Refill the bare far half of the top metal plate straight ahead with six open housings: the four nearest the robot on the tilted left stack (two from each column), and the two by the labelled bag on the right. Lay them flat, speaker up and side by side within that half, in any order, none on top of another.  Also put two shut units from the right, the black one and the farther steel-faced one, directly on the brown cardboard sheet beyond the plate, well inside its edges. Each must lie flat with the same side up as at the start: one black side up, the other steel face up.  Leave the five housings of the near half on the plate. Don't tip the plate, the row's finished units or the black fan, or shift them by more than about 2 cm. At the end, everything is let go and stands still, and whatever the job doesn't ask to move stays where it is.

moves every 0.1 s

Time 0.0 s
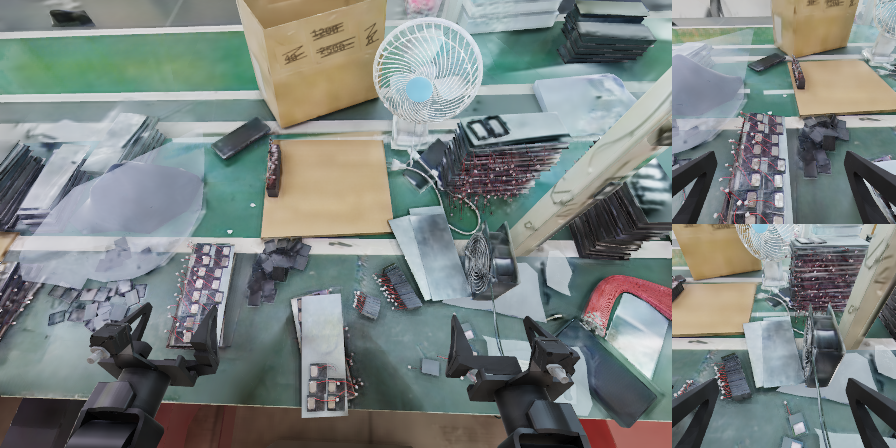C561 R553612273502535594600500498099e562625156 L439610277503533594600501496099e424624161

L501502500491505497460
R499498500 L500501500483510494460
R499498500 L495492504483511497460
L490489507483509499472
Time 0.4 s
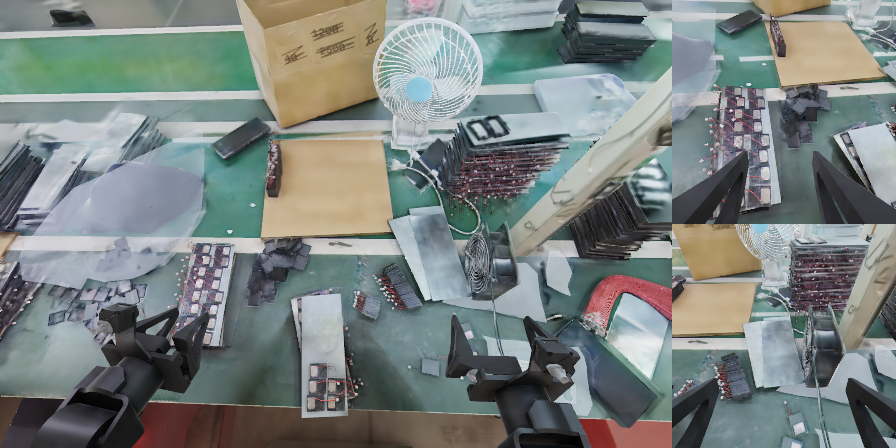C561 R553612273502535594600500498099e562625156 L442614275519556581598492483045e418622168

L494494506482509500488
L495499506481508501500
L495501506481505503500
L497501506481504505500e474481537
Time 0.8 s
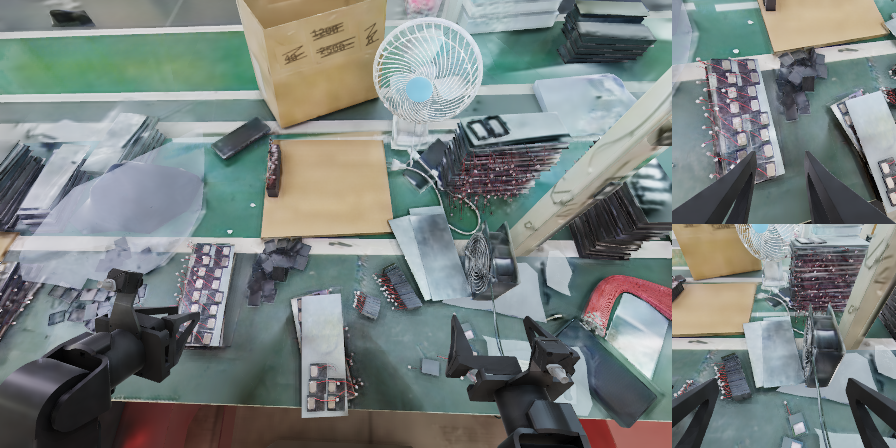C561 R553612273502535594600500498099e562625156 L440615275524577558596488477037e409617182

L501501505481502507500e453466540
L496502505481501511500
L496502504481499513500
L493504503481496517500
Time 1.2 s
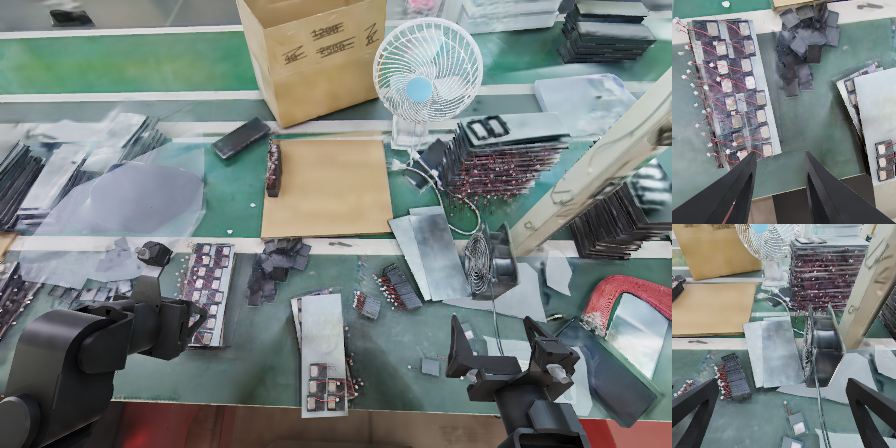C561 R553612273502535594600500498099e562625156 L441617276514593534598492482037e389594202

L495503503482494518500
L496504503481491519500
L496504503481488520500e519410572
L491503505482484522500
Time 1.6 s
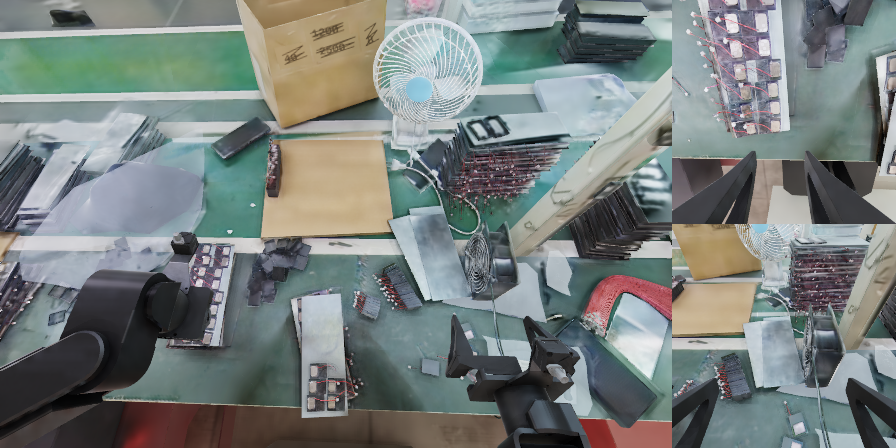C561 R553612273502535594600500498099e562625156 L440619274489599506599511498037e387563227

L491514508491490515500
L497527508498499506500
L494535496e504510500
L492528497e503502501
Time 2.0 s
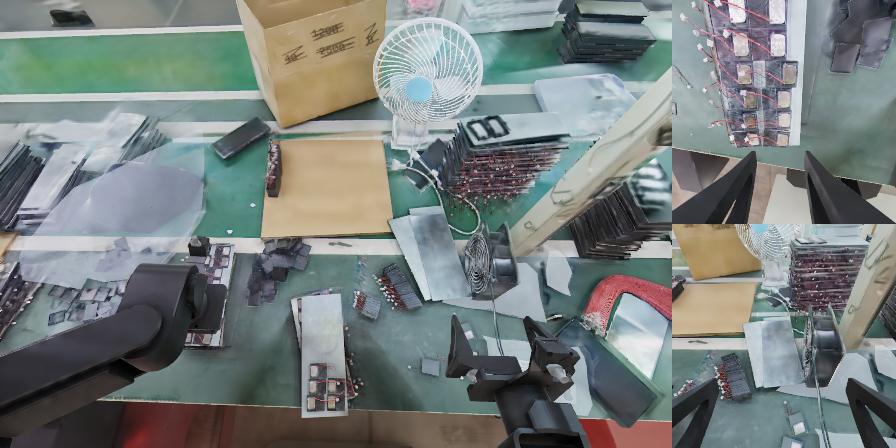C561 R553612273502535594600500498099e562625156 L439630275480598500598520501037e393557235

L494508503
L498498505
L501495504
L501496503
L501496504
L501495503
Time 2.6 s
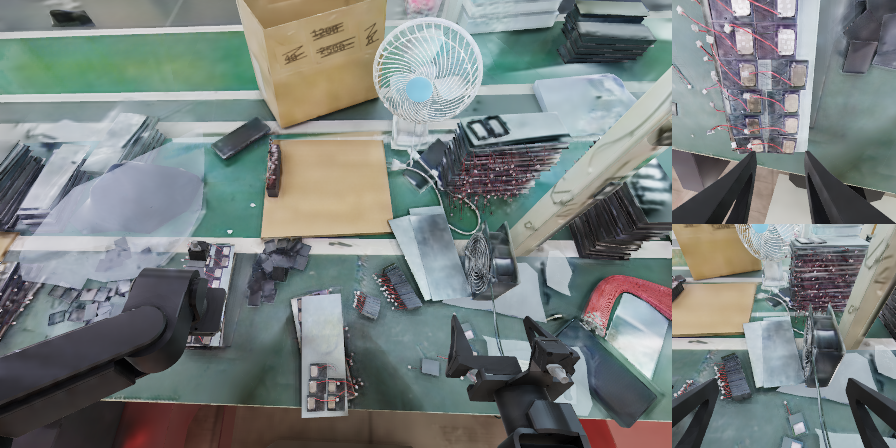C561 R553612273502535594600500498099e562625156 L437631275479598500598521501037e394557235

L501496503
L501498502
hold
hold
L500509501
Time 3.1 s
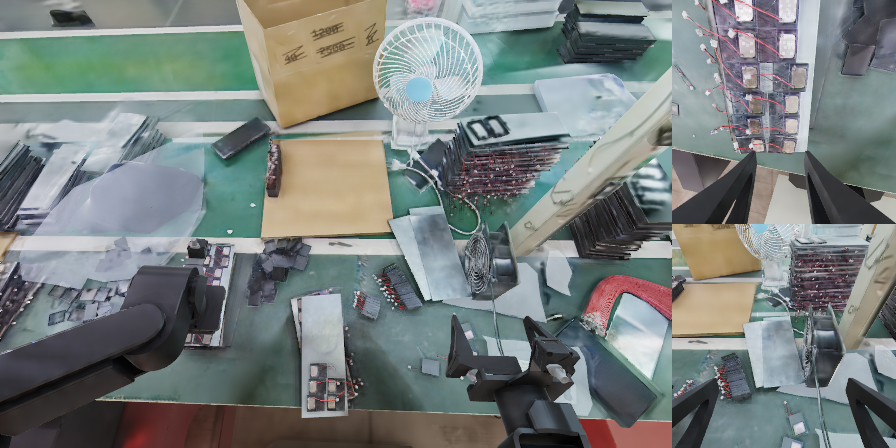C561 R553612273502535594600500498099e562625156 L437631276479598501598521502037e394556235

L499517503
L500521500
L502523496e506507502
L503517496e506502503
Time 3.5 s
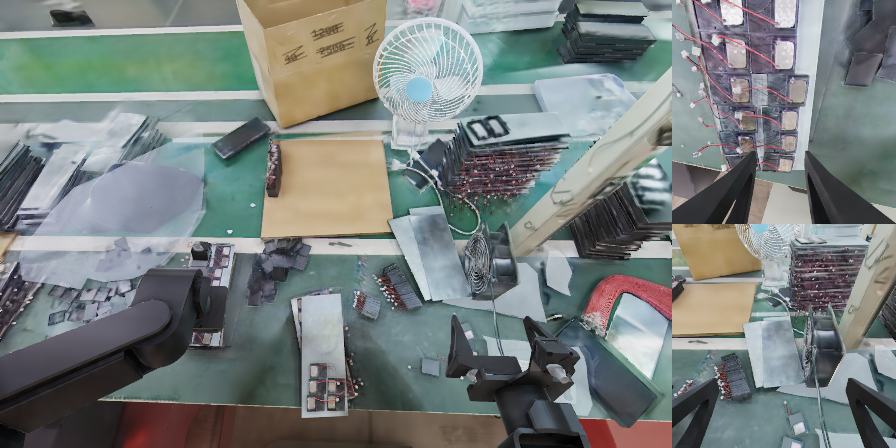C561 R553612273502535594600500498099e562625156 L437637277480598500598520503037e395559235

L501510498
L502503500
L503502500
L503502499
L503502499
L503502499
L503502499
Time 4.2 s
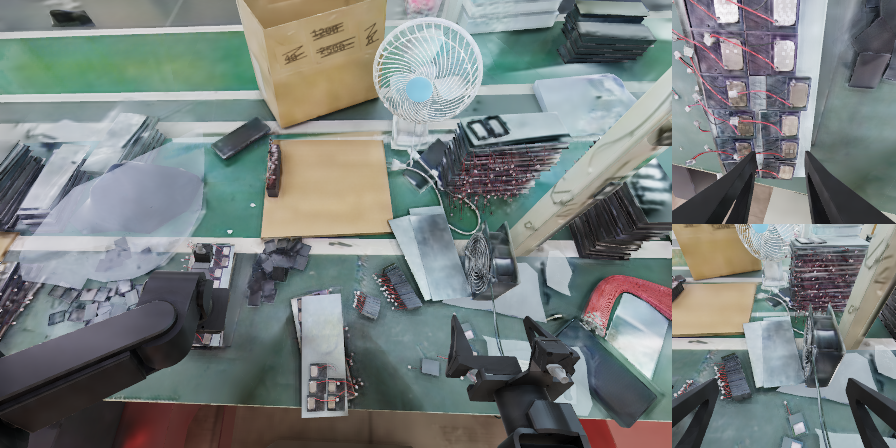C561 R553612273502535594600500498099e562625156 L437638277479598500598521503037e396559236

L502502499
L501502499
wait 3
L499504499
L497508498
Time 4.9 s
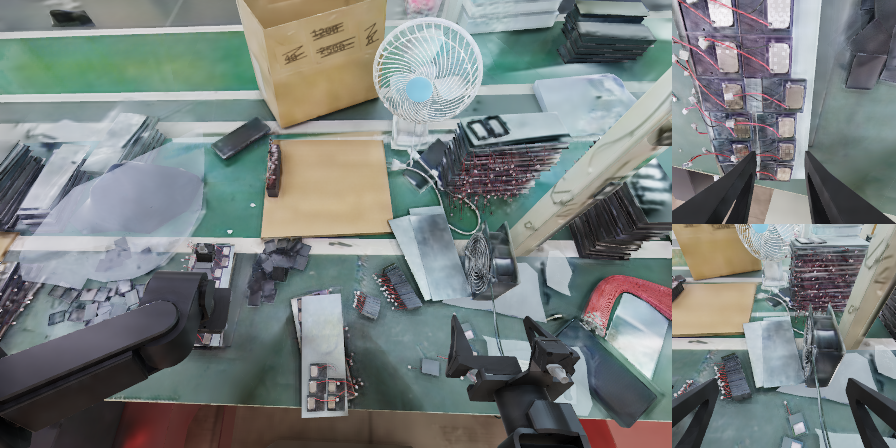C561 R553612273502535594600500498099e562625156 L437638278479598501598521502037e396559236

L497511497
L497512496
L498509497
L499506499
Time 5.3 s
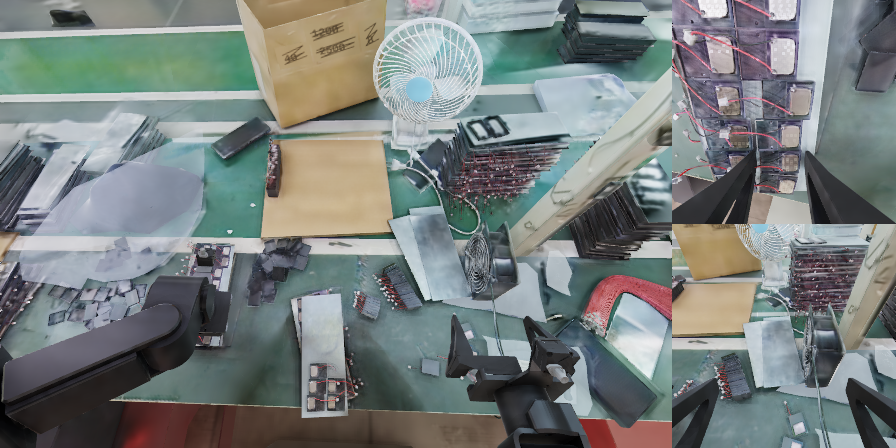C561 R553612273502535594600500498099e562625156 L436642277479598501598521502037e396561236

L500504498
L500504498
L500504498500501499486
L500504498500501499486
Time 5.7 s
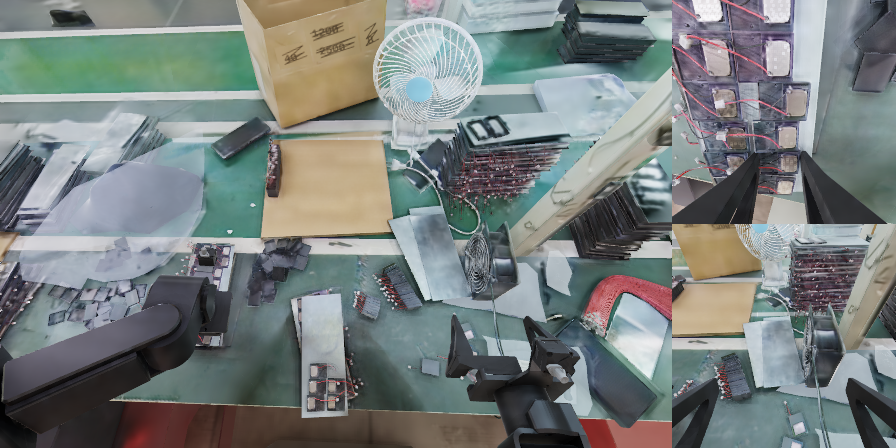C561 R553612273502535594600500498099e562625156 L436642277479598502598521501030e396561236

L498504497499499500492e500499501
L498504496e500498501
L498503497
L498503497
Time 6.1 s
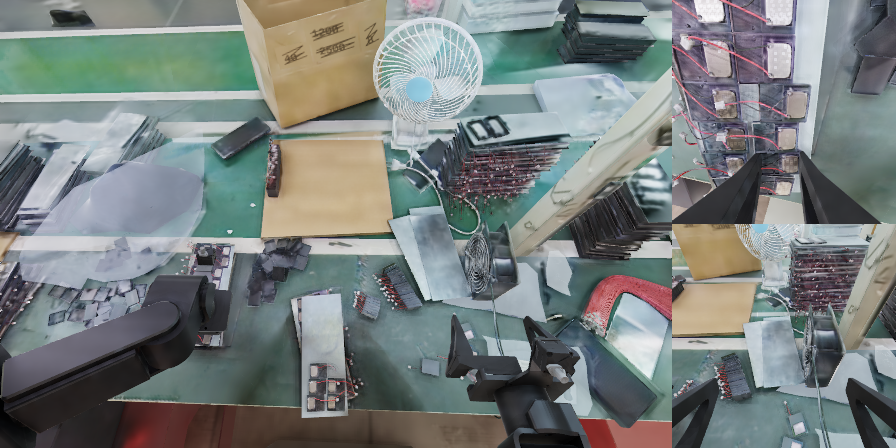C561 R553612273502535594600500498099e562625156 L436642278480598501598519503028e396560236

L499498501499501501506
L499494503
L505483504
L511473504501500500500
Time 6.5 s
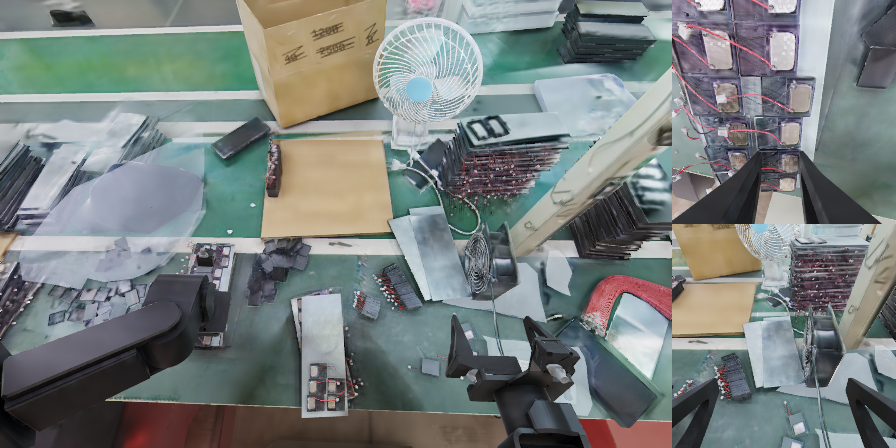C561 R553612273502535594600500498099e562625156 L436640276479598498598521503028e397560237

L533472505504501495500
L555477502505502492500
L575488494503502489500
L583494492503502487500
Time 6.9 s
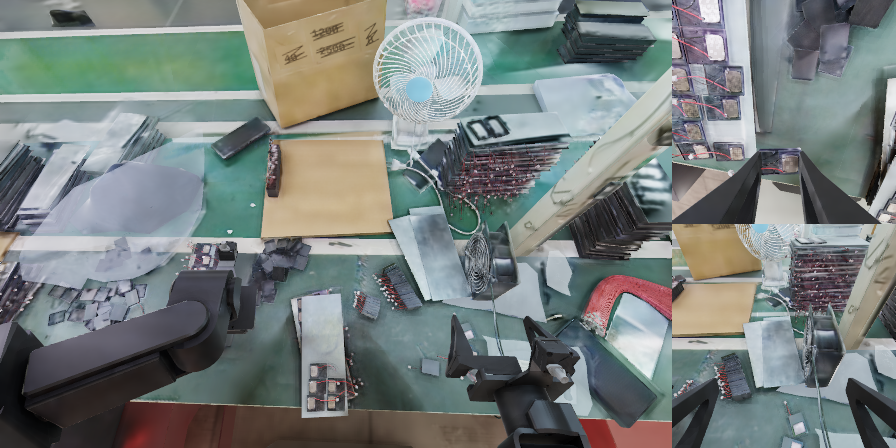C561 R553612273502535594600500498099e562625156 L454635276486599502599513505028e405560240

L583498489502502487500
L580498489501501487500
L575498492502500488500
L569501493502499489500
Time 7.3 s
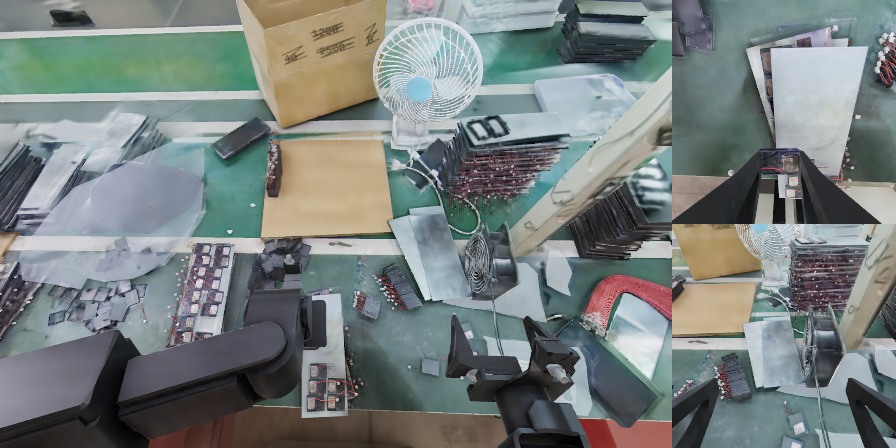C561 R553612273502535594600500498099e562625156 L485636271502600504600497504028e420571243

L544515497501499492500
L524524501501499495500
L505524504
L499516506
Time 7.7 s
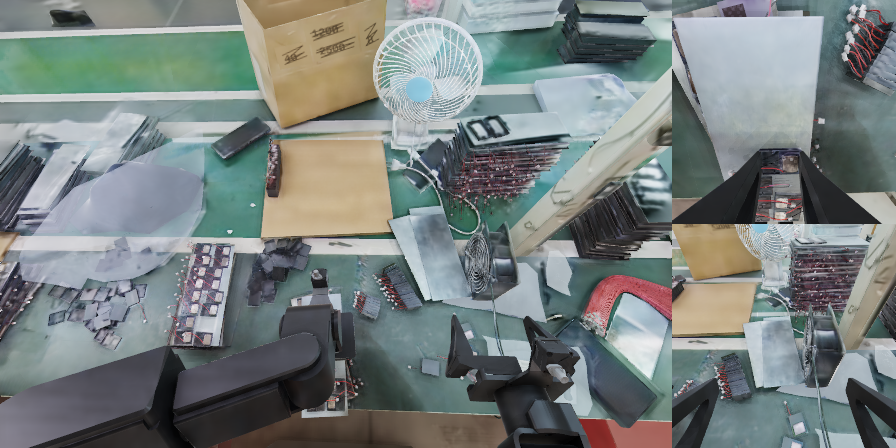C561 R553612273502535594600500498099e562625156 L493645269508600503600492505028e427580240

L502503507
L503497505
L502495505
L502495504
L502495504
L502495504
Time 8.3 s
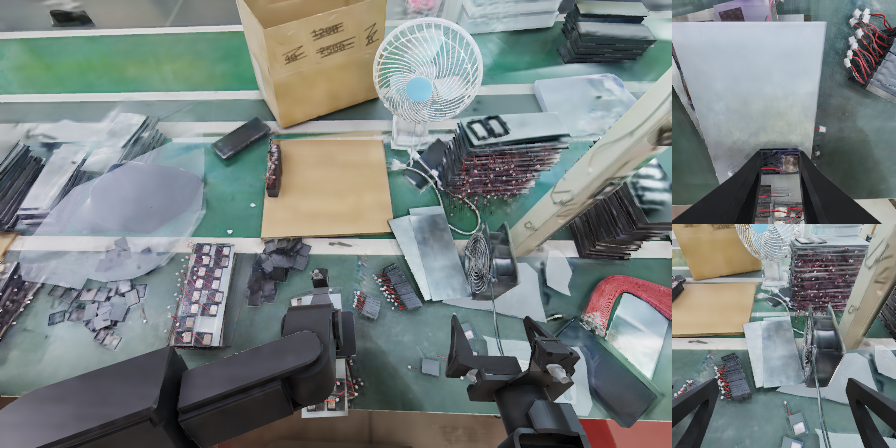C561 R553612273502535594600500498099e562625156 L493646269508600504600492506028e427581240

L502496504
L502497503
L501497502
L500498501
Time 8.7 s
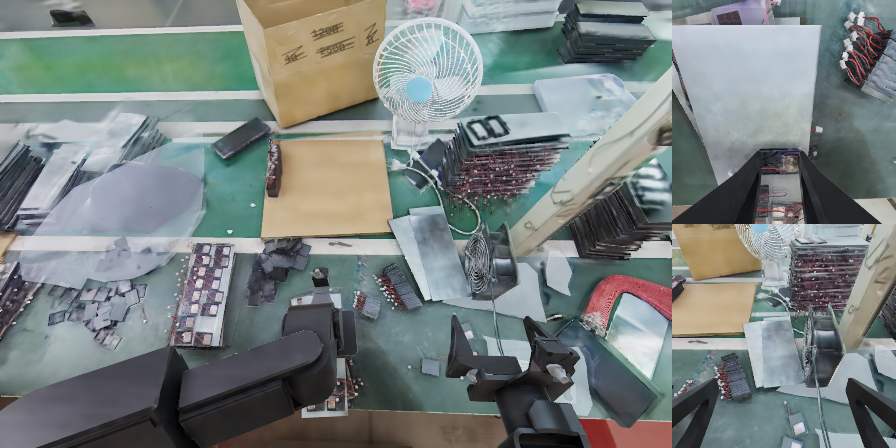C561 R553612273502535594600500498099e562625156 L494646270508600504599492506028e428581240

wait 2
L500499503
L500499505
L500499504
L499499504
L500498503500500500514
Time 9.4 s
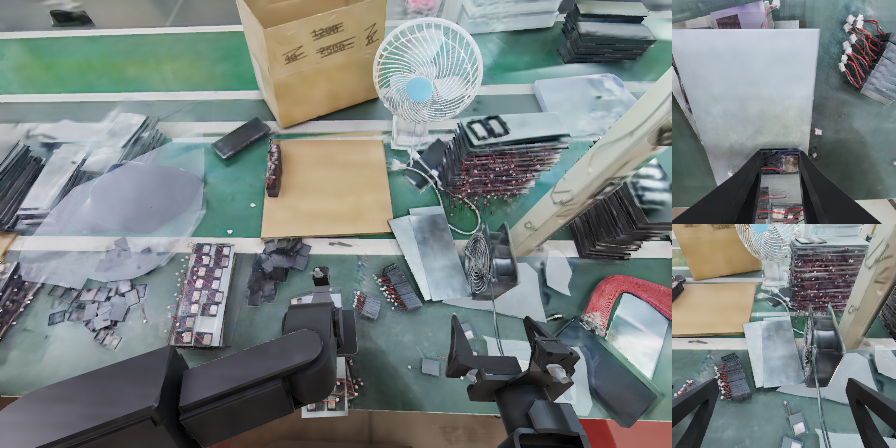C561 R553612273502535594600500498099e562625156 L494646270508600504599491505030e428581240

L500498503500500500508
L500498503
L500499502
hold
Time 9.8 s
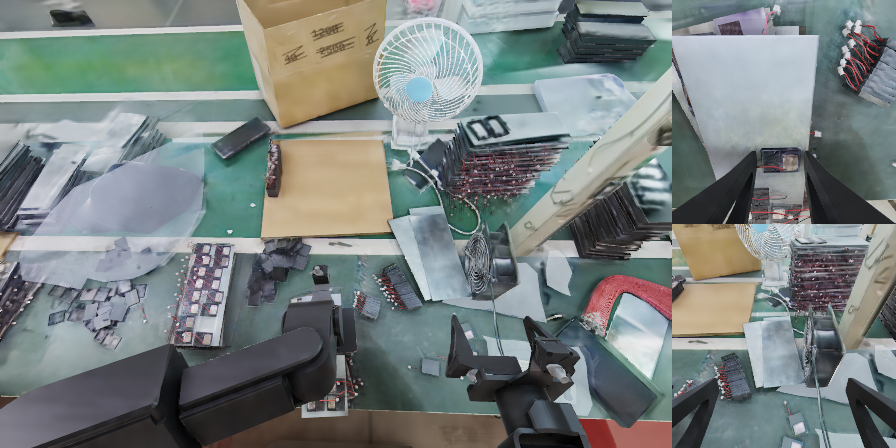C561 R553612273502535594600500498099e562625156 L494646271508600505599491505036e428581240

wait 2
L500496500
L499494500
L496484500500500500505
L491477498500500501505
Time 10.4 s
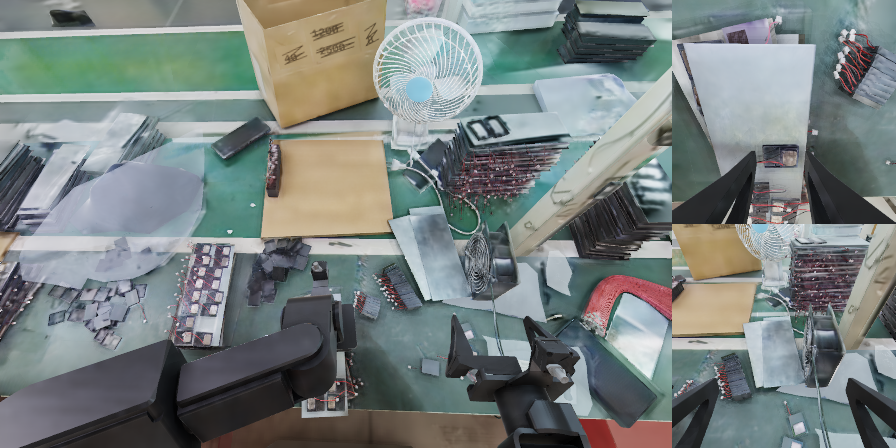C561 R553612273502535594600500498099e562625156 L494642272508600505599492506039e426578241

L475475500501501503500
L455480501500501505500
L434489501499500508500
L428492501498500509500
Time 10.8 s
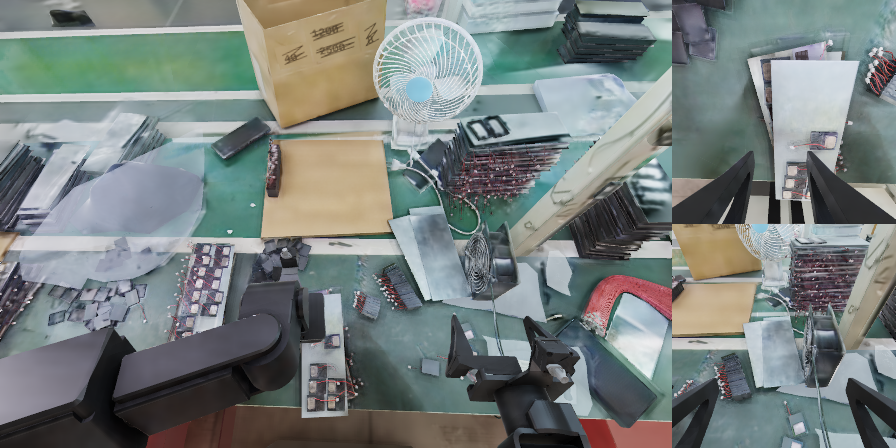C561 R553612273502535594600500498099e562625156 L478634274502600505600498506040e416569242

L427492501498500509500
L428491502498500510500
L427492500498500510500
L427492501499500510500
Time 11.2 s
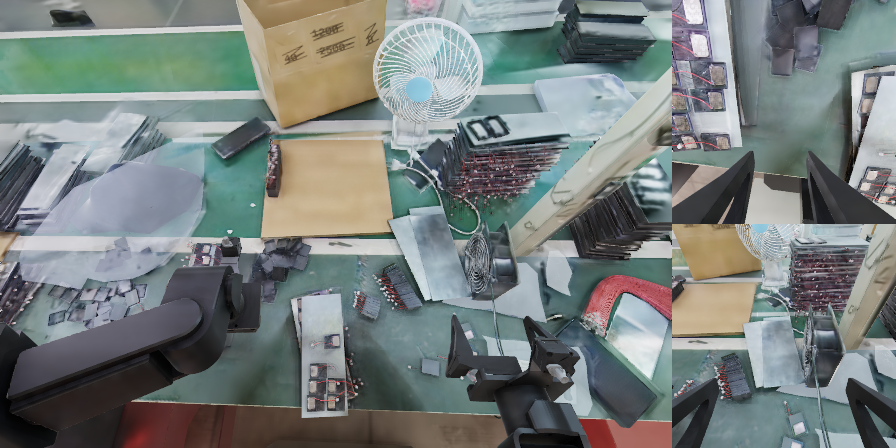C561 R553612273502535594600500498099e562625156 L452630277490599502599510505040e401558239

L430495499498500509500
L434497500499499509500
L451510499499499506500
L465522497499499504500
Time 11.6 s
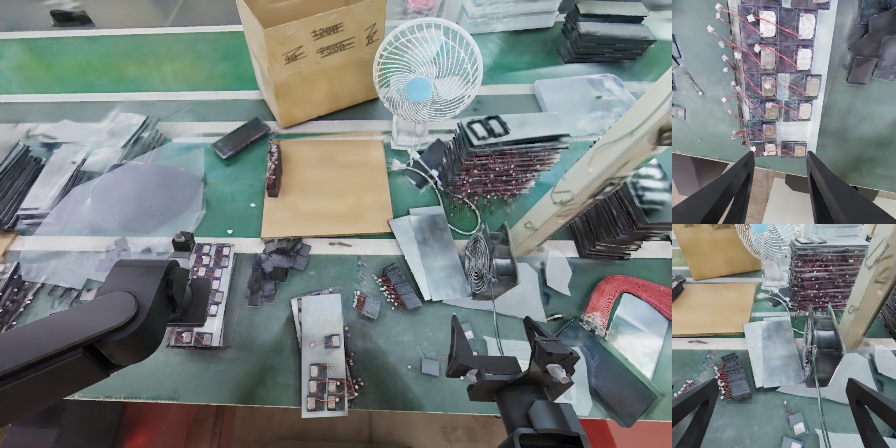C561 R553612273502535594600500498099e562625156 L433629279483598503598517504040e391552234

L478525496498498503500
L484526491497498503500e499508497
L488516493498499502500
L492509492497499501500
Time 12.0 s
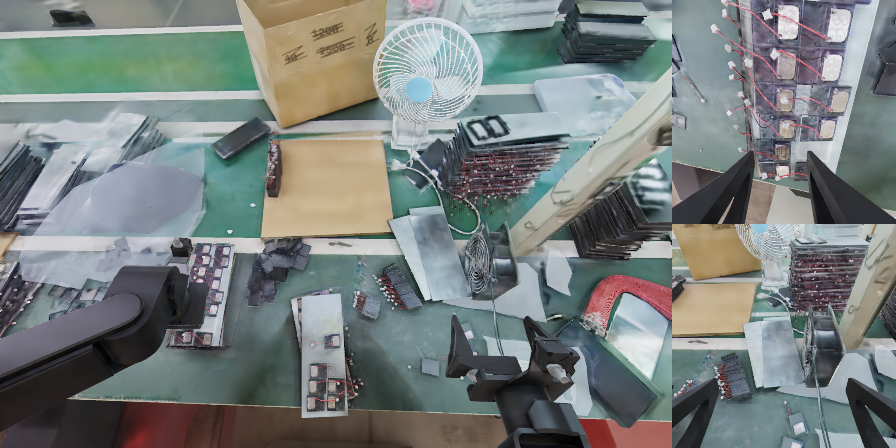C561 R553612273502535594600500498099e562625156 L429635279480598502598520504040e391554234

L494505495
L495505495
L495504495
L495504494
L496504495
L496504495
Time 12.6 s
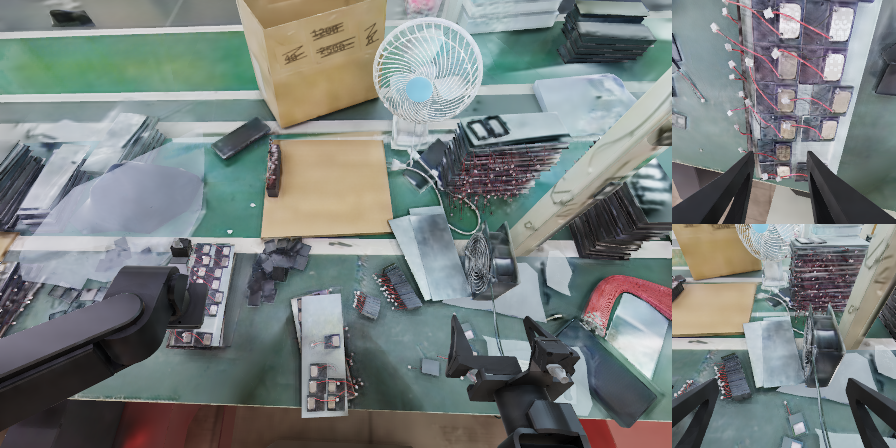C561 R553612273502535594600500498099e562625156 L429635279480598502598520504040e391554234

L497503496
L497502497
L499501498
hold
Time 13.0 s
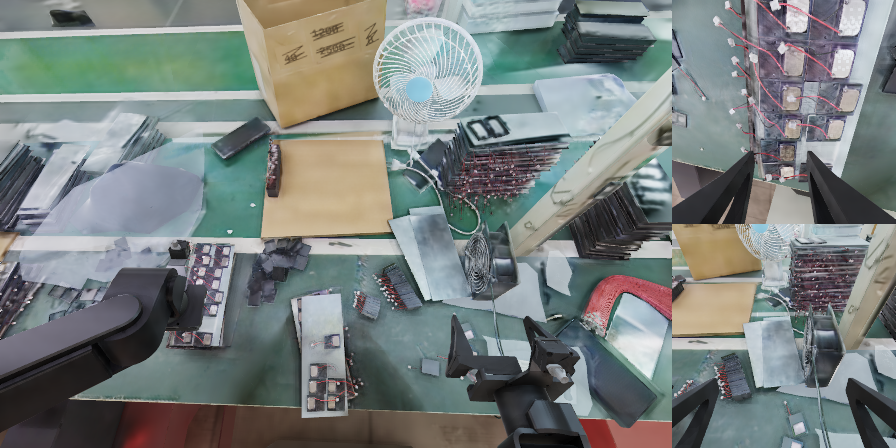C561 R553612273502535594600500498099e562625156 L428636278480598501598520505040e390554233

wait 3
L499503497
L497505495
L498507494
L501506497
L504506499
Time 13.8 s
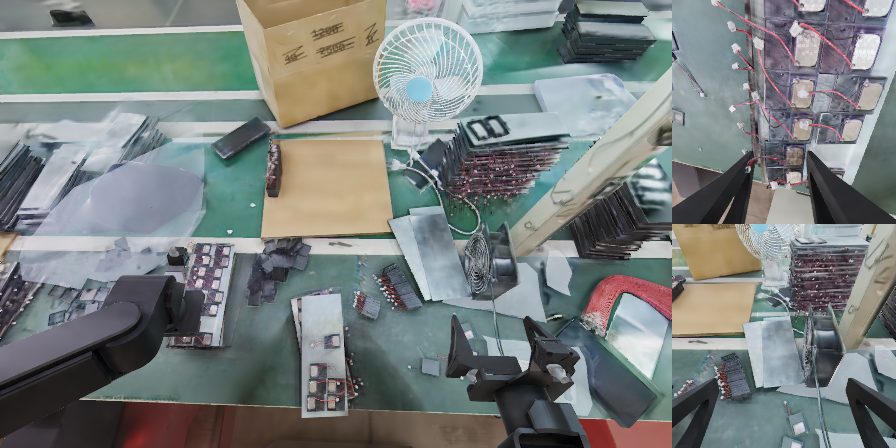C561 R553612273502535594600500498099e562625156 L426639276479598500598521505040e389556232

L503506501
L503505501
L503504502
L503504502
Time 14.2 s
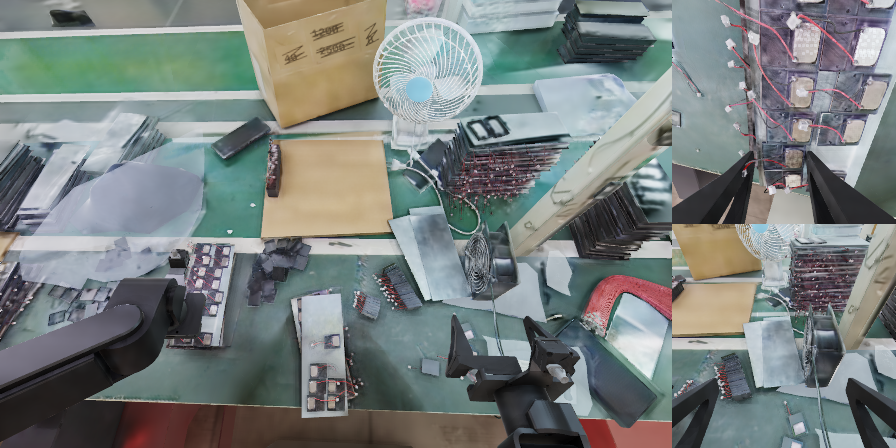C561 R553612273502535594600500498099e562625156 L426640275479598500598521505040e389556232

L502504501
L501504501500500500483
L502504501500500500483
L502503501500500500490
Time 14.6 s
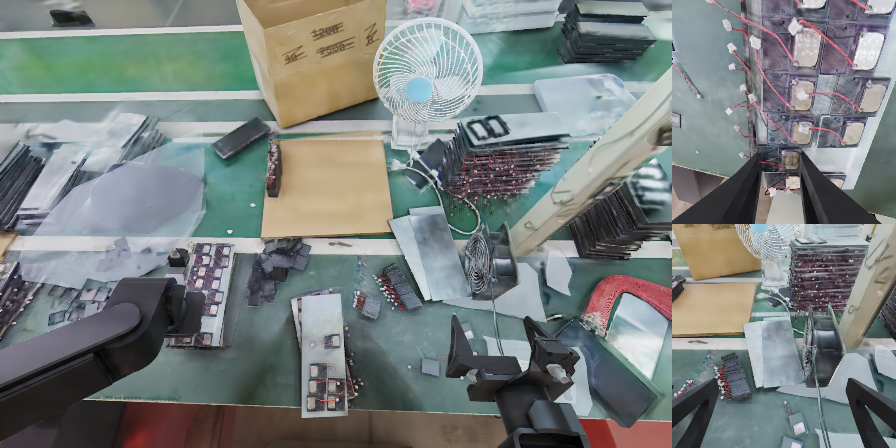C561 R553612273502535594600500498099e562625156 L426640276480598501598520505028e389556232

L502504500
L502504500
L502503500
L502499503500500500506
L502494506
L508484506
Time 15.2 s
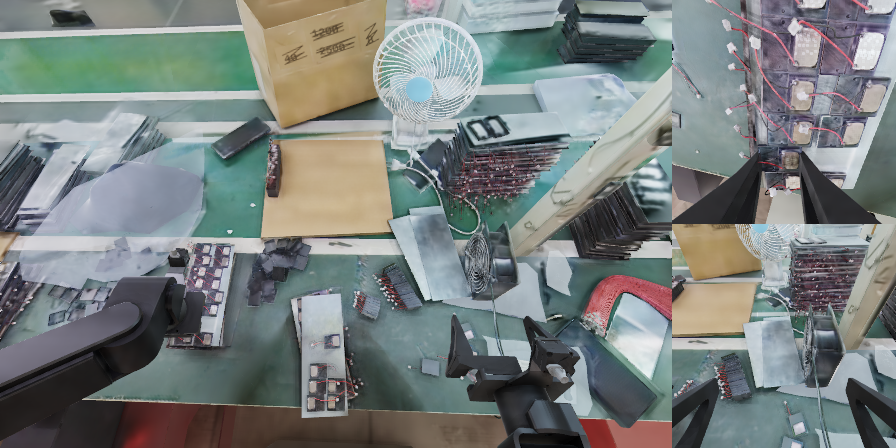C561 R553612273502535594600500498099e562625156 L426639276480598500598520506028e390556232

L514474506
L537474506503501496500
L559478504505503492500
L579490497503505488500
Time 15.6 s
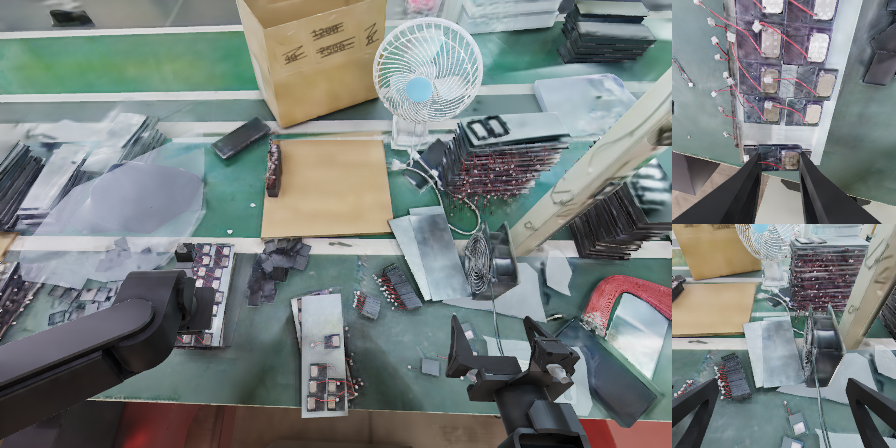C561 R553612273502535594600500498099e562625156 L436634275483599500598517509028e394556235

L586496494503504487500
L586501491502503487500
L586500491502503487500
L579501494503502488500
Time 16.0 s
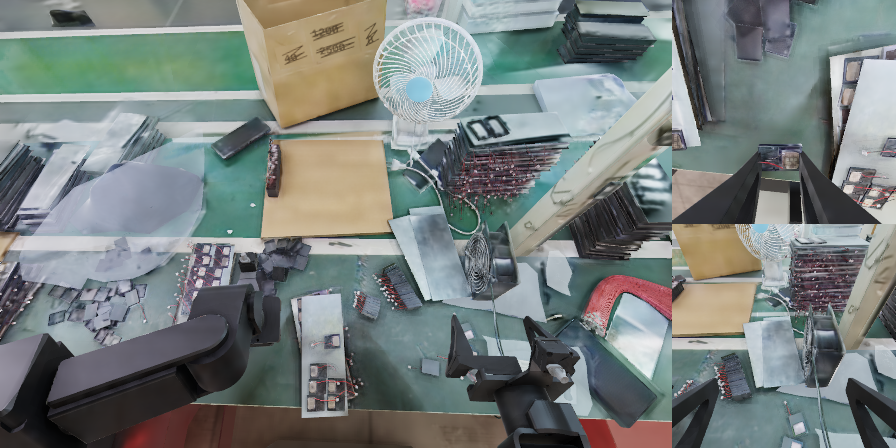C561 R553612273502535594600500498099e562625156 L467636272498600503600502507028e407566240

L573503494503502489500
L550514496501501492500
L530523501501500494500
L510522505e509523491
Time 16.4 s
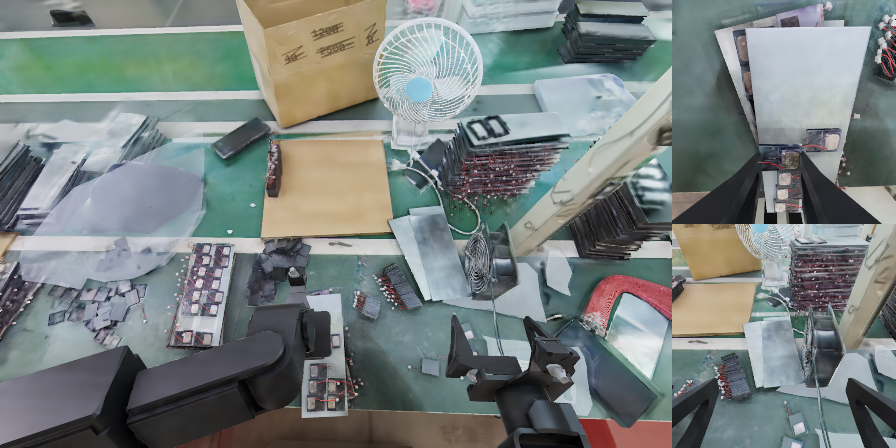C561 R553612273502535594600500498099e562625156 L484643269508600505600492505028e418577239

L502515505
L506503505
L508495505
L507493504
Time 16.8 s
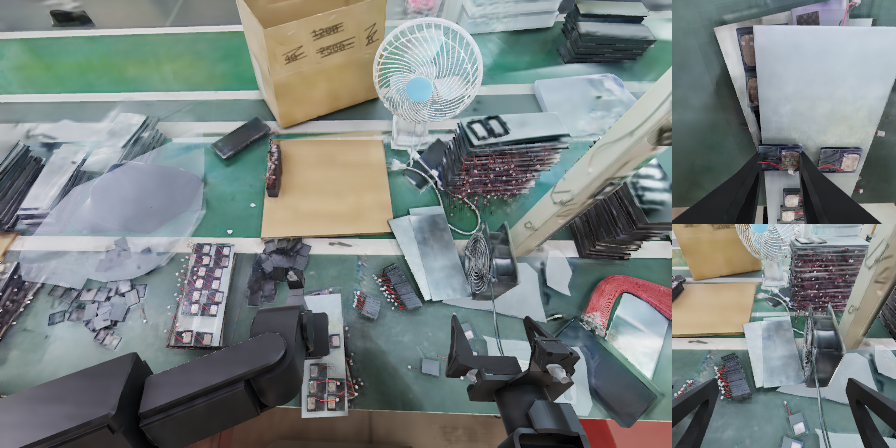C561 R553612273502535594600500498099e562625156 L483647269507600504599492507028e418581237

L506494504
L506494504
L505495503
L504495503
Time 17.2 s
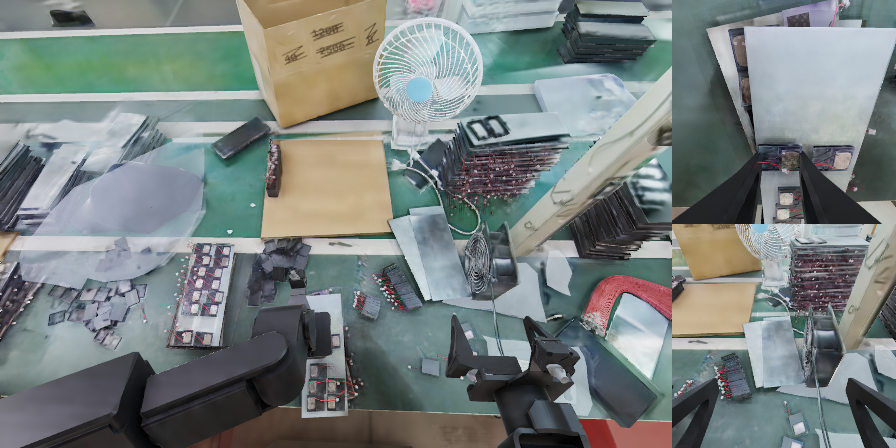C561 R553612273502535594600500498099e562625156 L484647269508600504599491507028e419581237

L501497502
L501498502
L501498502
L501498501
L501498501
L500498501
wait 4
L500500498
L500500495
L501501495
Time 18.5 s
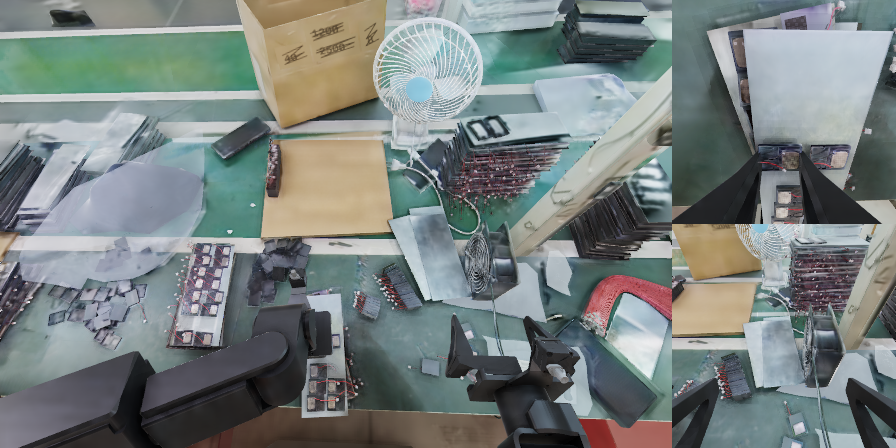C561 R553612273502535594600500498099e562625156 L485646269508600505599491507028e419581238

L501501496
L499502497499501500514
L500502497499501500508
L499502497
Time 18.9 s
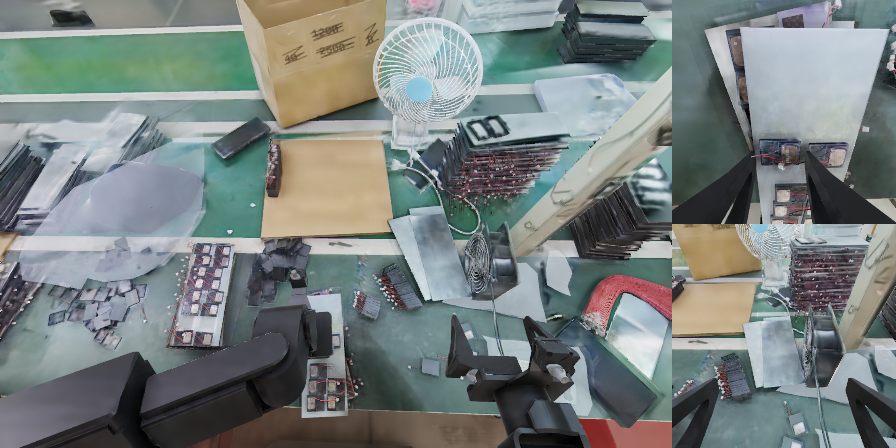C561 R553612273502535594600500498099e562625156 L485646269509600505599491506037e419581238

L498502498
L499502497
L499502498
L499501498
L499498499
L499494499
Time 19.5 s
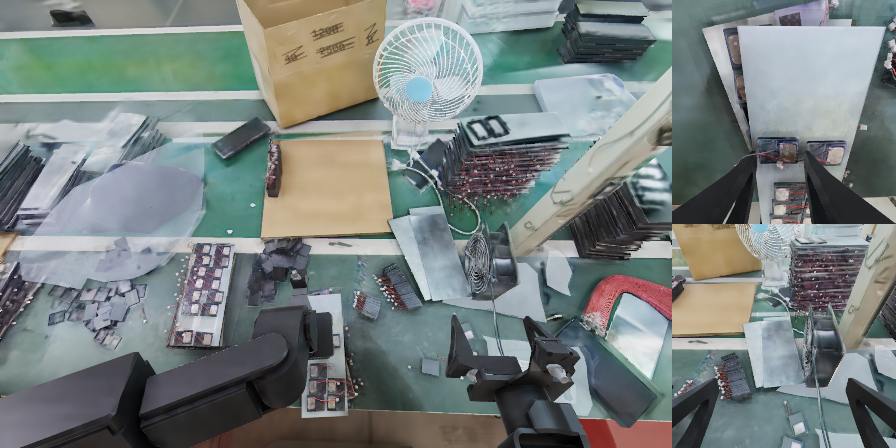C561 R553612273502535594600500498099e562625156 L485646269509599505599491506036e419580238

L498488499
L496481501
L484477504501510502500
L474479503500520504500
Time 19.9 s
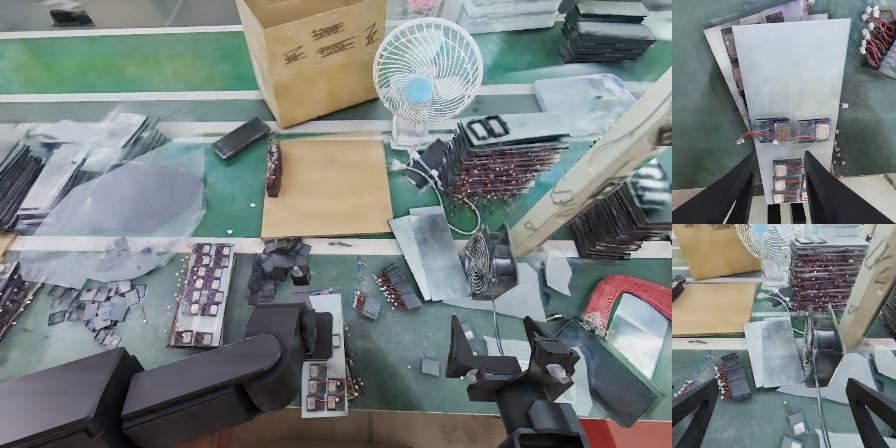C561 R553612273502535594600500498099e562625156 L484639268510599503599491495036e416574239

L458484503499530507500
L453488503498537508500
L445490503499541509500
L442490504499544509500
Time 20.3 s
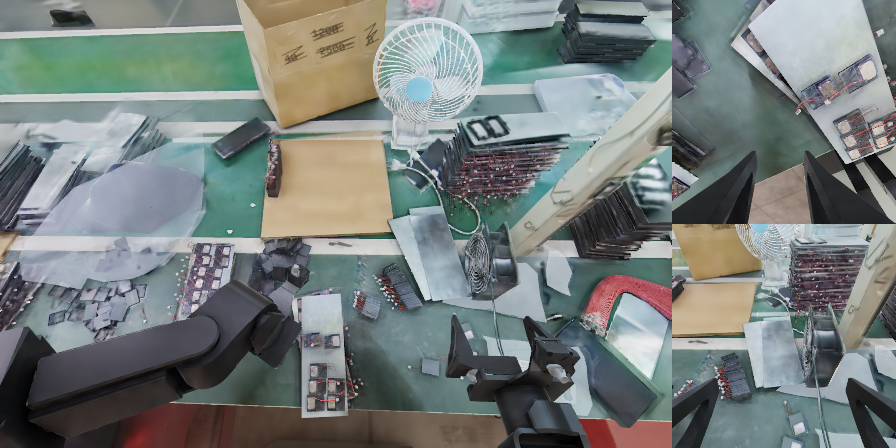C561 R553612273502535594600500498099e562625156 L469634268502600496580496440036e403557241

L440491504498545510500
L441491506498545510500
L443493508498541510500
L443494510498537510500
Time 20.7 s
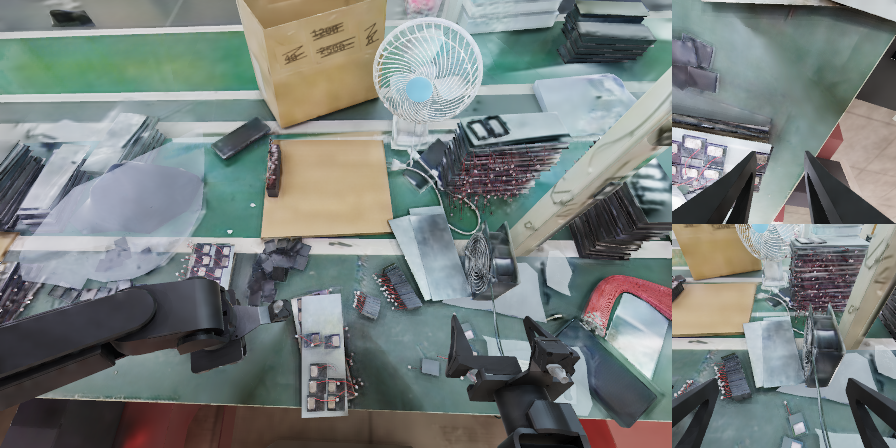C561 R553612273502535594600500498099e562625156 L450630267488599496521499402036e395545239

L452502509499531508500
L459509508499526507500
L472515504499513504500
L482518505
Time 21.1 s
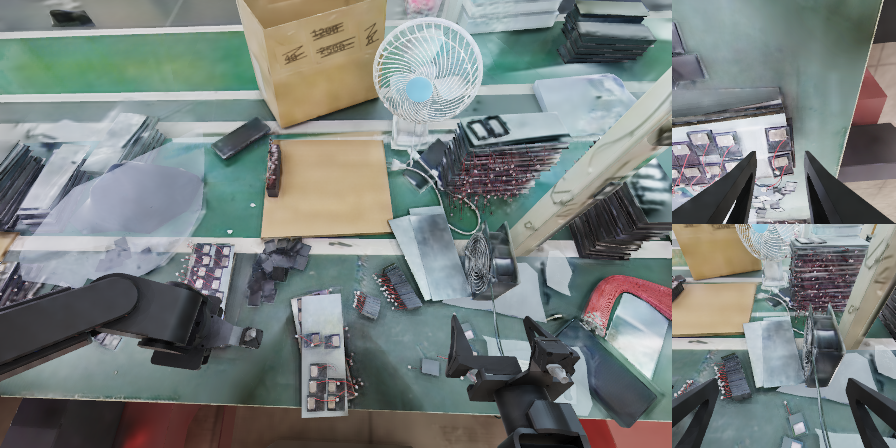C561 R553612273502535594600500498099e562625156 L439633269481598501489498401036e394541238

L488515504
L490515499
L493510499
L494506500
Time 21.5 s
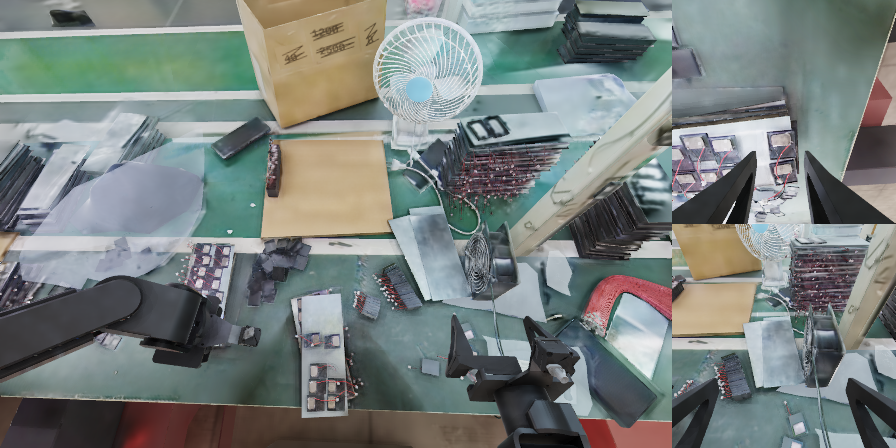C561 R553612273502535594600500498099e562625156 L438636269481598501489499401036e394543238

L494504501
L495504501
L496504500
L497503499
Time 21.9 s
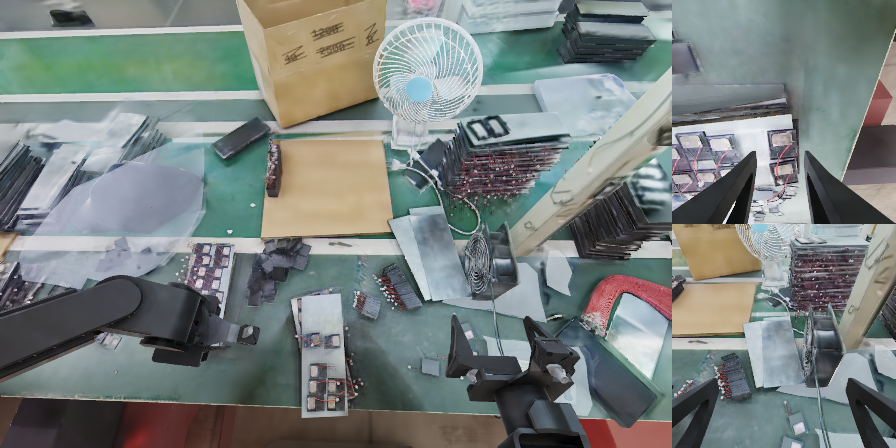C561 R553612273502535594600500498099e562625156 L437637270480598500490498400036e394543238

hold
hold
hold
L499505499501494500500
L499511498502488500500
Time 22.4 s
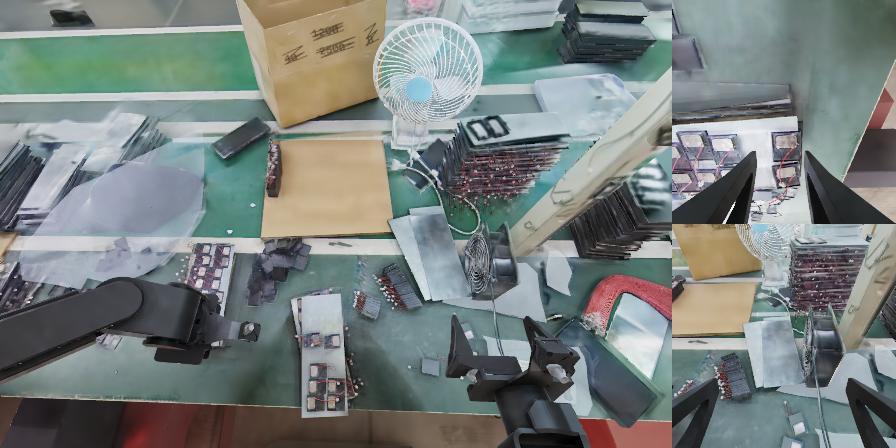C561 R553612273502535594600500498099e562625156 L437639270480598502496501400036e394544238

L499513495500492500500
L498510495
L498504500
L498503501
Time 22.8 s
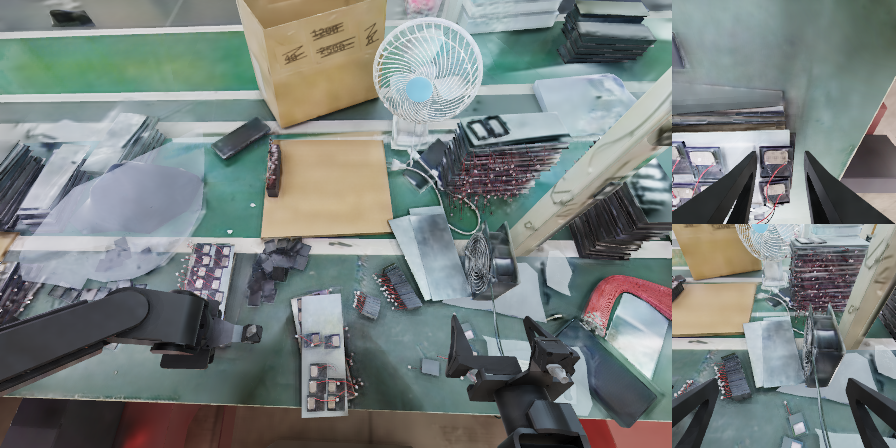C561 R553612273502535594600500498099e562625156 L436642269480598500500500400036e394546238

L498503502
L498503502
L498503501500499500482
L498503501500499500482
L499503498499500500490
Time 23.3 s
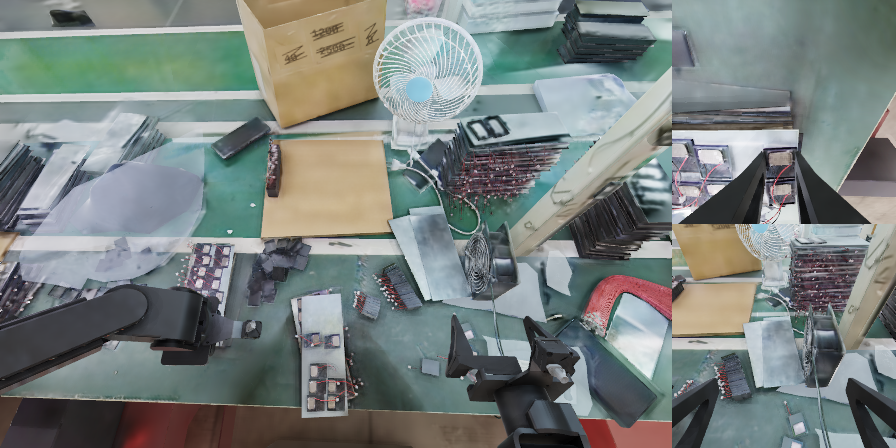C561 R553612273502535594600500498099e562625156 L436642270481598501501501400022e394546238

L500503497
L500503497
L500503497
L500498497500500500506
L501494497
L506484498
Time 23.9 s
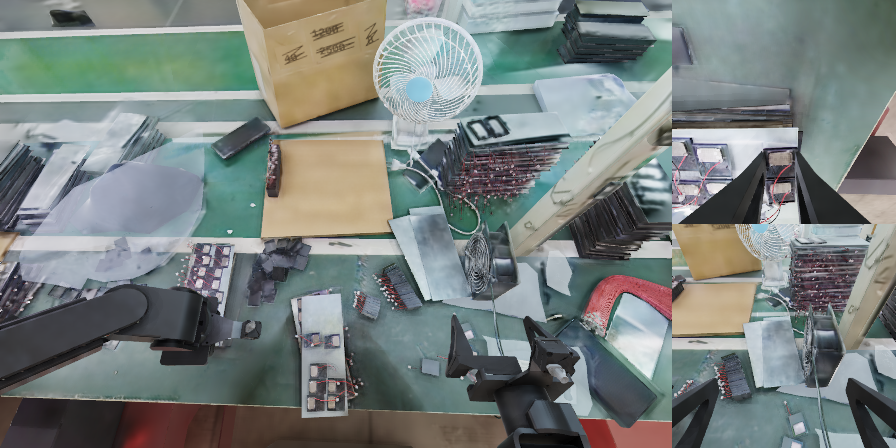C561 R553612273502535594600500498099e562625156 L436642270479598500501500400022e394546238

L510475500
L528472509502501496500
L541472519503501493500
L558480525504501491500
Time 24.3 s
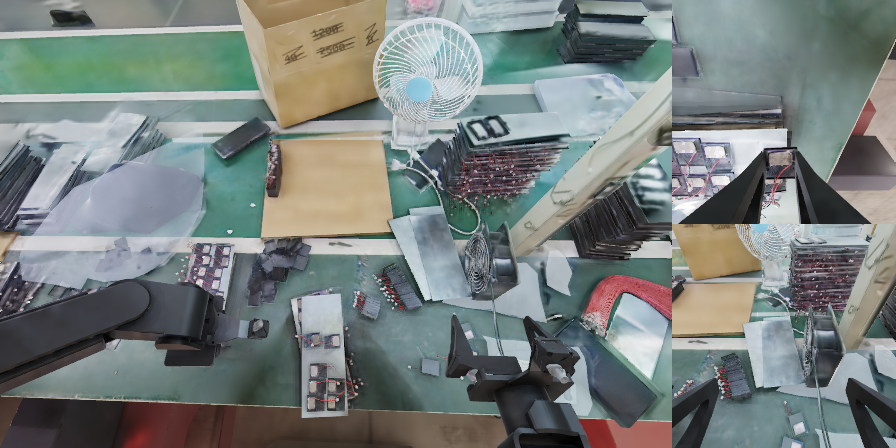C561 R553612273502535594600500498099e562625156 L443637269482598498503498400022e397545240

L571484530505501490500
L571486532505500489500e539509520
L569489531504499489500e539512517
L568492529503498489500
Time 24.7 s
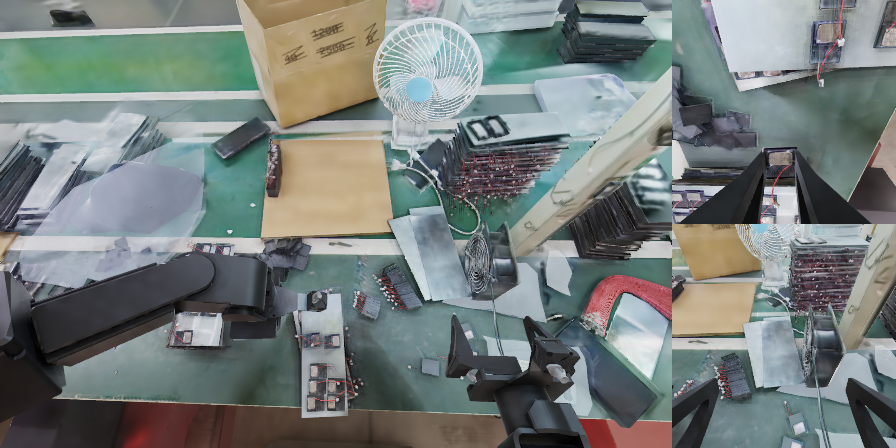C561 R553612273502535594600500498099e562625156 L469635279495600502503502400022e412549246

L568494526502499490500
L562496525503499491500
L554500524503498492500
L533512516502499495500
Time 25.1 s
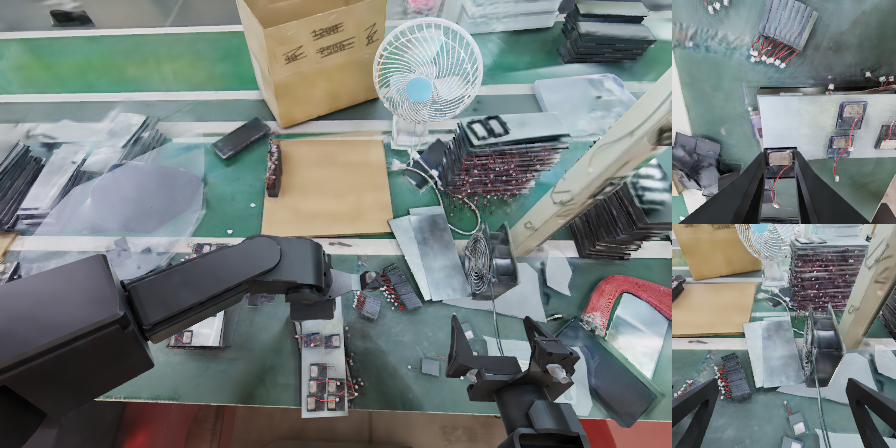C561 R553612273502535594600500498099e562625156 L491637286506600504505504400022e427553250

L519519511501499496500e520518500
L507516506e510516498
L505510505
L508497506
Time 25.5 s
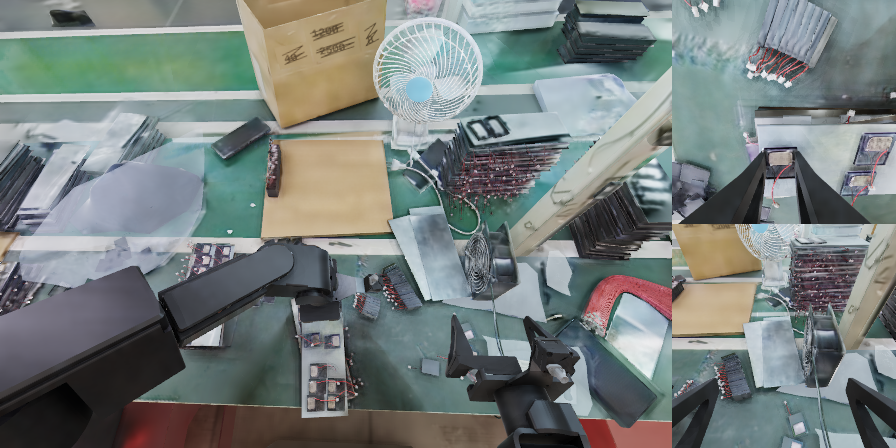C561 R553612273502535594600500498099e562625156 L492645287507600503507503400022e431559250

L509491506
L509491504
L508491504
L509491504
L508491504
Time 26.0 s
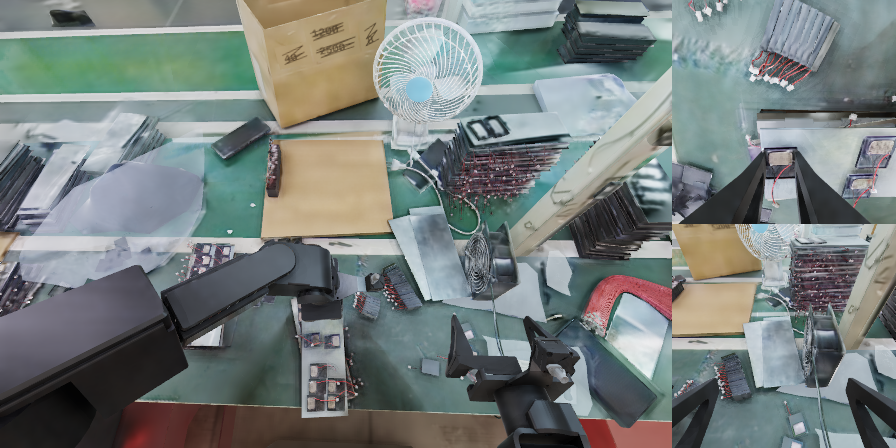C561 R553612273502535594600500498099e562625156 L492645287508600503507503400022e432559250

L507491503
L504493503
L502494503
L502496503
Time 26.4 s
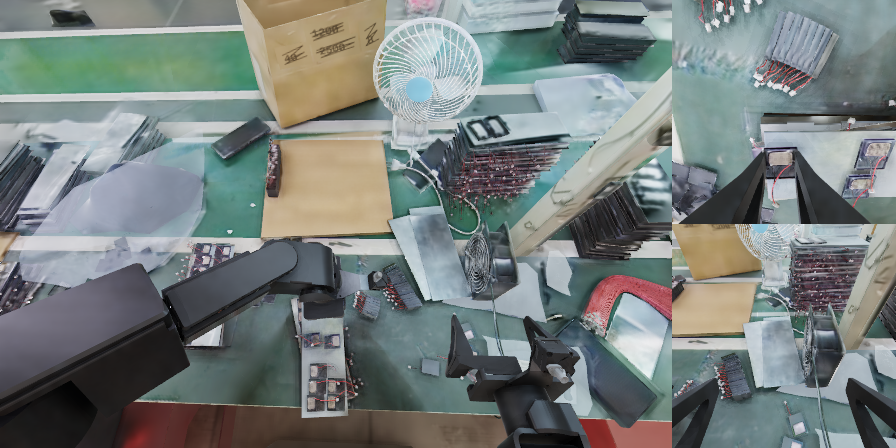C561 R553612273502535594600500498099e562625156 L493644288508600504507503400022e433559250

L501498501
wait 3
L501501498
L502502496
L502502495
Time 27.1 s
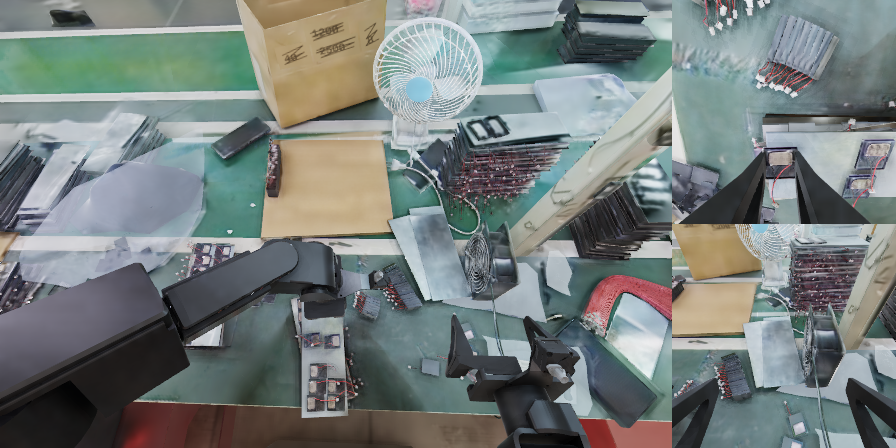C561 R553612273502535594600500498099e562625156 L494644288509600504506504400022e433559250

L501502495
L500503496500500500514
L499503497500500500508
L499503496
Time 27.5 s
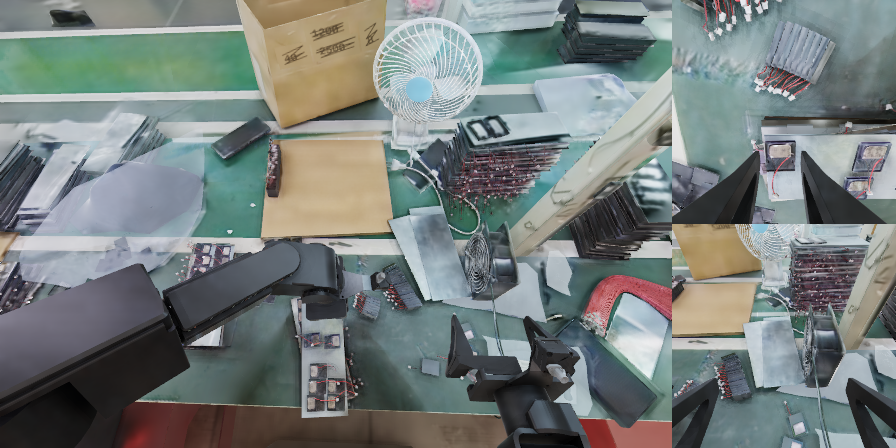C561 R553612273502535594600500498099e562625156 L495643288509599505506505400031e433559250

L498503497
L498503498
L499502498
L499502498
L499499498
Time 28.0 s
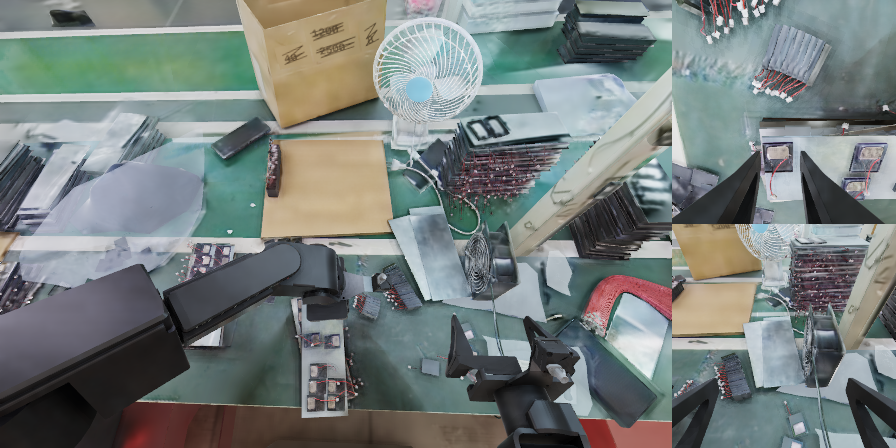C561 R553612273502535594600500498099e562625156 L495643287509599505505505400030e432558250

L498496499
L494486498499500501509
L489476499500499501509
L472473497501499502506
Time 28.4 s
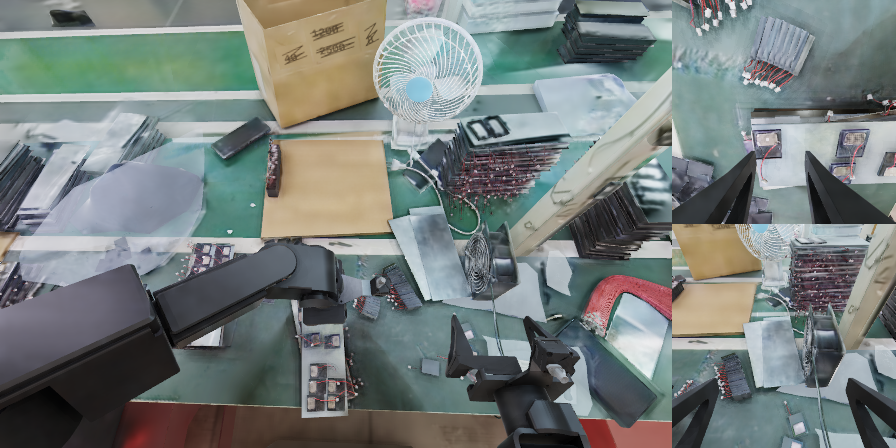C561 R553612273502535594600500498099e562625156 L492640285506600504505503400038e428557249

L458474494501499503500
L442483487499499505500
L436488483498499507500
L435488481499499508500e449490480
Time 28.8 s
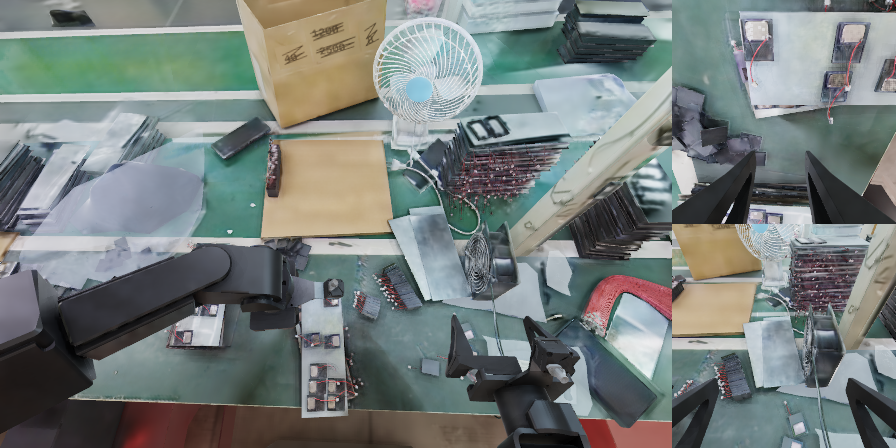C561 R553612273502535594600500498099e562625156 L470633281498600503507503400038e410552245

L435487481499499508500e451489477
L435489479499499507500
L435489481499499508500
L438491483499500508500
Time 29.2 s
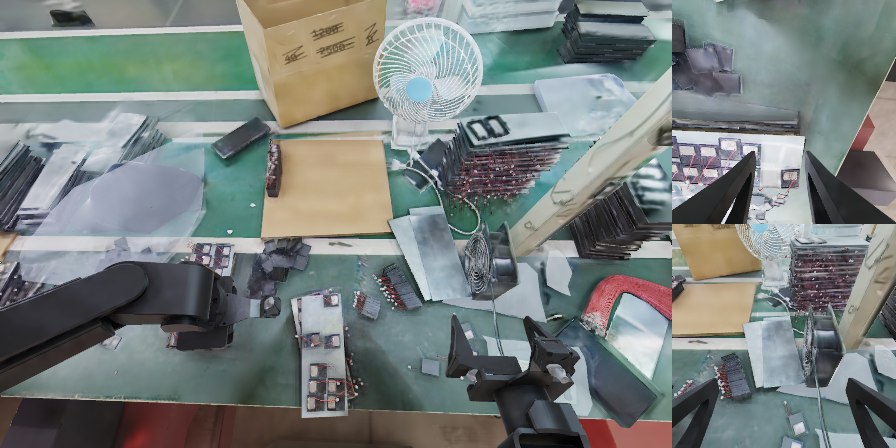C561 R553612273502535594600500498099e562625156 L445630273487599501508502400038e393548237

L441493485500499507500
L455507489500499506500
L468518493499499504500e492498493
L485521497e502502501
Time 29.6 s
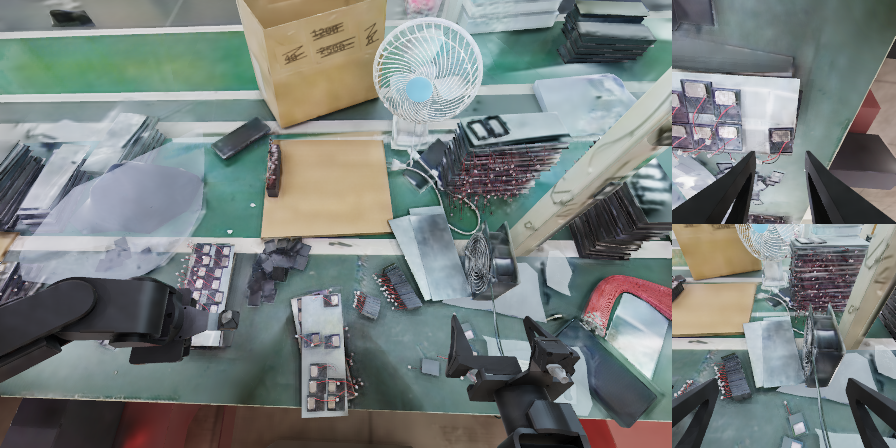C561 R553612273502535594600500498099e562625156 L430633270482598501508502400038e385545231

L488519500
L495510502
L499506500
L501504500
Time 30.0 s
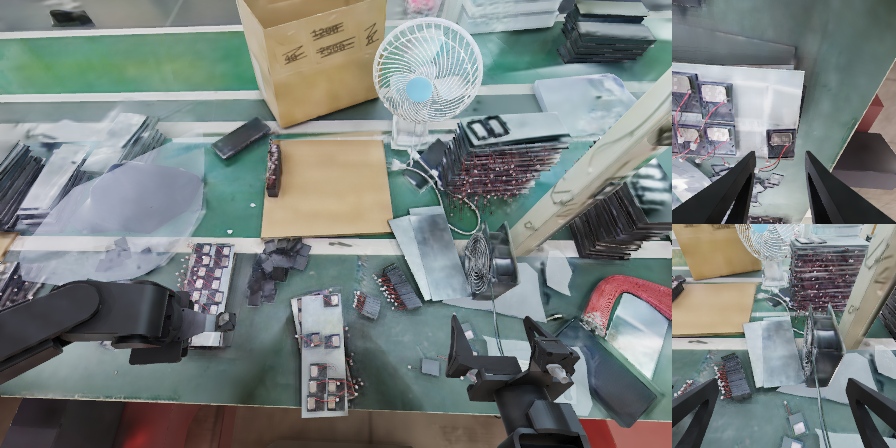C561 R553612273502535594600500498099e562625156 L428635270481598501508502400038e385546231

L501503500
L500503500
L500503500
L500503500
L500502499
hold
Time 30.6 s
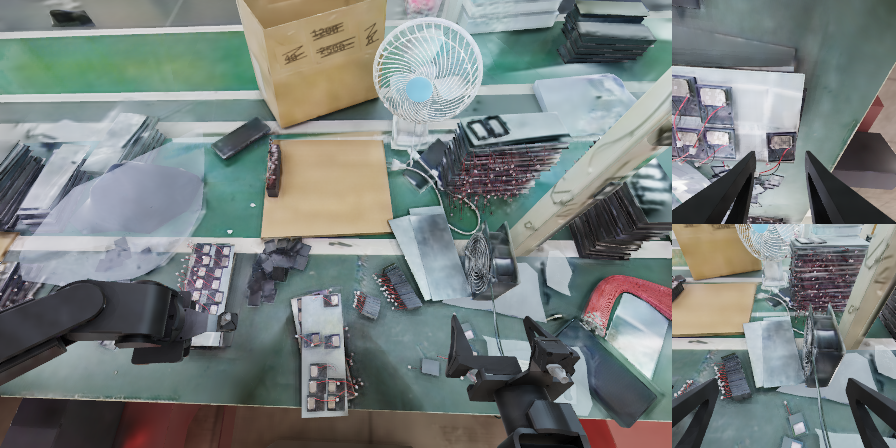C561 R553612273502535594600500498099e562625156 L428636270480598500508502400038e386546232

hold
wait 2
L499505499500501500500
L499510499
L497512498
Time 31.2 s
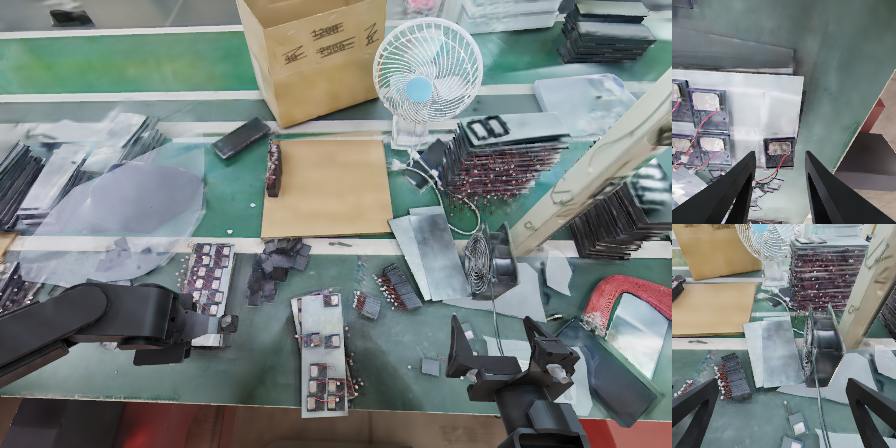C561 R553612273502535594600500498099e562625156 L428638270480598500508502400038e386547232

L498510499
L498506501
L499504501
L499504501
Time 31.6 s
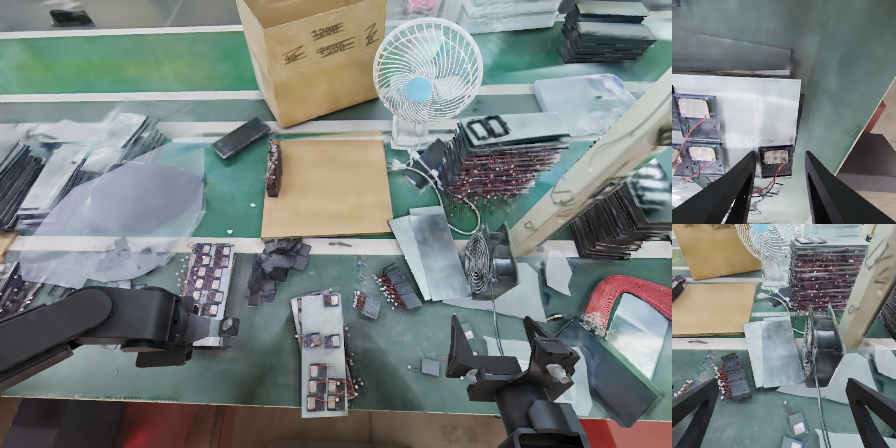C561 R553612273502535594600500498099e562625156 L428640269480598500507501400038e387548232

L499504501
L499504501500500500480
L499504501500500501480
L499503498499500501488
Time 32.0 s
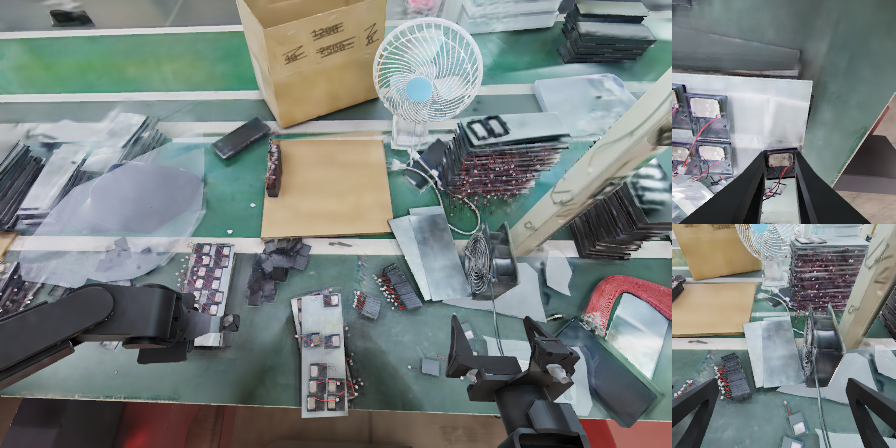C561 R553612273502535594600500498099e562625156 L428640271480598501508503400022e387548232

L499504496
L499503496
L499503496
L500499496499501500506
L501494496
L506483498
L512473501
L533472514503501495500
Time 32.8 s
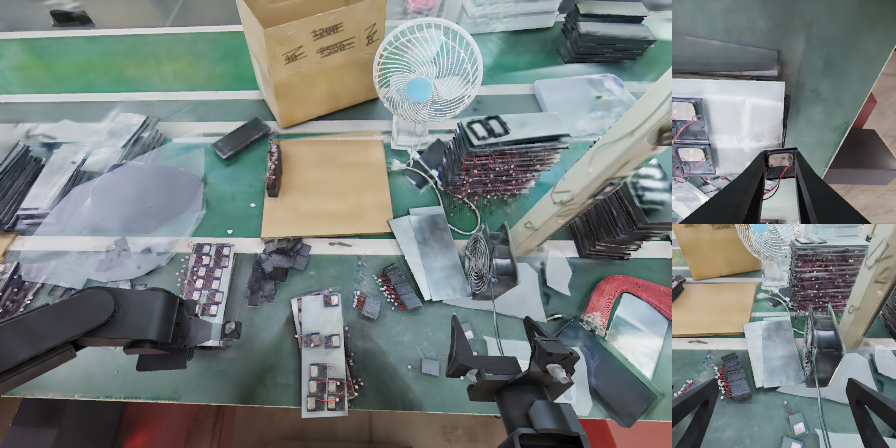C561 R553612273502535594600500498099e562625156 L429638267479598496507498400022e388548233

L550474527506500491500
L569483532506501489500
L576487535506501488500
L575490537505499489500
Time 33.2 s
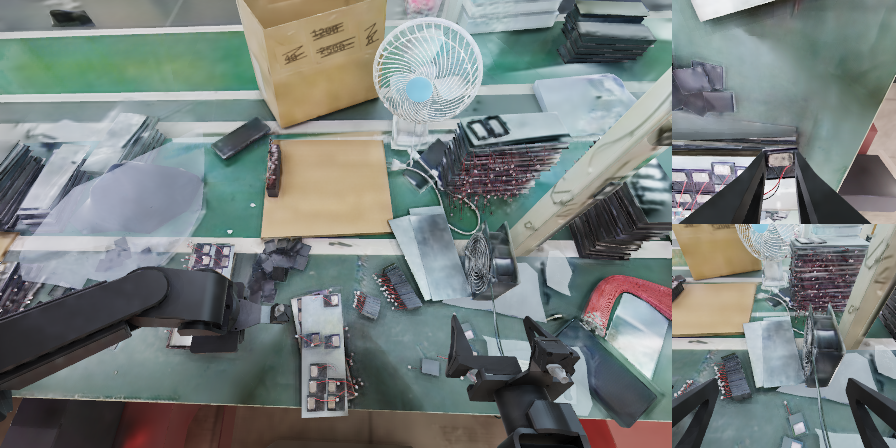C561 R553612273502535594600500498099e562625156 L454636275491600500505501400022e400550241

L573492535504498489500
L568497532504498489500
L562499530504498489500
L540509525503498493500e531518507
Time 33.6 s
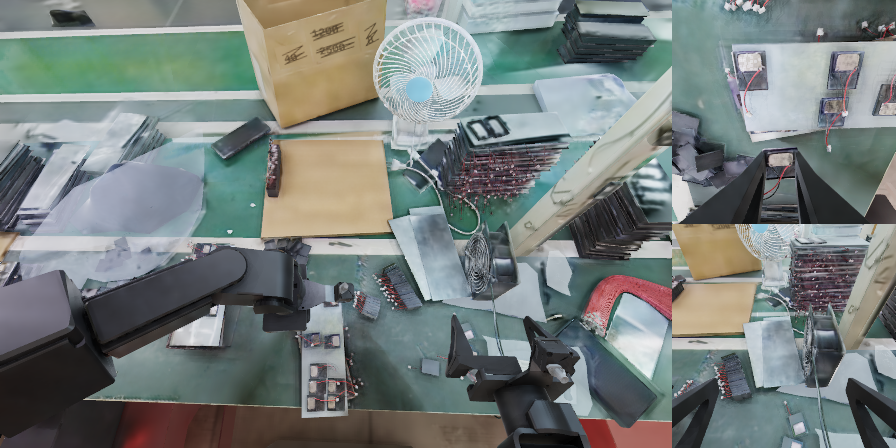C561 R553612273502535594600500498099e562625156 L481638283505600503504502400022e417555247

L522518521503498496500e523521502
L508518513501496497500
L501510511501497499500
L501497511502498499500
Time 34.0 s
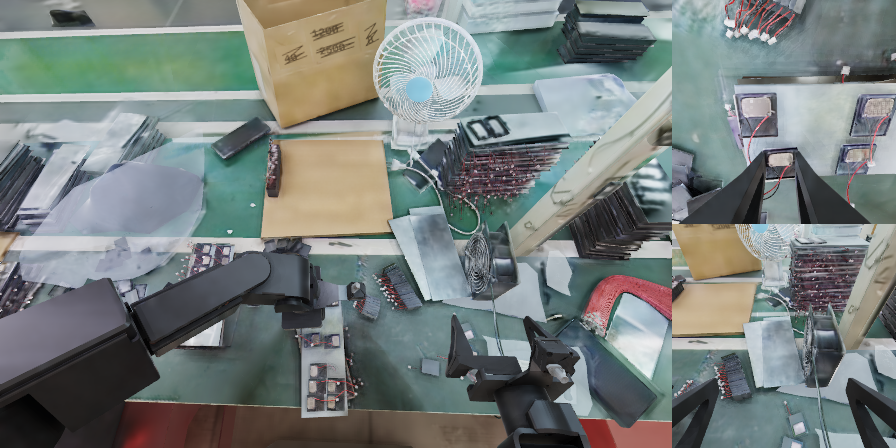C561 R553612273502535594600500498099e562625156 L484646284508600502505502400022e423562247

L501492511503498499500
L502491511503498499500
L502492510503499499500
L502492510503499499500
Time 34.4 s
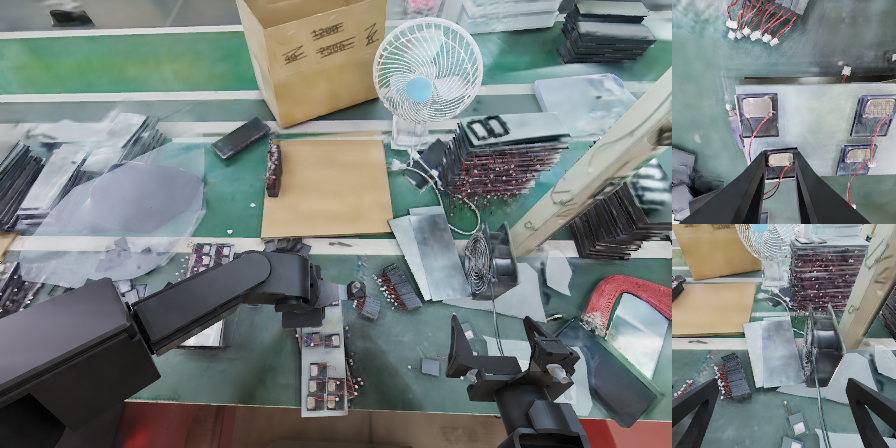C561 R553612273502535594600500498099e562625156 L485646285508600503505502400022e423562247

L502491510
L502491509
L502491509
L501493508
L501493508
L501493507
L500494507
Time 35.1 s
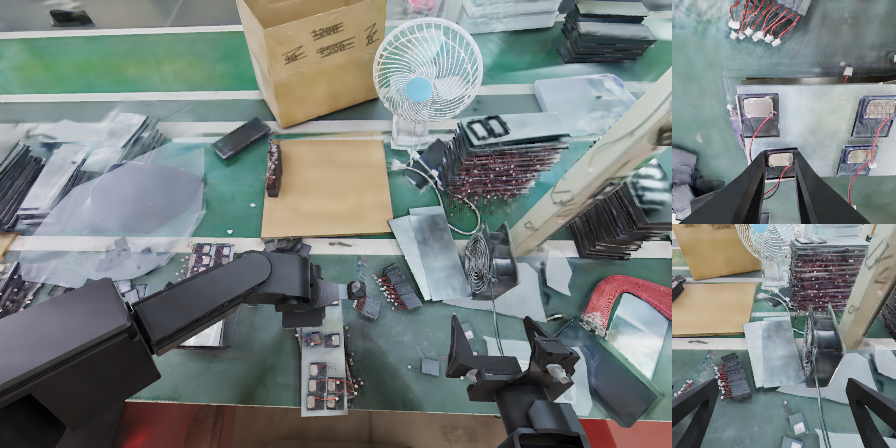C561 R553612273502535594600500498099e562625156 L485646285508600503506503400022e424562247

L500494507
L501495504
L501495504
L501496503
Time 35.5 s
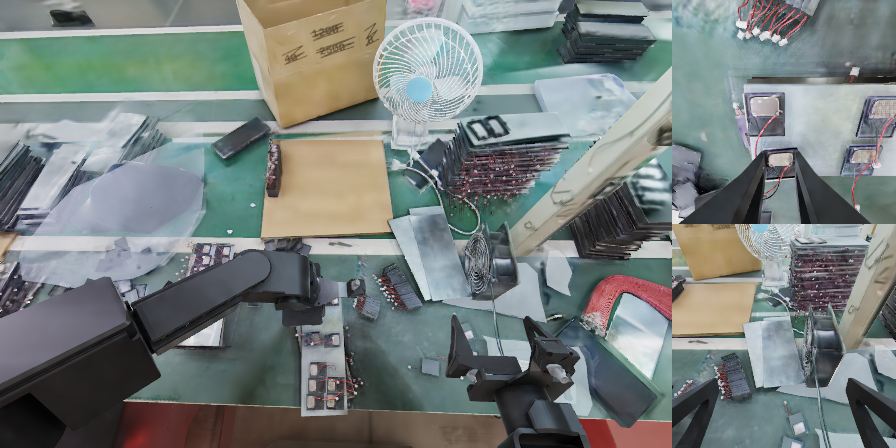C561 R553612273502535594600500498099e562625156 L484646286508600504506504400022e423562247

L501497502
hold
hold
hold
R500504499491495504460 L501499501
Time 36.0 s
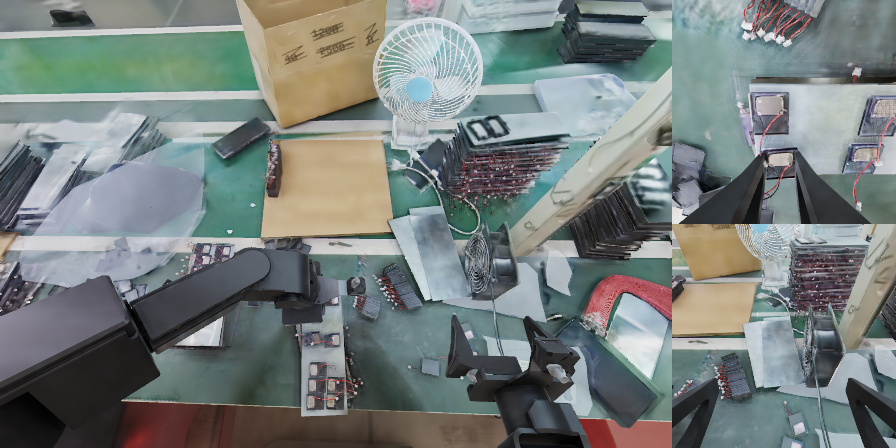C561 R552614272499538592600502500093e563625157 L485646286508600504507504400022e424561248

R501508497482489508460 L501500503
R509502500482488506460 L500500503
R516499503483488503477 L499500502
R511506501481487502493 L499500501499500500514
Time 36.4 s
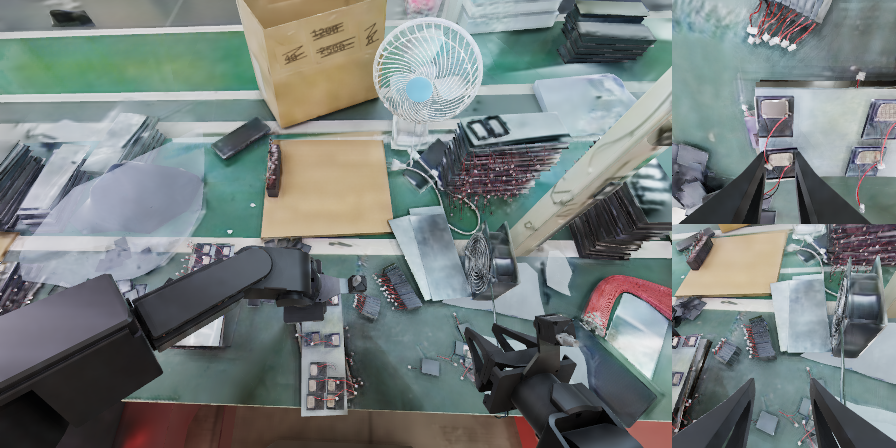C561 R551617269476561575597516517042e573622163 L485645287508600505507504400023e424561248

R512512501480487500500 L499500501500500500508
R513514501480486497500
R513514501481485495500e546474530
R510516500481483492500e550468531 L499497499
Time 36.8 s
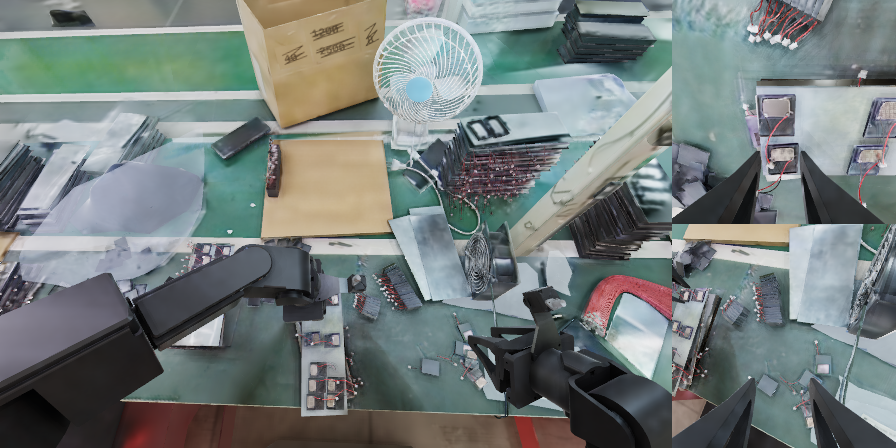C561 R553622268463580548592522533042e587615173 L485645287508600505507504400030e424561248

R512520497481481487500 L499494499
R510519498483480485500 L496482499
R508520498485479484500e541455539 L495471497
R511520497487476480500e545443543 L473467494
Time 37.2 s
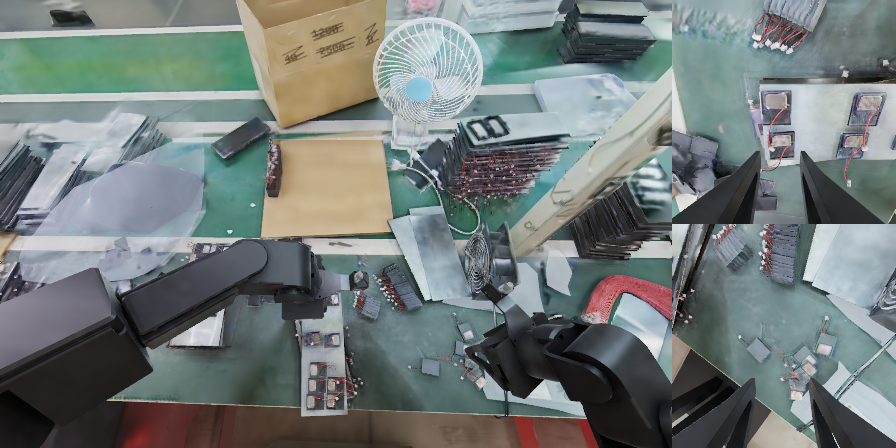C561 R554630265470594518582516556042e601601187 L485638287508600505506504400030e420558247

R519521496489474475500 L453470490
R514520496492470475500 L432477485
R510521495494466475500e509455544 L427479482
R511524497497473484500e505466531 L429479480e438490464
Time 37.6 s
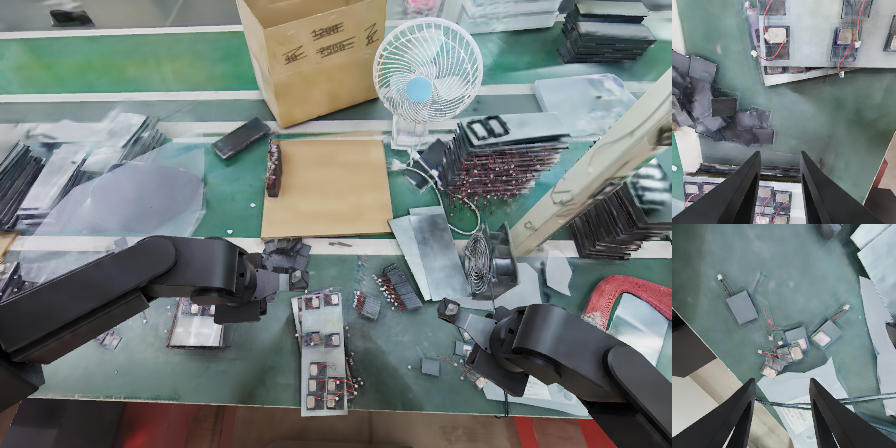C561 R556637263496600501551501586042e609584202 L460628283507600505506505400030e399551240

R513525502499482493500 L430478481e443490461
R513525501499487496500 L441483483
R510525499498488497500e499487512 L446491482
R505516502499492499500e499485514 L461492487
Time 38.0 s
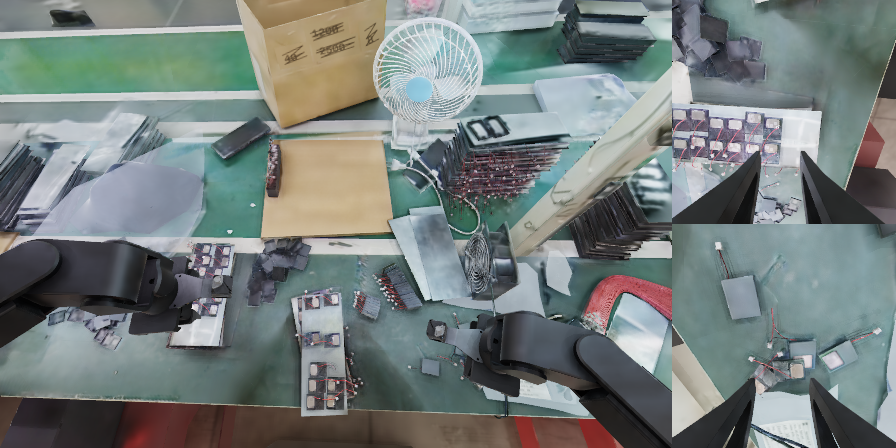C561 R556647262497600499532501595042e609580207 L438622278509600504507504400030e383546229

R509508504500494497500 L470494490
R511505504501498497500 L484496495
R509504502 L492499496
R507502502 L497500497
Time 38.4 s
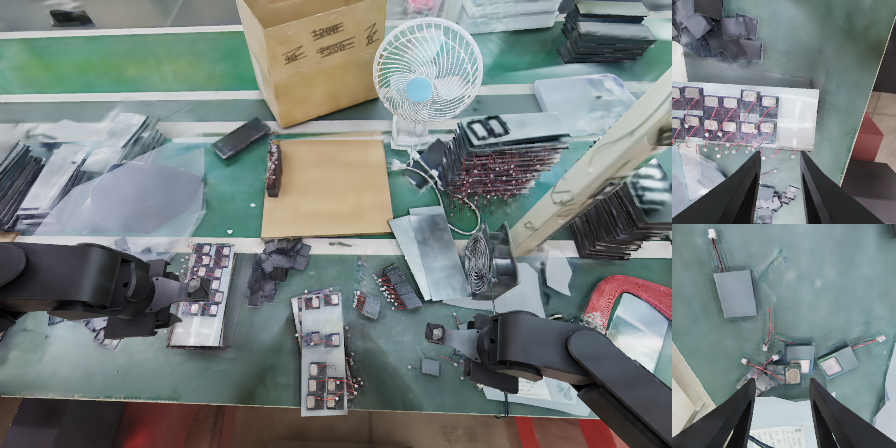C561 R557648263499600500528500596042e609578209 L433620277509600505507504400030e379545225

R506501501e502492503 L497500497
R506501501e502492503 L497500497
R508499502 L497500497
R507497503 L496500498
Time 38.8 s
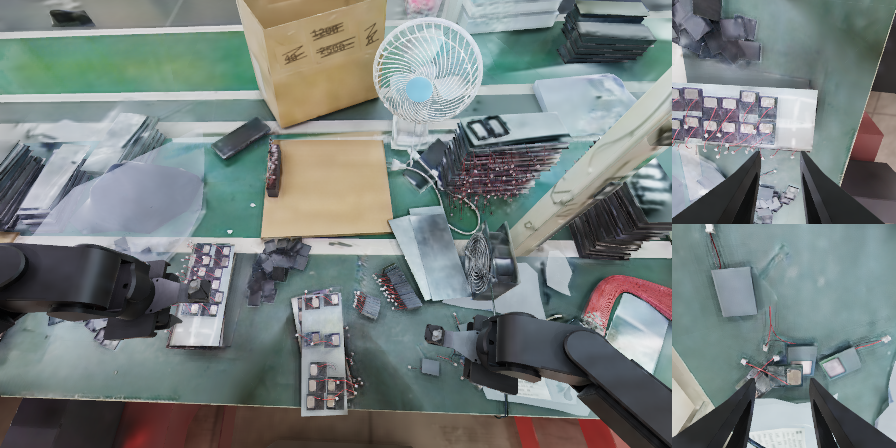C561 R558649262500600500528500596042e609577210 L433620277509600504507504400030e379545225

R506498503 L496500499
R503499502 L498500499
R502499501
hold
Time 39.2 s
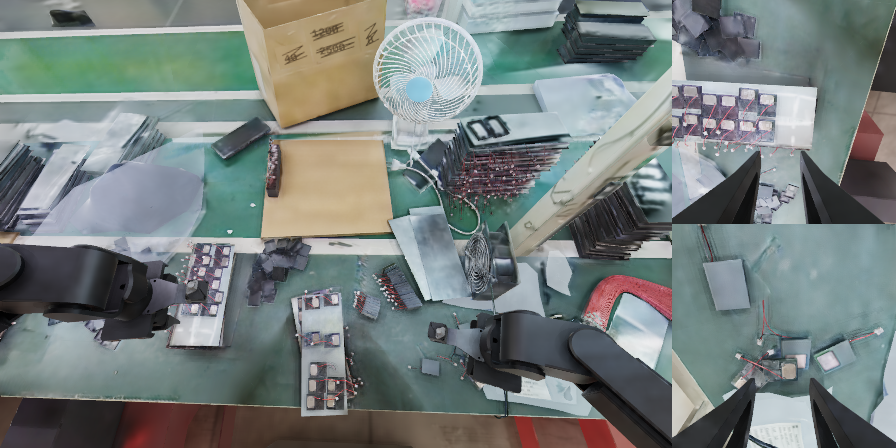C561 R559649263500600500528500596042e609576210 L432620277509600505507504400030e379545225

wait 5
R499501501500514500500
R499501501500528500500
R496502497500532501500
R491505490499531503500
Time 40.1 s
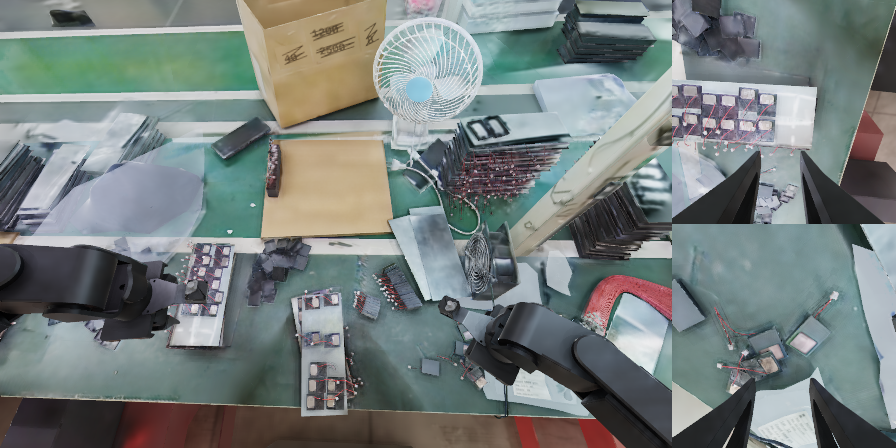C561 R562648266503600501565497576042e610578207 L432620277509600505507504400030e379545225

R488505491499531503500e498511493
R487502494500531503500e496508498
R487502494500528502500
R485502495500529503500
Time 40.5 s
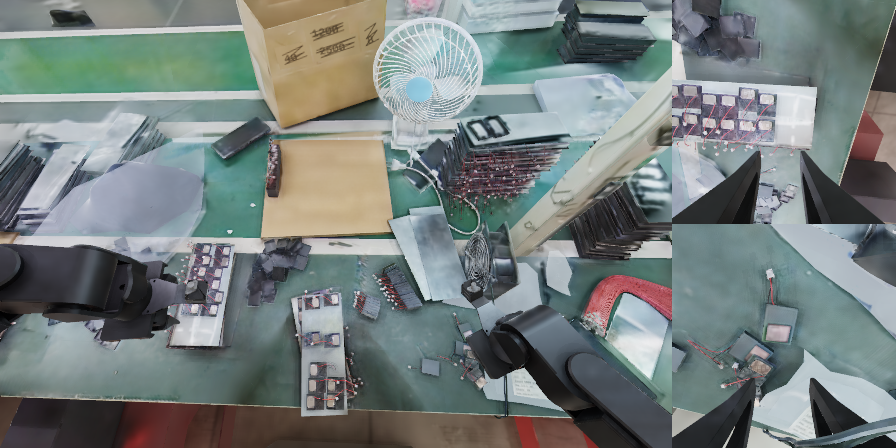C561 R564648266504600501593496536042e609581205 L432620277509600505507504400030e379545225

R481505494499531504500
R478506494500530504500e485515504
R481503496501530503500e486510508
R485503495499529502500
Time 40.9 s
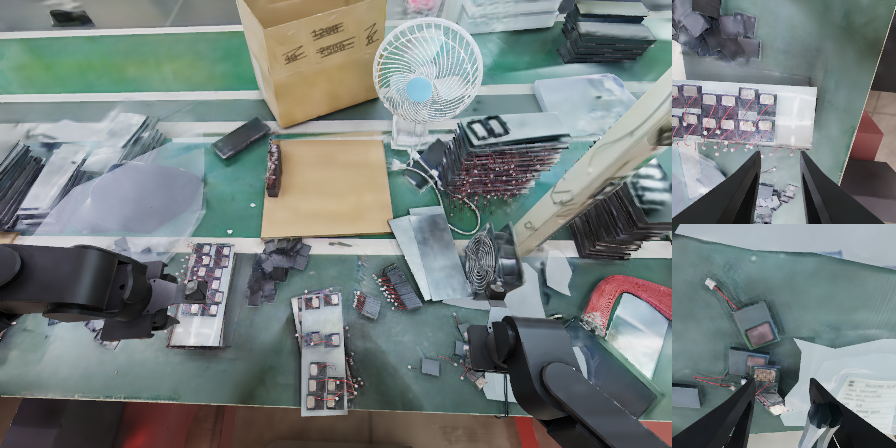C561 R563650264503600499599497487042e606586205 L432620277509600505507504400030e379545225

R483499501500515502500
R483500501501502503500
R490500500
R493500500
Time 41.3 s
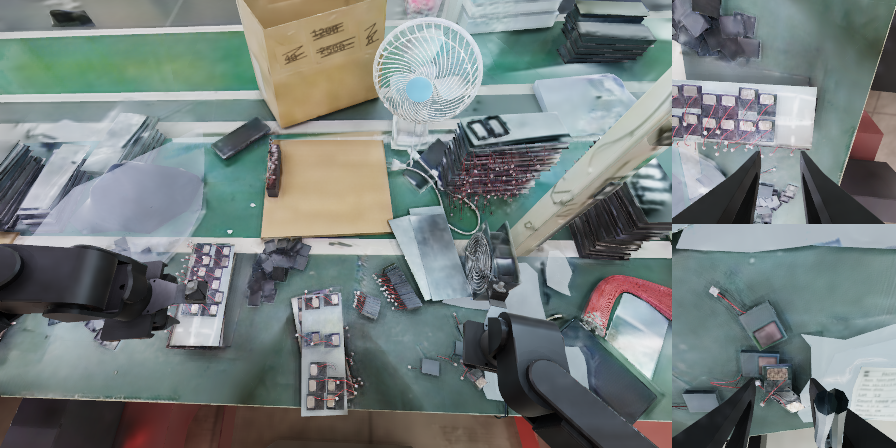C561 R560650264502600499598498479042e603587207 L432620277509600505507504400030e379545225

R494500500
R494500500
R494500501
R493501499
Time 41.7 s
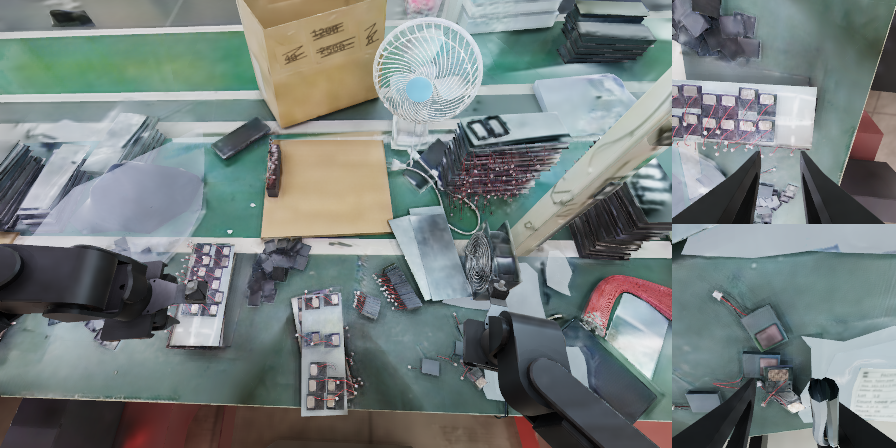C561 R560650264501600500598499479042e603588207 L432620277509600505507504400030e379545225

R494501498
R496501498
R498500499
R499501499
R499501499
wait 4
R501506499499500500493
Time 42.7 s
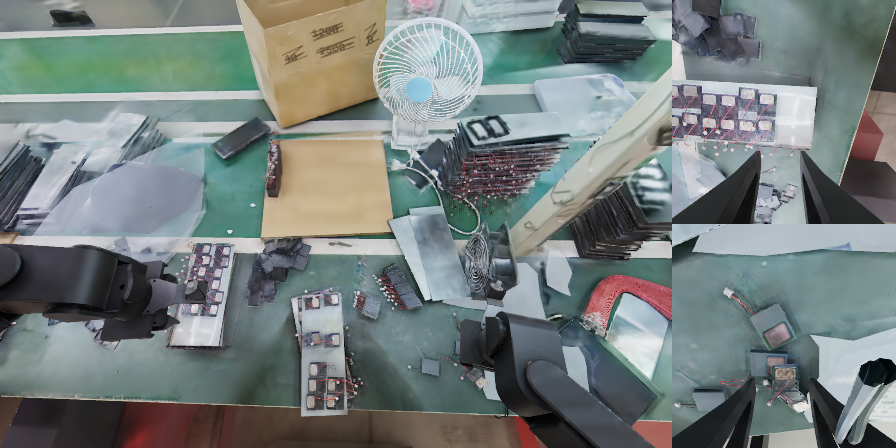C561 R559650264500600500598500479040e603588207 L432620277509600505507504400030e379545225

R502511499499500500493
R502512499
R504511499e502493506
R504507500e504488508
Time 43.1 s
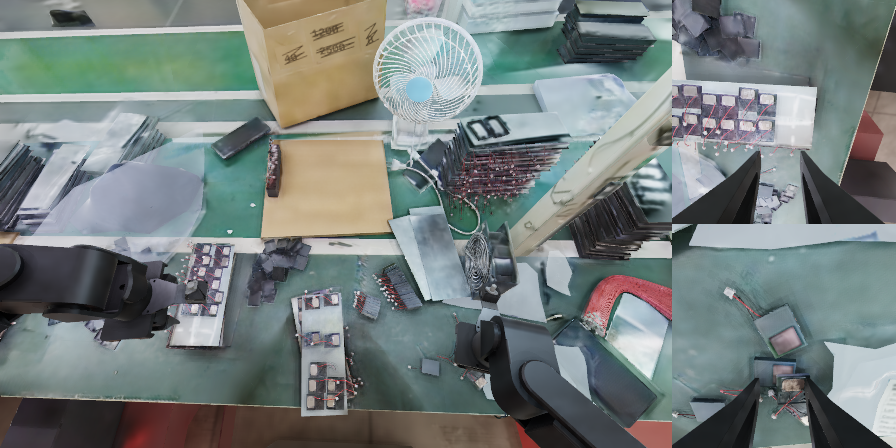C561 R557653264498600501598502479035e602589207 L432620277509600505507504400030e379545225

R508504499499499497500
R509503500
R507503500
R507503500499500498482
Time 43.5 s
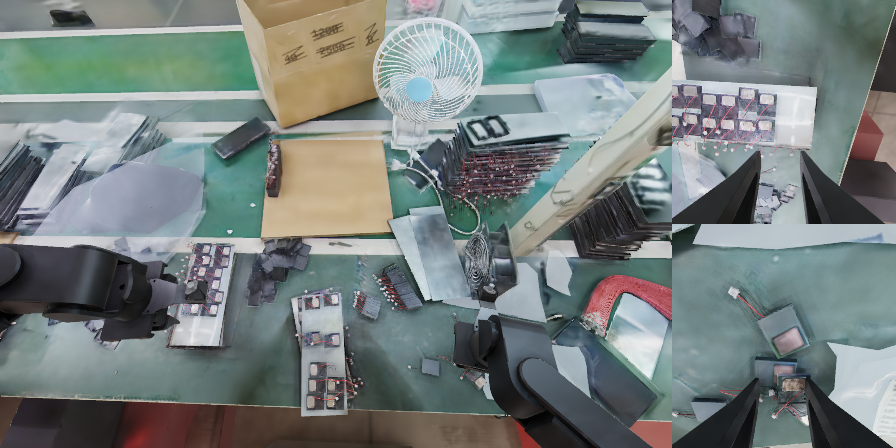C561 R557653264499600501598501480031e602587208 L432620277509600505507504400030e379545225

R508503500499500498482
R507503500499500498491
R505503499
R506503499
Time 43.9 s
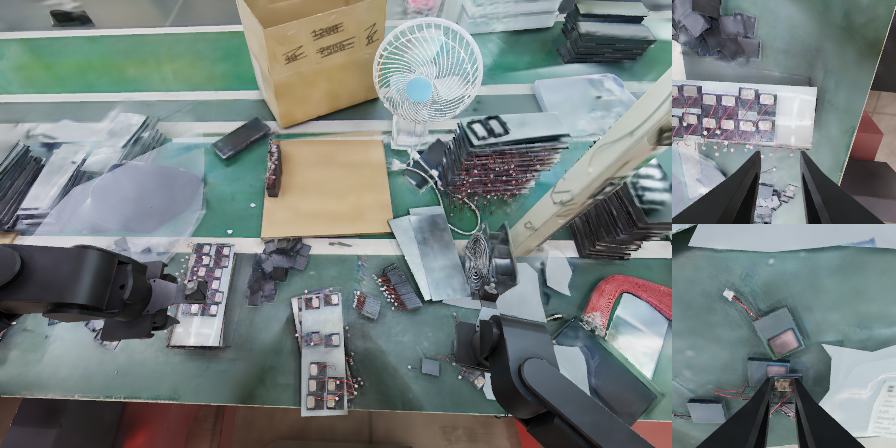C561 R558653265500600501598500481018e603587208 L432620277509600505507504400030e379545225

R505503499
R506499499
R506496499
R503493501
R499492503e503485511
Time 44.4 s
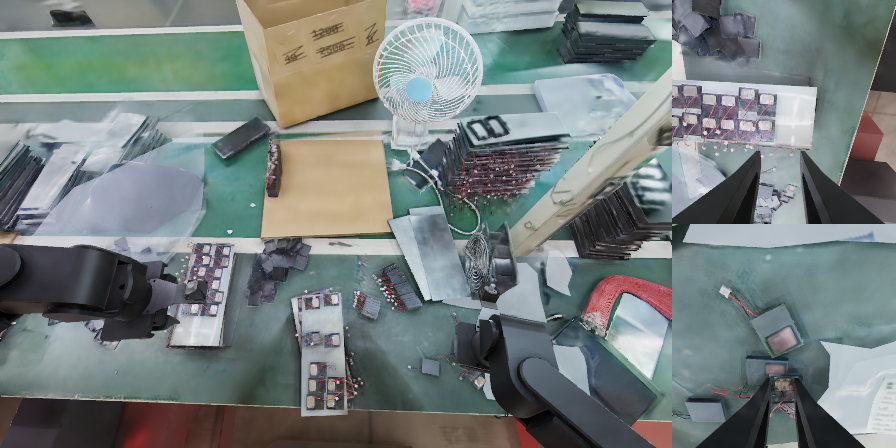C561 R558653264500600499598500479018e603586209 L432620277509600505507504400030e379545225

R496492505e501484514
R494492507
R496494506
R498493507
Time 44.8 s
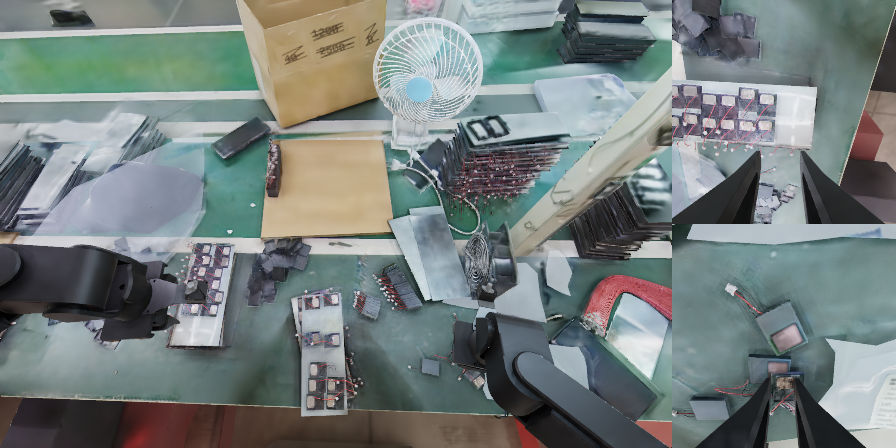C561 R557653264501600498598499479018e602583212 L432620277509600505507504400030e379545225

R497493507
R497493507
R497493506
R497493506
R497494505
R498495505
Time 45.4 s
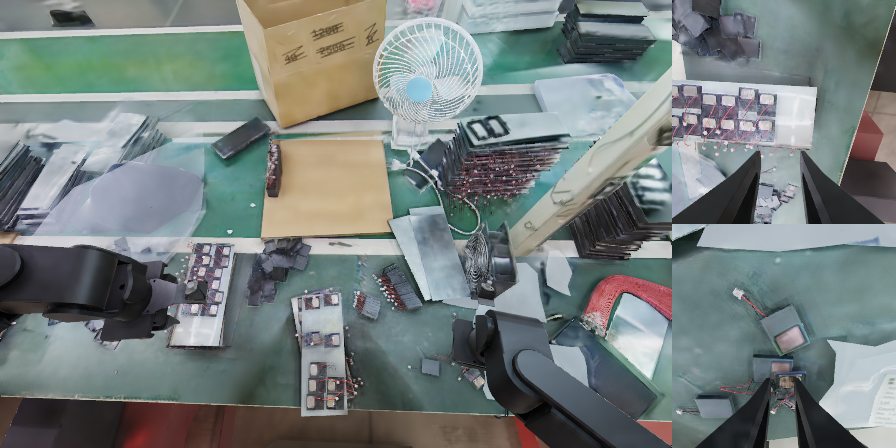C561 R557652265501600498598499480018e602583213 L432620277509600505507504400030e379545225

R499497503
R500498502
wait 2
R501498498
R502497494
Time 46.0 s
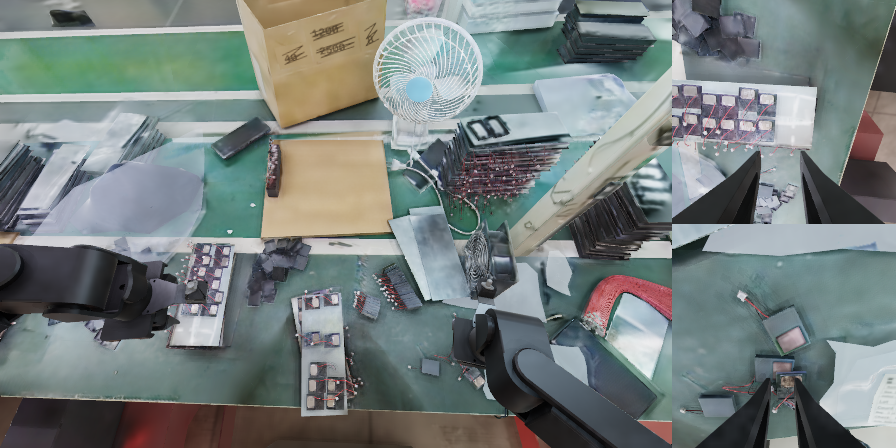C561 R556651265501600499598499480018e603582212 L432620277509600505507504400030e379545225

R505495488500487500521
R509496481500474500521
R522496475500466498512e532469488
R526495472499462497500e533464488
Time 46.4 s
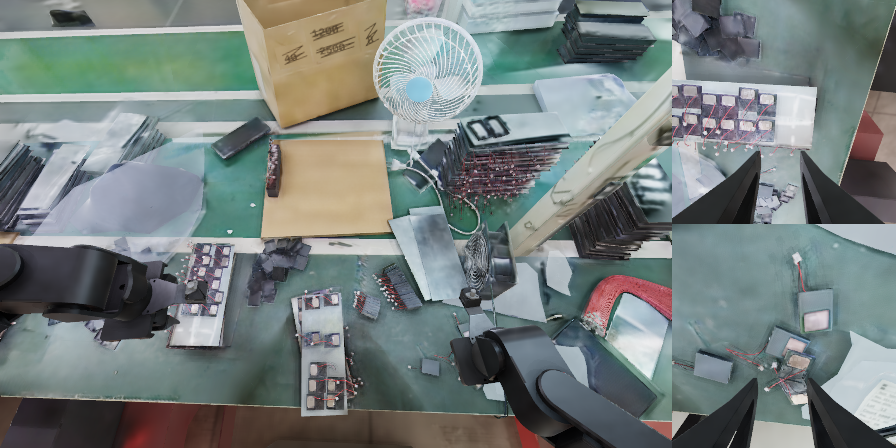C561 R556649260499600501598501521038e609577210 L432620277509600505507504400030e379545225

R521499476498464497500
R515507482499469498500
R511512487498484498500
R514512493498498498500
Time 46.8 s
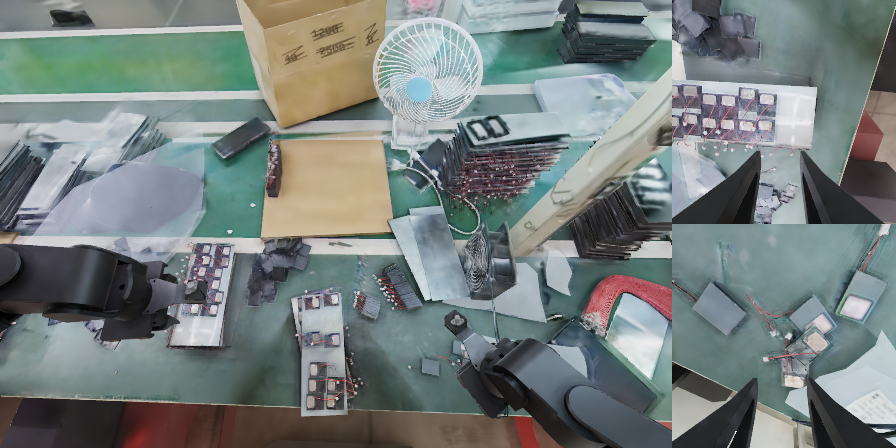C561 R557649255498600501584501555038e613570209 L432620277509600505507504400030e379545225

R514508497
R514507496498502497500
R513506494498502498500
R512506495499502498500
R512505495498502498500
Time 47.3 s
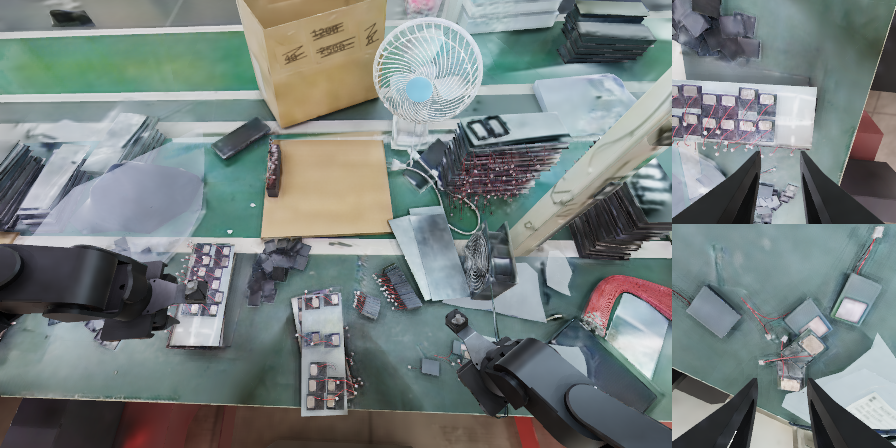C561 R557650255498600501584501555038e613570209 L432620277509600505507504400030e379545225

R512505494498502498500
R511505495
R507504496
R503503497
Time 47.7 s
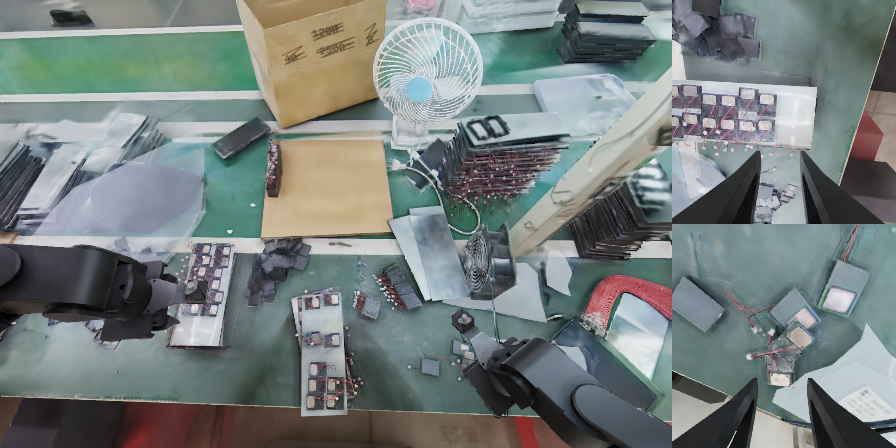C561 R560650255500600501584500554038e614569208 L432620277509600505507504400030e379545225

R501503497
R501502497
R501502497
R500501498
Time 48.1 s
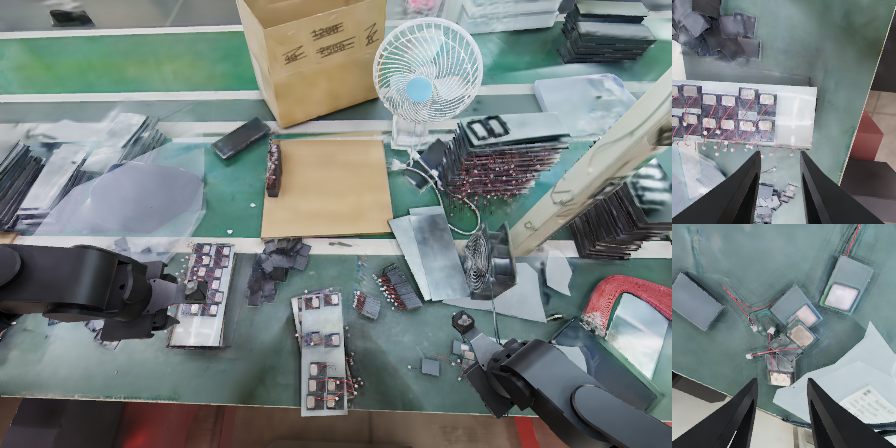C561 R560650255500600500585500553038e614570208 L432620277509600505507504400030e379545225

hold
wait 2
R499505499506498492500
R499509499511496484500
R487510493505495491500
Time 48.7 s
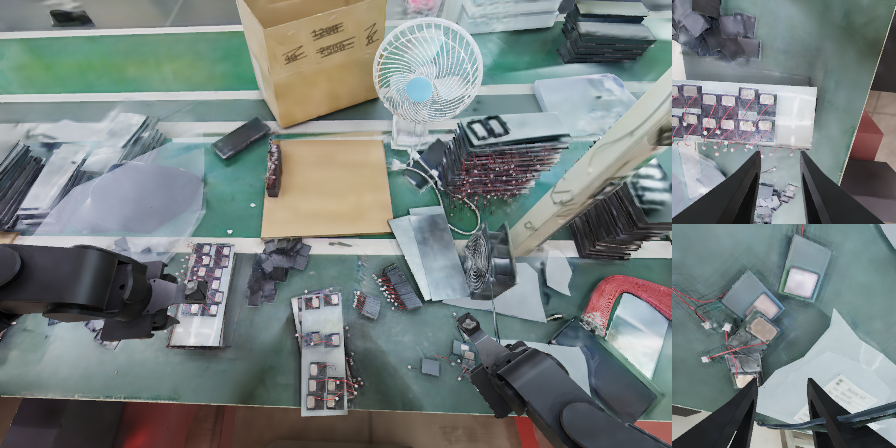C561 R566652256517598510584481551038e614570209 L432620277509600505507504400030e379545225

R479510493500495500500
R483510494498497503500
R486510494498497502500
R487509494498498502500
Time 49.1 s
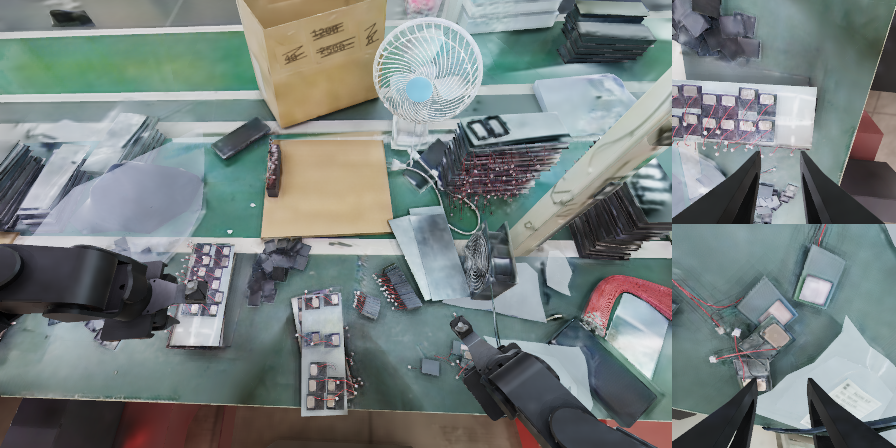C561 R564652256517598511583480553038e612571209 L432620277509600505507504400030e379545225

R487509494498498502500
R487509494498498502480
R487509494498498502480
R489508495498499501488
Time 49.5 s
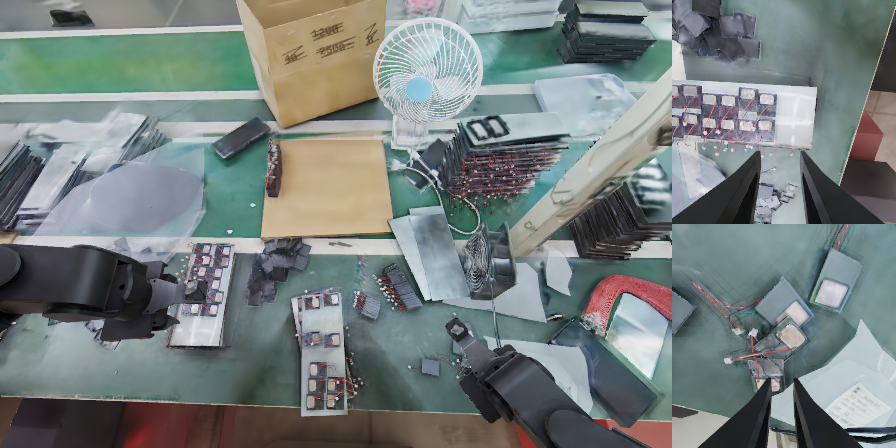C561 R562653255515598511582482554016e612572210 L432620277509600505507504400030e379545225

R494507497
R493507497
R493507497
R491504492
R489500487
R488489487e500494504
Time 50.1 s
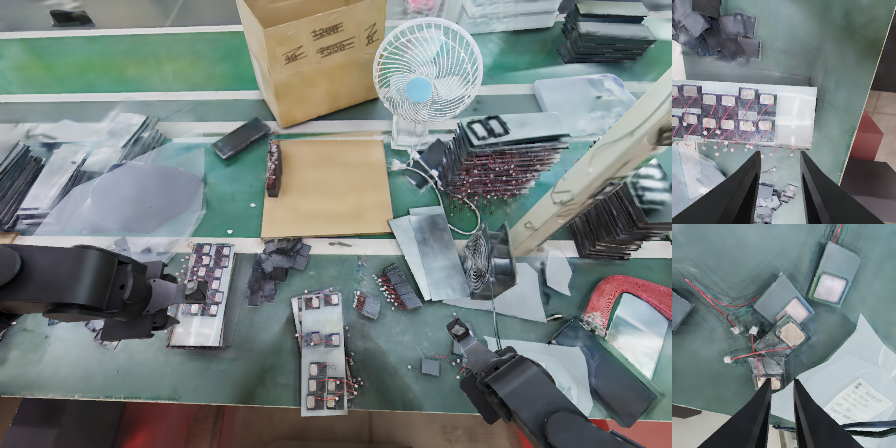C561 R562653253516598509583481552017e612572210 L432620277509600505507504400030e379545225

R488479489e503488505
R479466501501501502500
R473456516504506503500
R449465524504507505500
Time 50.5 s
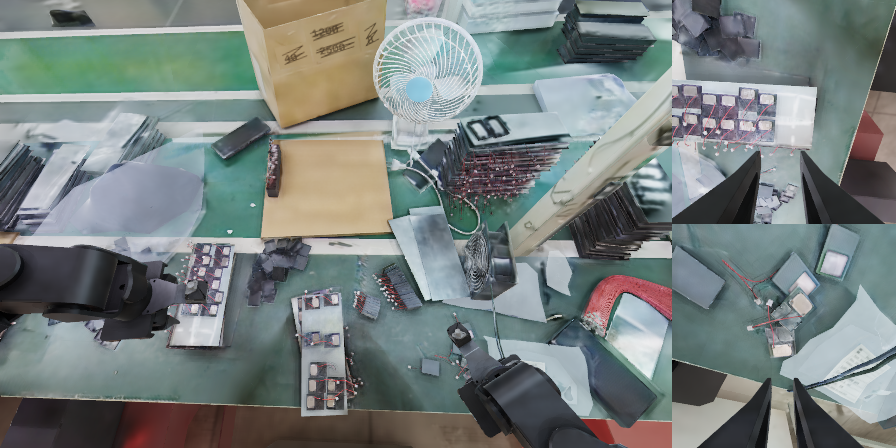C561 R559645251518598505587481546017e610570213 L432620277509600505507504400030e379545225

R428474530504508506500e453504546
R415481534504508506500e437506553
R423483535504509504500
R431487533503512503500
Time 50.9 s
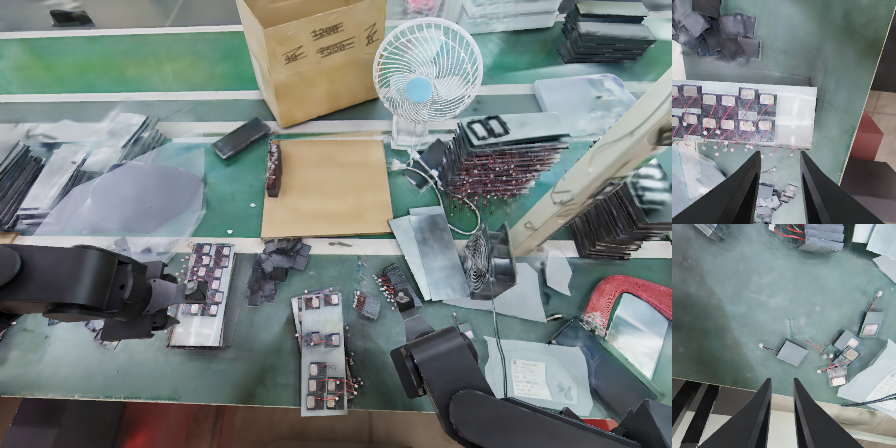C561 R532639260513599505594486531017e590572229 L432620277509600505507504400030e379545225

R431487532502513503500e432496537
R428483536503512503500e429488536
R430480537504510502500
R437489531503510502500
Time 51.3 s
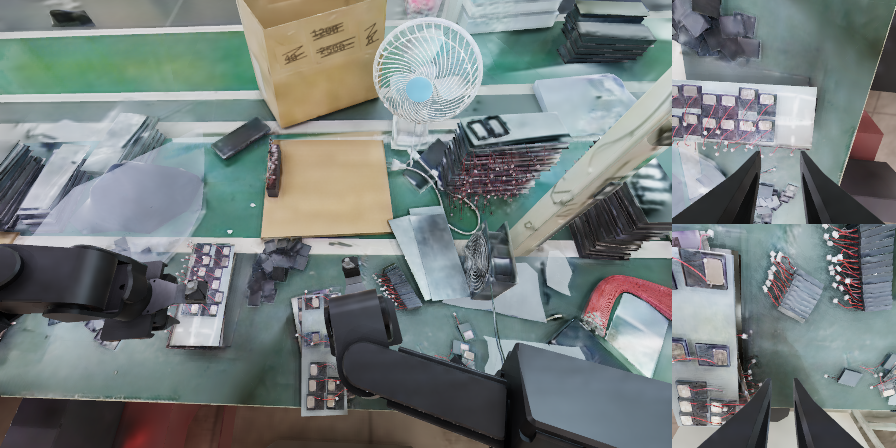C561 R507636272511599505598488515017e567572240 L432620277509600505507504400030e379545225

R444497526501510503500
R465507520501508502500e459496507
R482518513501506502500e474500502
R496515509
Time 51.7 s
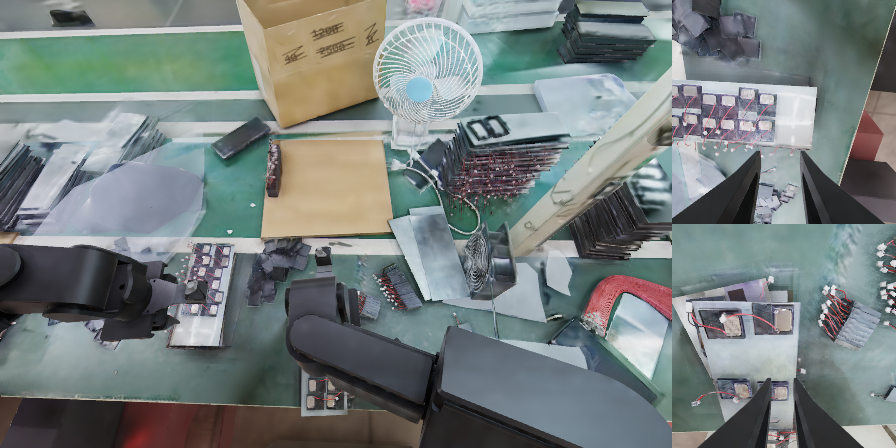C561 R497641278509599505599490505017e552573243 L432620277509600505507504400030e379545225

R498510506
R493505499
R491502497
R490498499
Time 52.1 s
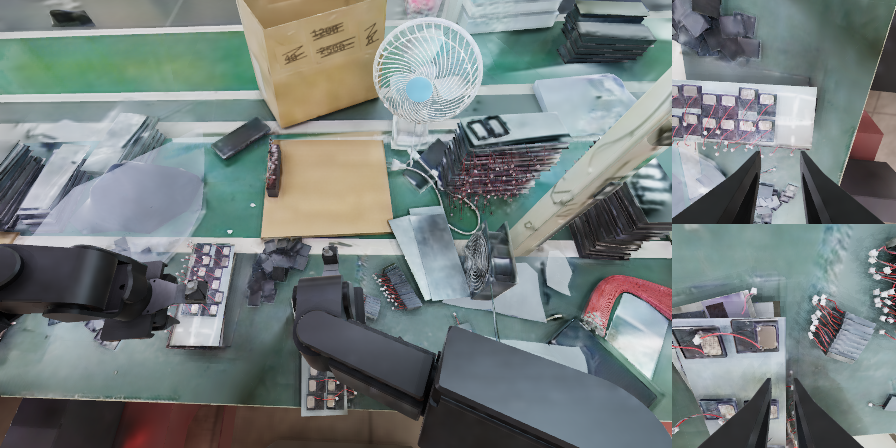C561 R498644279511599505599489504017e552574242 L432620277509600505507504400030e379545225

R490497499
R489496499
R489496499
R490496500
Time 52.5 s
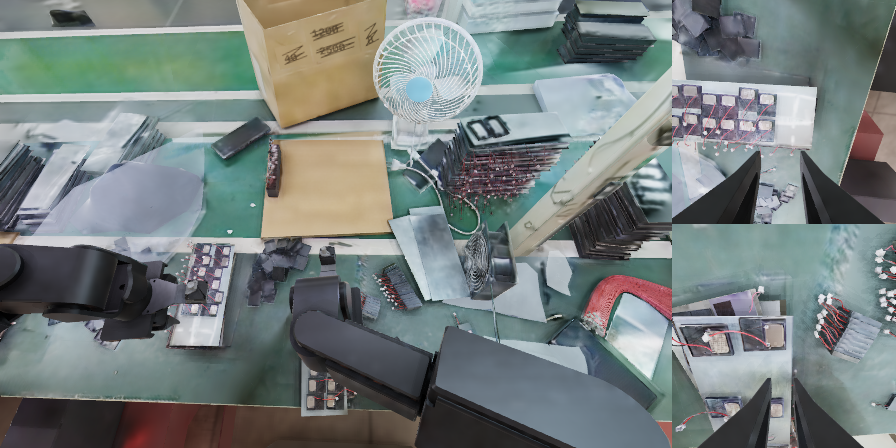C561 R497644278510599505599490505017e552574242 L432620277509600505507504400030e379545225

R494497501
R499498502
R500498501
R500498501
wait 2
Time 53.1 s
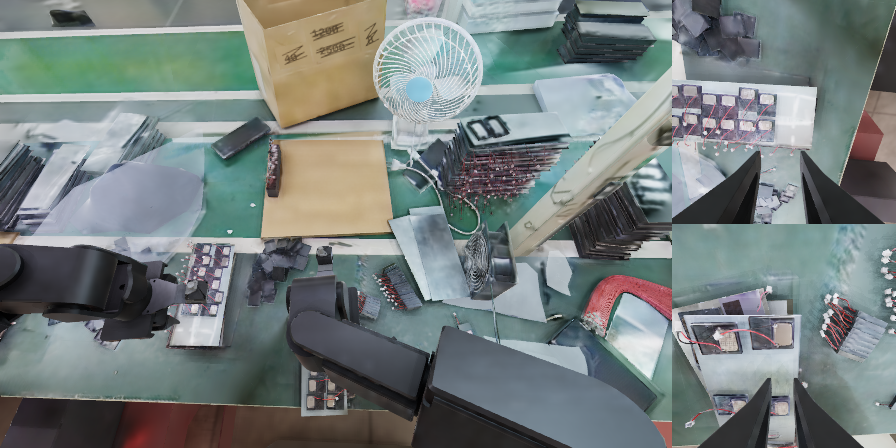C561 R496643278509599505599490505017e552574243 L432620277509600505507504400030e379545225

R505488499500498500525
R510477498500495500525
R533478496500483500514
R559487495500473500500e569470500
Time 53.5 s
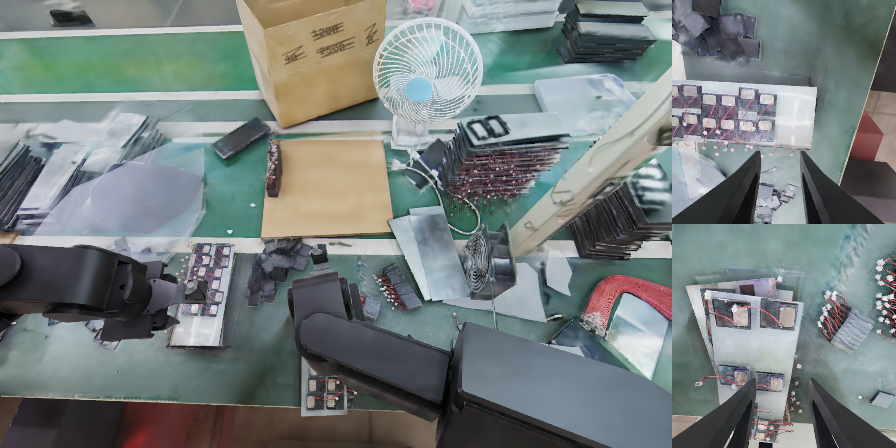C561 R499638276505600504597494522041e560569243 L432620277509600505507504400030e379545225

R582501488498467499500e587470490
R587503486499461498500
R582501484499459500500
R581502483498459500500
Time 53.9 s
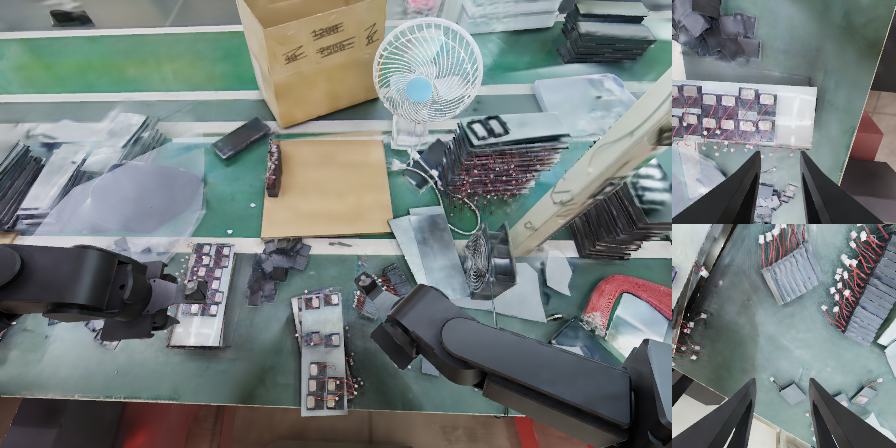C561 R528639269500600502569498573041e590559235 L432620277509600505507504400030e379545225

R581503485498463499500
R580504487499466498500
R563515492499475498500
R549525497499485497500e514502488
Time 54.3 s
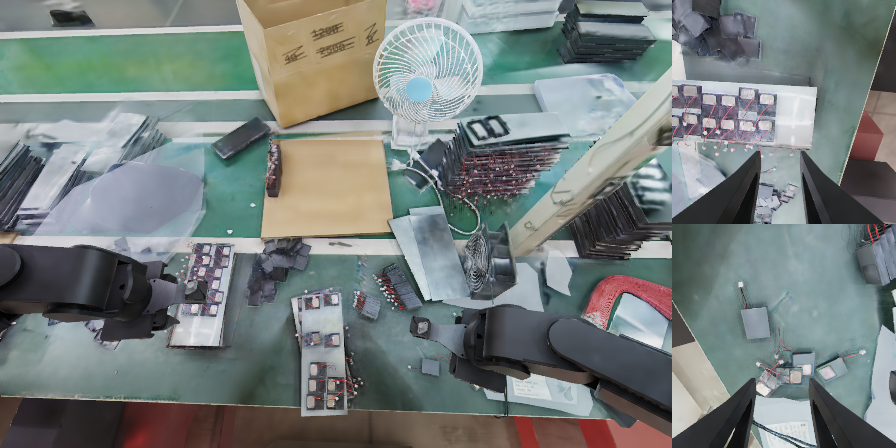C561 R551642264498600500527500596041e605550227 L432620277509600505507504400030e379545225

R528526500500493496500e503511495
R512524497
R506516496
R504508498
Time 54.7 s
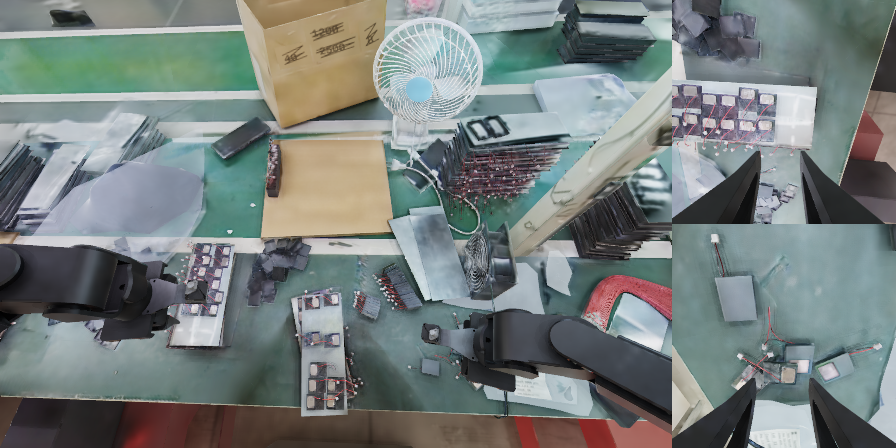C561 R556648263500600500525500597041e605553226 L432620277509600505507504400030e379545225

R502504499
R501504498
R501504498
R501504497
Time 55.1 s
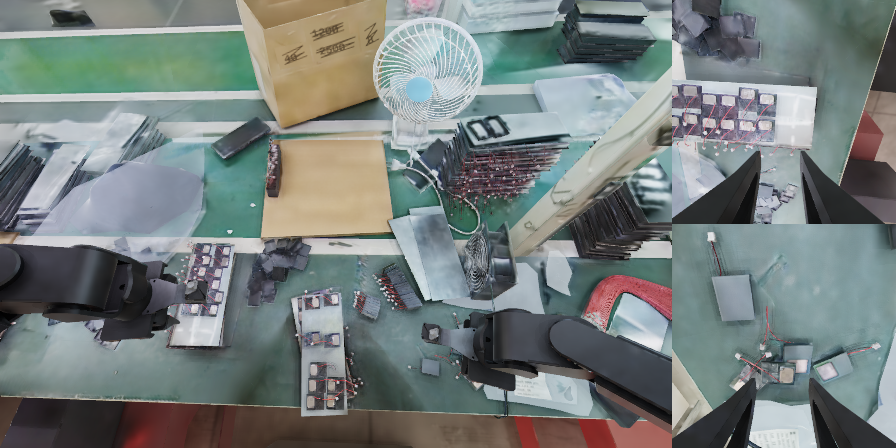C561 R557649264500600500524500597041e605553226 L432620277509600505507504400030e379545225

R501503498
R501502498
hold
hold
R497507498499501500500
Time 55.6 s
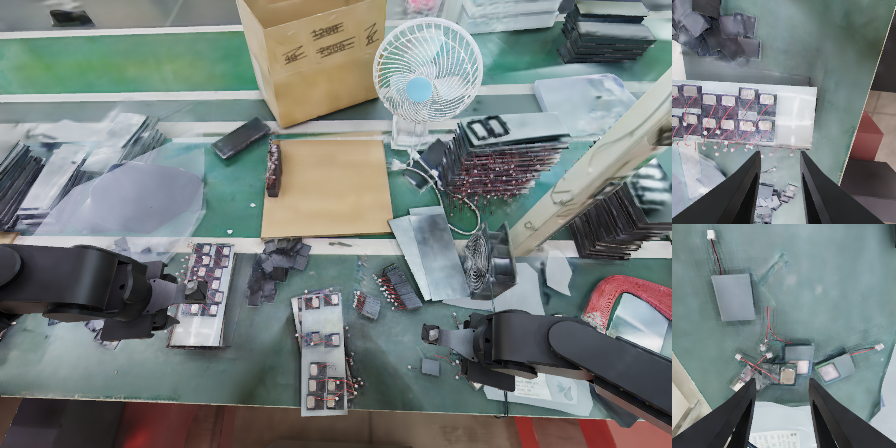C561 R557649263500600500525500597041e605554226 L432620277509600505507504400030e379545225

R494514497499503500500
R495514496
R498510496
R502505500
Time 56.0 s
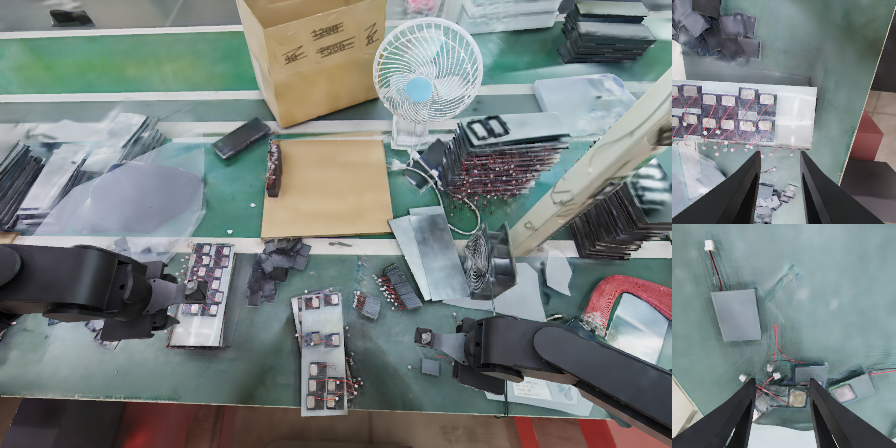C561 R554654262500600499526501596041e603556227 L432620277509600505507504400030e379545225

R503503502
R503503501
R503503501
R503502500500500500482
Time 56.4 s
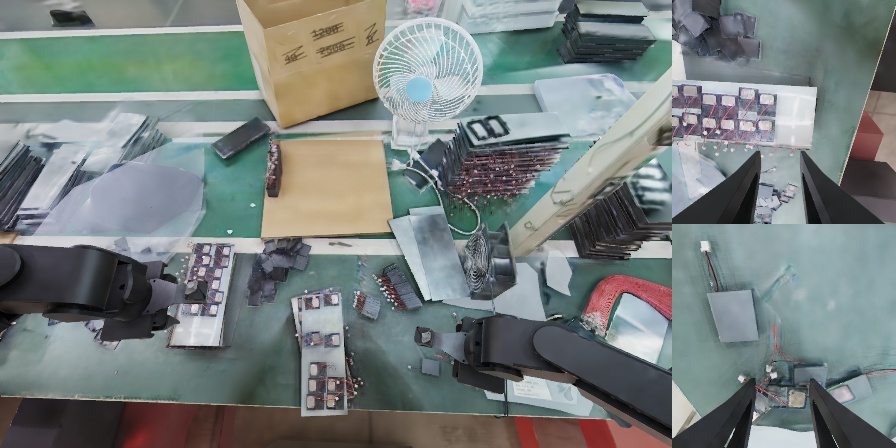C561 R555654263500600500527500596037e603556227 L432620277509600505507504400030e379545225

R503502500500500500482
R502502498499500499490
R501502496
R501502496
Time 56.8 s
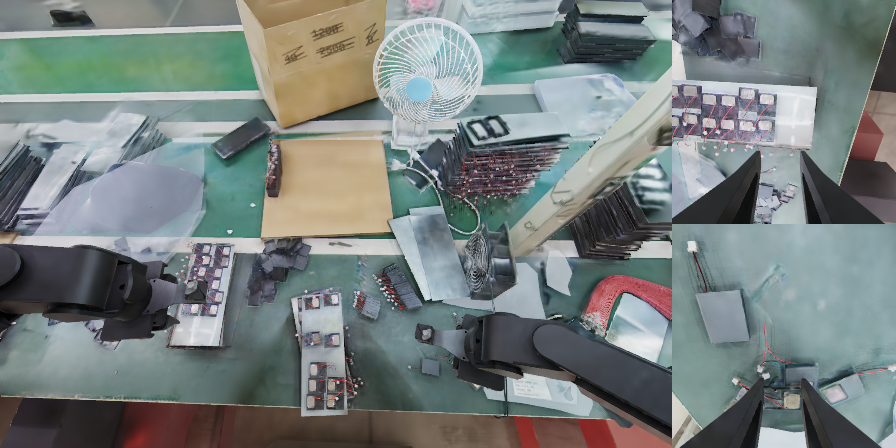C561 R555654264500600501527499596028e603557227 L432620277509600505507504400030e379545225

R501502497
R501502497499500500506
R501502497
R501502496
R501502496
R501502497
R501502497
R501502496
R501502497
R501502496
R501502497
R501502497
R501502496
R501502496
R502500497
R502498498499501500500
R502487498499502500500
R502475499500503500500
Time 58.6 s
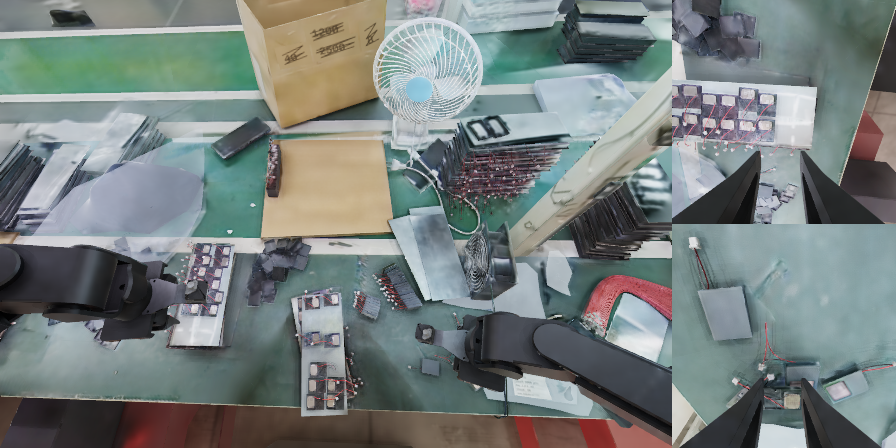C561 R555653262501600498529501596028e603556227 L432620277509600505507504400030e379545225

R488464505502510501500
R477455512504517501500
R452460519506521502500
R433470520506523503500
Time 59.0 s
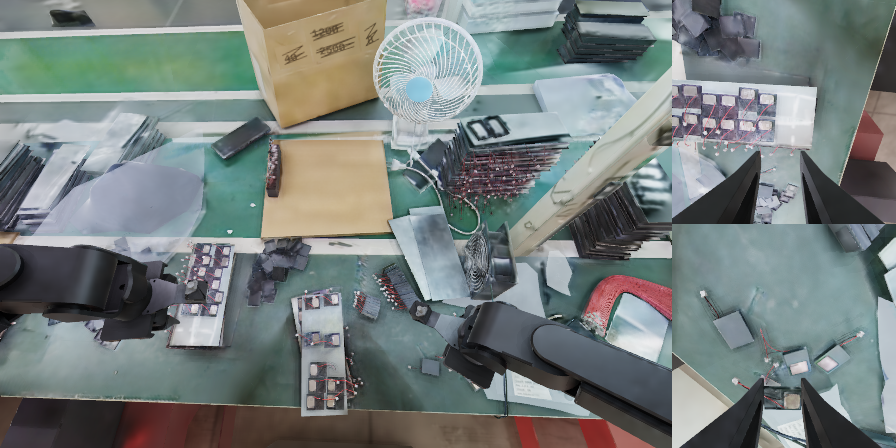C561 R548643266506600500557496582028e601556228 L432620277509600505507504400030e379545225

R415479517505523504500e454523525
R413483512504525503500e445525526
R421487510503527503500
R424486513503528502500
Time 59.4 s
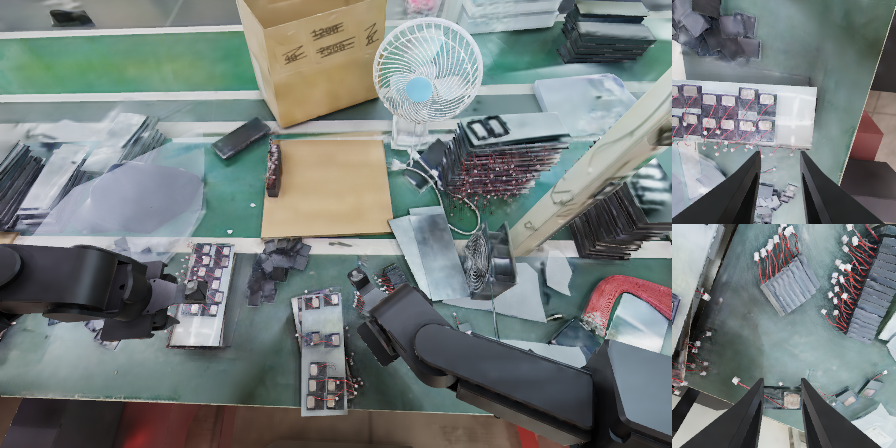C561 R518638272507600504584492554028e579564239 L432620277509600505507504400030e379545225

R427485519504529502500
R428487519504528501500
R437493517503525501500e425497512
R444497518503523500500e429494506
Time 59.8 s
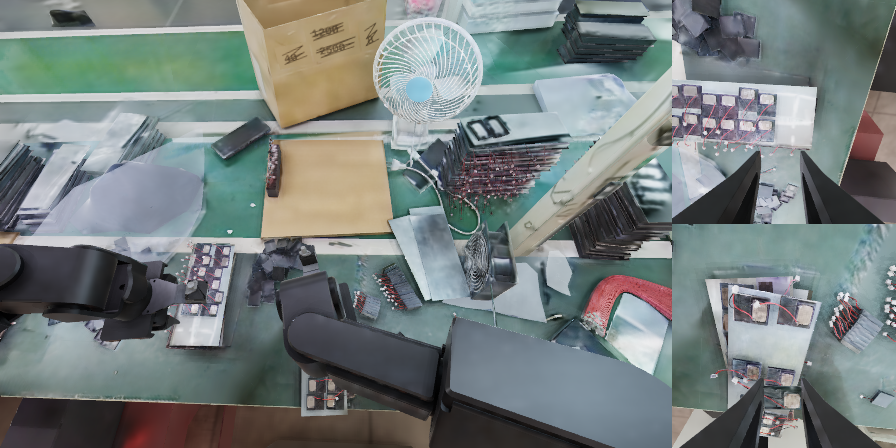C561 R490637276507600503598492519028e552568245 L432620277509600505507504400030e379545225

R470508517502517498500
R488517518503512499500
R504518512501508500500
R508518506500505500500
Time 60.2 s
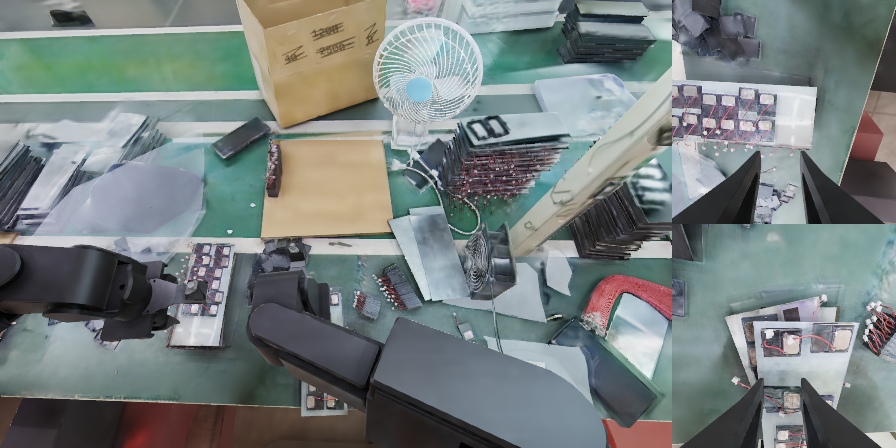C561 R485644280510599504599489506028e539571244 L432620277509600505507504400030e379545225

R503505505
R500496505e501494503
R499494505e501493503
R500493506
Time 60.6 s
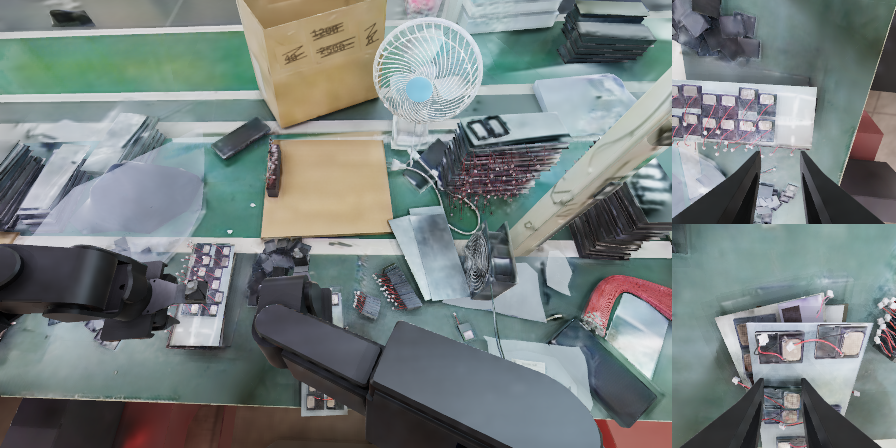C561 R485646279509600503599491505028e539572243 L432620277509600505507504400030e379545225

R500491508
R501491508
R500492507
R500494505
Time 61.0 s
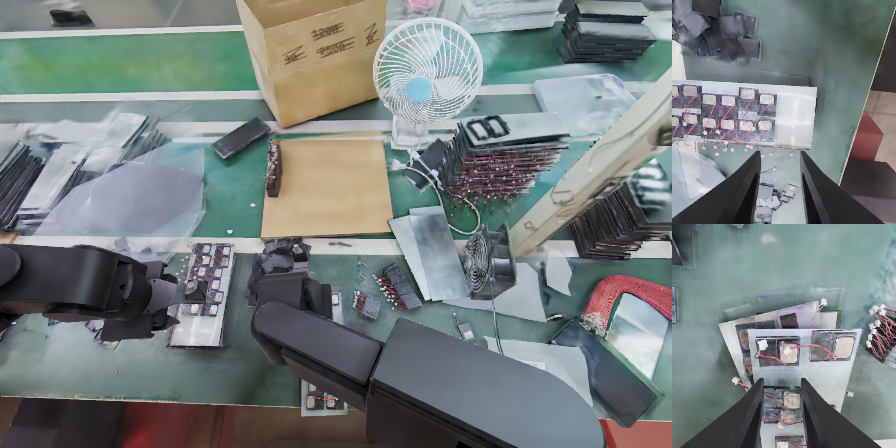C561 R485645281510599505599490505028e539571244 L432620277509600505507504400030e379545225

R501497502
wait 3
R499501502
R498504504
R499504503
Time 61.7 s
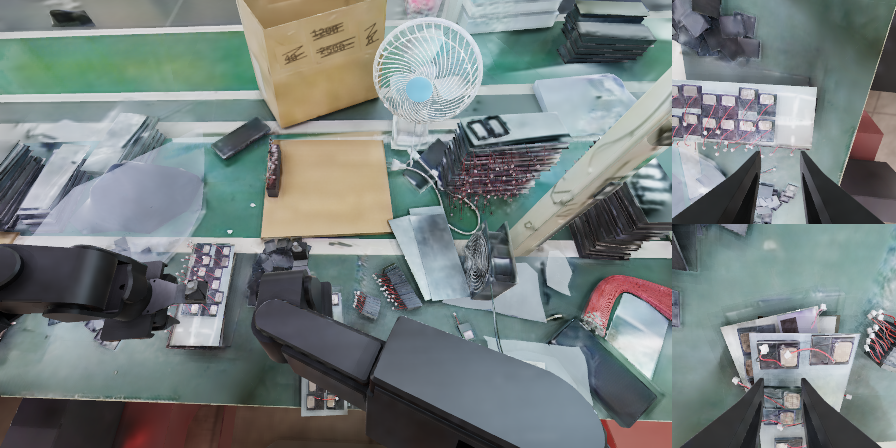C561 R486645282510599505599490505028e539571244 L432620277509600505507504400030e379545225

R500503501
R497501498499500500514
R496501498499500500508
R496501499
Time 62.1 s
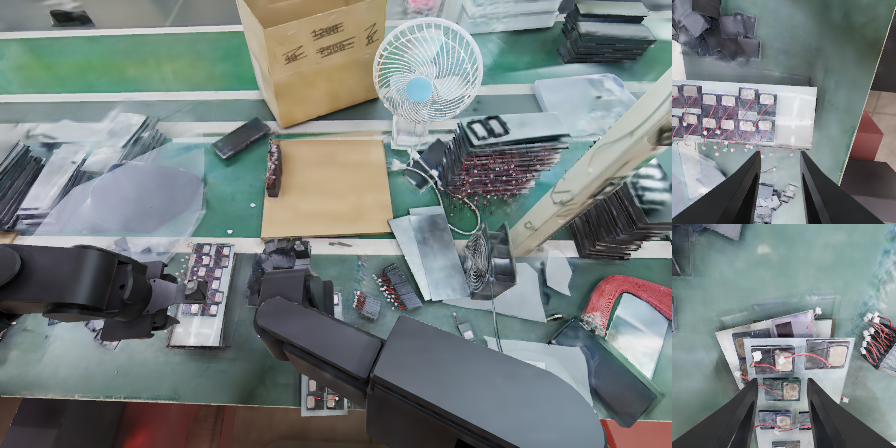C561 R486645282510599505599490505037e538571244 L432620277509600505507504400030e379545225

R496501499
R497501499
hold
hold
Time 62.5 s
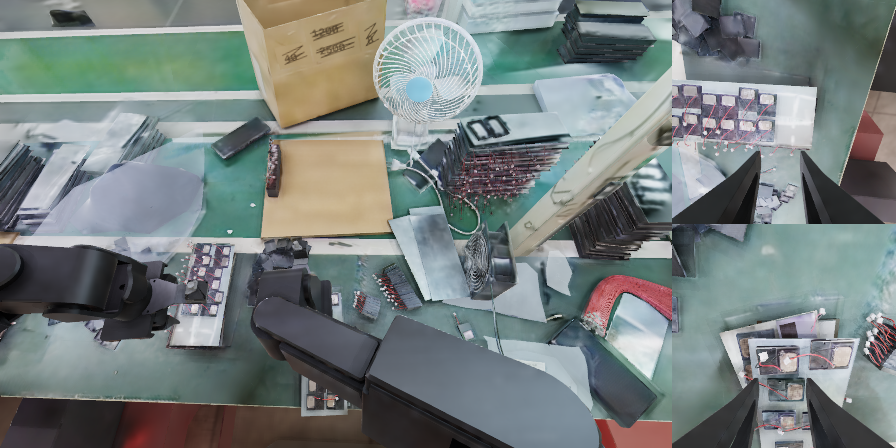C561 R485645282510599505599490505036e538571244 L432620277509600505507504400030e379545225

R499498499
R499495498
R501485497
R504475497500498501500
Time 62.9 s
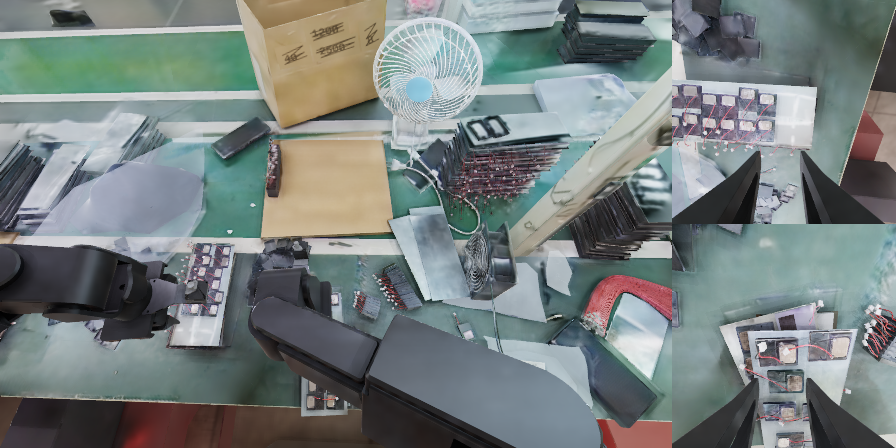C561 R484642281510599503599490504036e540570244 L432620277509600505507504400030e379545225

R522477493501494502500
R548488490501492501500
R570502483499491500500e575493500
R573505478498489500500e578492493
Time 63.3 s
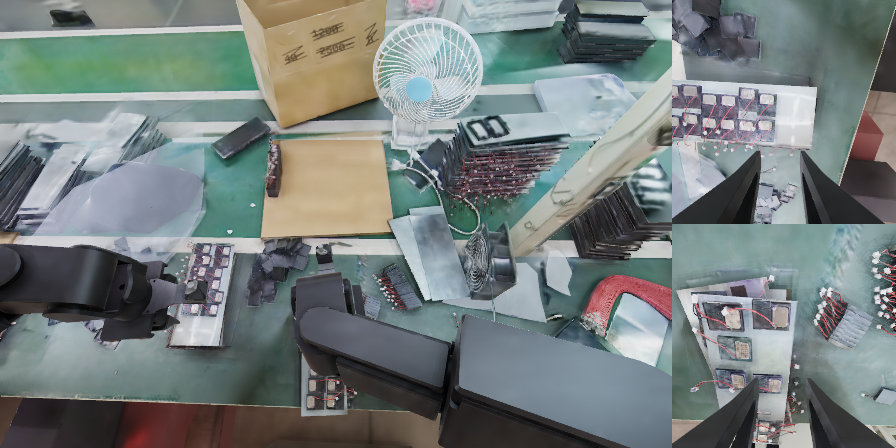C561 R500639276506600503599493514036e559566244 L432620277509600505507504400030e379545225

R569502475499486500500
R568501476499486501500
R570504474498486501500
R572505474498487501500
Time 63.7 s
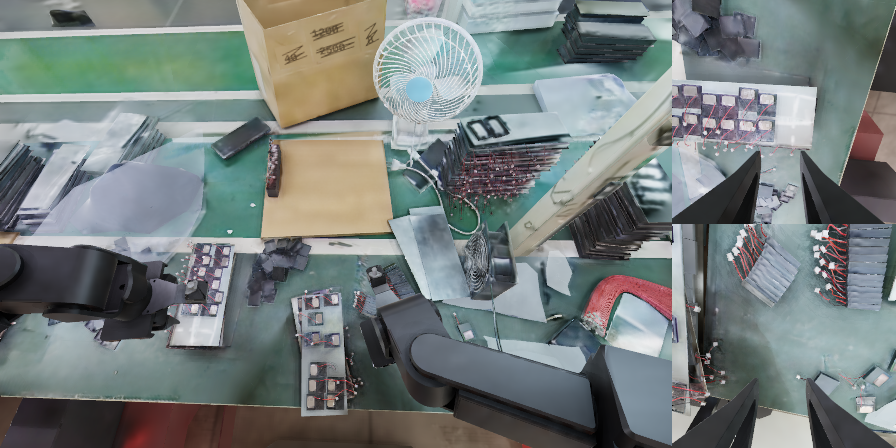C561 R524639267503600502594497534036e585562237 L432620277509600505507504400030e379545225

R572506473498488501500
R572506472498489500500
R568509473498490500500
R564511473498491500500
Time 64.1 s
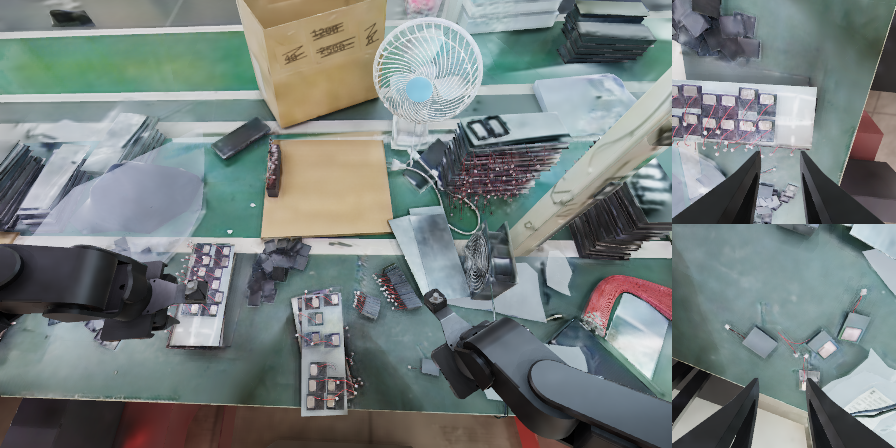C561 R549640260499600502587499549036e606557224 L432620277509600505507504400030e379545225

R546520479498495499500e529502470
R531530482497497499500e515513480
R512531486497499500500
R510522495
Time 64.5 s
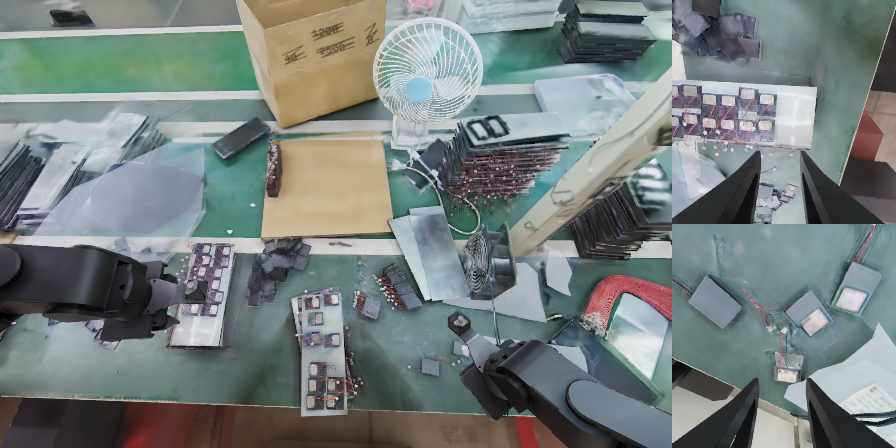C561 R558649254499600500584500554036e612559217 L432620277509600505507504400030e379545225

R506511499
R502508495
R500506494
R500505495
R500505495
R500505494
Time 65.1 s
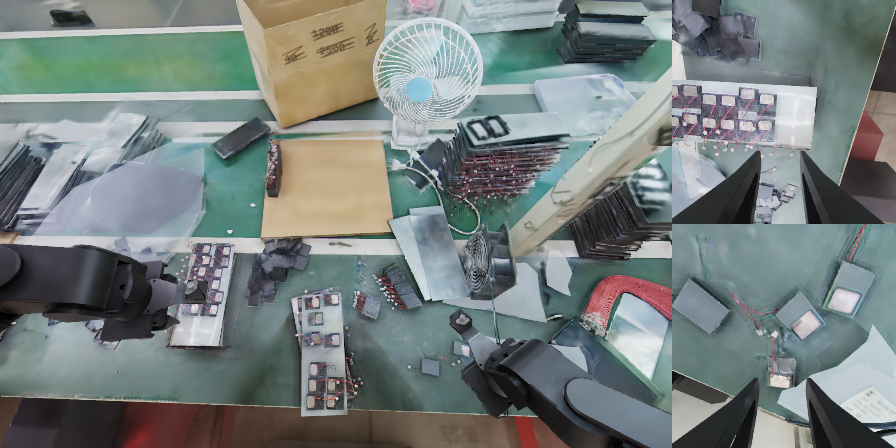C561 R559650255500600501585500553036e612559217 L432620277509600505507504400030e379545225

R501504496
R500502498
hold
hold
R498506500499502500500
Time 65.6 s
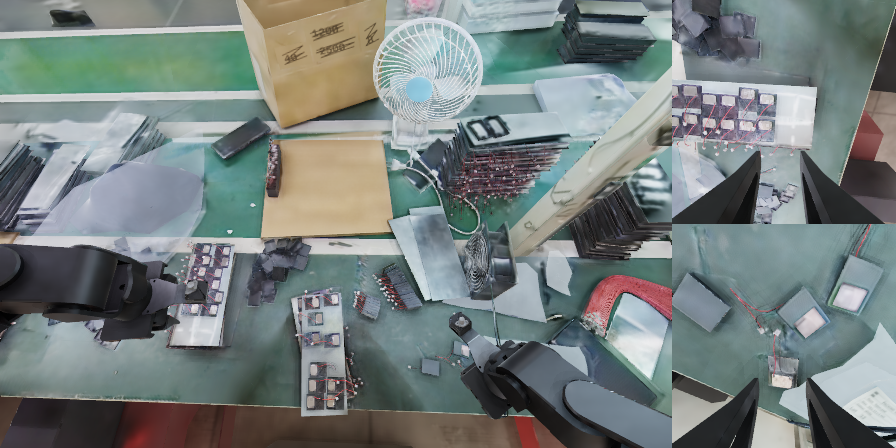C561 R559651254500600500585500553036e612560217 L432620277509600505507504400030e379545225

R497511500499504500500
R497512500
R499509499
R501505501
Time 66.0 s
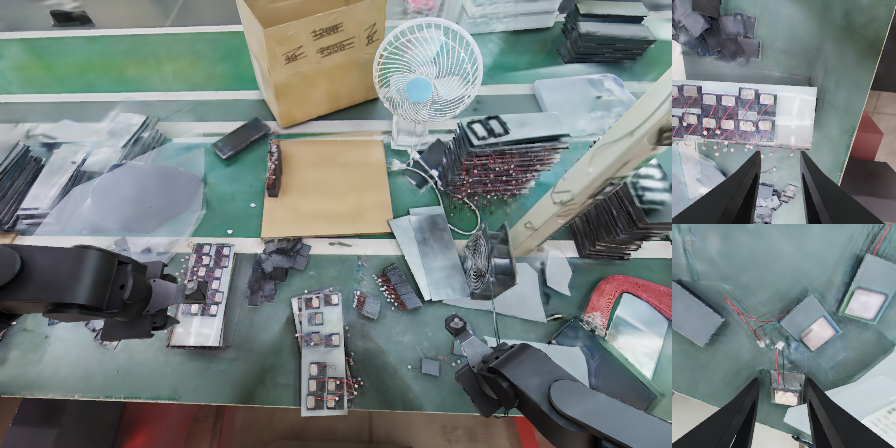C561 R558655254501600500586500551036e610563217 L432620277509600505507504400030e379545225

R501505501
R502504501
R501504501
R501504501500501500482
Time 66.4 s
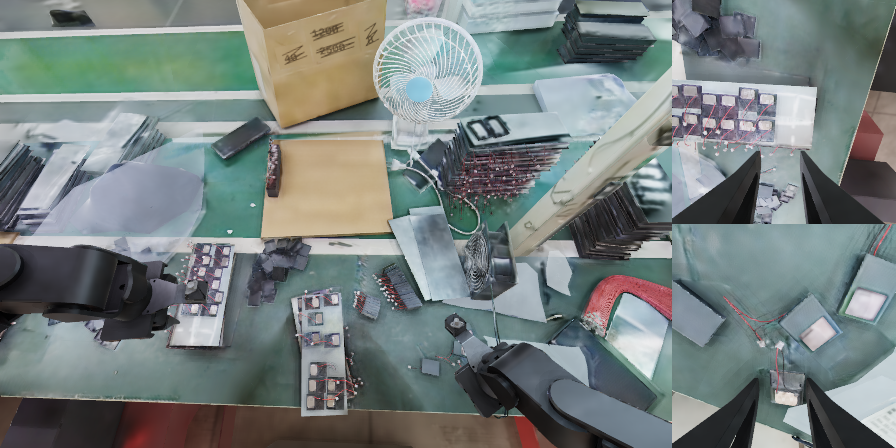C561 R558655254500600500586500551032e610563217 L432620277509600505507504400030e379545225

R501504501500501500482
R503504500500501499490
R504504499
R504504499
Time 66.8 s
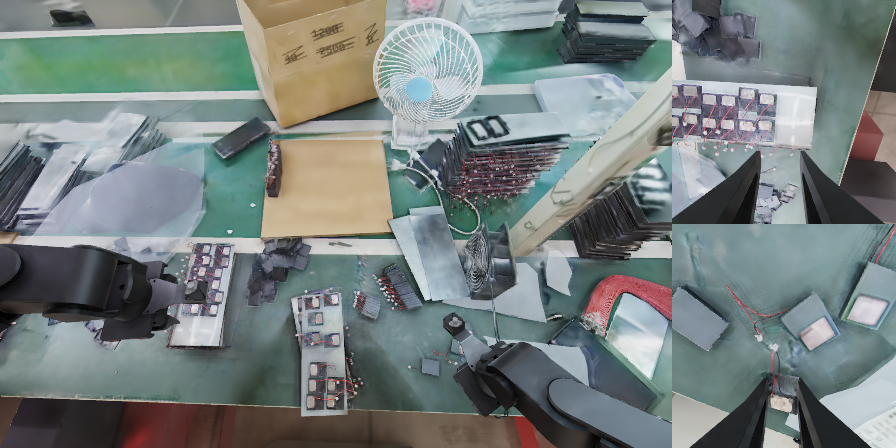C561 R557655254500600500586500551022e610563218 L432620277509600505507504400030e379545225

R504504499
R504504499499501499506
R503504499
R504504499
R504504499
R504504499
R504504499
R504504499
R504504499
R504504499
R504504499
R504504499
R504504499
R504504499
R503500499
R502496499
R501483500500502499500
R501470500
R482461507502504501500
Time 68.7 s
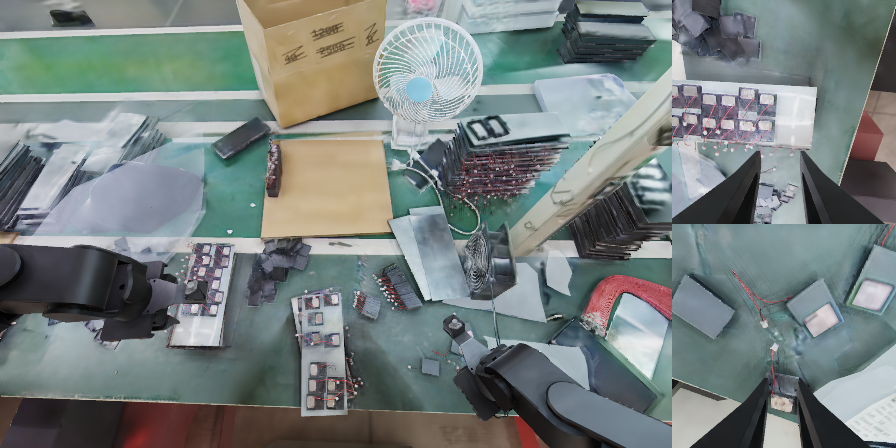C561 R557651253503600497588499548022e609562219 L432620277509600505507504400030e379545225

R470455518504508501500
R444464526505509501500
R421474528505508502500
R411480529504508502500e434516542
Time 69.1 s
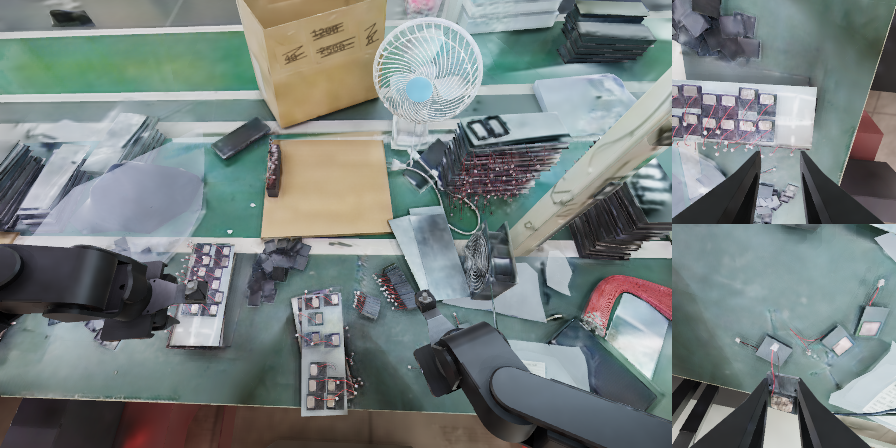C561 R537642260505600500594496534022e596564229 L432620277509600505507504400030e379545225

R422481532504512500500
R431482537505514499500
R430482536505513499500
R433484536505512499500
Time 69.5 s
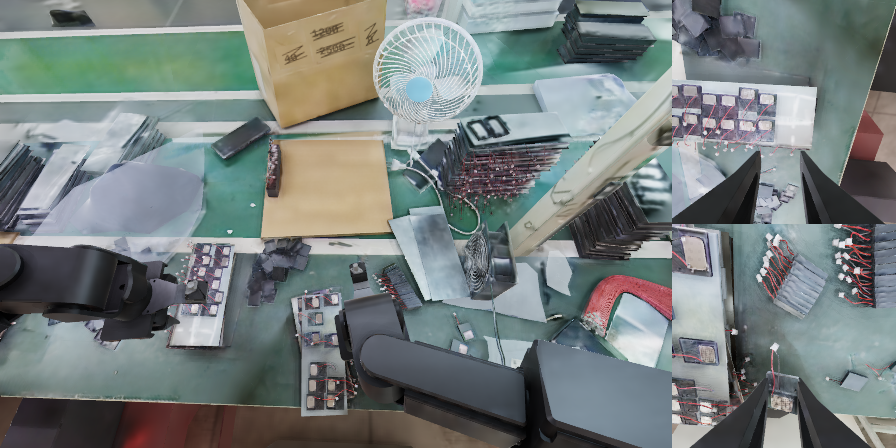C561 R508639270507600502598493516021e569568241 L432620277509600505507504400030e379545225

R438487534504511499500
R463502527503510498500e449495508
R482515522503508499500e467502502
R501517515502505498500
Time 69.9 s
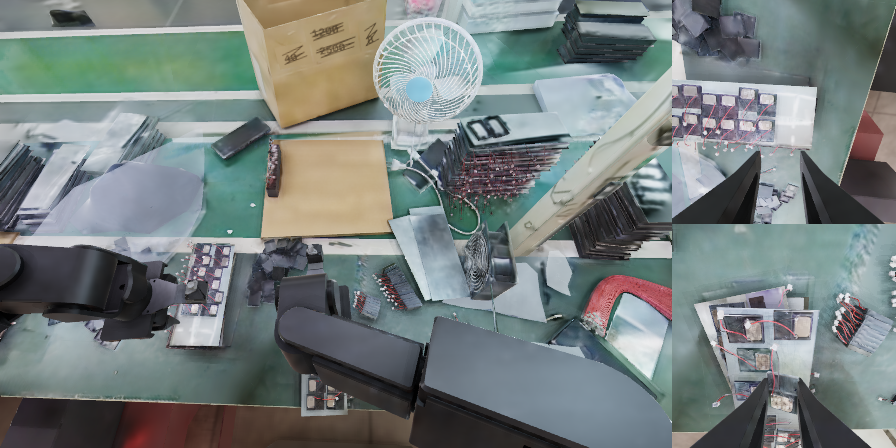C561 R493641279508599506599491506021e549569245 L432620277509600505507504400030e379545225

R509517508500503498500
R504511499
R501504498
R499498501
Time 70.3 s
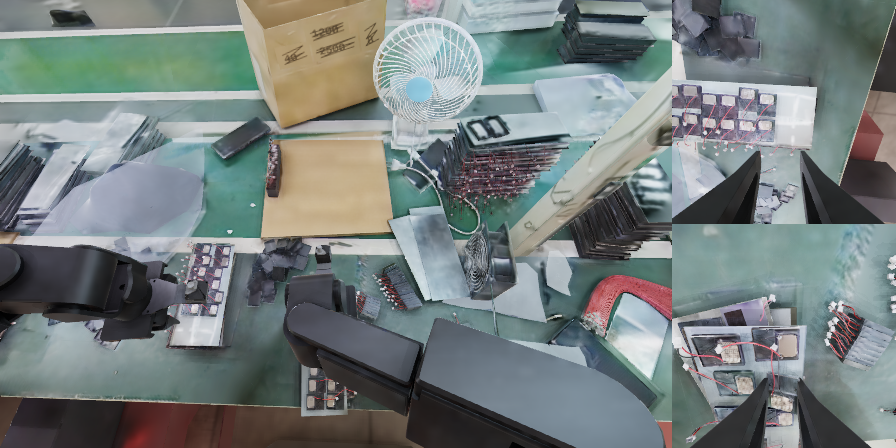C561 R495645280510599505599490504021e548571244 L432620277509600505507504400030e379545225

R499497501
R499497501
R499497501
R499497501
R499497501
R499498500
hold
R500499501500500500514
R500499501500500500509
hold
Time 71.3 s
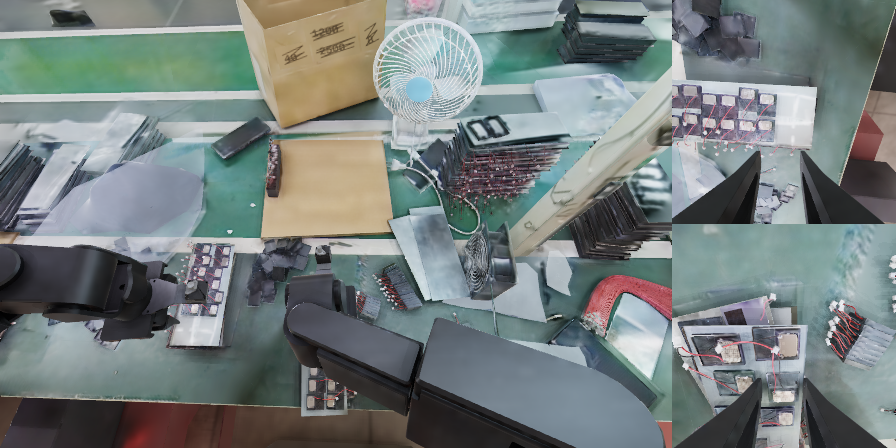C561 R495645280510599504599490504031e548571244 L432620277509600505507504400030e379545225

hold
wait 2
R500496501
R499493501
R502483500501500500507
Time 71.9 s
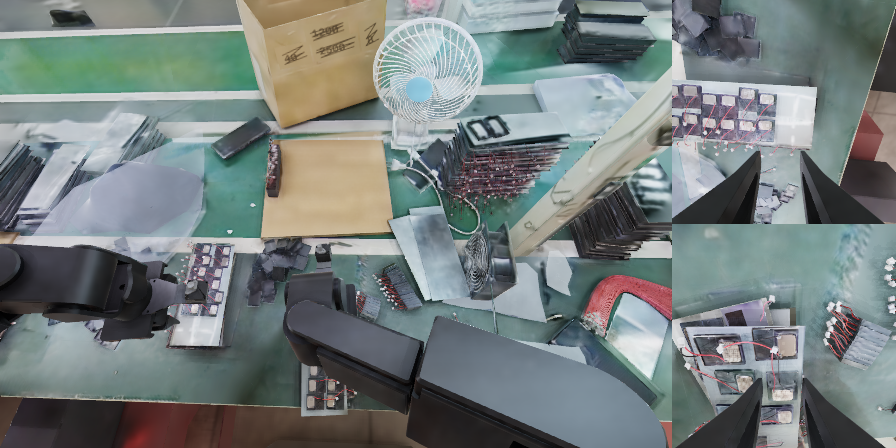C561 R495644280510599504599490504032e550570244 L432620277509600505507504400030e379545225

R505475498502499501507
R524480499508496503505
R549490501512496504500
R573502498515497505500
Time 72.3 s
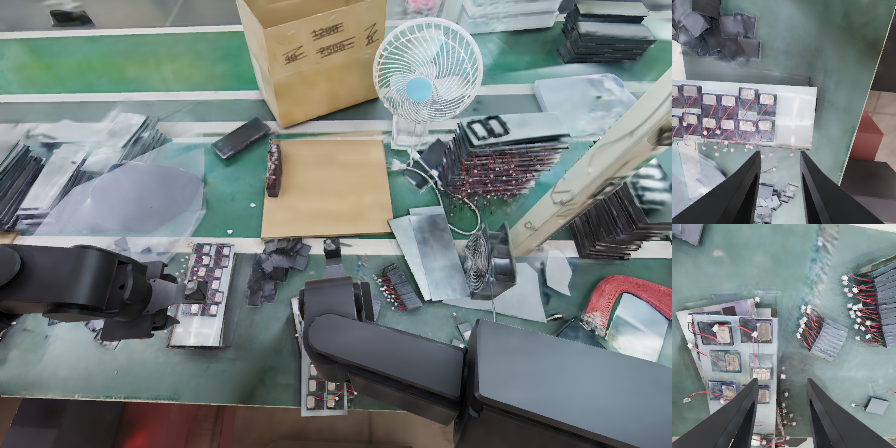C561 R504636281506598520599492509037e563567243 L432620277509600505507504400030e379545225

R575508492516496506500
R570513483516493507500
R568510485518493508500
R572507488518494508500
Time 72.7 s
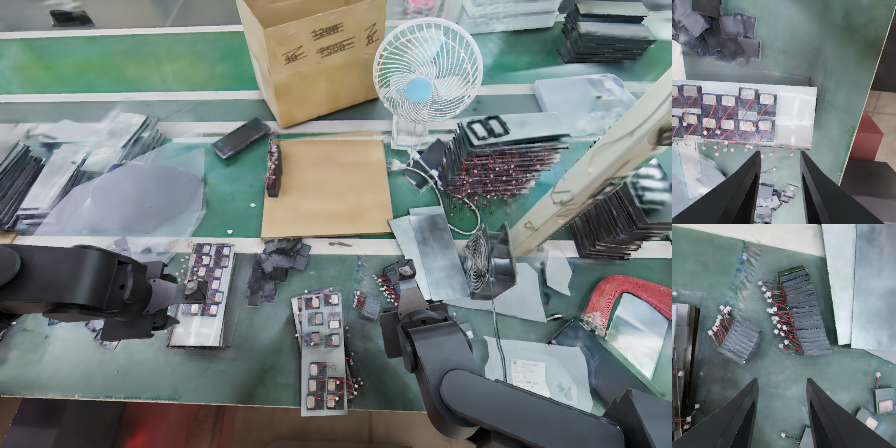C561 R529638279493588546598498519037e594573226 L432620277509600505507504400030e379545225

R577507489518496506500
R574509490516497505500e561502434
R569511490514497504500e549498439
R551521493510500503500
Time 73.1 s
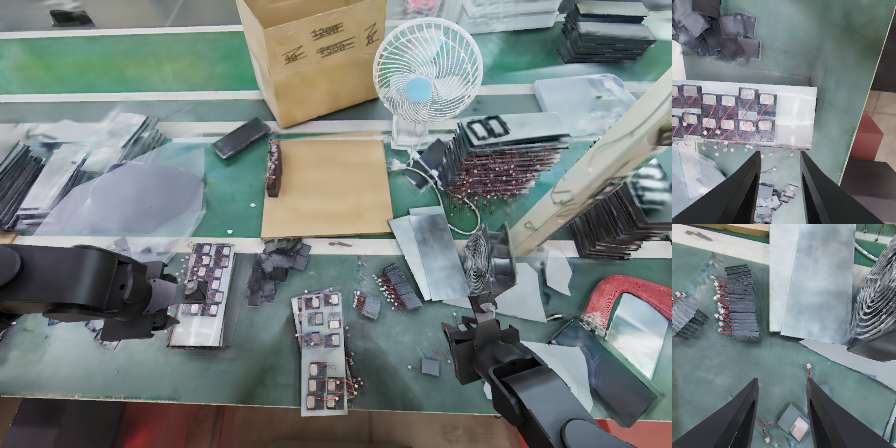C561 R551641276480573565596502528037e614574205 L432620277509600505507504400030e379545225

R540530496506502500500
R525529499502502498500
R517524497499502498500
R510513499
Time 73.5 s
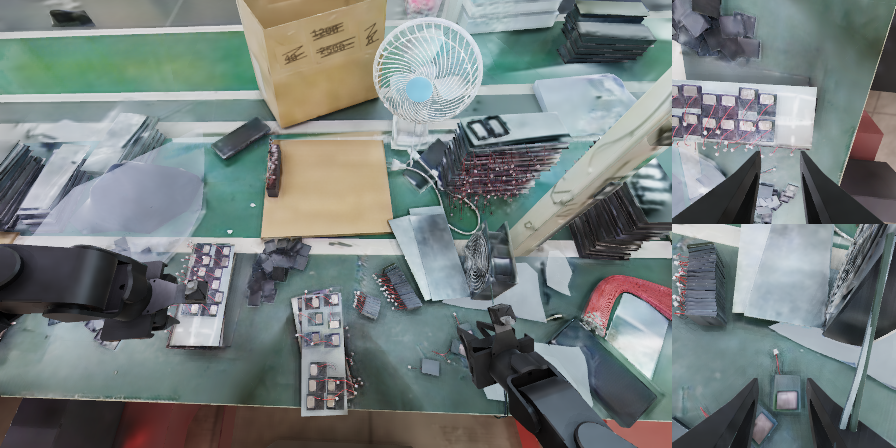C561 R558648276480570568596500527037e616575200 L432620277509600505507504400030e379545225

R505509497
R503507496
R502506496
R503506496
R503505496
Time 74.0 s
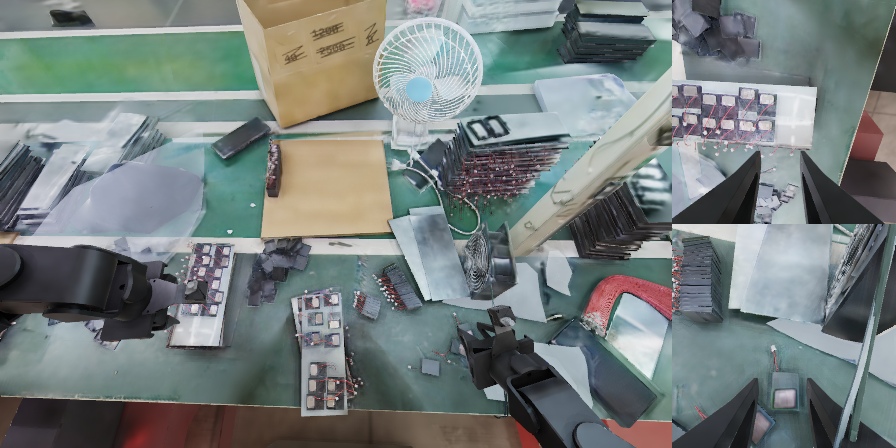C561 R559649275481571568596500527037e616576200 L432620277509600505507504400030e379545225

R503504498
R502501501
R502500501
hold
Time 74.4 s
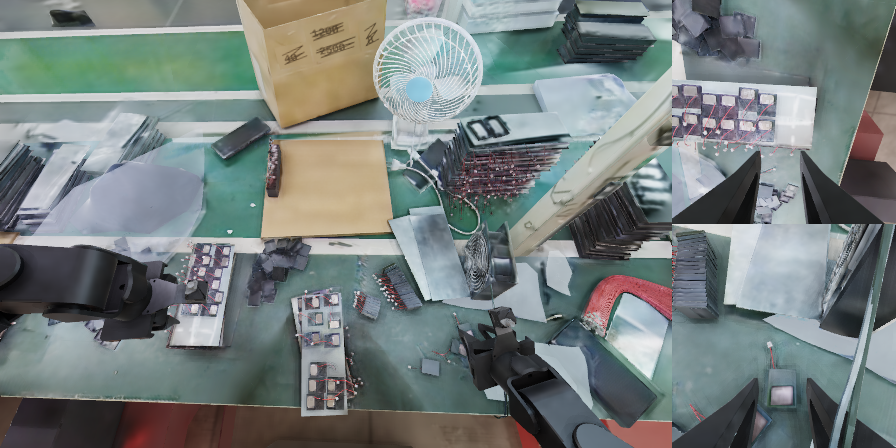C561 R559650275481571568596500527037e616576199 L432620277509600505507504400030e379545225

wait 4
R500504501500501500500
R500509501
R500512500
R502511499
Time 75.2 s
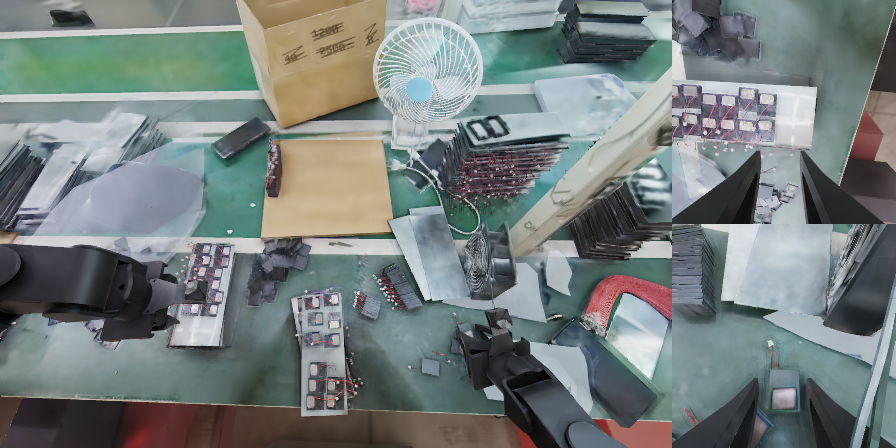C561 R559652276482571568597500526037e615578200 L432620277509600505507504400030e379545225

R502507500
R502506500
R501505499
R502504499
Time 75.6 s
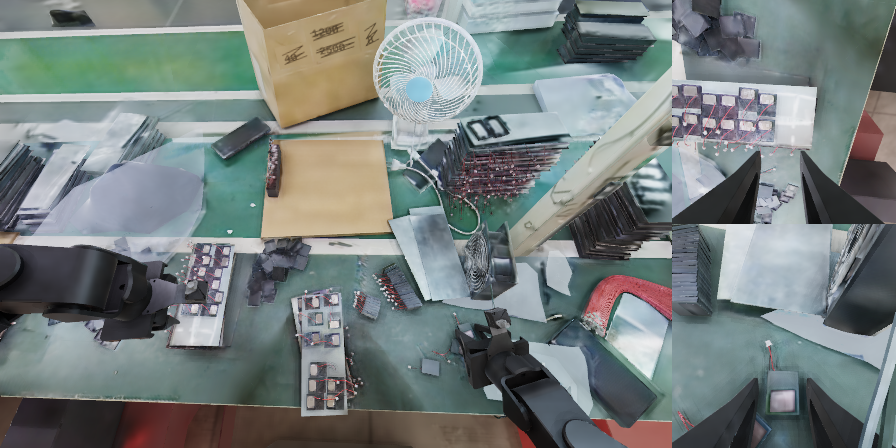C561 R559653276482571568597500526037e615578200 L432620277509600505507504400030e379545225

R502504498499501499480
R502504498499501499480
R500503498499500500490
R499503498
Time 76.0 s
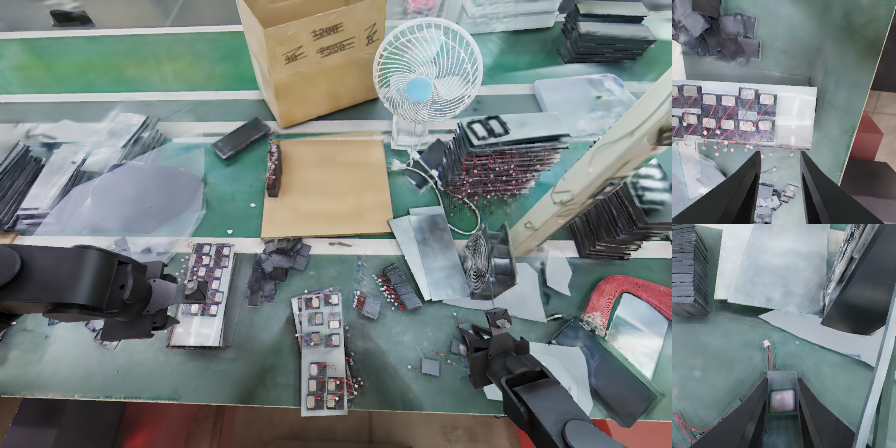C561 R559653276482570569597500525022e615578200 L432620277509600505507504400030e379545225

R500503498
R500503498
R500498499500500500506
R500494499
R499482499
R501471499
R490460511503500501500
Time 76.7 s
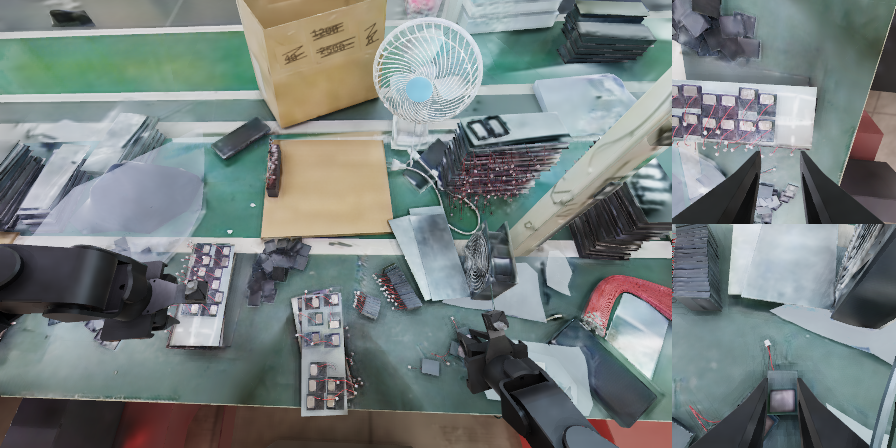C561 R558652274483573566597501525022e614578201 L432620277509600505507504400030e379545225

R485453525506501500500
R465454545508501502500
R447462554508500503500
R438475559508499504500e453519540
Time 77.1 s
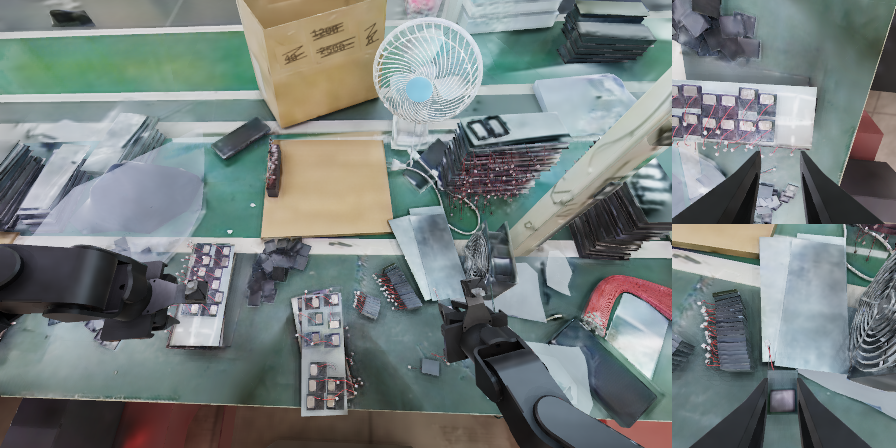C561 R544640287482569570597500524022e607579210 L432620277509600505507504400030e379545225

R452482562508501502500e451516538
R469490567506505501500
R474490572507505500500
R474489576507505500500
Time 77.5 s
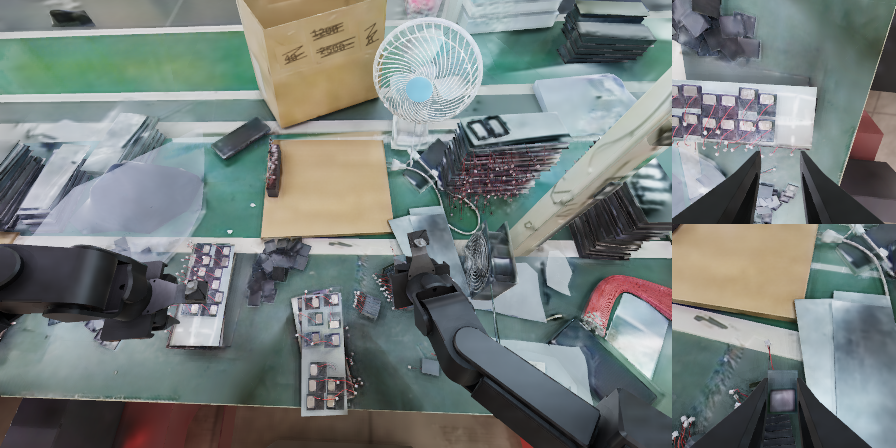C561 R527640310482564575597501523022e587584224 L432620277509600505507504400030e379545225

R475492574506504500500
R482498568505505500500
R490504562504506499500e436489527
R503514547503506499500e445490519
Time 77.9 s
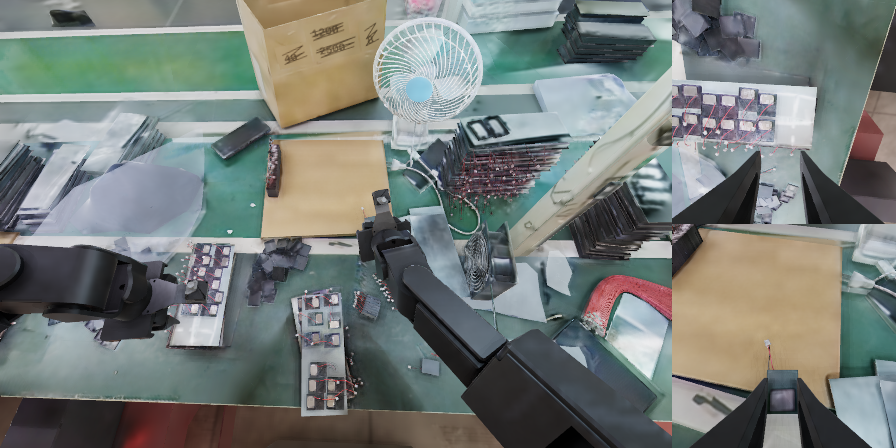C561 R514642332481558579597501523022e563582236 L432620277509600505507504400030e379545225

R513521534501506499500
R520517523500505498500
R523508519500506497500
R516496515501504498500
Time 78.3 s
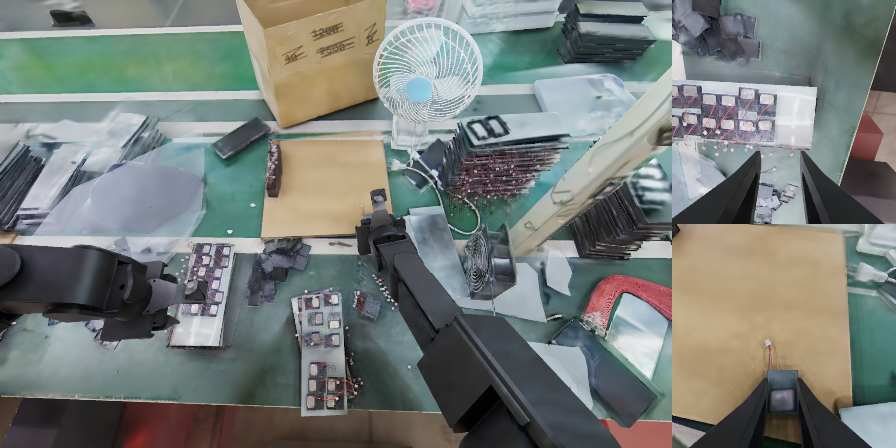C561 R516650338483558580598500520022e547579240 L432620277509600505507504400030e379545225

R513493511501504499500
R512493508
R510493507
R510493507
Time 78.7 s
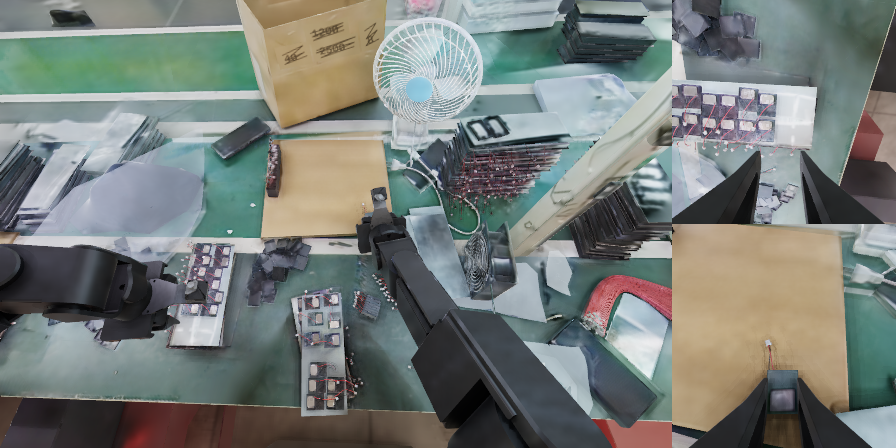C561 R516650339484558580598500520022e545578241 L432620277509600505507504400030e379545225

R510493506
R508493506
R502492505
R502493505
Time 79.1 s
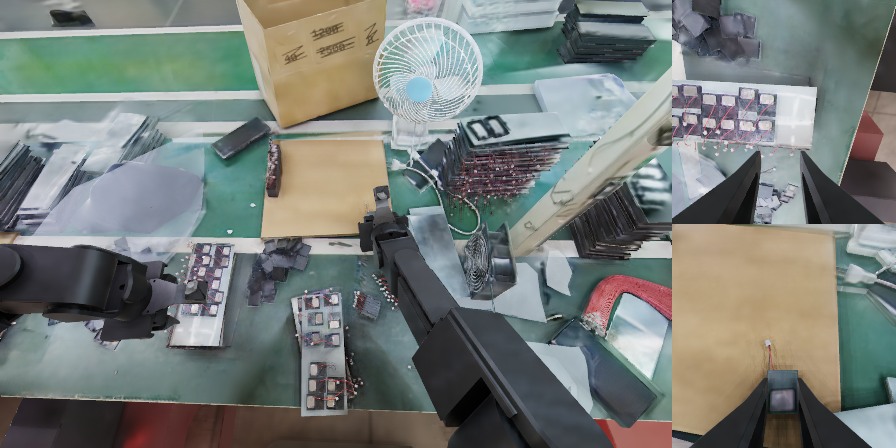C561 R517650339485558580598500518022e545578241 L432620277509600505507504400030e379545225

R502494504
R502497502
hold
R502500500
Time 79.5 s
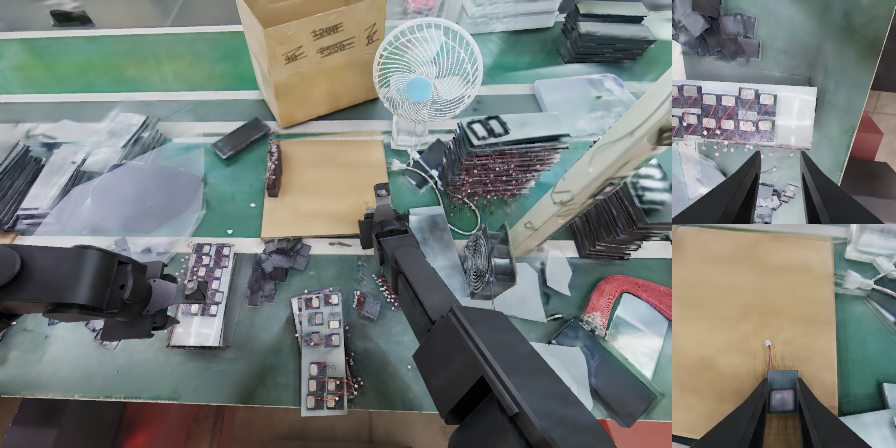C561 R518649340485558580598500518022e545577241 L432620277509600505507504400030e379545225

R502500500
hold
hold
R497500499
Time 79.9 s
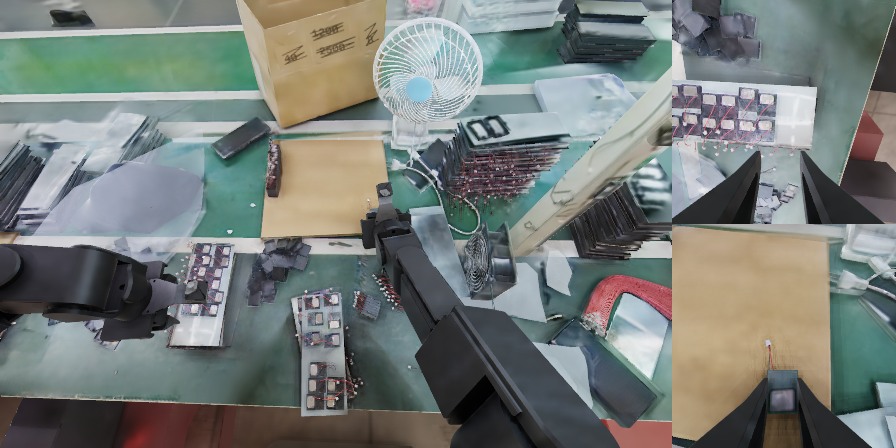C561 R519649340486557581598500518022e546577241 L432620277509600505507504400030e379545225

R498501499
hold
R501502499
R501502499
R500502499499500500514
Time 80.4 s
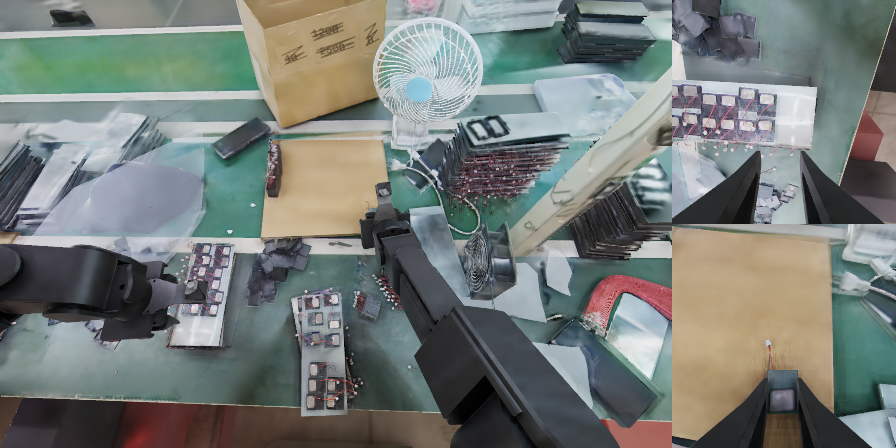C561 R518648340486557581598500518024e546577241 L432620277509600505507504400030e379545225

R500501499500500500508
hold
hold
hold
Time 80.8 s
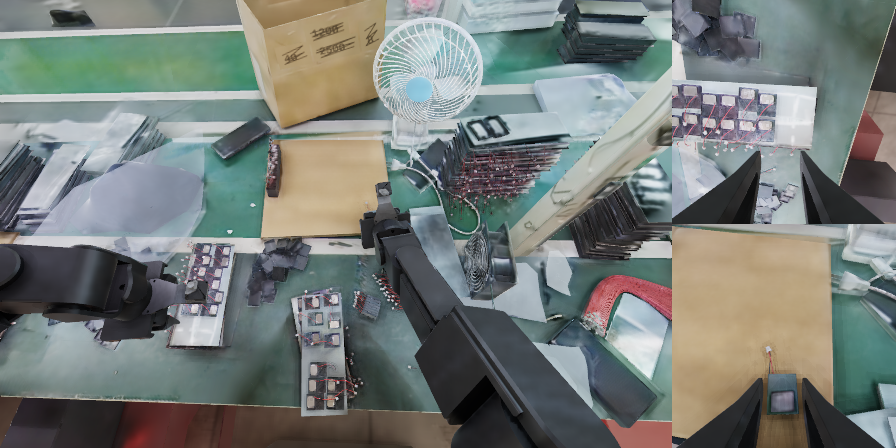C561 R518648340486557581598500518030e546577241 L432620277509600505507504400030e379545225

hold
hold
R501498499
R501496497
R501487491500499500513
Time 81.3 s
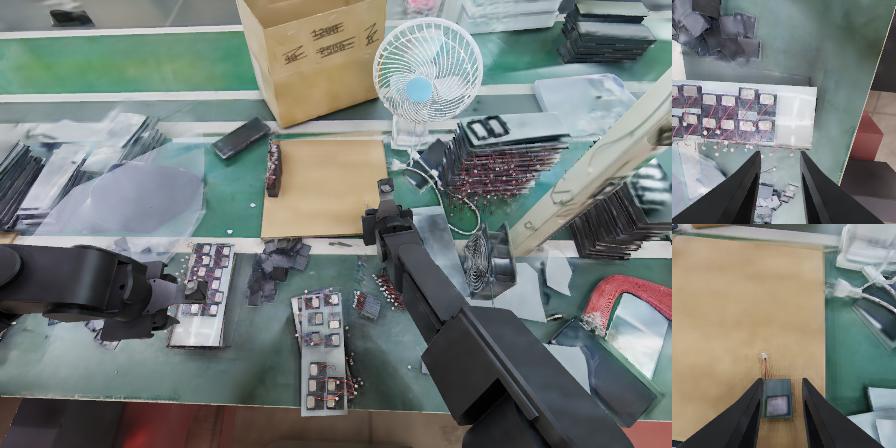C561 R520645341488557581599499516032e551578240 L432620277509600505507504400030e379545225

R499482484499499500513
R497479468499500501509
R497478455499501502500
R495488438498501503500
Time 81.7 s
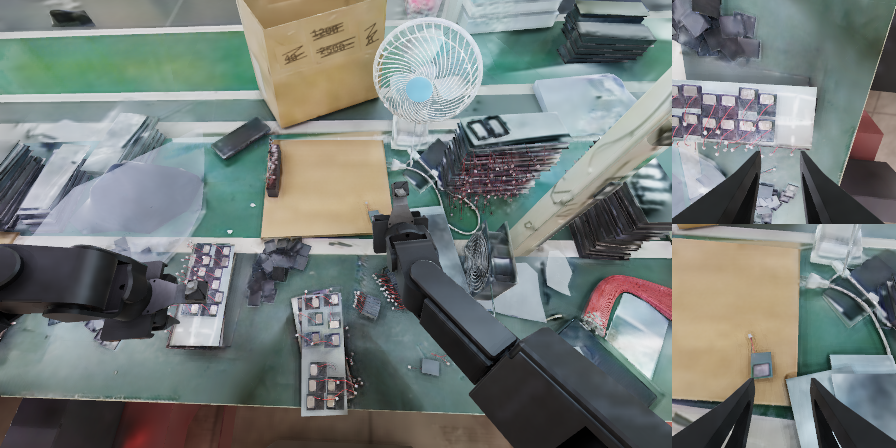C561 R526638330495560580600498508043e569583234 L432620277509600505507504400030e379545225

R501495427497503502500
R504499423496504502500
R503499425496504502500e532527461
R502500427497504502500e524525463
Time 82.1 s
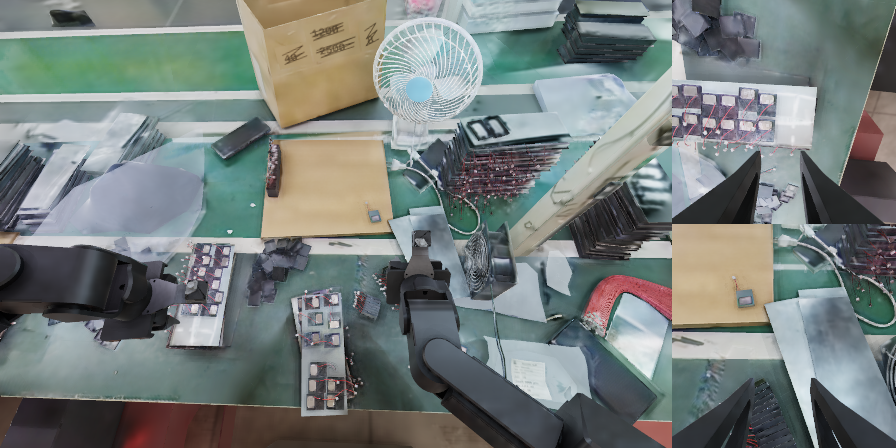C561 R532637303504564577600498496043e584591220 L432620277509600505507504400030e379545225

R504505426495506504500
R509505427495505502500
R510504429496505501500
R507509429496504501500
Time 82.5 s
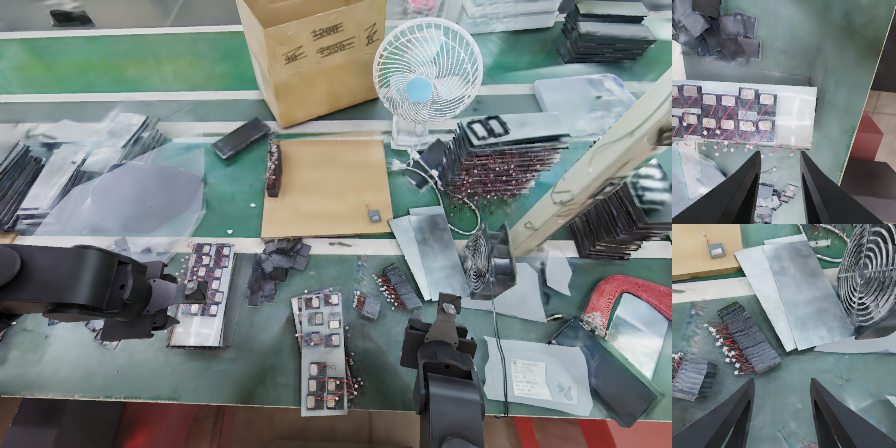C561 R538638276513567573599499483043e591597208 L432620277509600505507504400030e379545225

R504513432496503501500e509520463
R502521451496502501500e502524461
R500533466495502502500
R501528486497502501500
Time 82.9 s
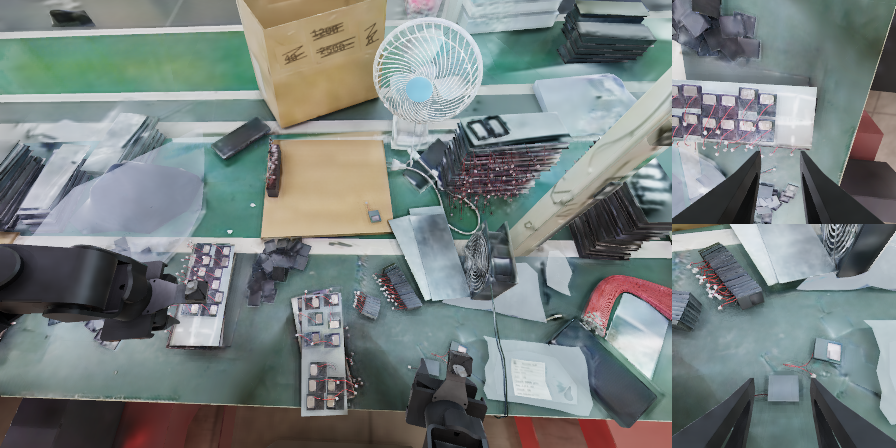C561 R540645260514570570598500481043e593604196 L432620277509600505507504400030e379545225

R500523495
R497514498
R494510497e492509492
R492507497e492508494
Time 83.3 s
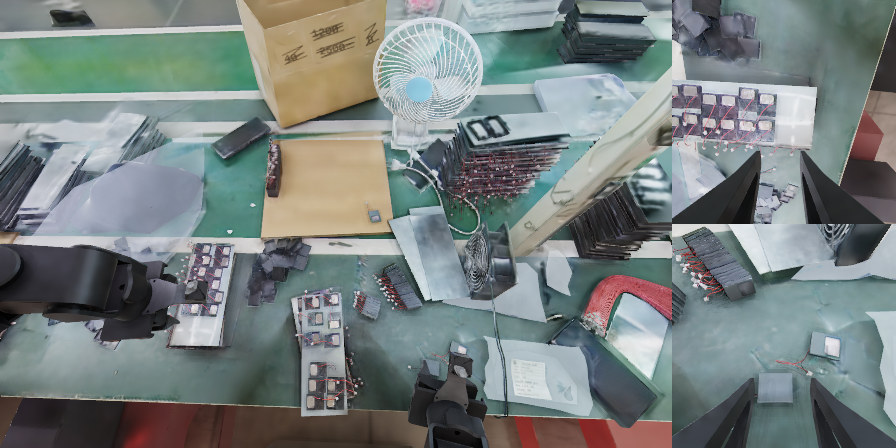C561 R541648260515570570598499480043e593606192 L432620277509600505507504400030e379545225

R493506497
R493506496
R494506496
R494505497
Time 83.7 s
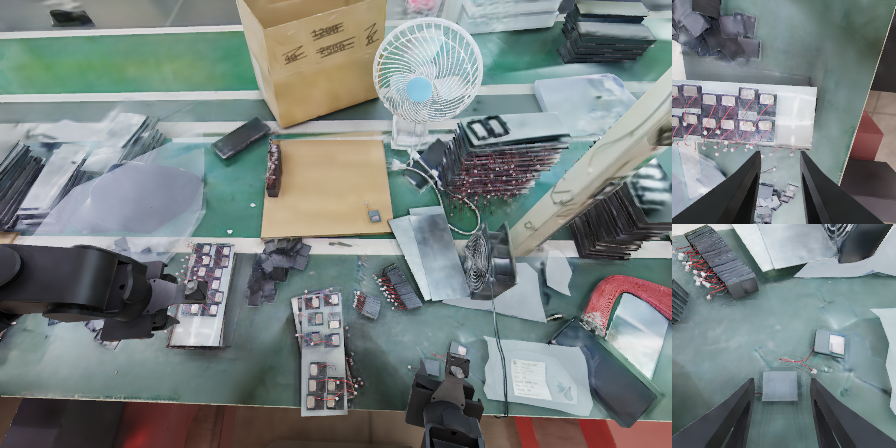C561 R540649259515570569598500480043e592607192 L432620277509600505507504400030e379545225

R497504498
R499502499
hold
hold
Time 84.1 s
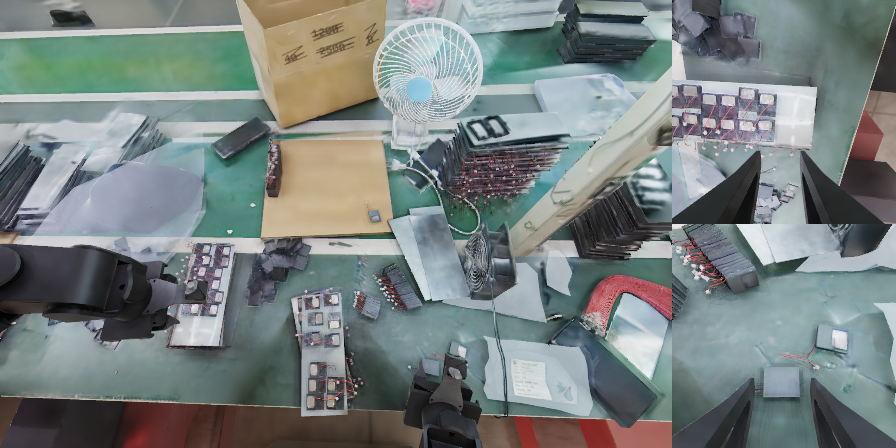C561 R540650259515571569598499480043e592607191 L432620277509600505507504400030e379545225

hold
hold
R500504500
R500510499
R501512498
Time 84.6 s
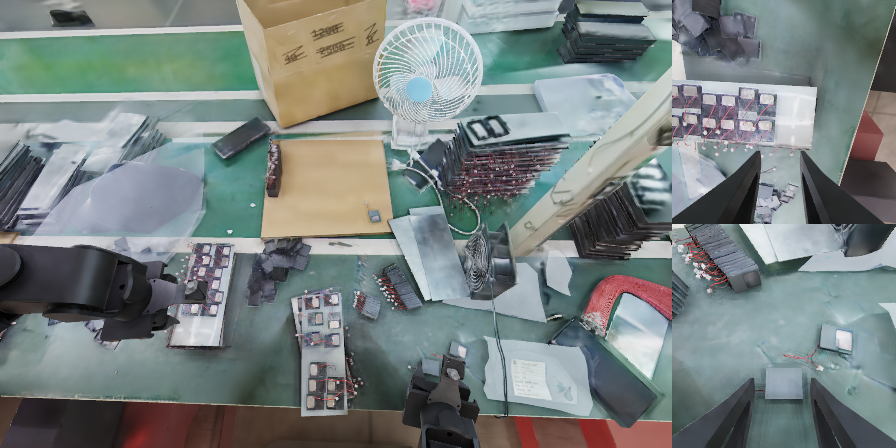C561 R539652259514570570598500480043e591608190 L432620277509600505507504400030e379545225

R501511497
R501506500
R501504501e498504492
R501504500e499504493
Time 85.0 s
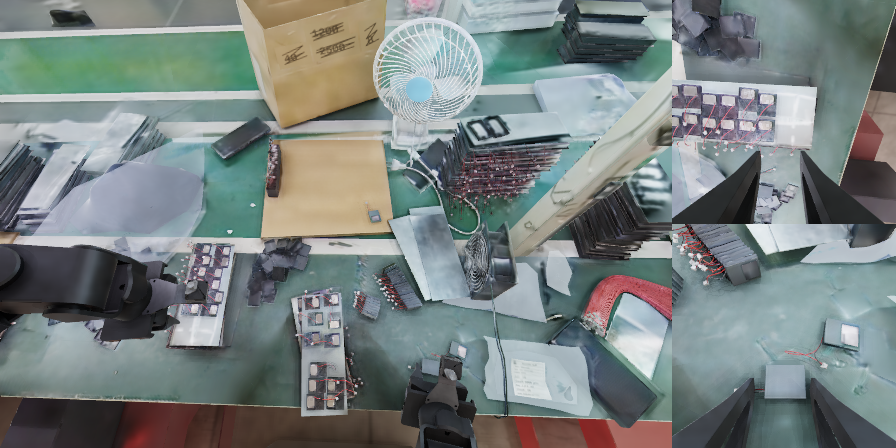C561 R539654259514570570598500480043e590609188 L432620277509600505507504400030e379545225

R502504498
R502503499499500499480
R501503499499500500480
R502503499499500500489
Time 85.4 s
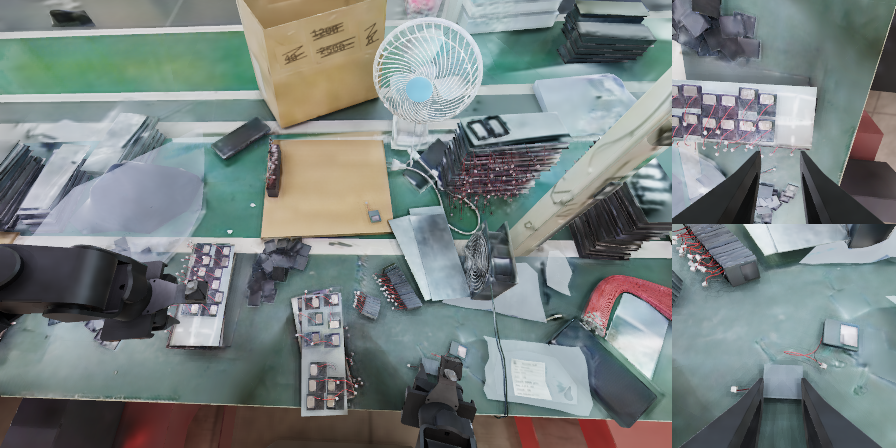C561 R539654259514570570598500480028e590610187 L432620277509600505507504400030e379545225

R502503498499500500495
R502503498499500499495
R502503498499500499495
R502499499499500500505
R502494499
R501483499
R499472500501498499500
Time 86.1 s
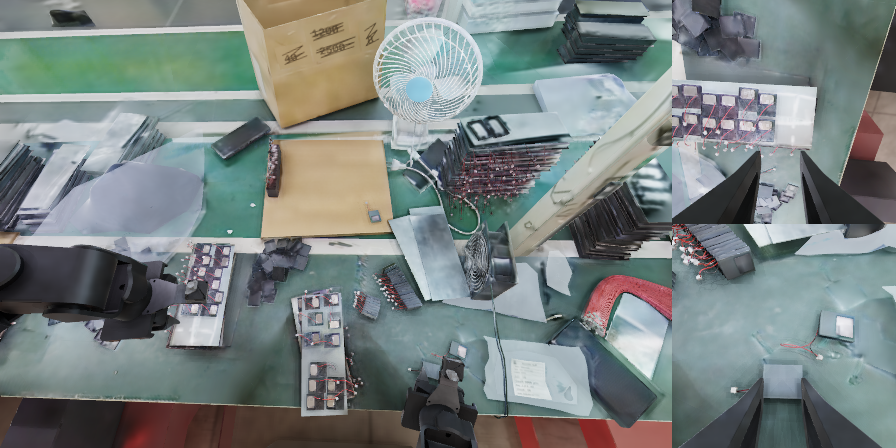C561 R539653256515574566598499478028e590609189 L432620277509600505507504400030e379545225

R496463515504495499500
R495453535508494500500e506485524
R491459556509493500500e497488527
R487472564507494501500
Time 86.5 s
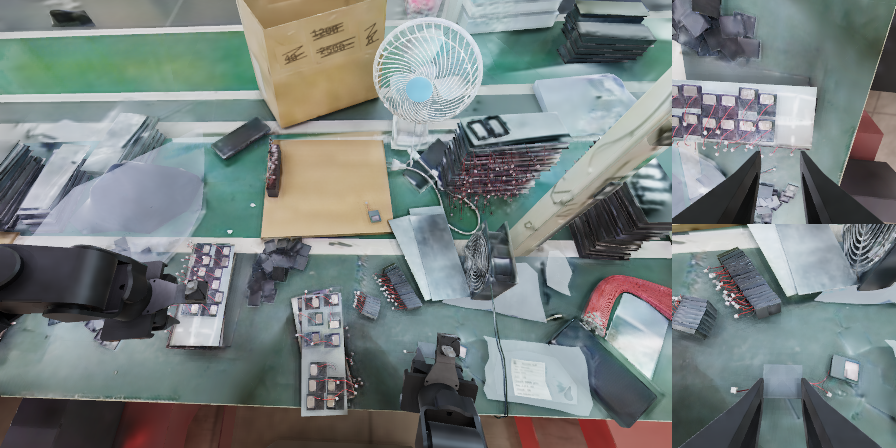C561 R536643268509571570599499489028e591605197 L432620277509600505507504400030e379545225

R485479573507494500500
R483479576508494501500
R482483574507494500500
R480487572506494499500
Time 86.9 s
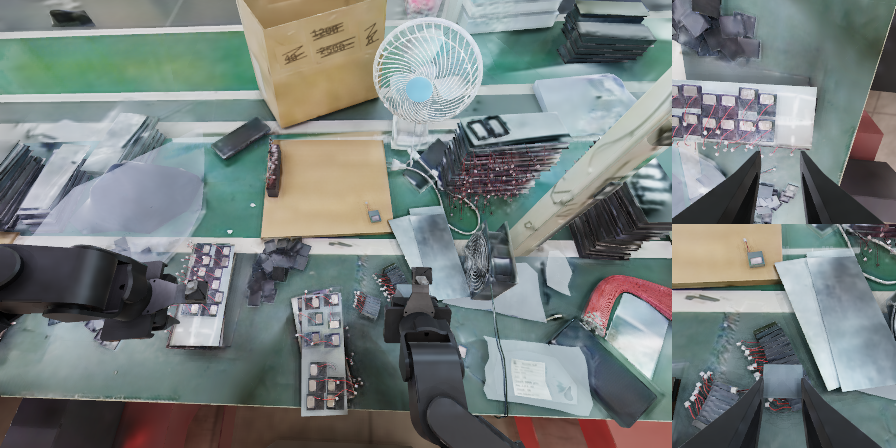C561 R528640294499567575600501501028e583601210 L432620277509600505507504400030e379545225

R473490570506494499500e463489536
R470491568506495500500e458488535
R468495565506495500500
R470496565505495499500
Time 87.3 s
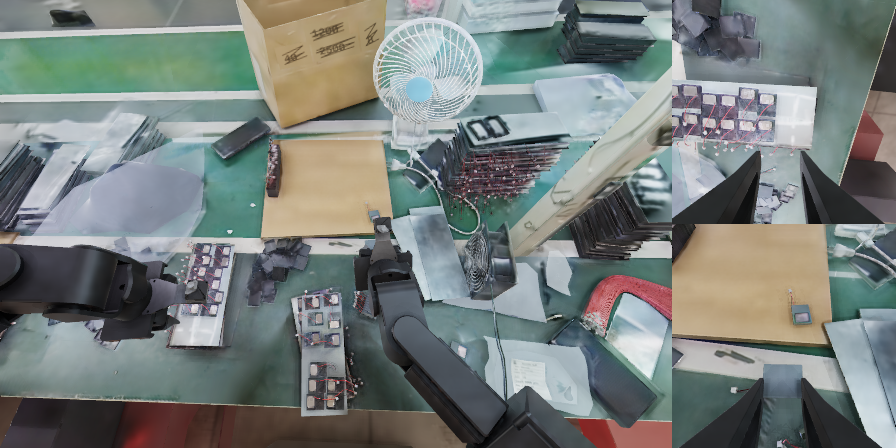C561 R514640317489561578599501513028e567597223 L432620277509600505507504400030e379545225

R479500560504497498500
R484506554503498499500
R496516539502499499500
R507522528
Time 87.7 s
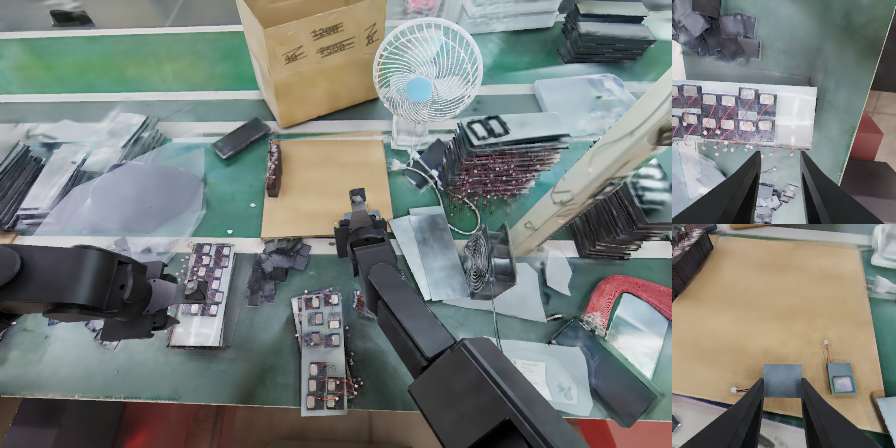C561 R505645334483557580598502520028e550587235 L432620277509600505507504400030e379545225

R512519518499502497500
R512511514499503497500
R506496512
R504493508
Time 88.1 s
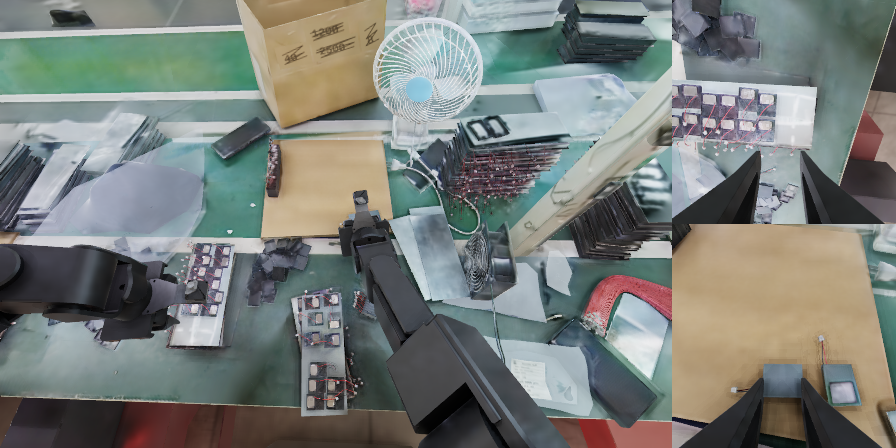C561 R507651337485558580598500518028e540581239 L432620277509600505507504400030e379545225

R503492506
R503492506
R502492506
R503492506
R502492505
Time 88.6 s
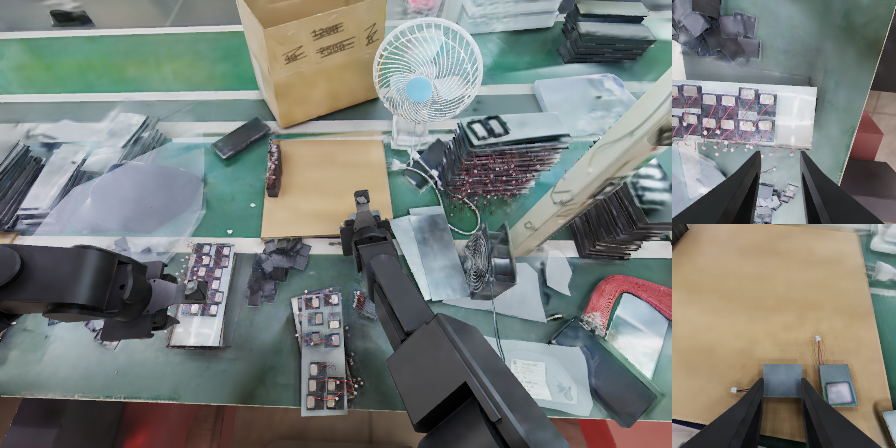C561 R508651337486559580598500518028e540581239 L432620277509600505507504400030e379545225

R500492505
R498493504
R499494504
R499496502
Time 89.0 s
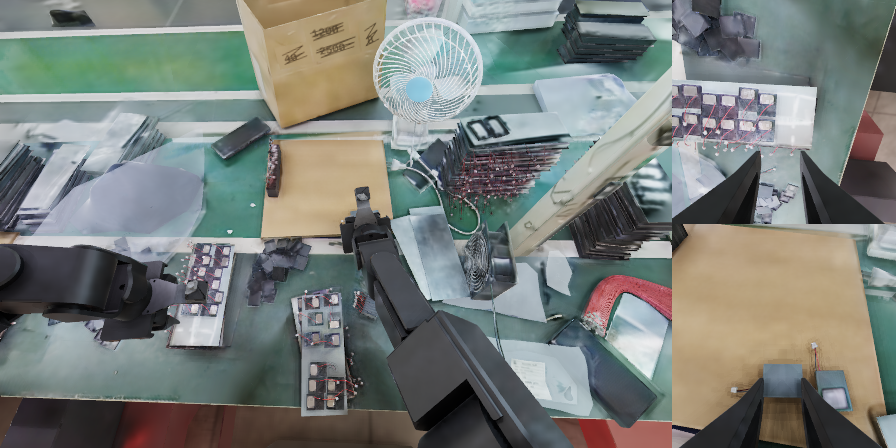C561 R508649338486558580598499518028e540580239 L432620277509600505507504400030e379545225

hold
hold
hold
hold
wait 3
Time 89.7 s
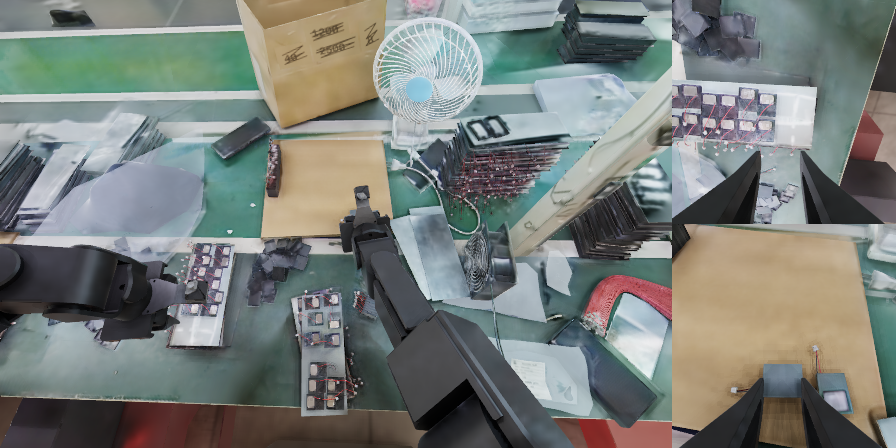C561 R508649339486558580598500518028e540580239 L432620277509600505507504400030e379545225

hold
hold
R500500500500500500514
R500500500500500500508
hold
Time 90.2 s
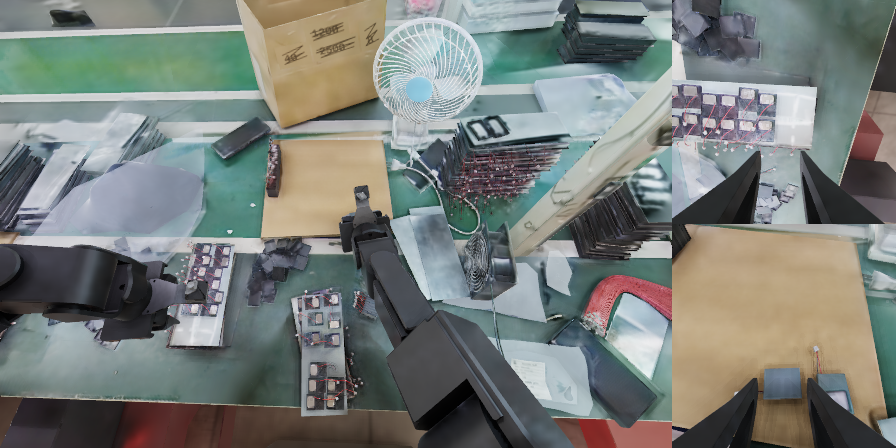C561 R508649339486558580598500518037e540580239 L432620277509600505507504400030e379545225

hold
hold
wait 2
R500497498
R501495497
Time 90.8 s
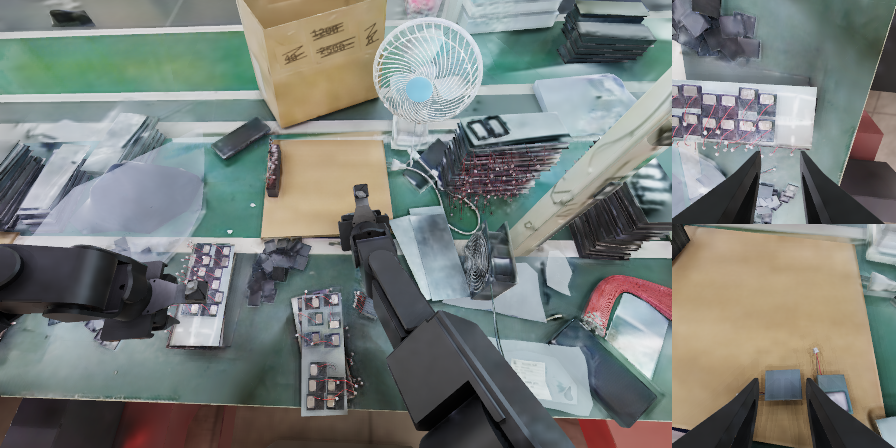C561 R507647339486558580598500517036e542581239 L432620277509600505507504400030e379545225

R502489490
R508488483
R506478474
R501470468502497500500
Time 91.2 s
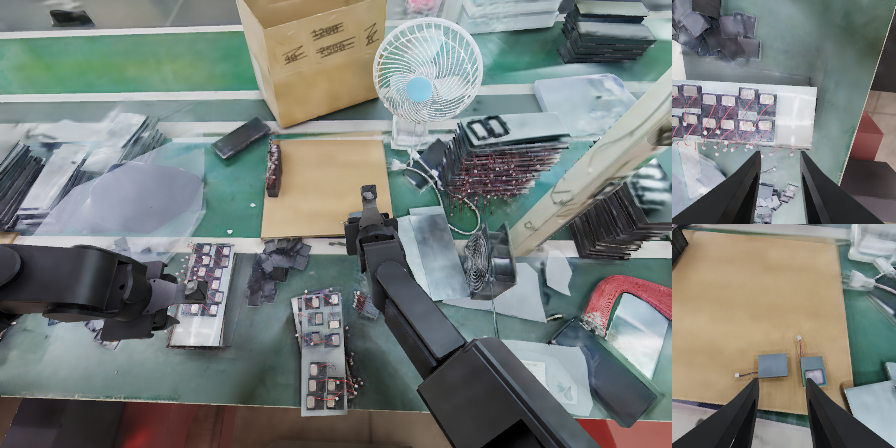C561 R511641332489560580599499514036e556589233 L432620277509600505507504400030e379545225

R494467466503496501500
R493471466503496501500
R495481471502496501500
R498489477501497500500
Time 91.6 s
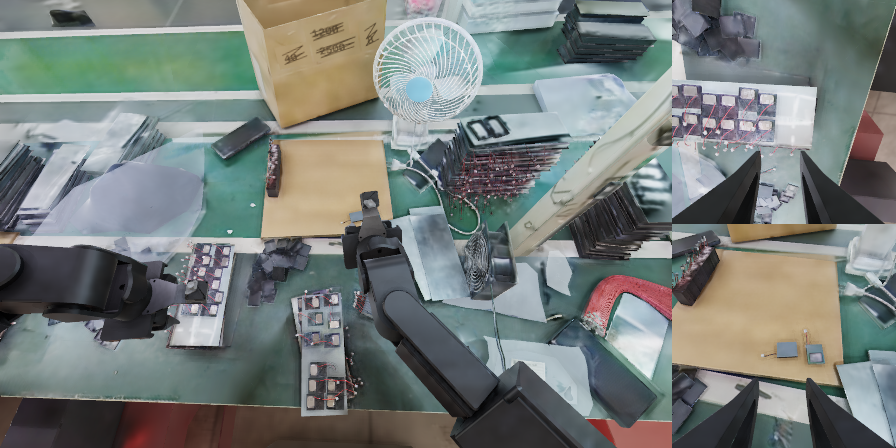C561 R509630322486557581599501517036e566593227 L432620277509600505507504400030e379545225

R502498486
R501503493
R502507496
R504509496
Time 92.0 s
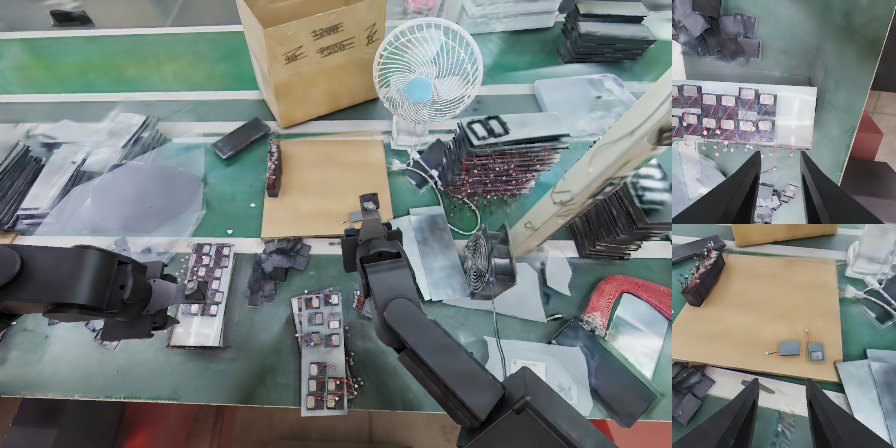C561 R509628320485556581598501518036e568594226 L432620277509600505507504400030e379545225

R504509496
R504509496
R504507497
R503504499
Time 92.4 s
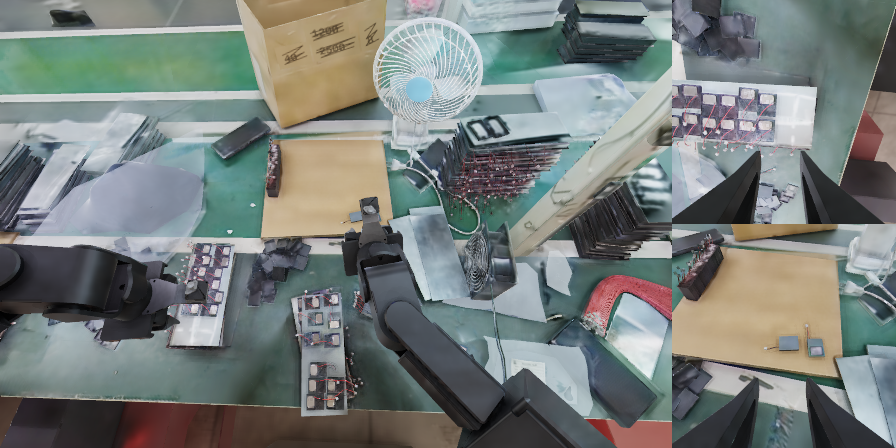C561 R509629319485557581598500518036e568594226 L432620277509600505507504400030e379545225

R502502500
hold
hold
hold
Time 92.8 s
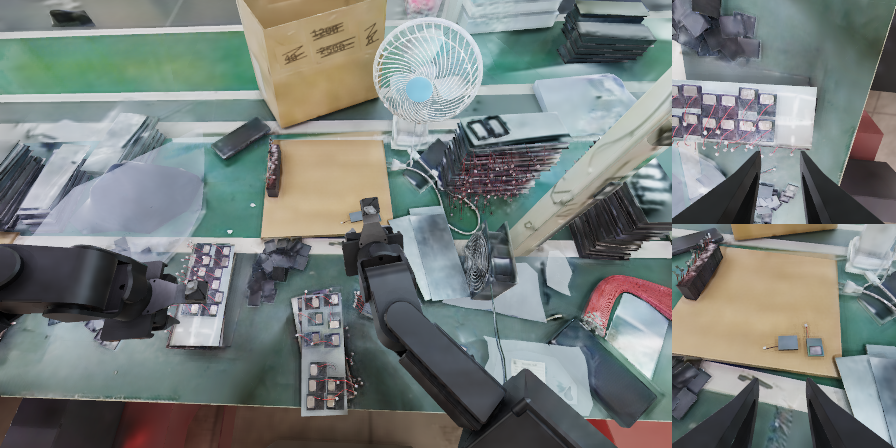C561 R509630319485557581598500518036e568594226 L432620277509600505507504400030e379545225

hold
hold
hold
hold
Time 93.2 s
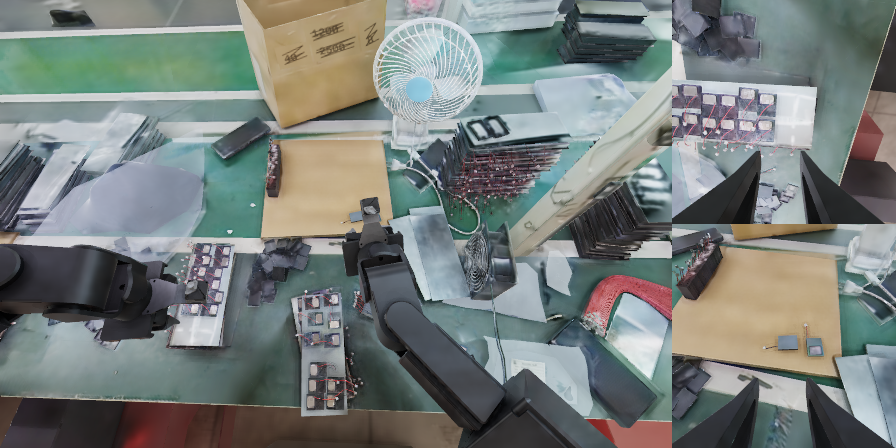C561 R509630319485557581598500518036e568594226 L432620277509600505507504400030e379545225

hold
hold
hold
hold
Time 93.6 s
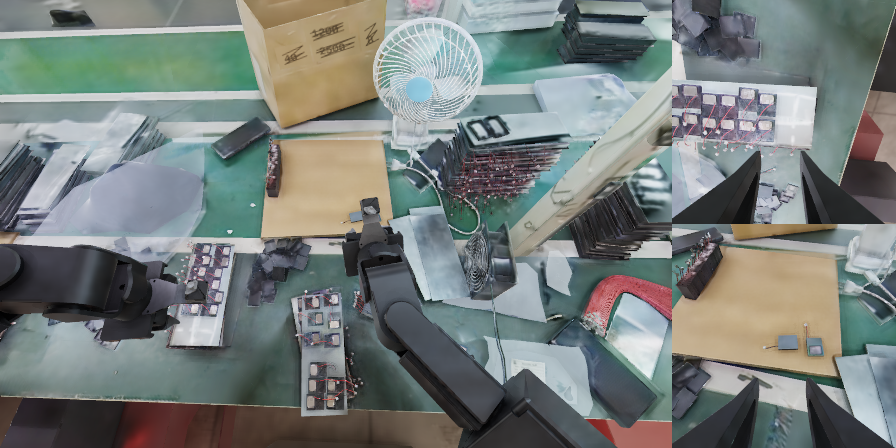C561 R509630319485557581598500518036e568594226 L432620277509600505507504400030e379545225

done
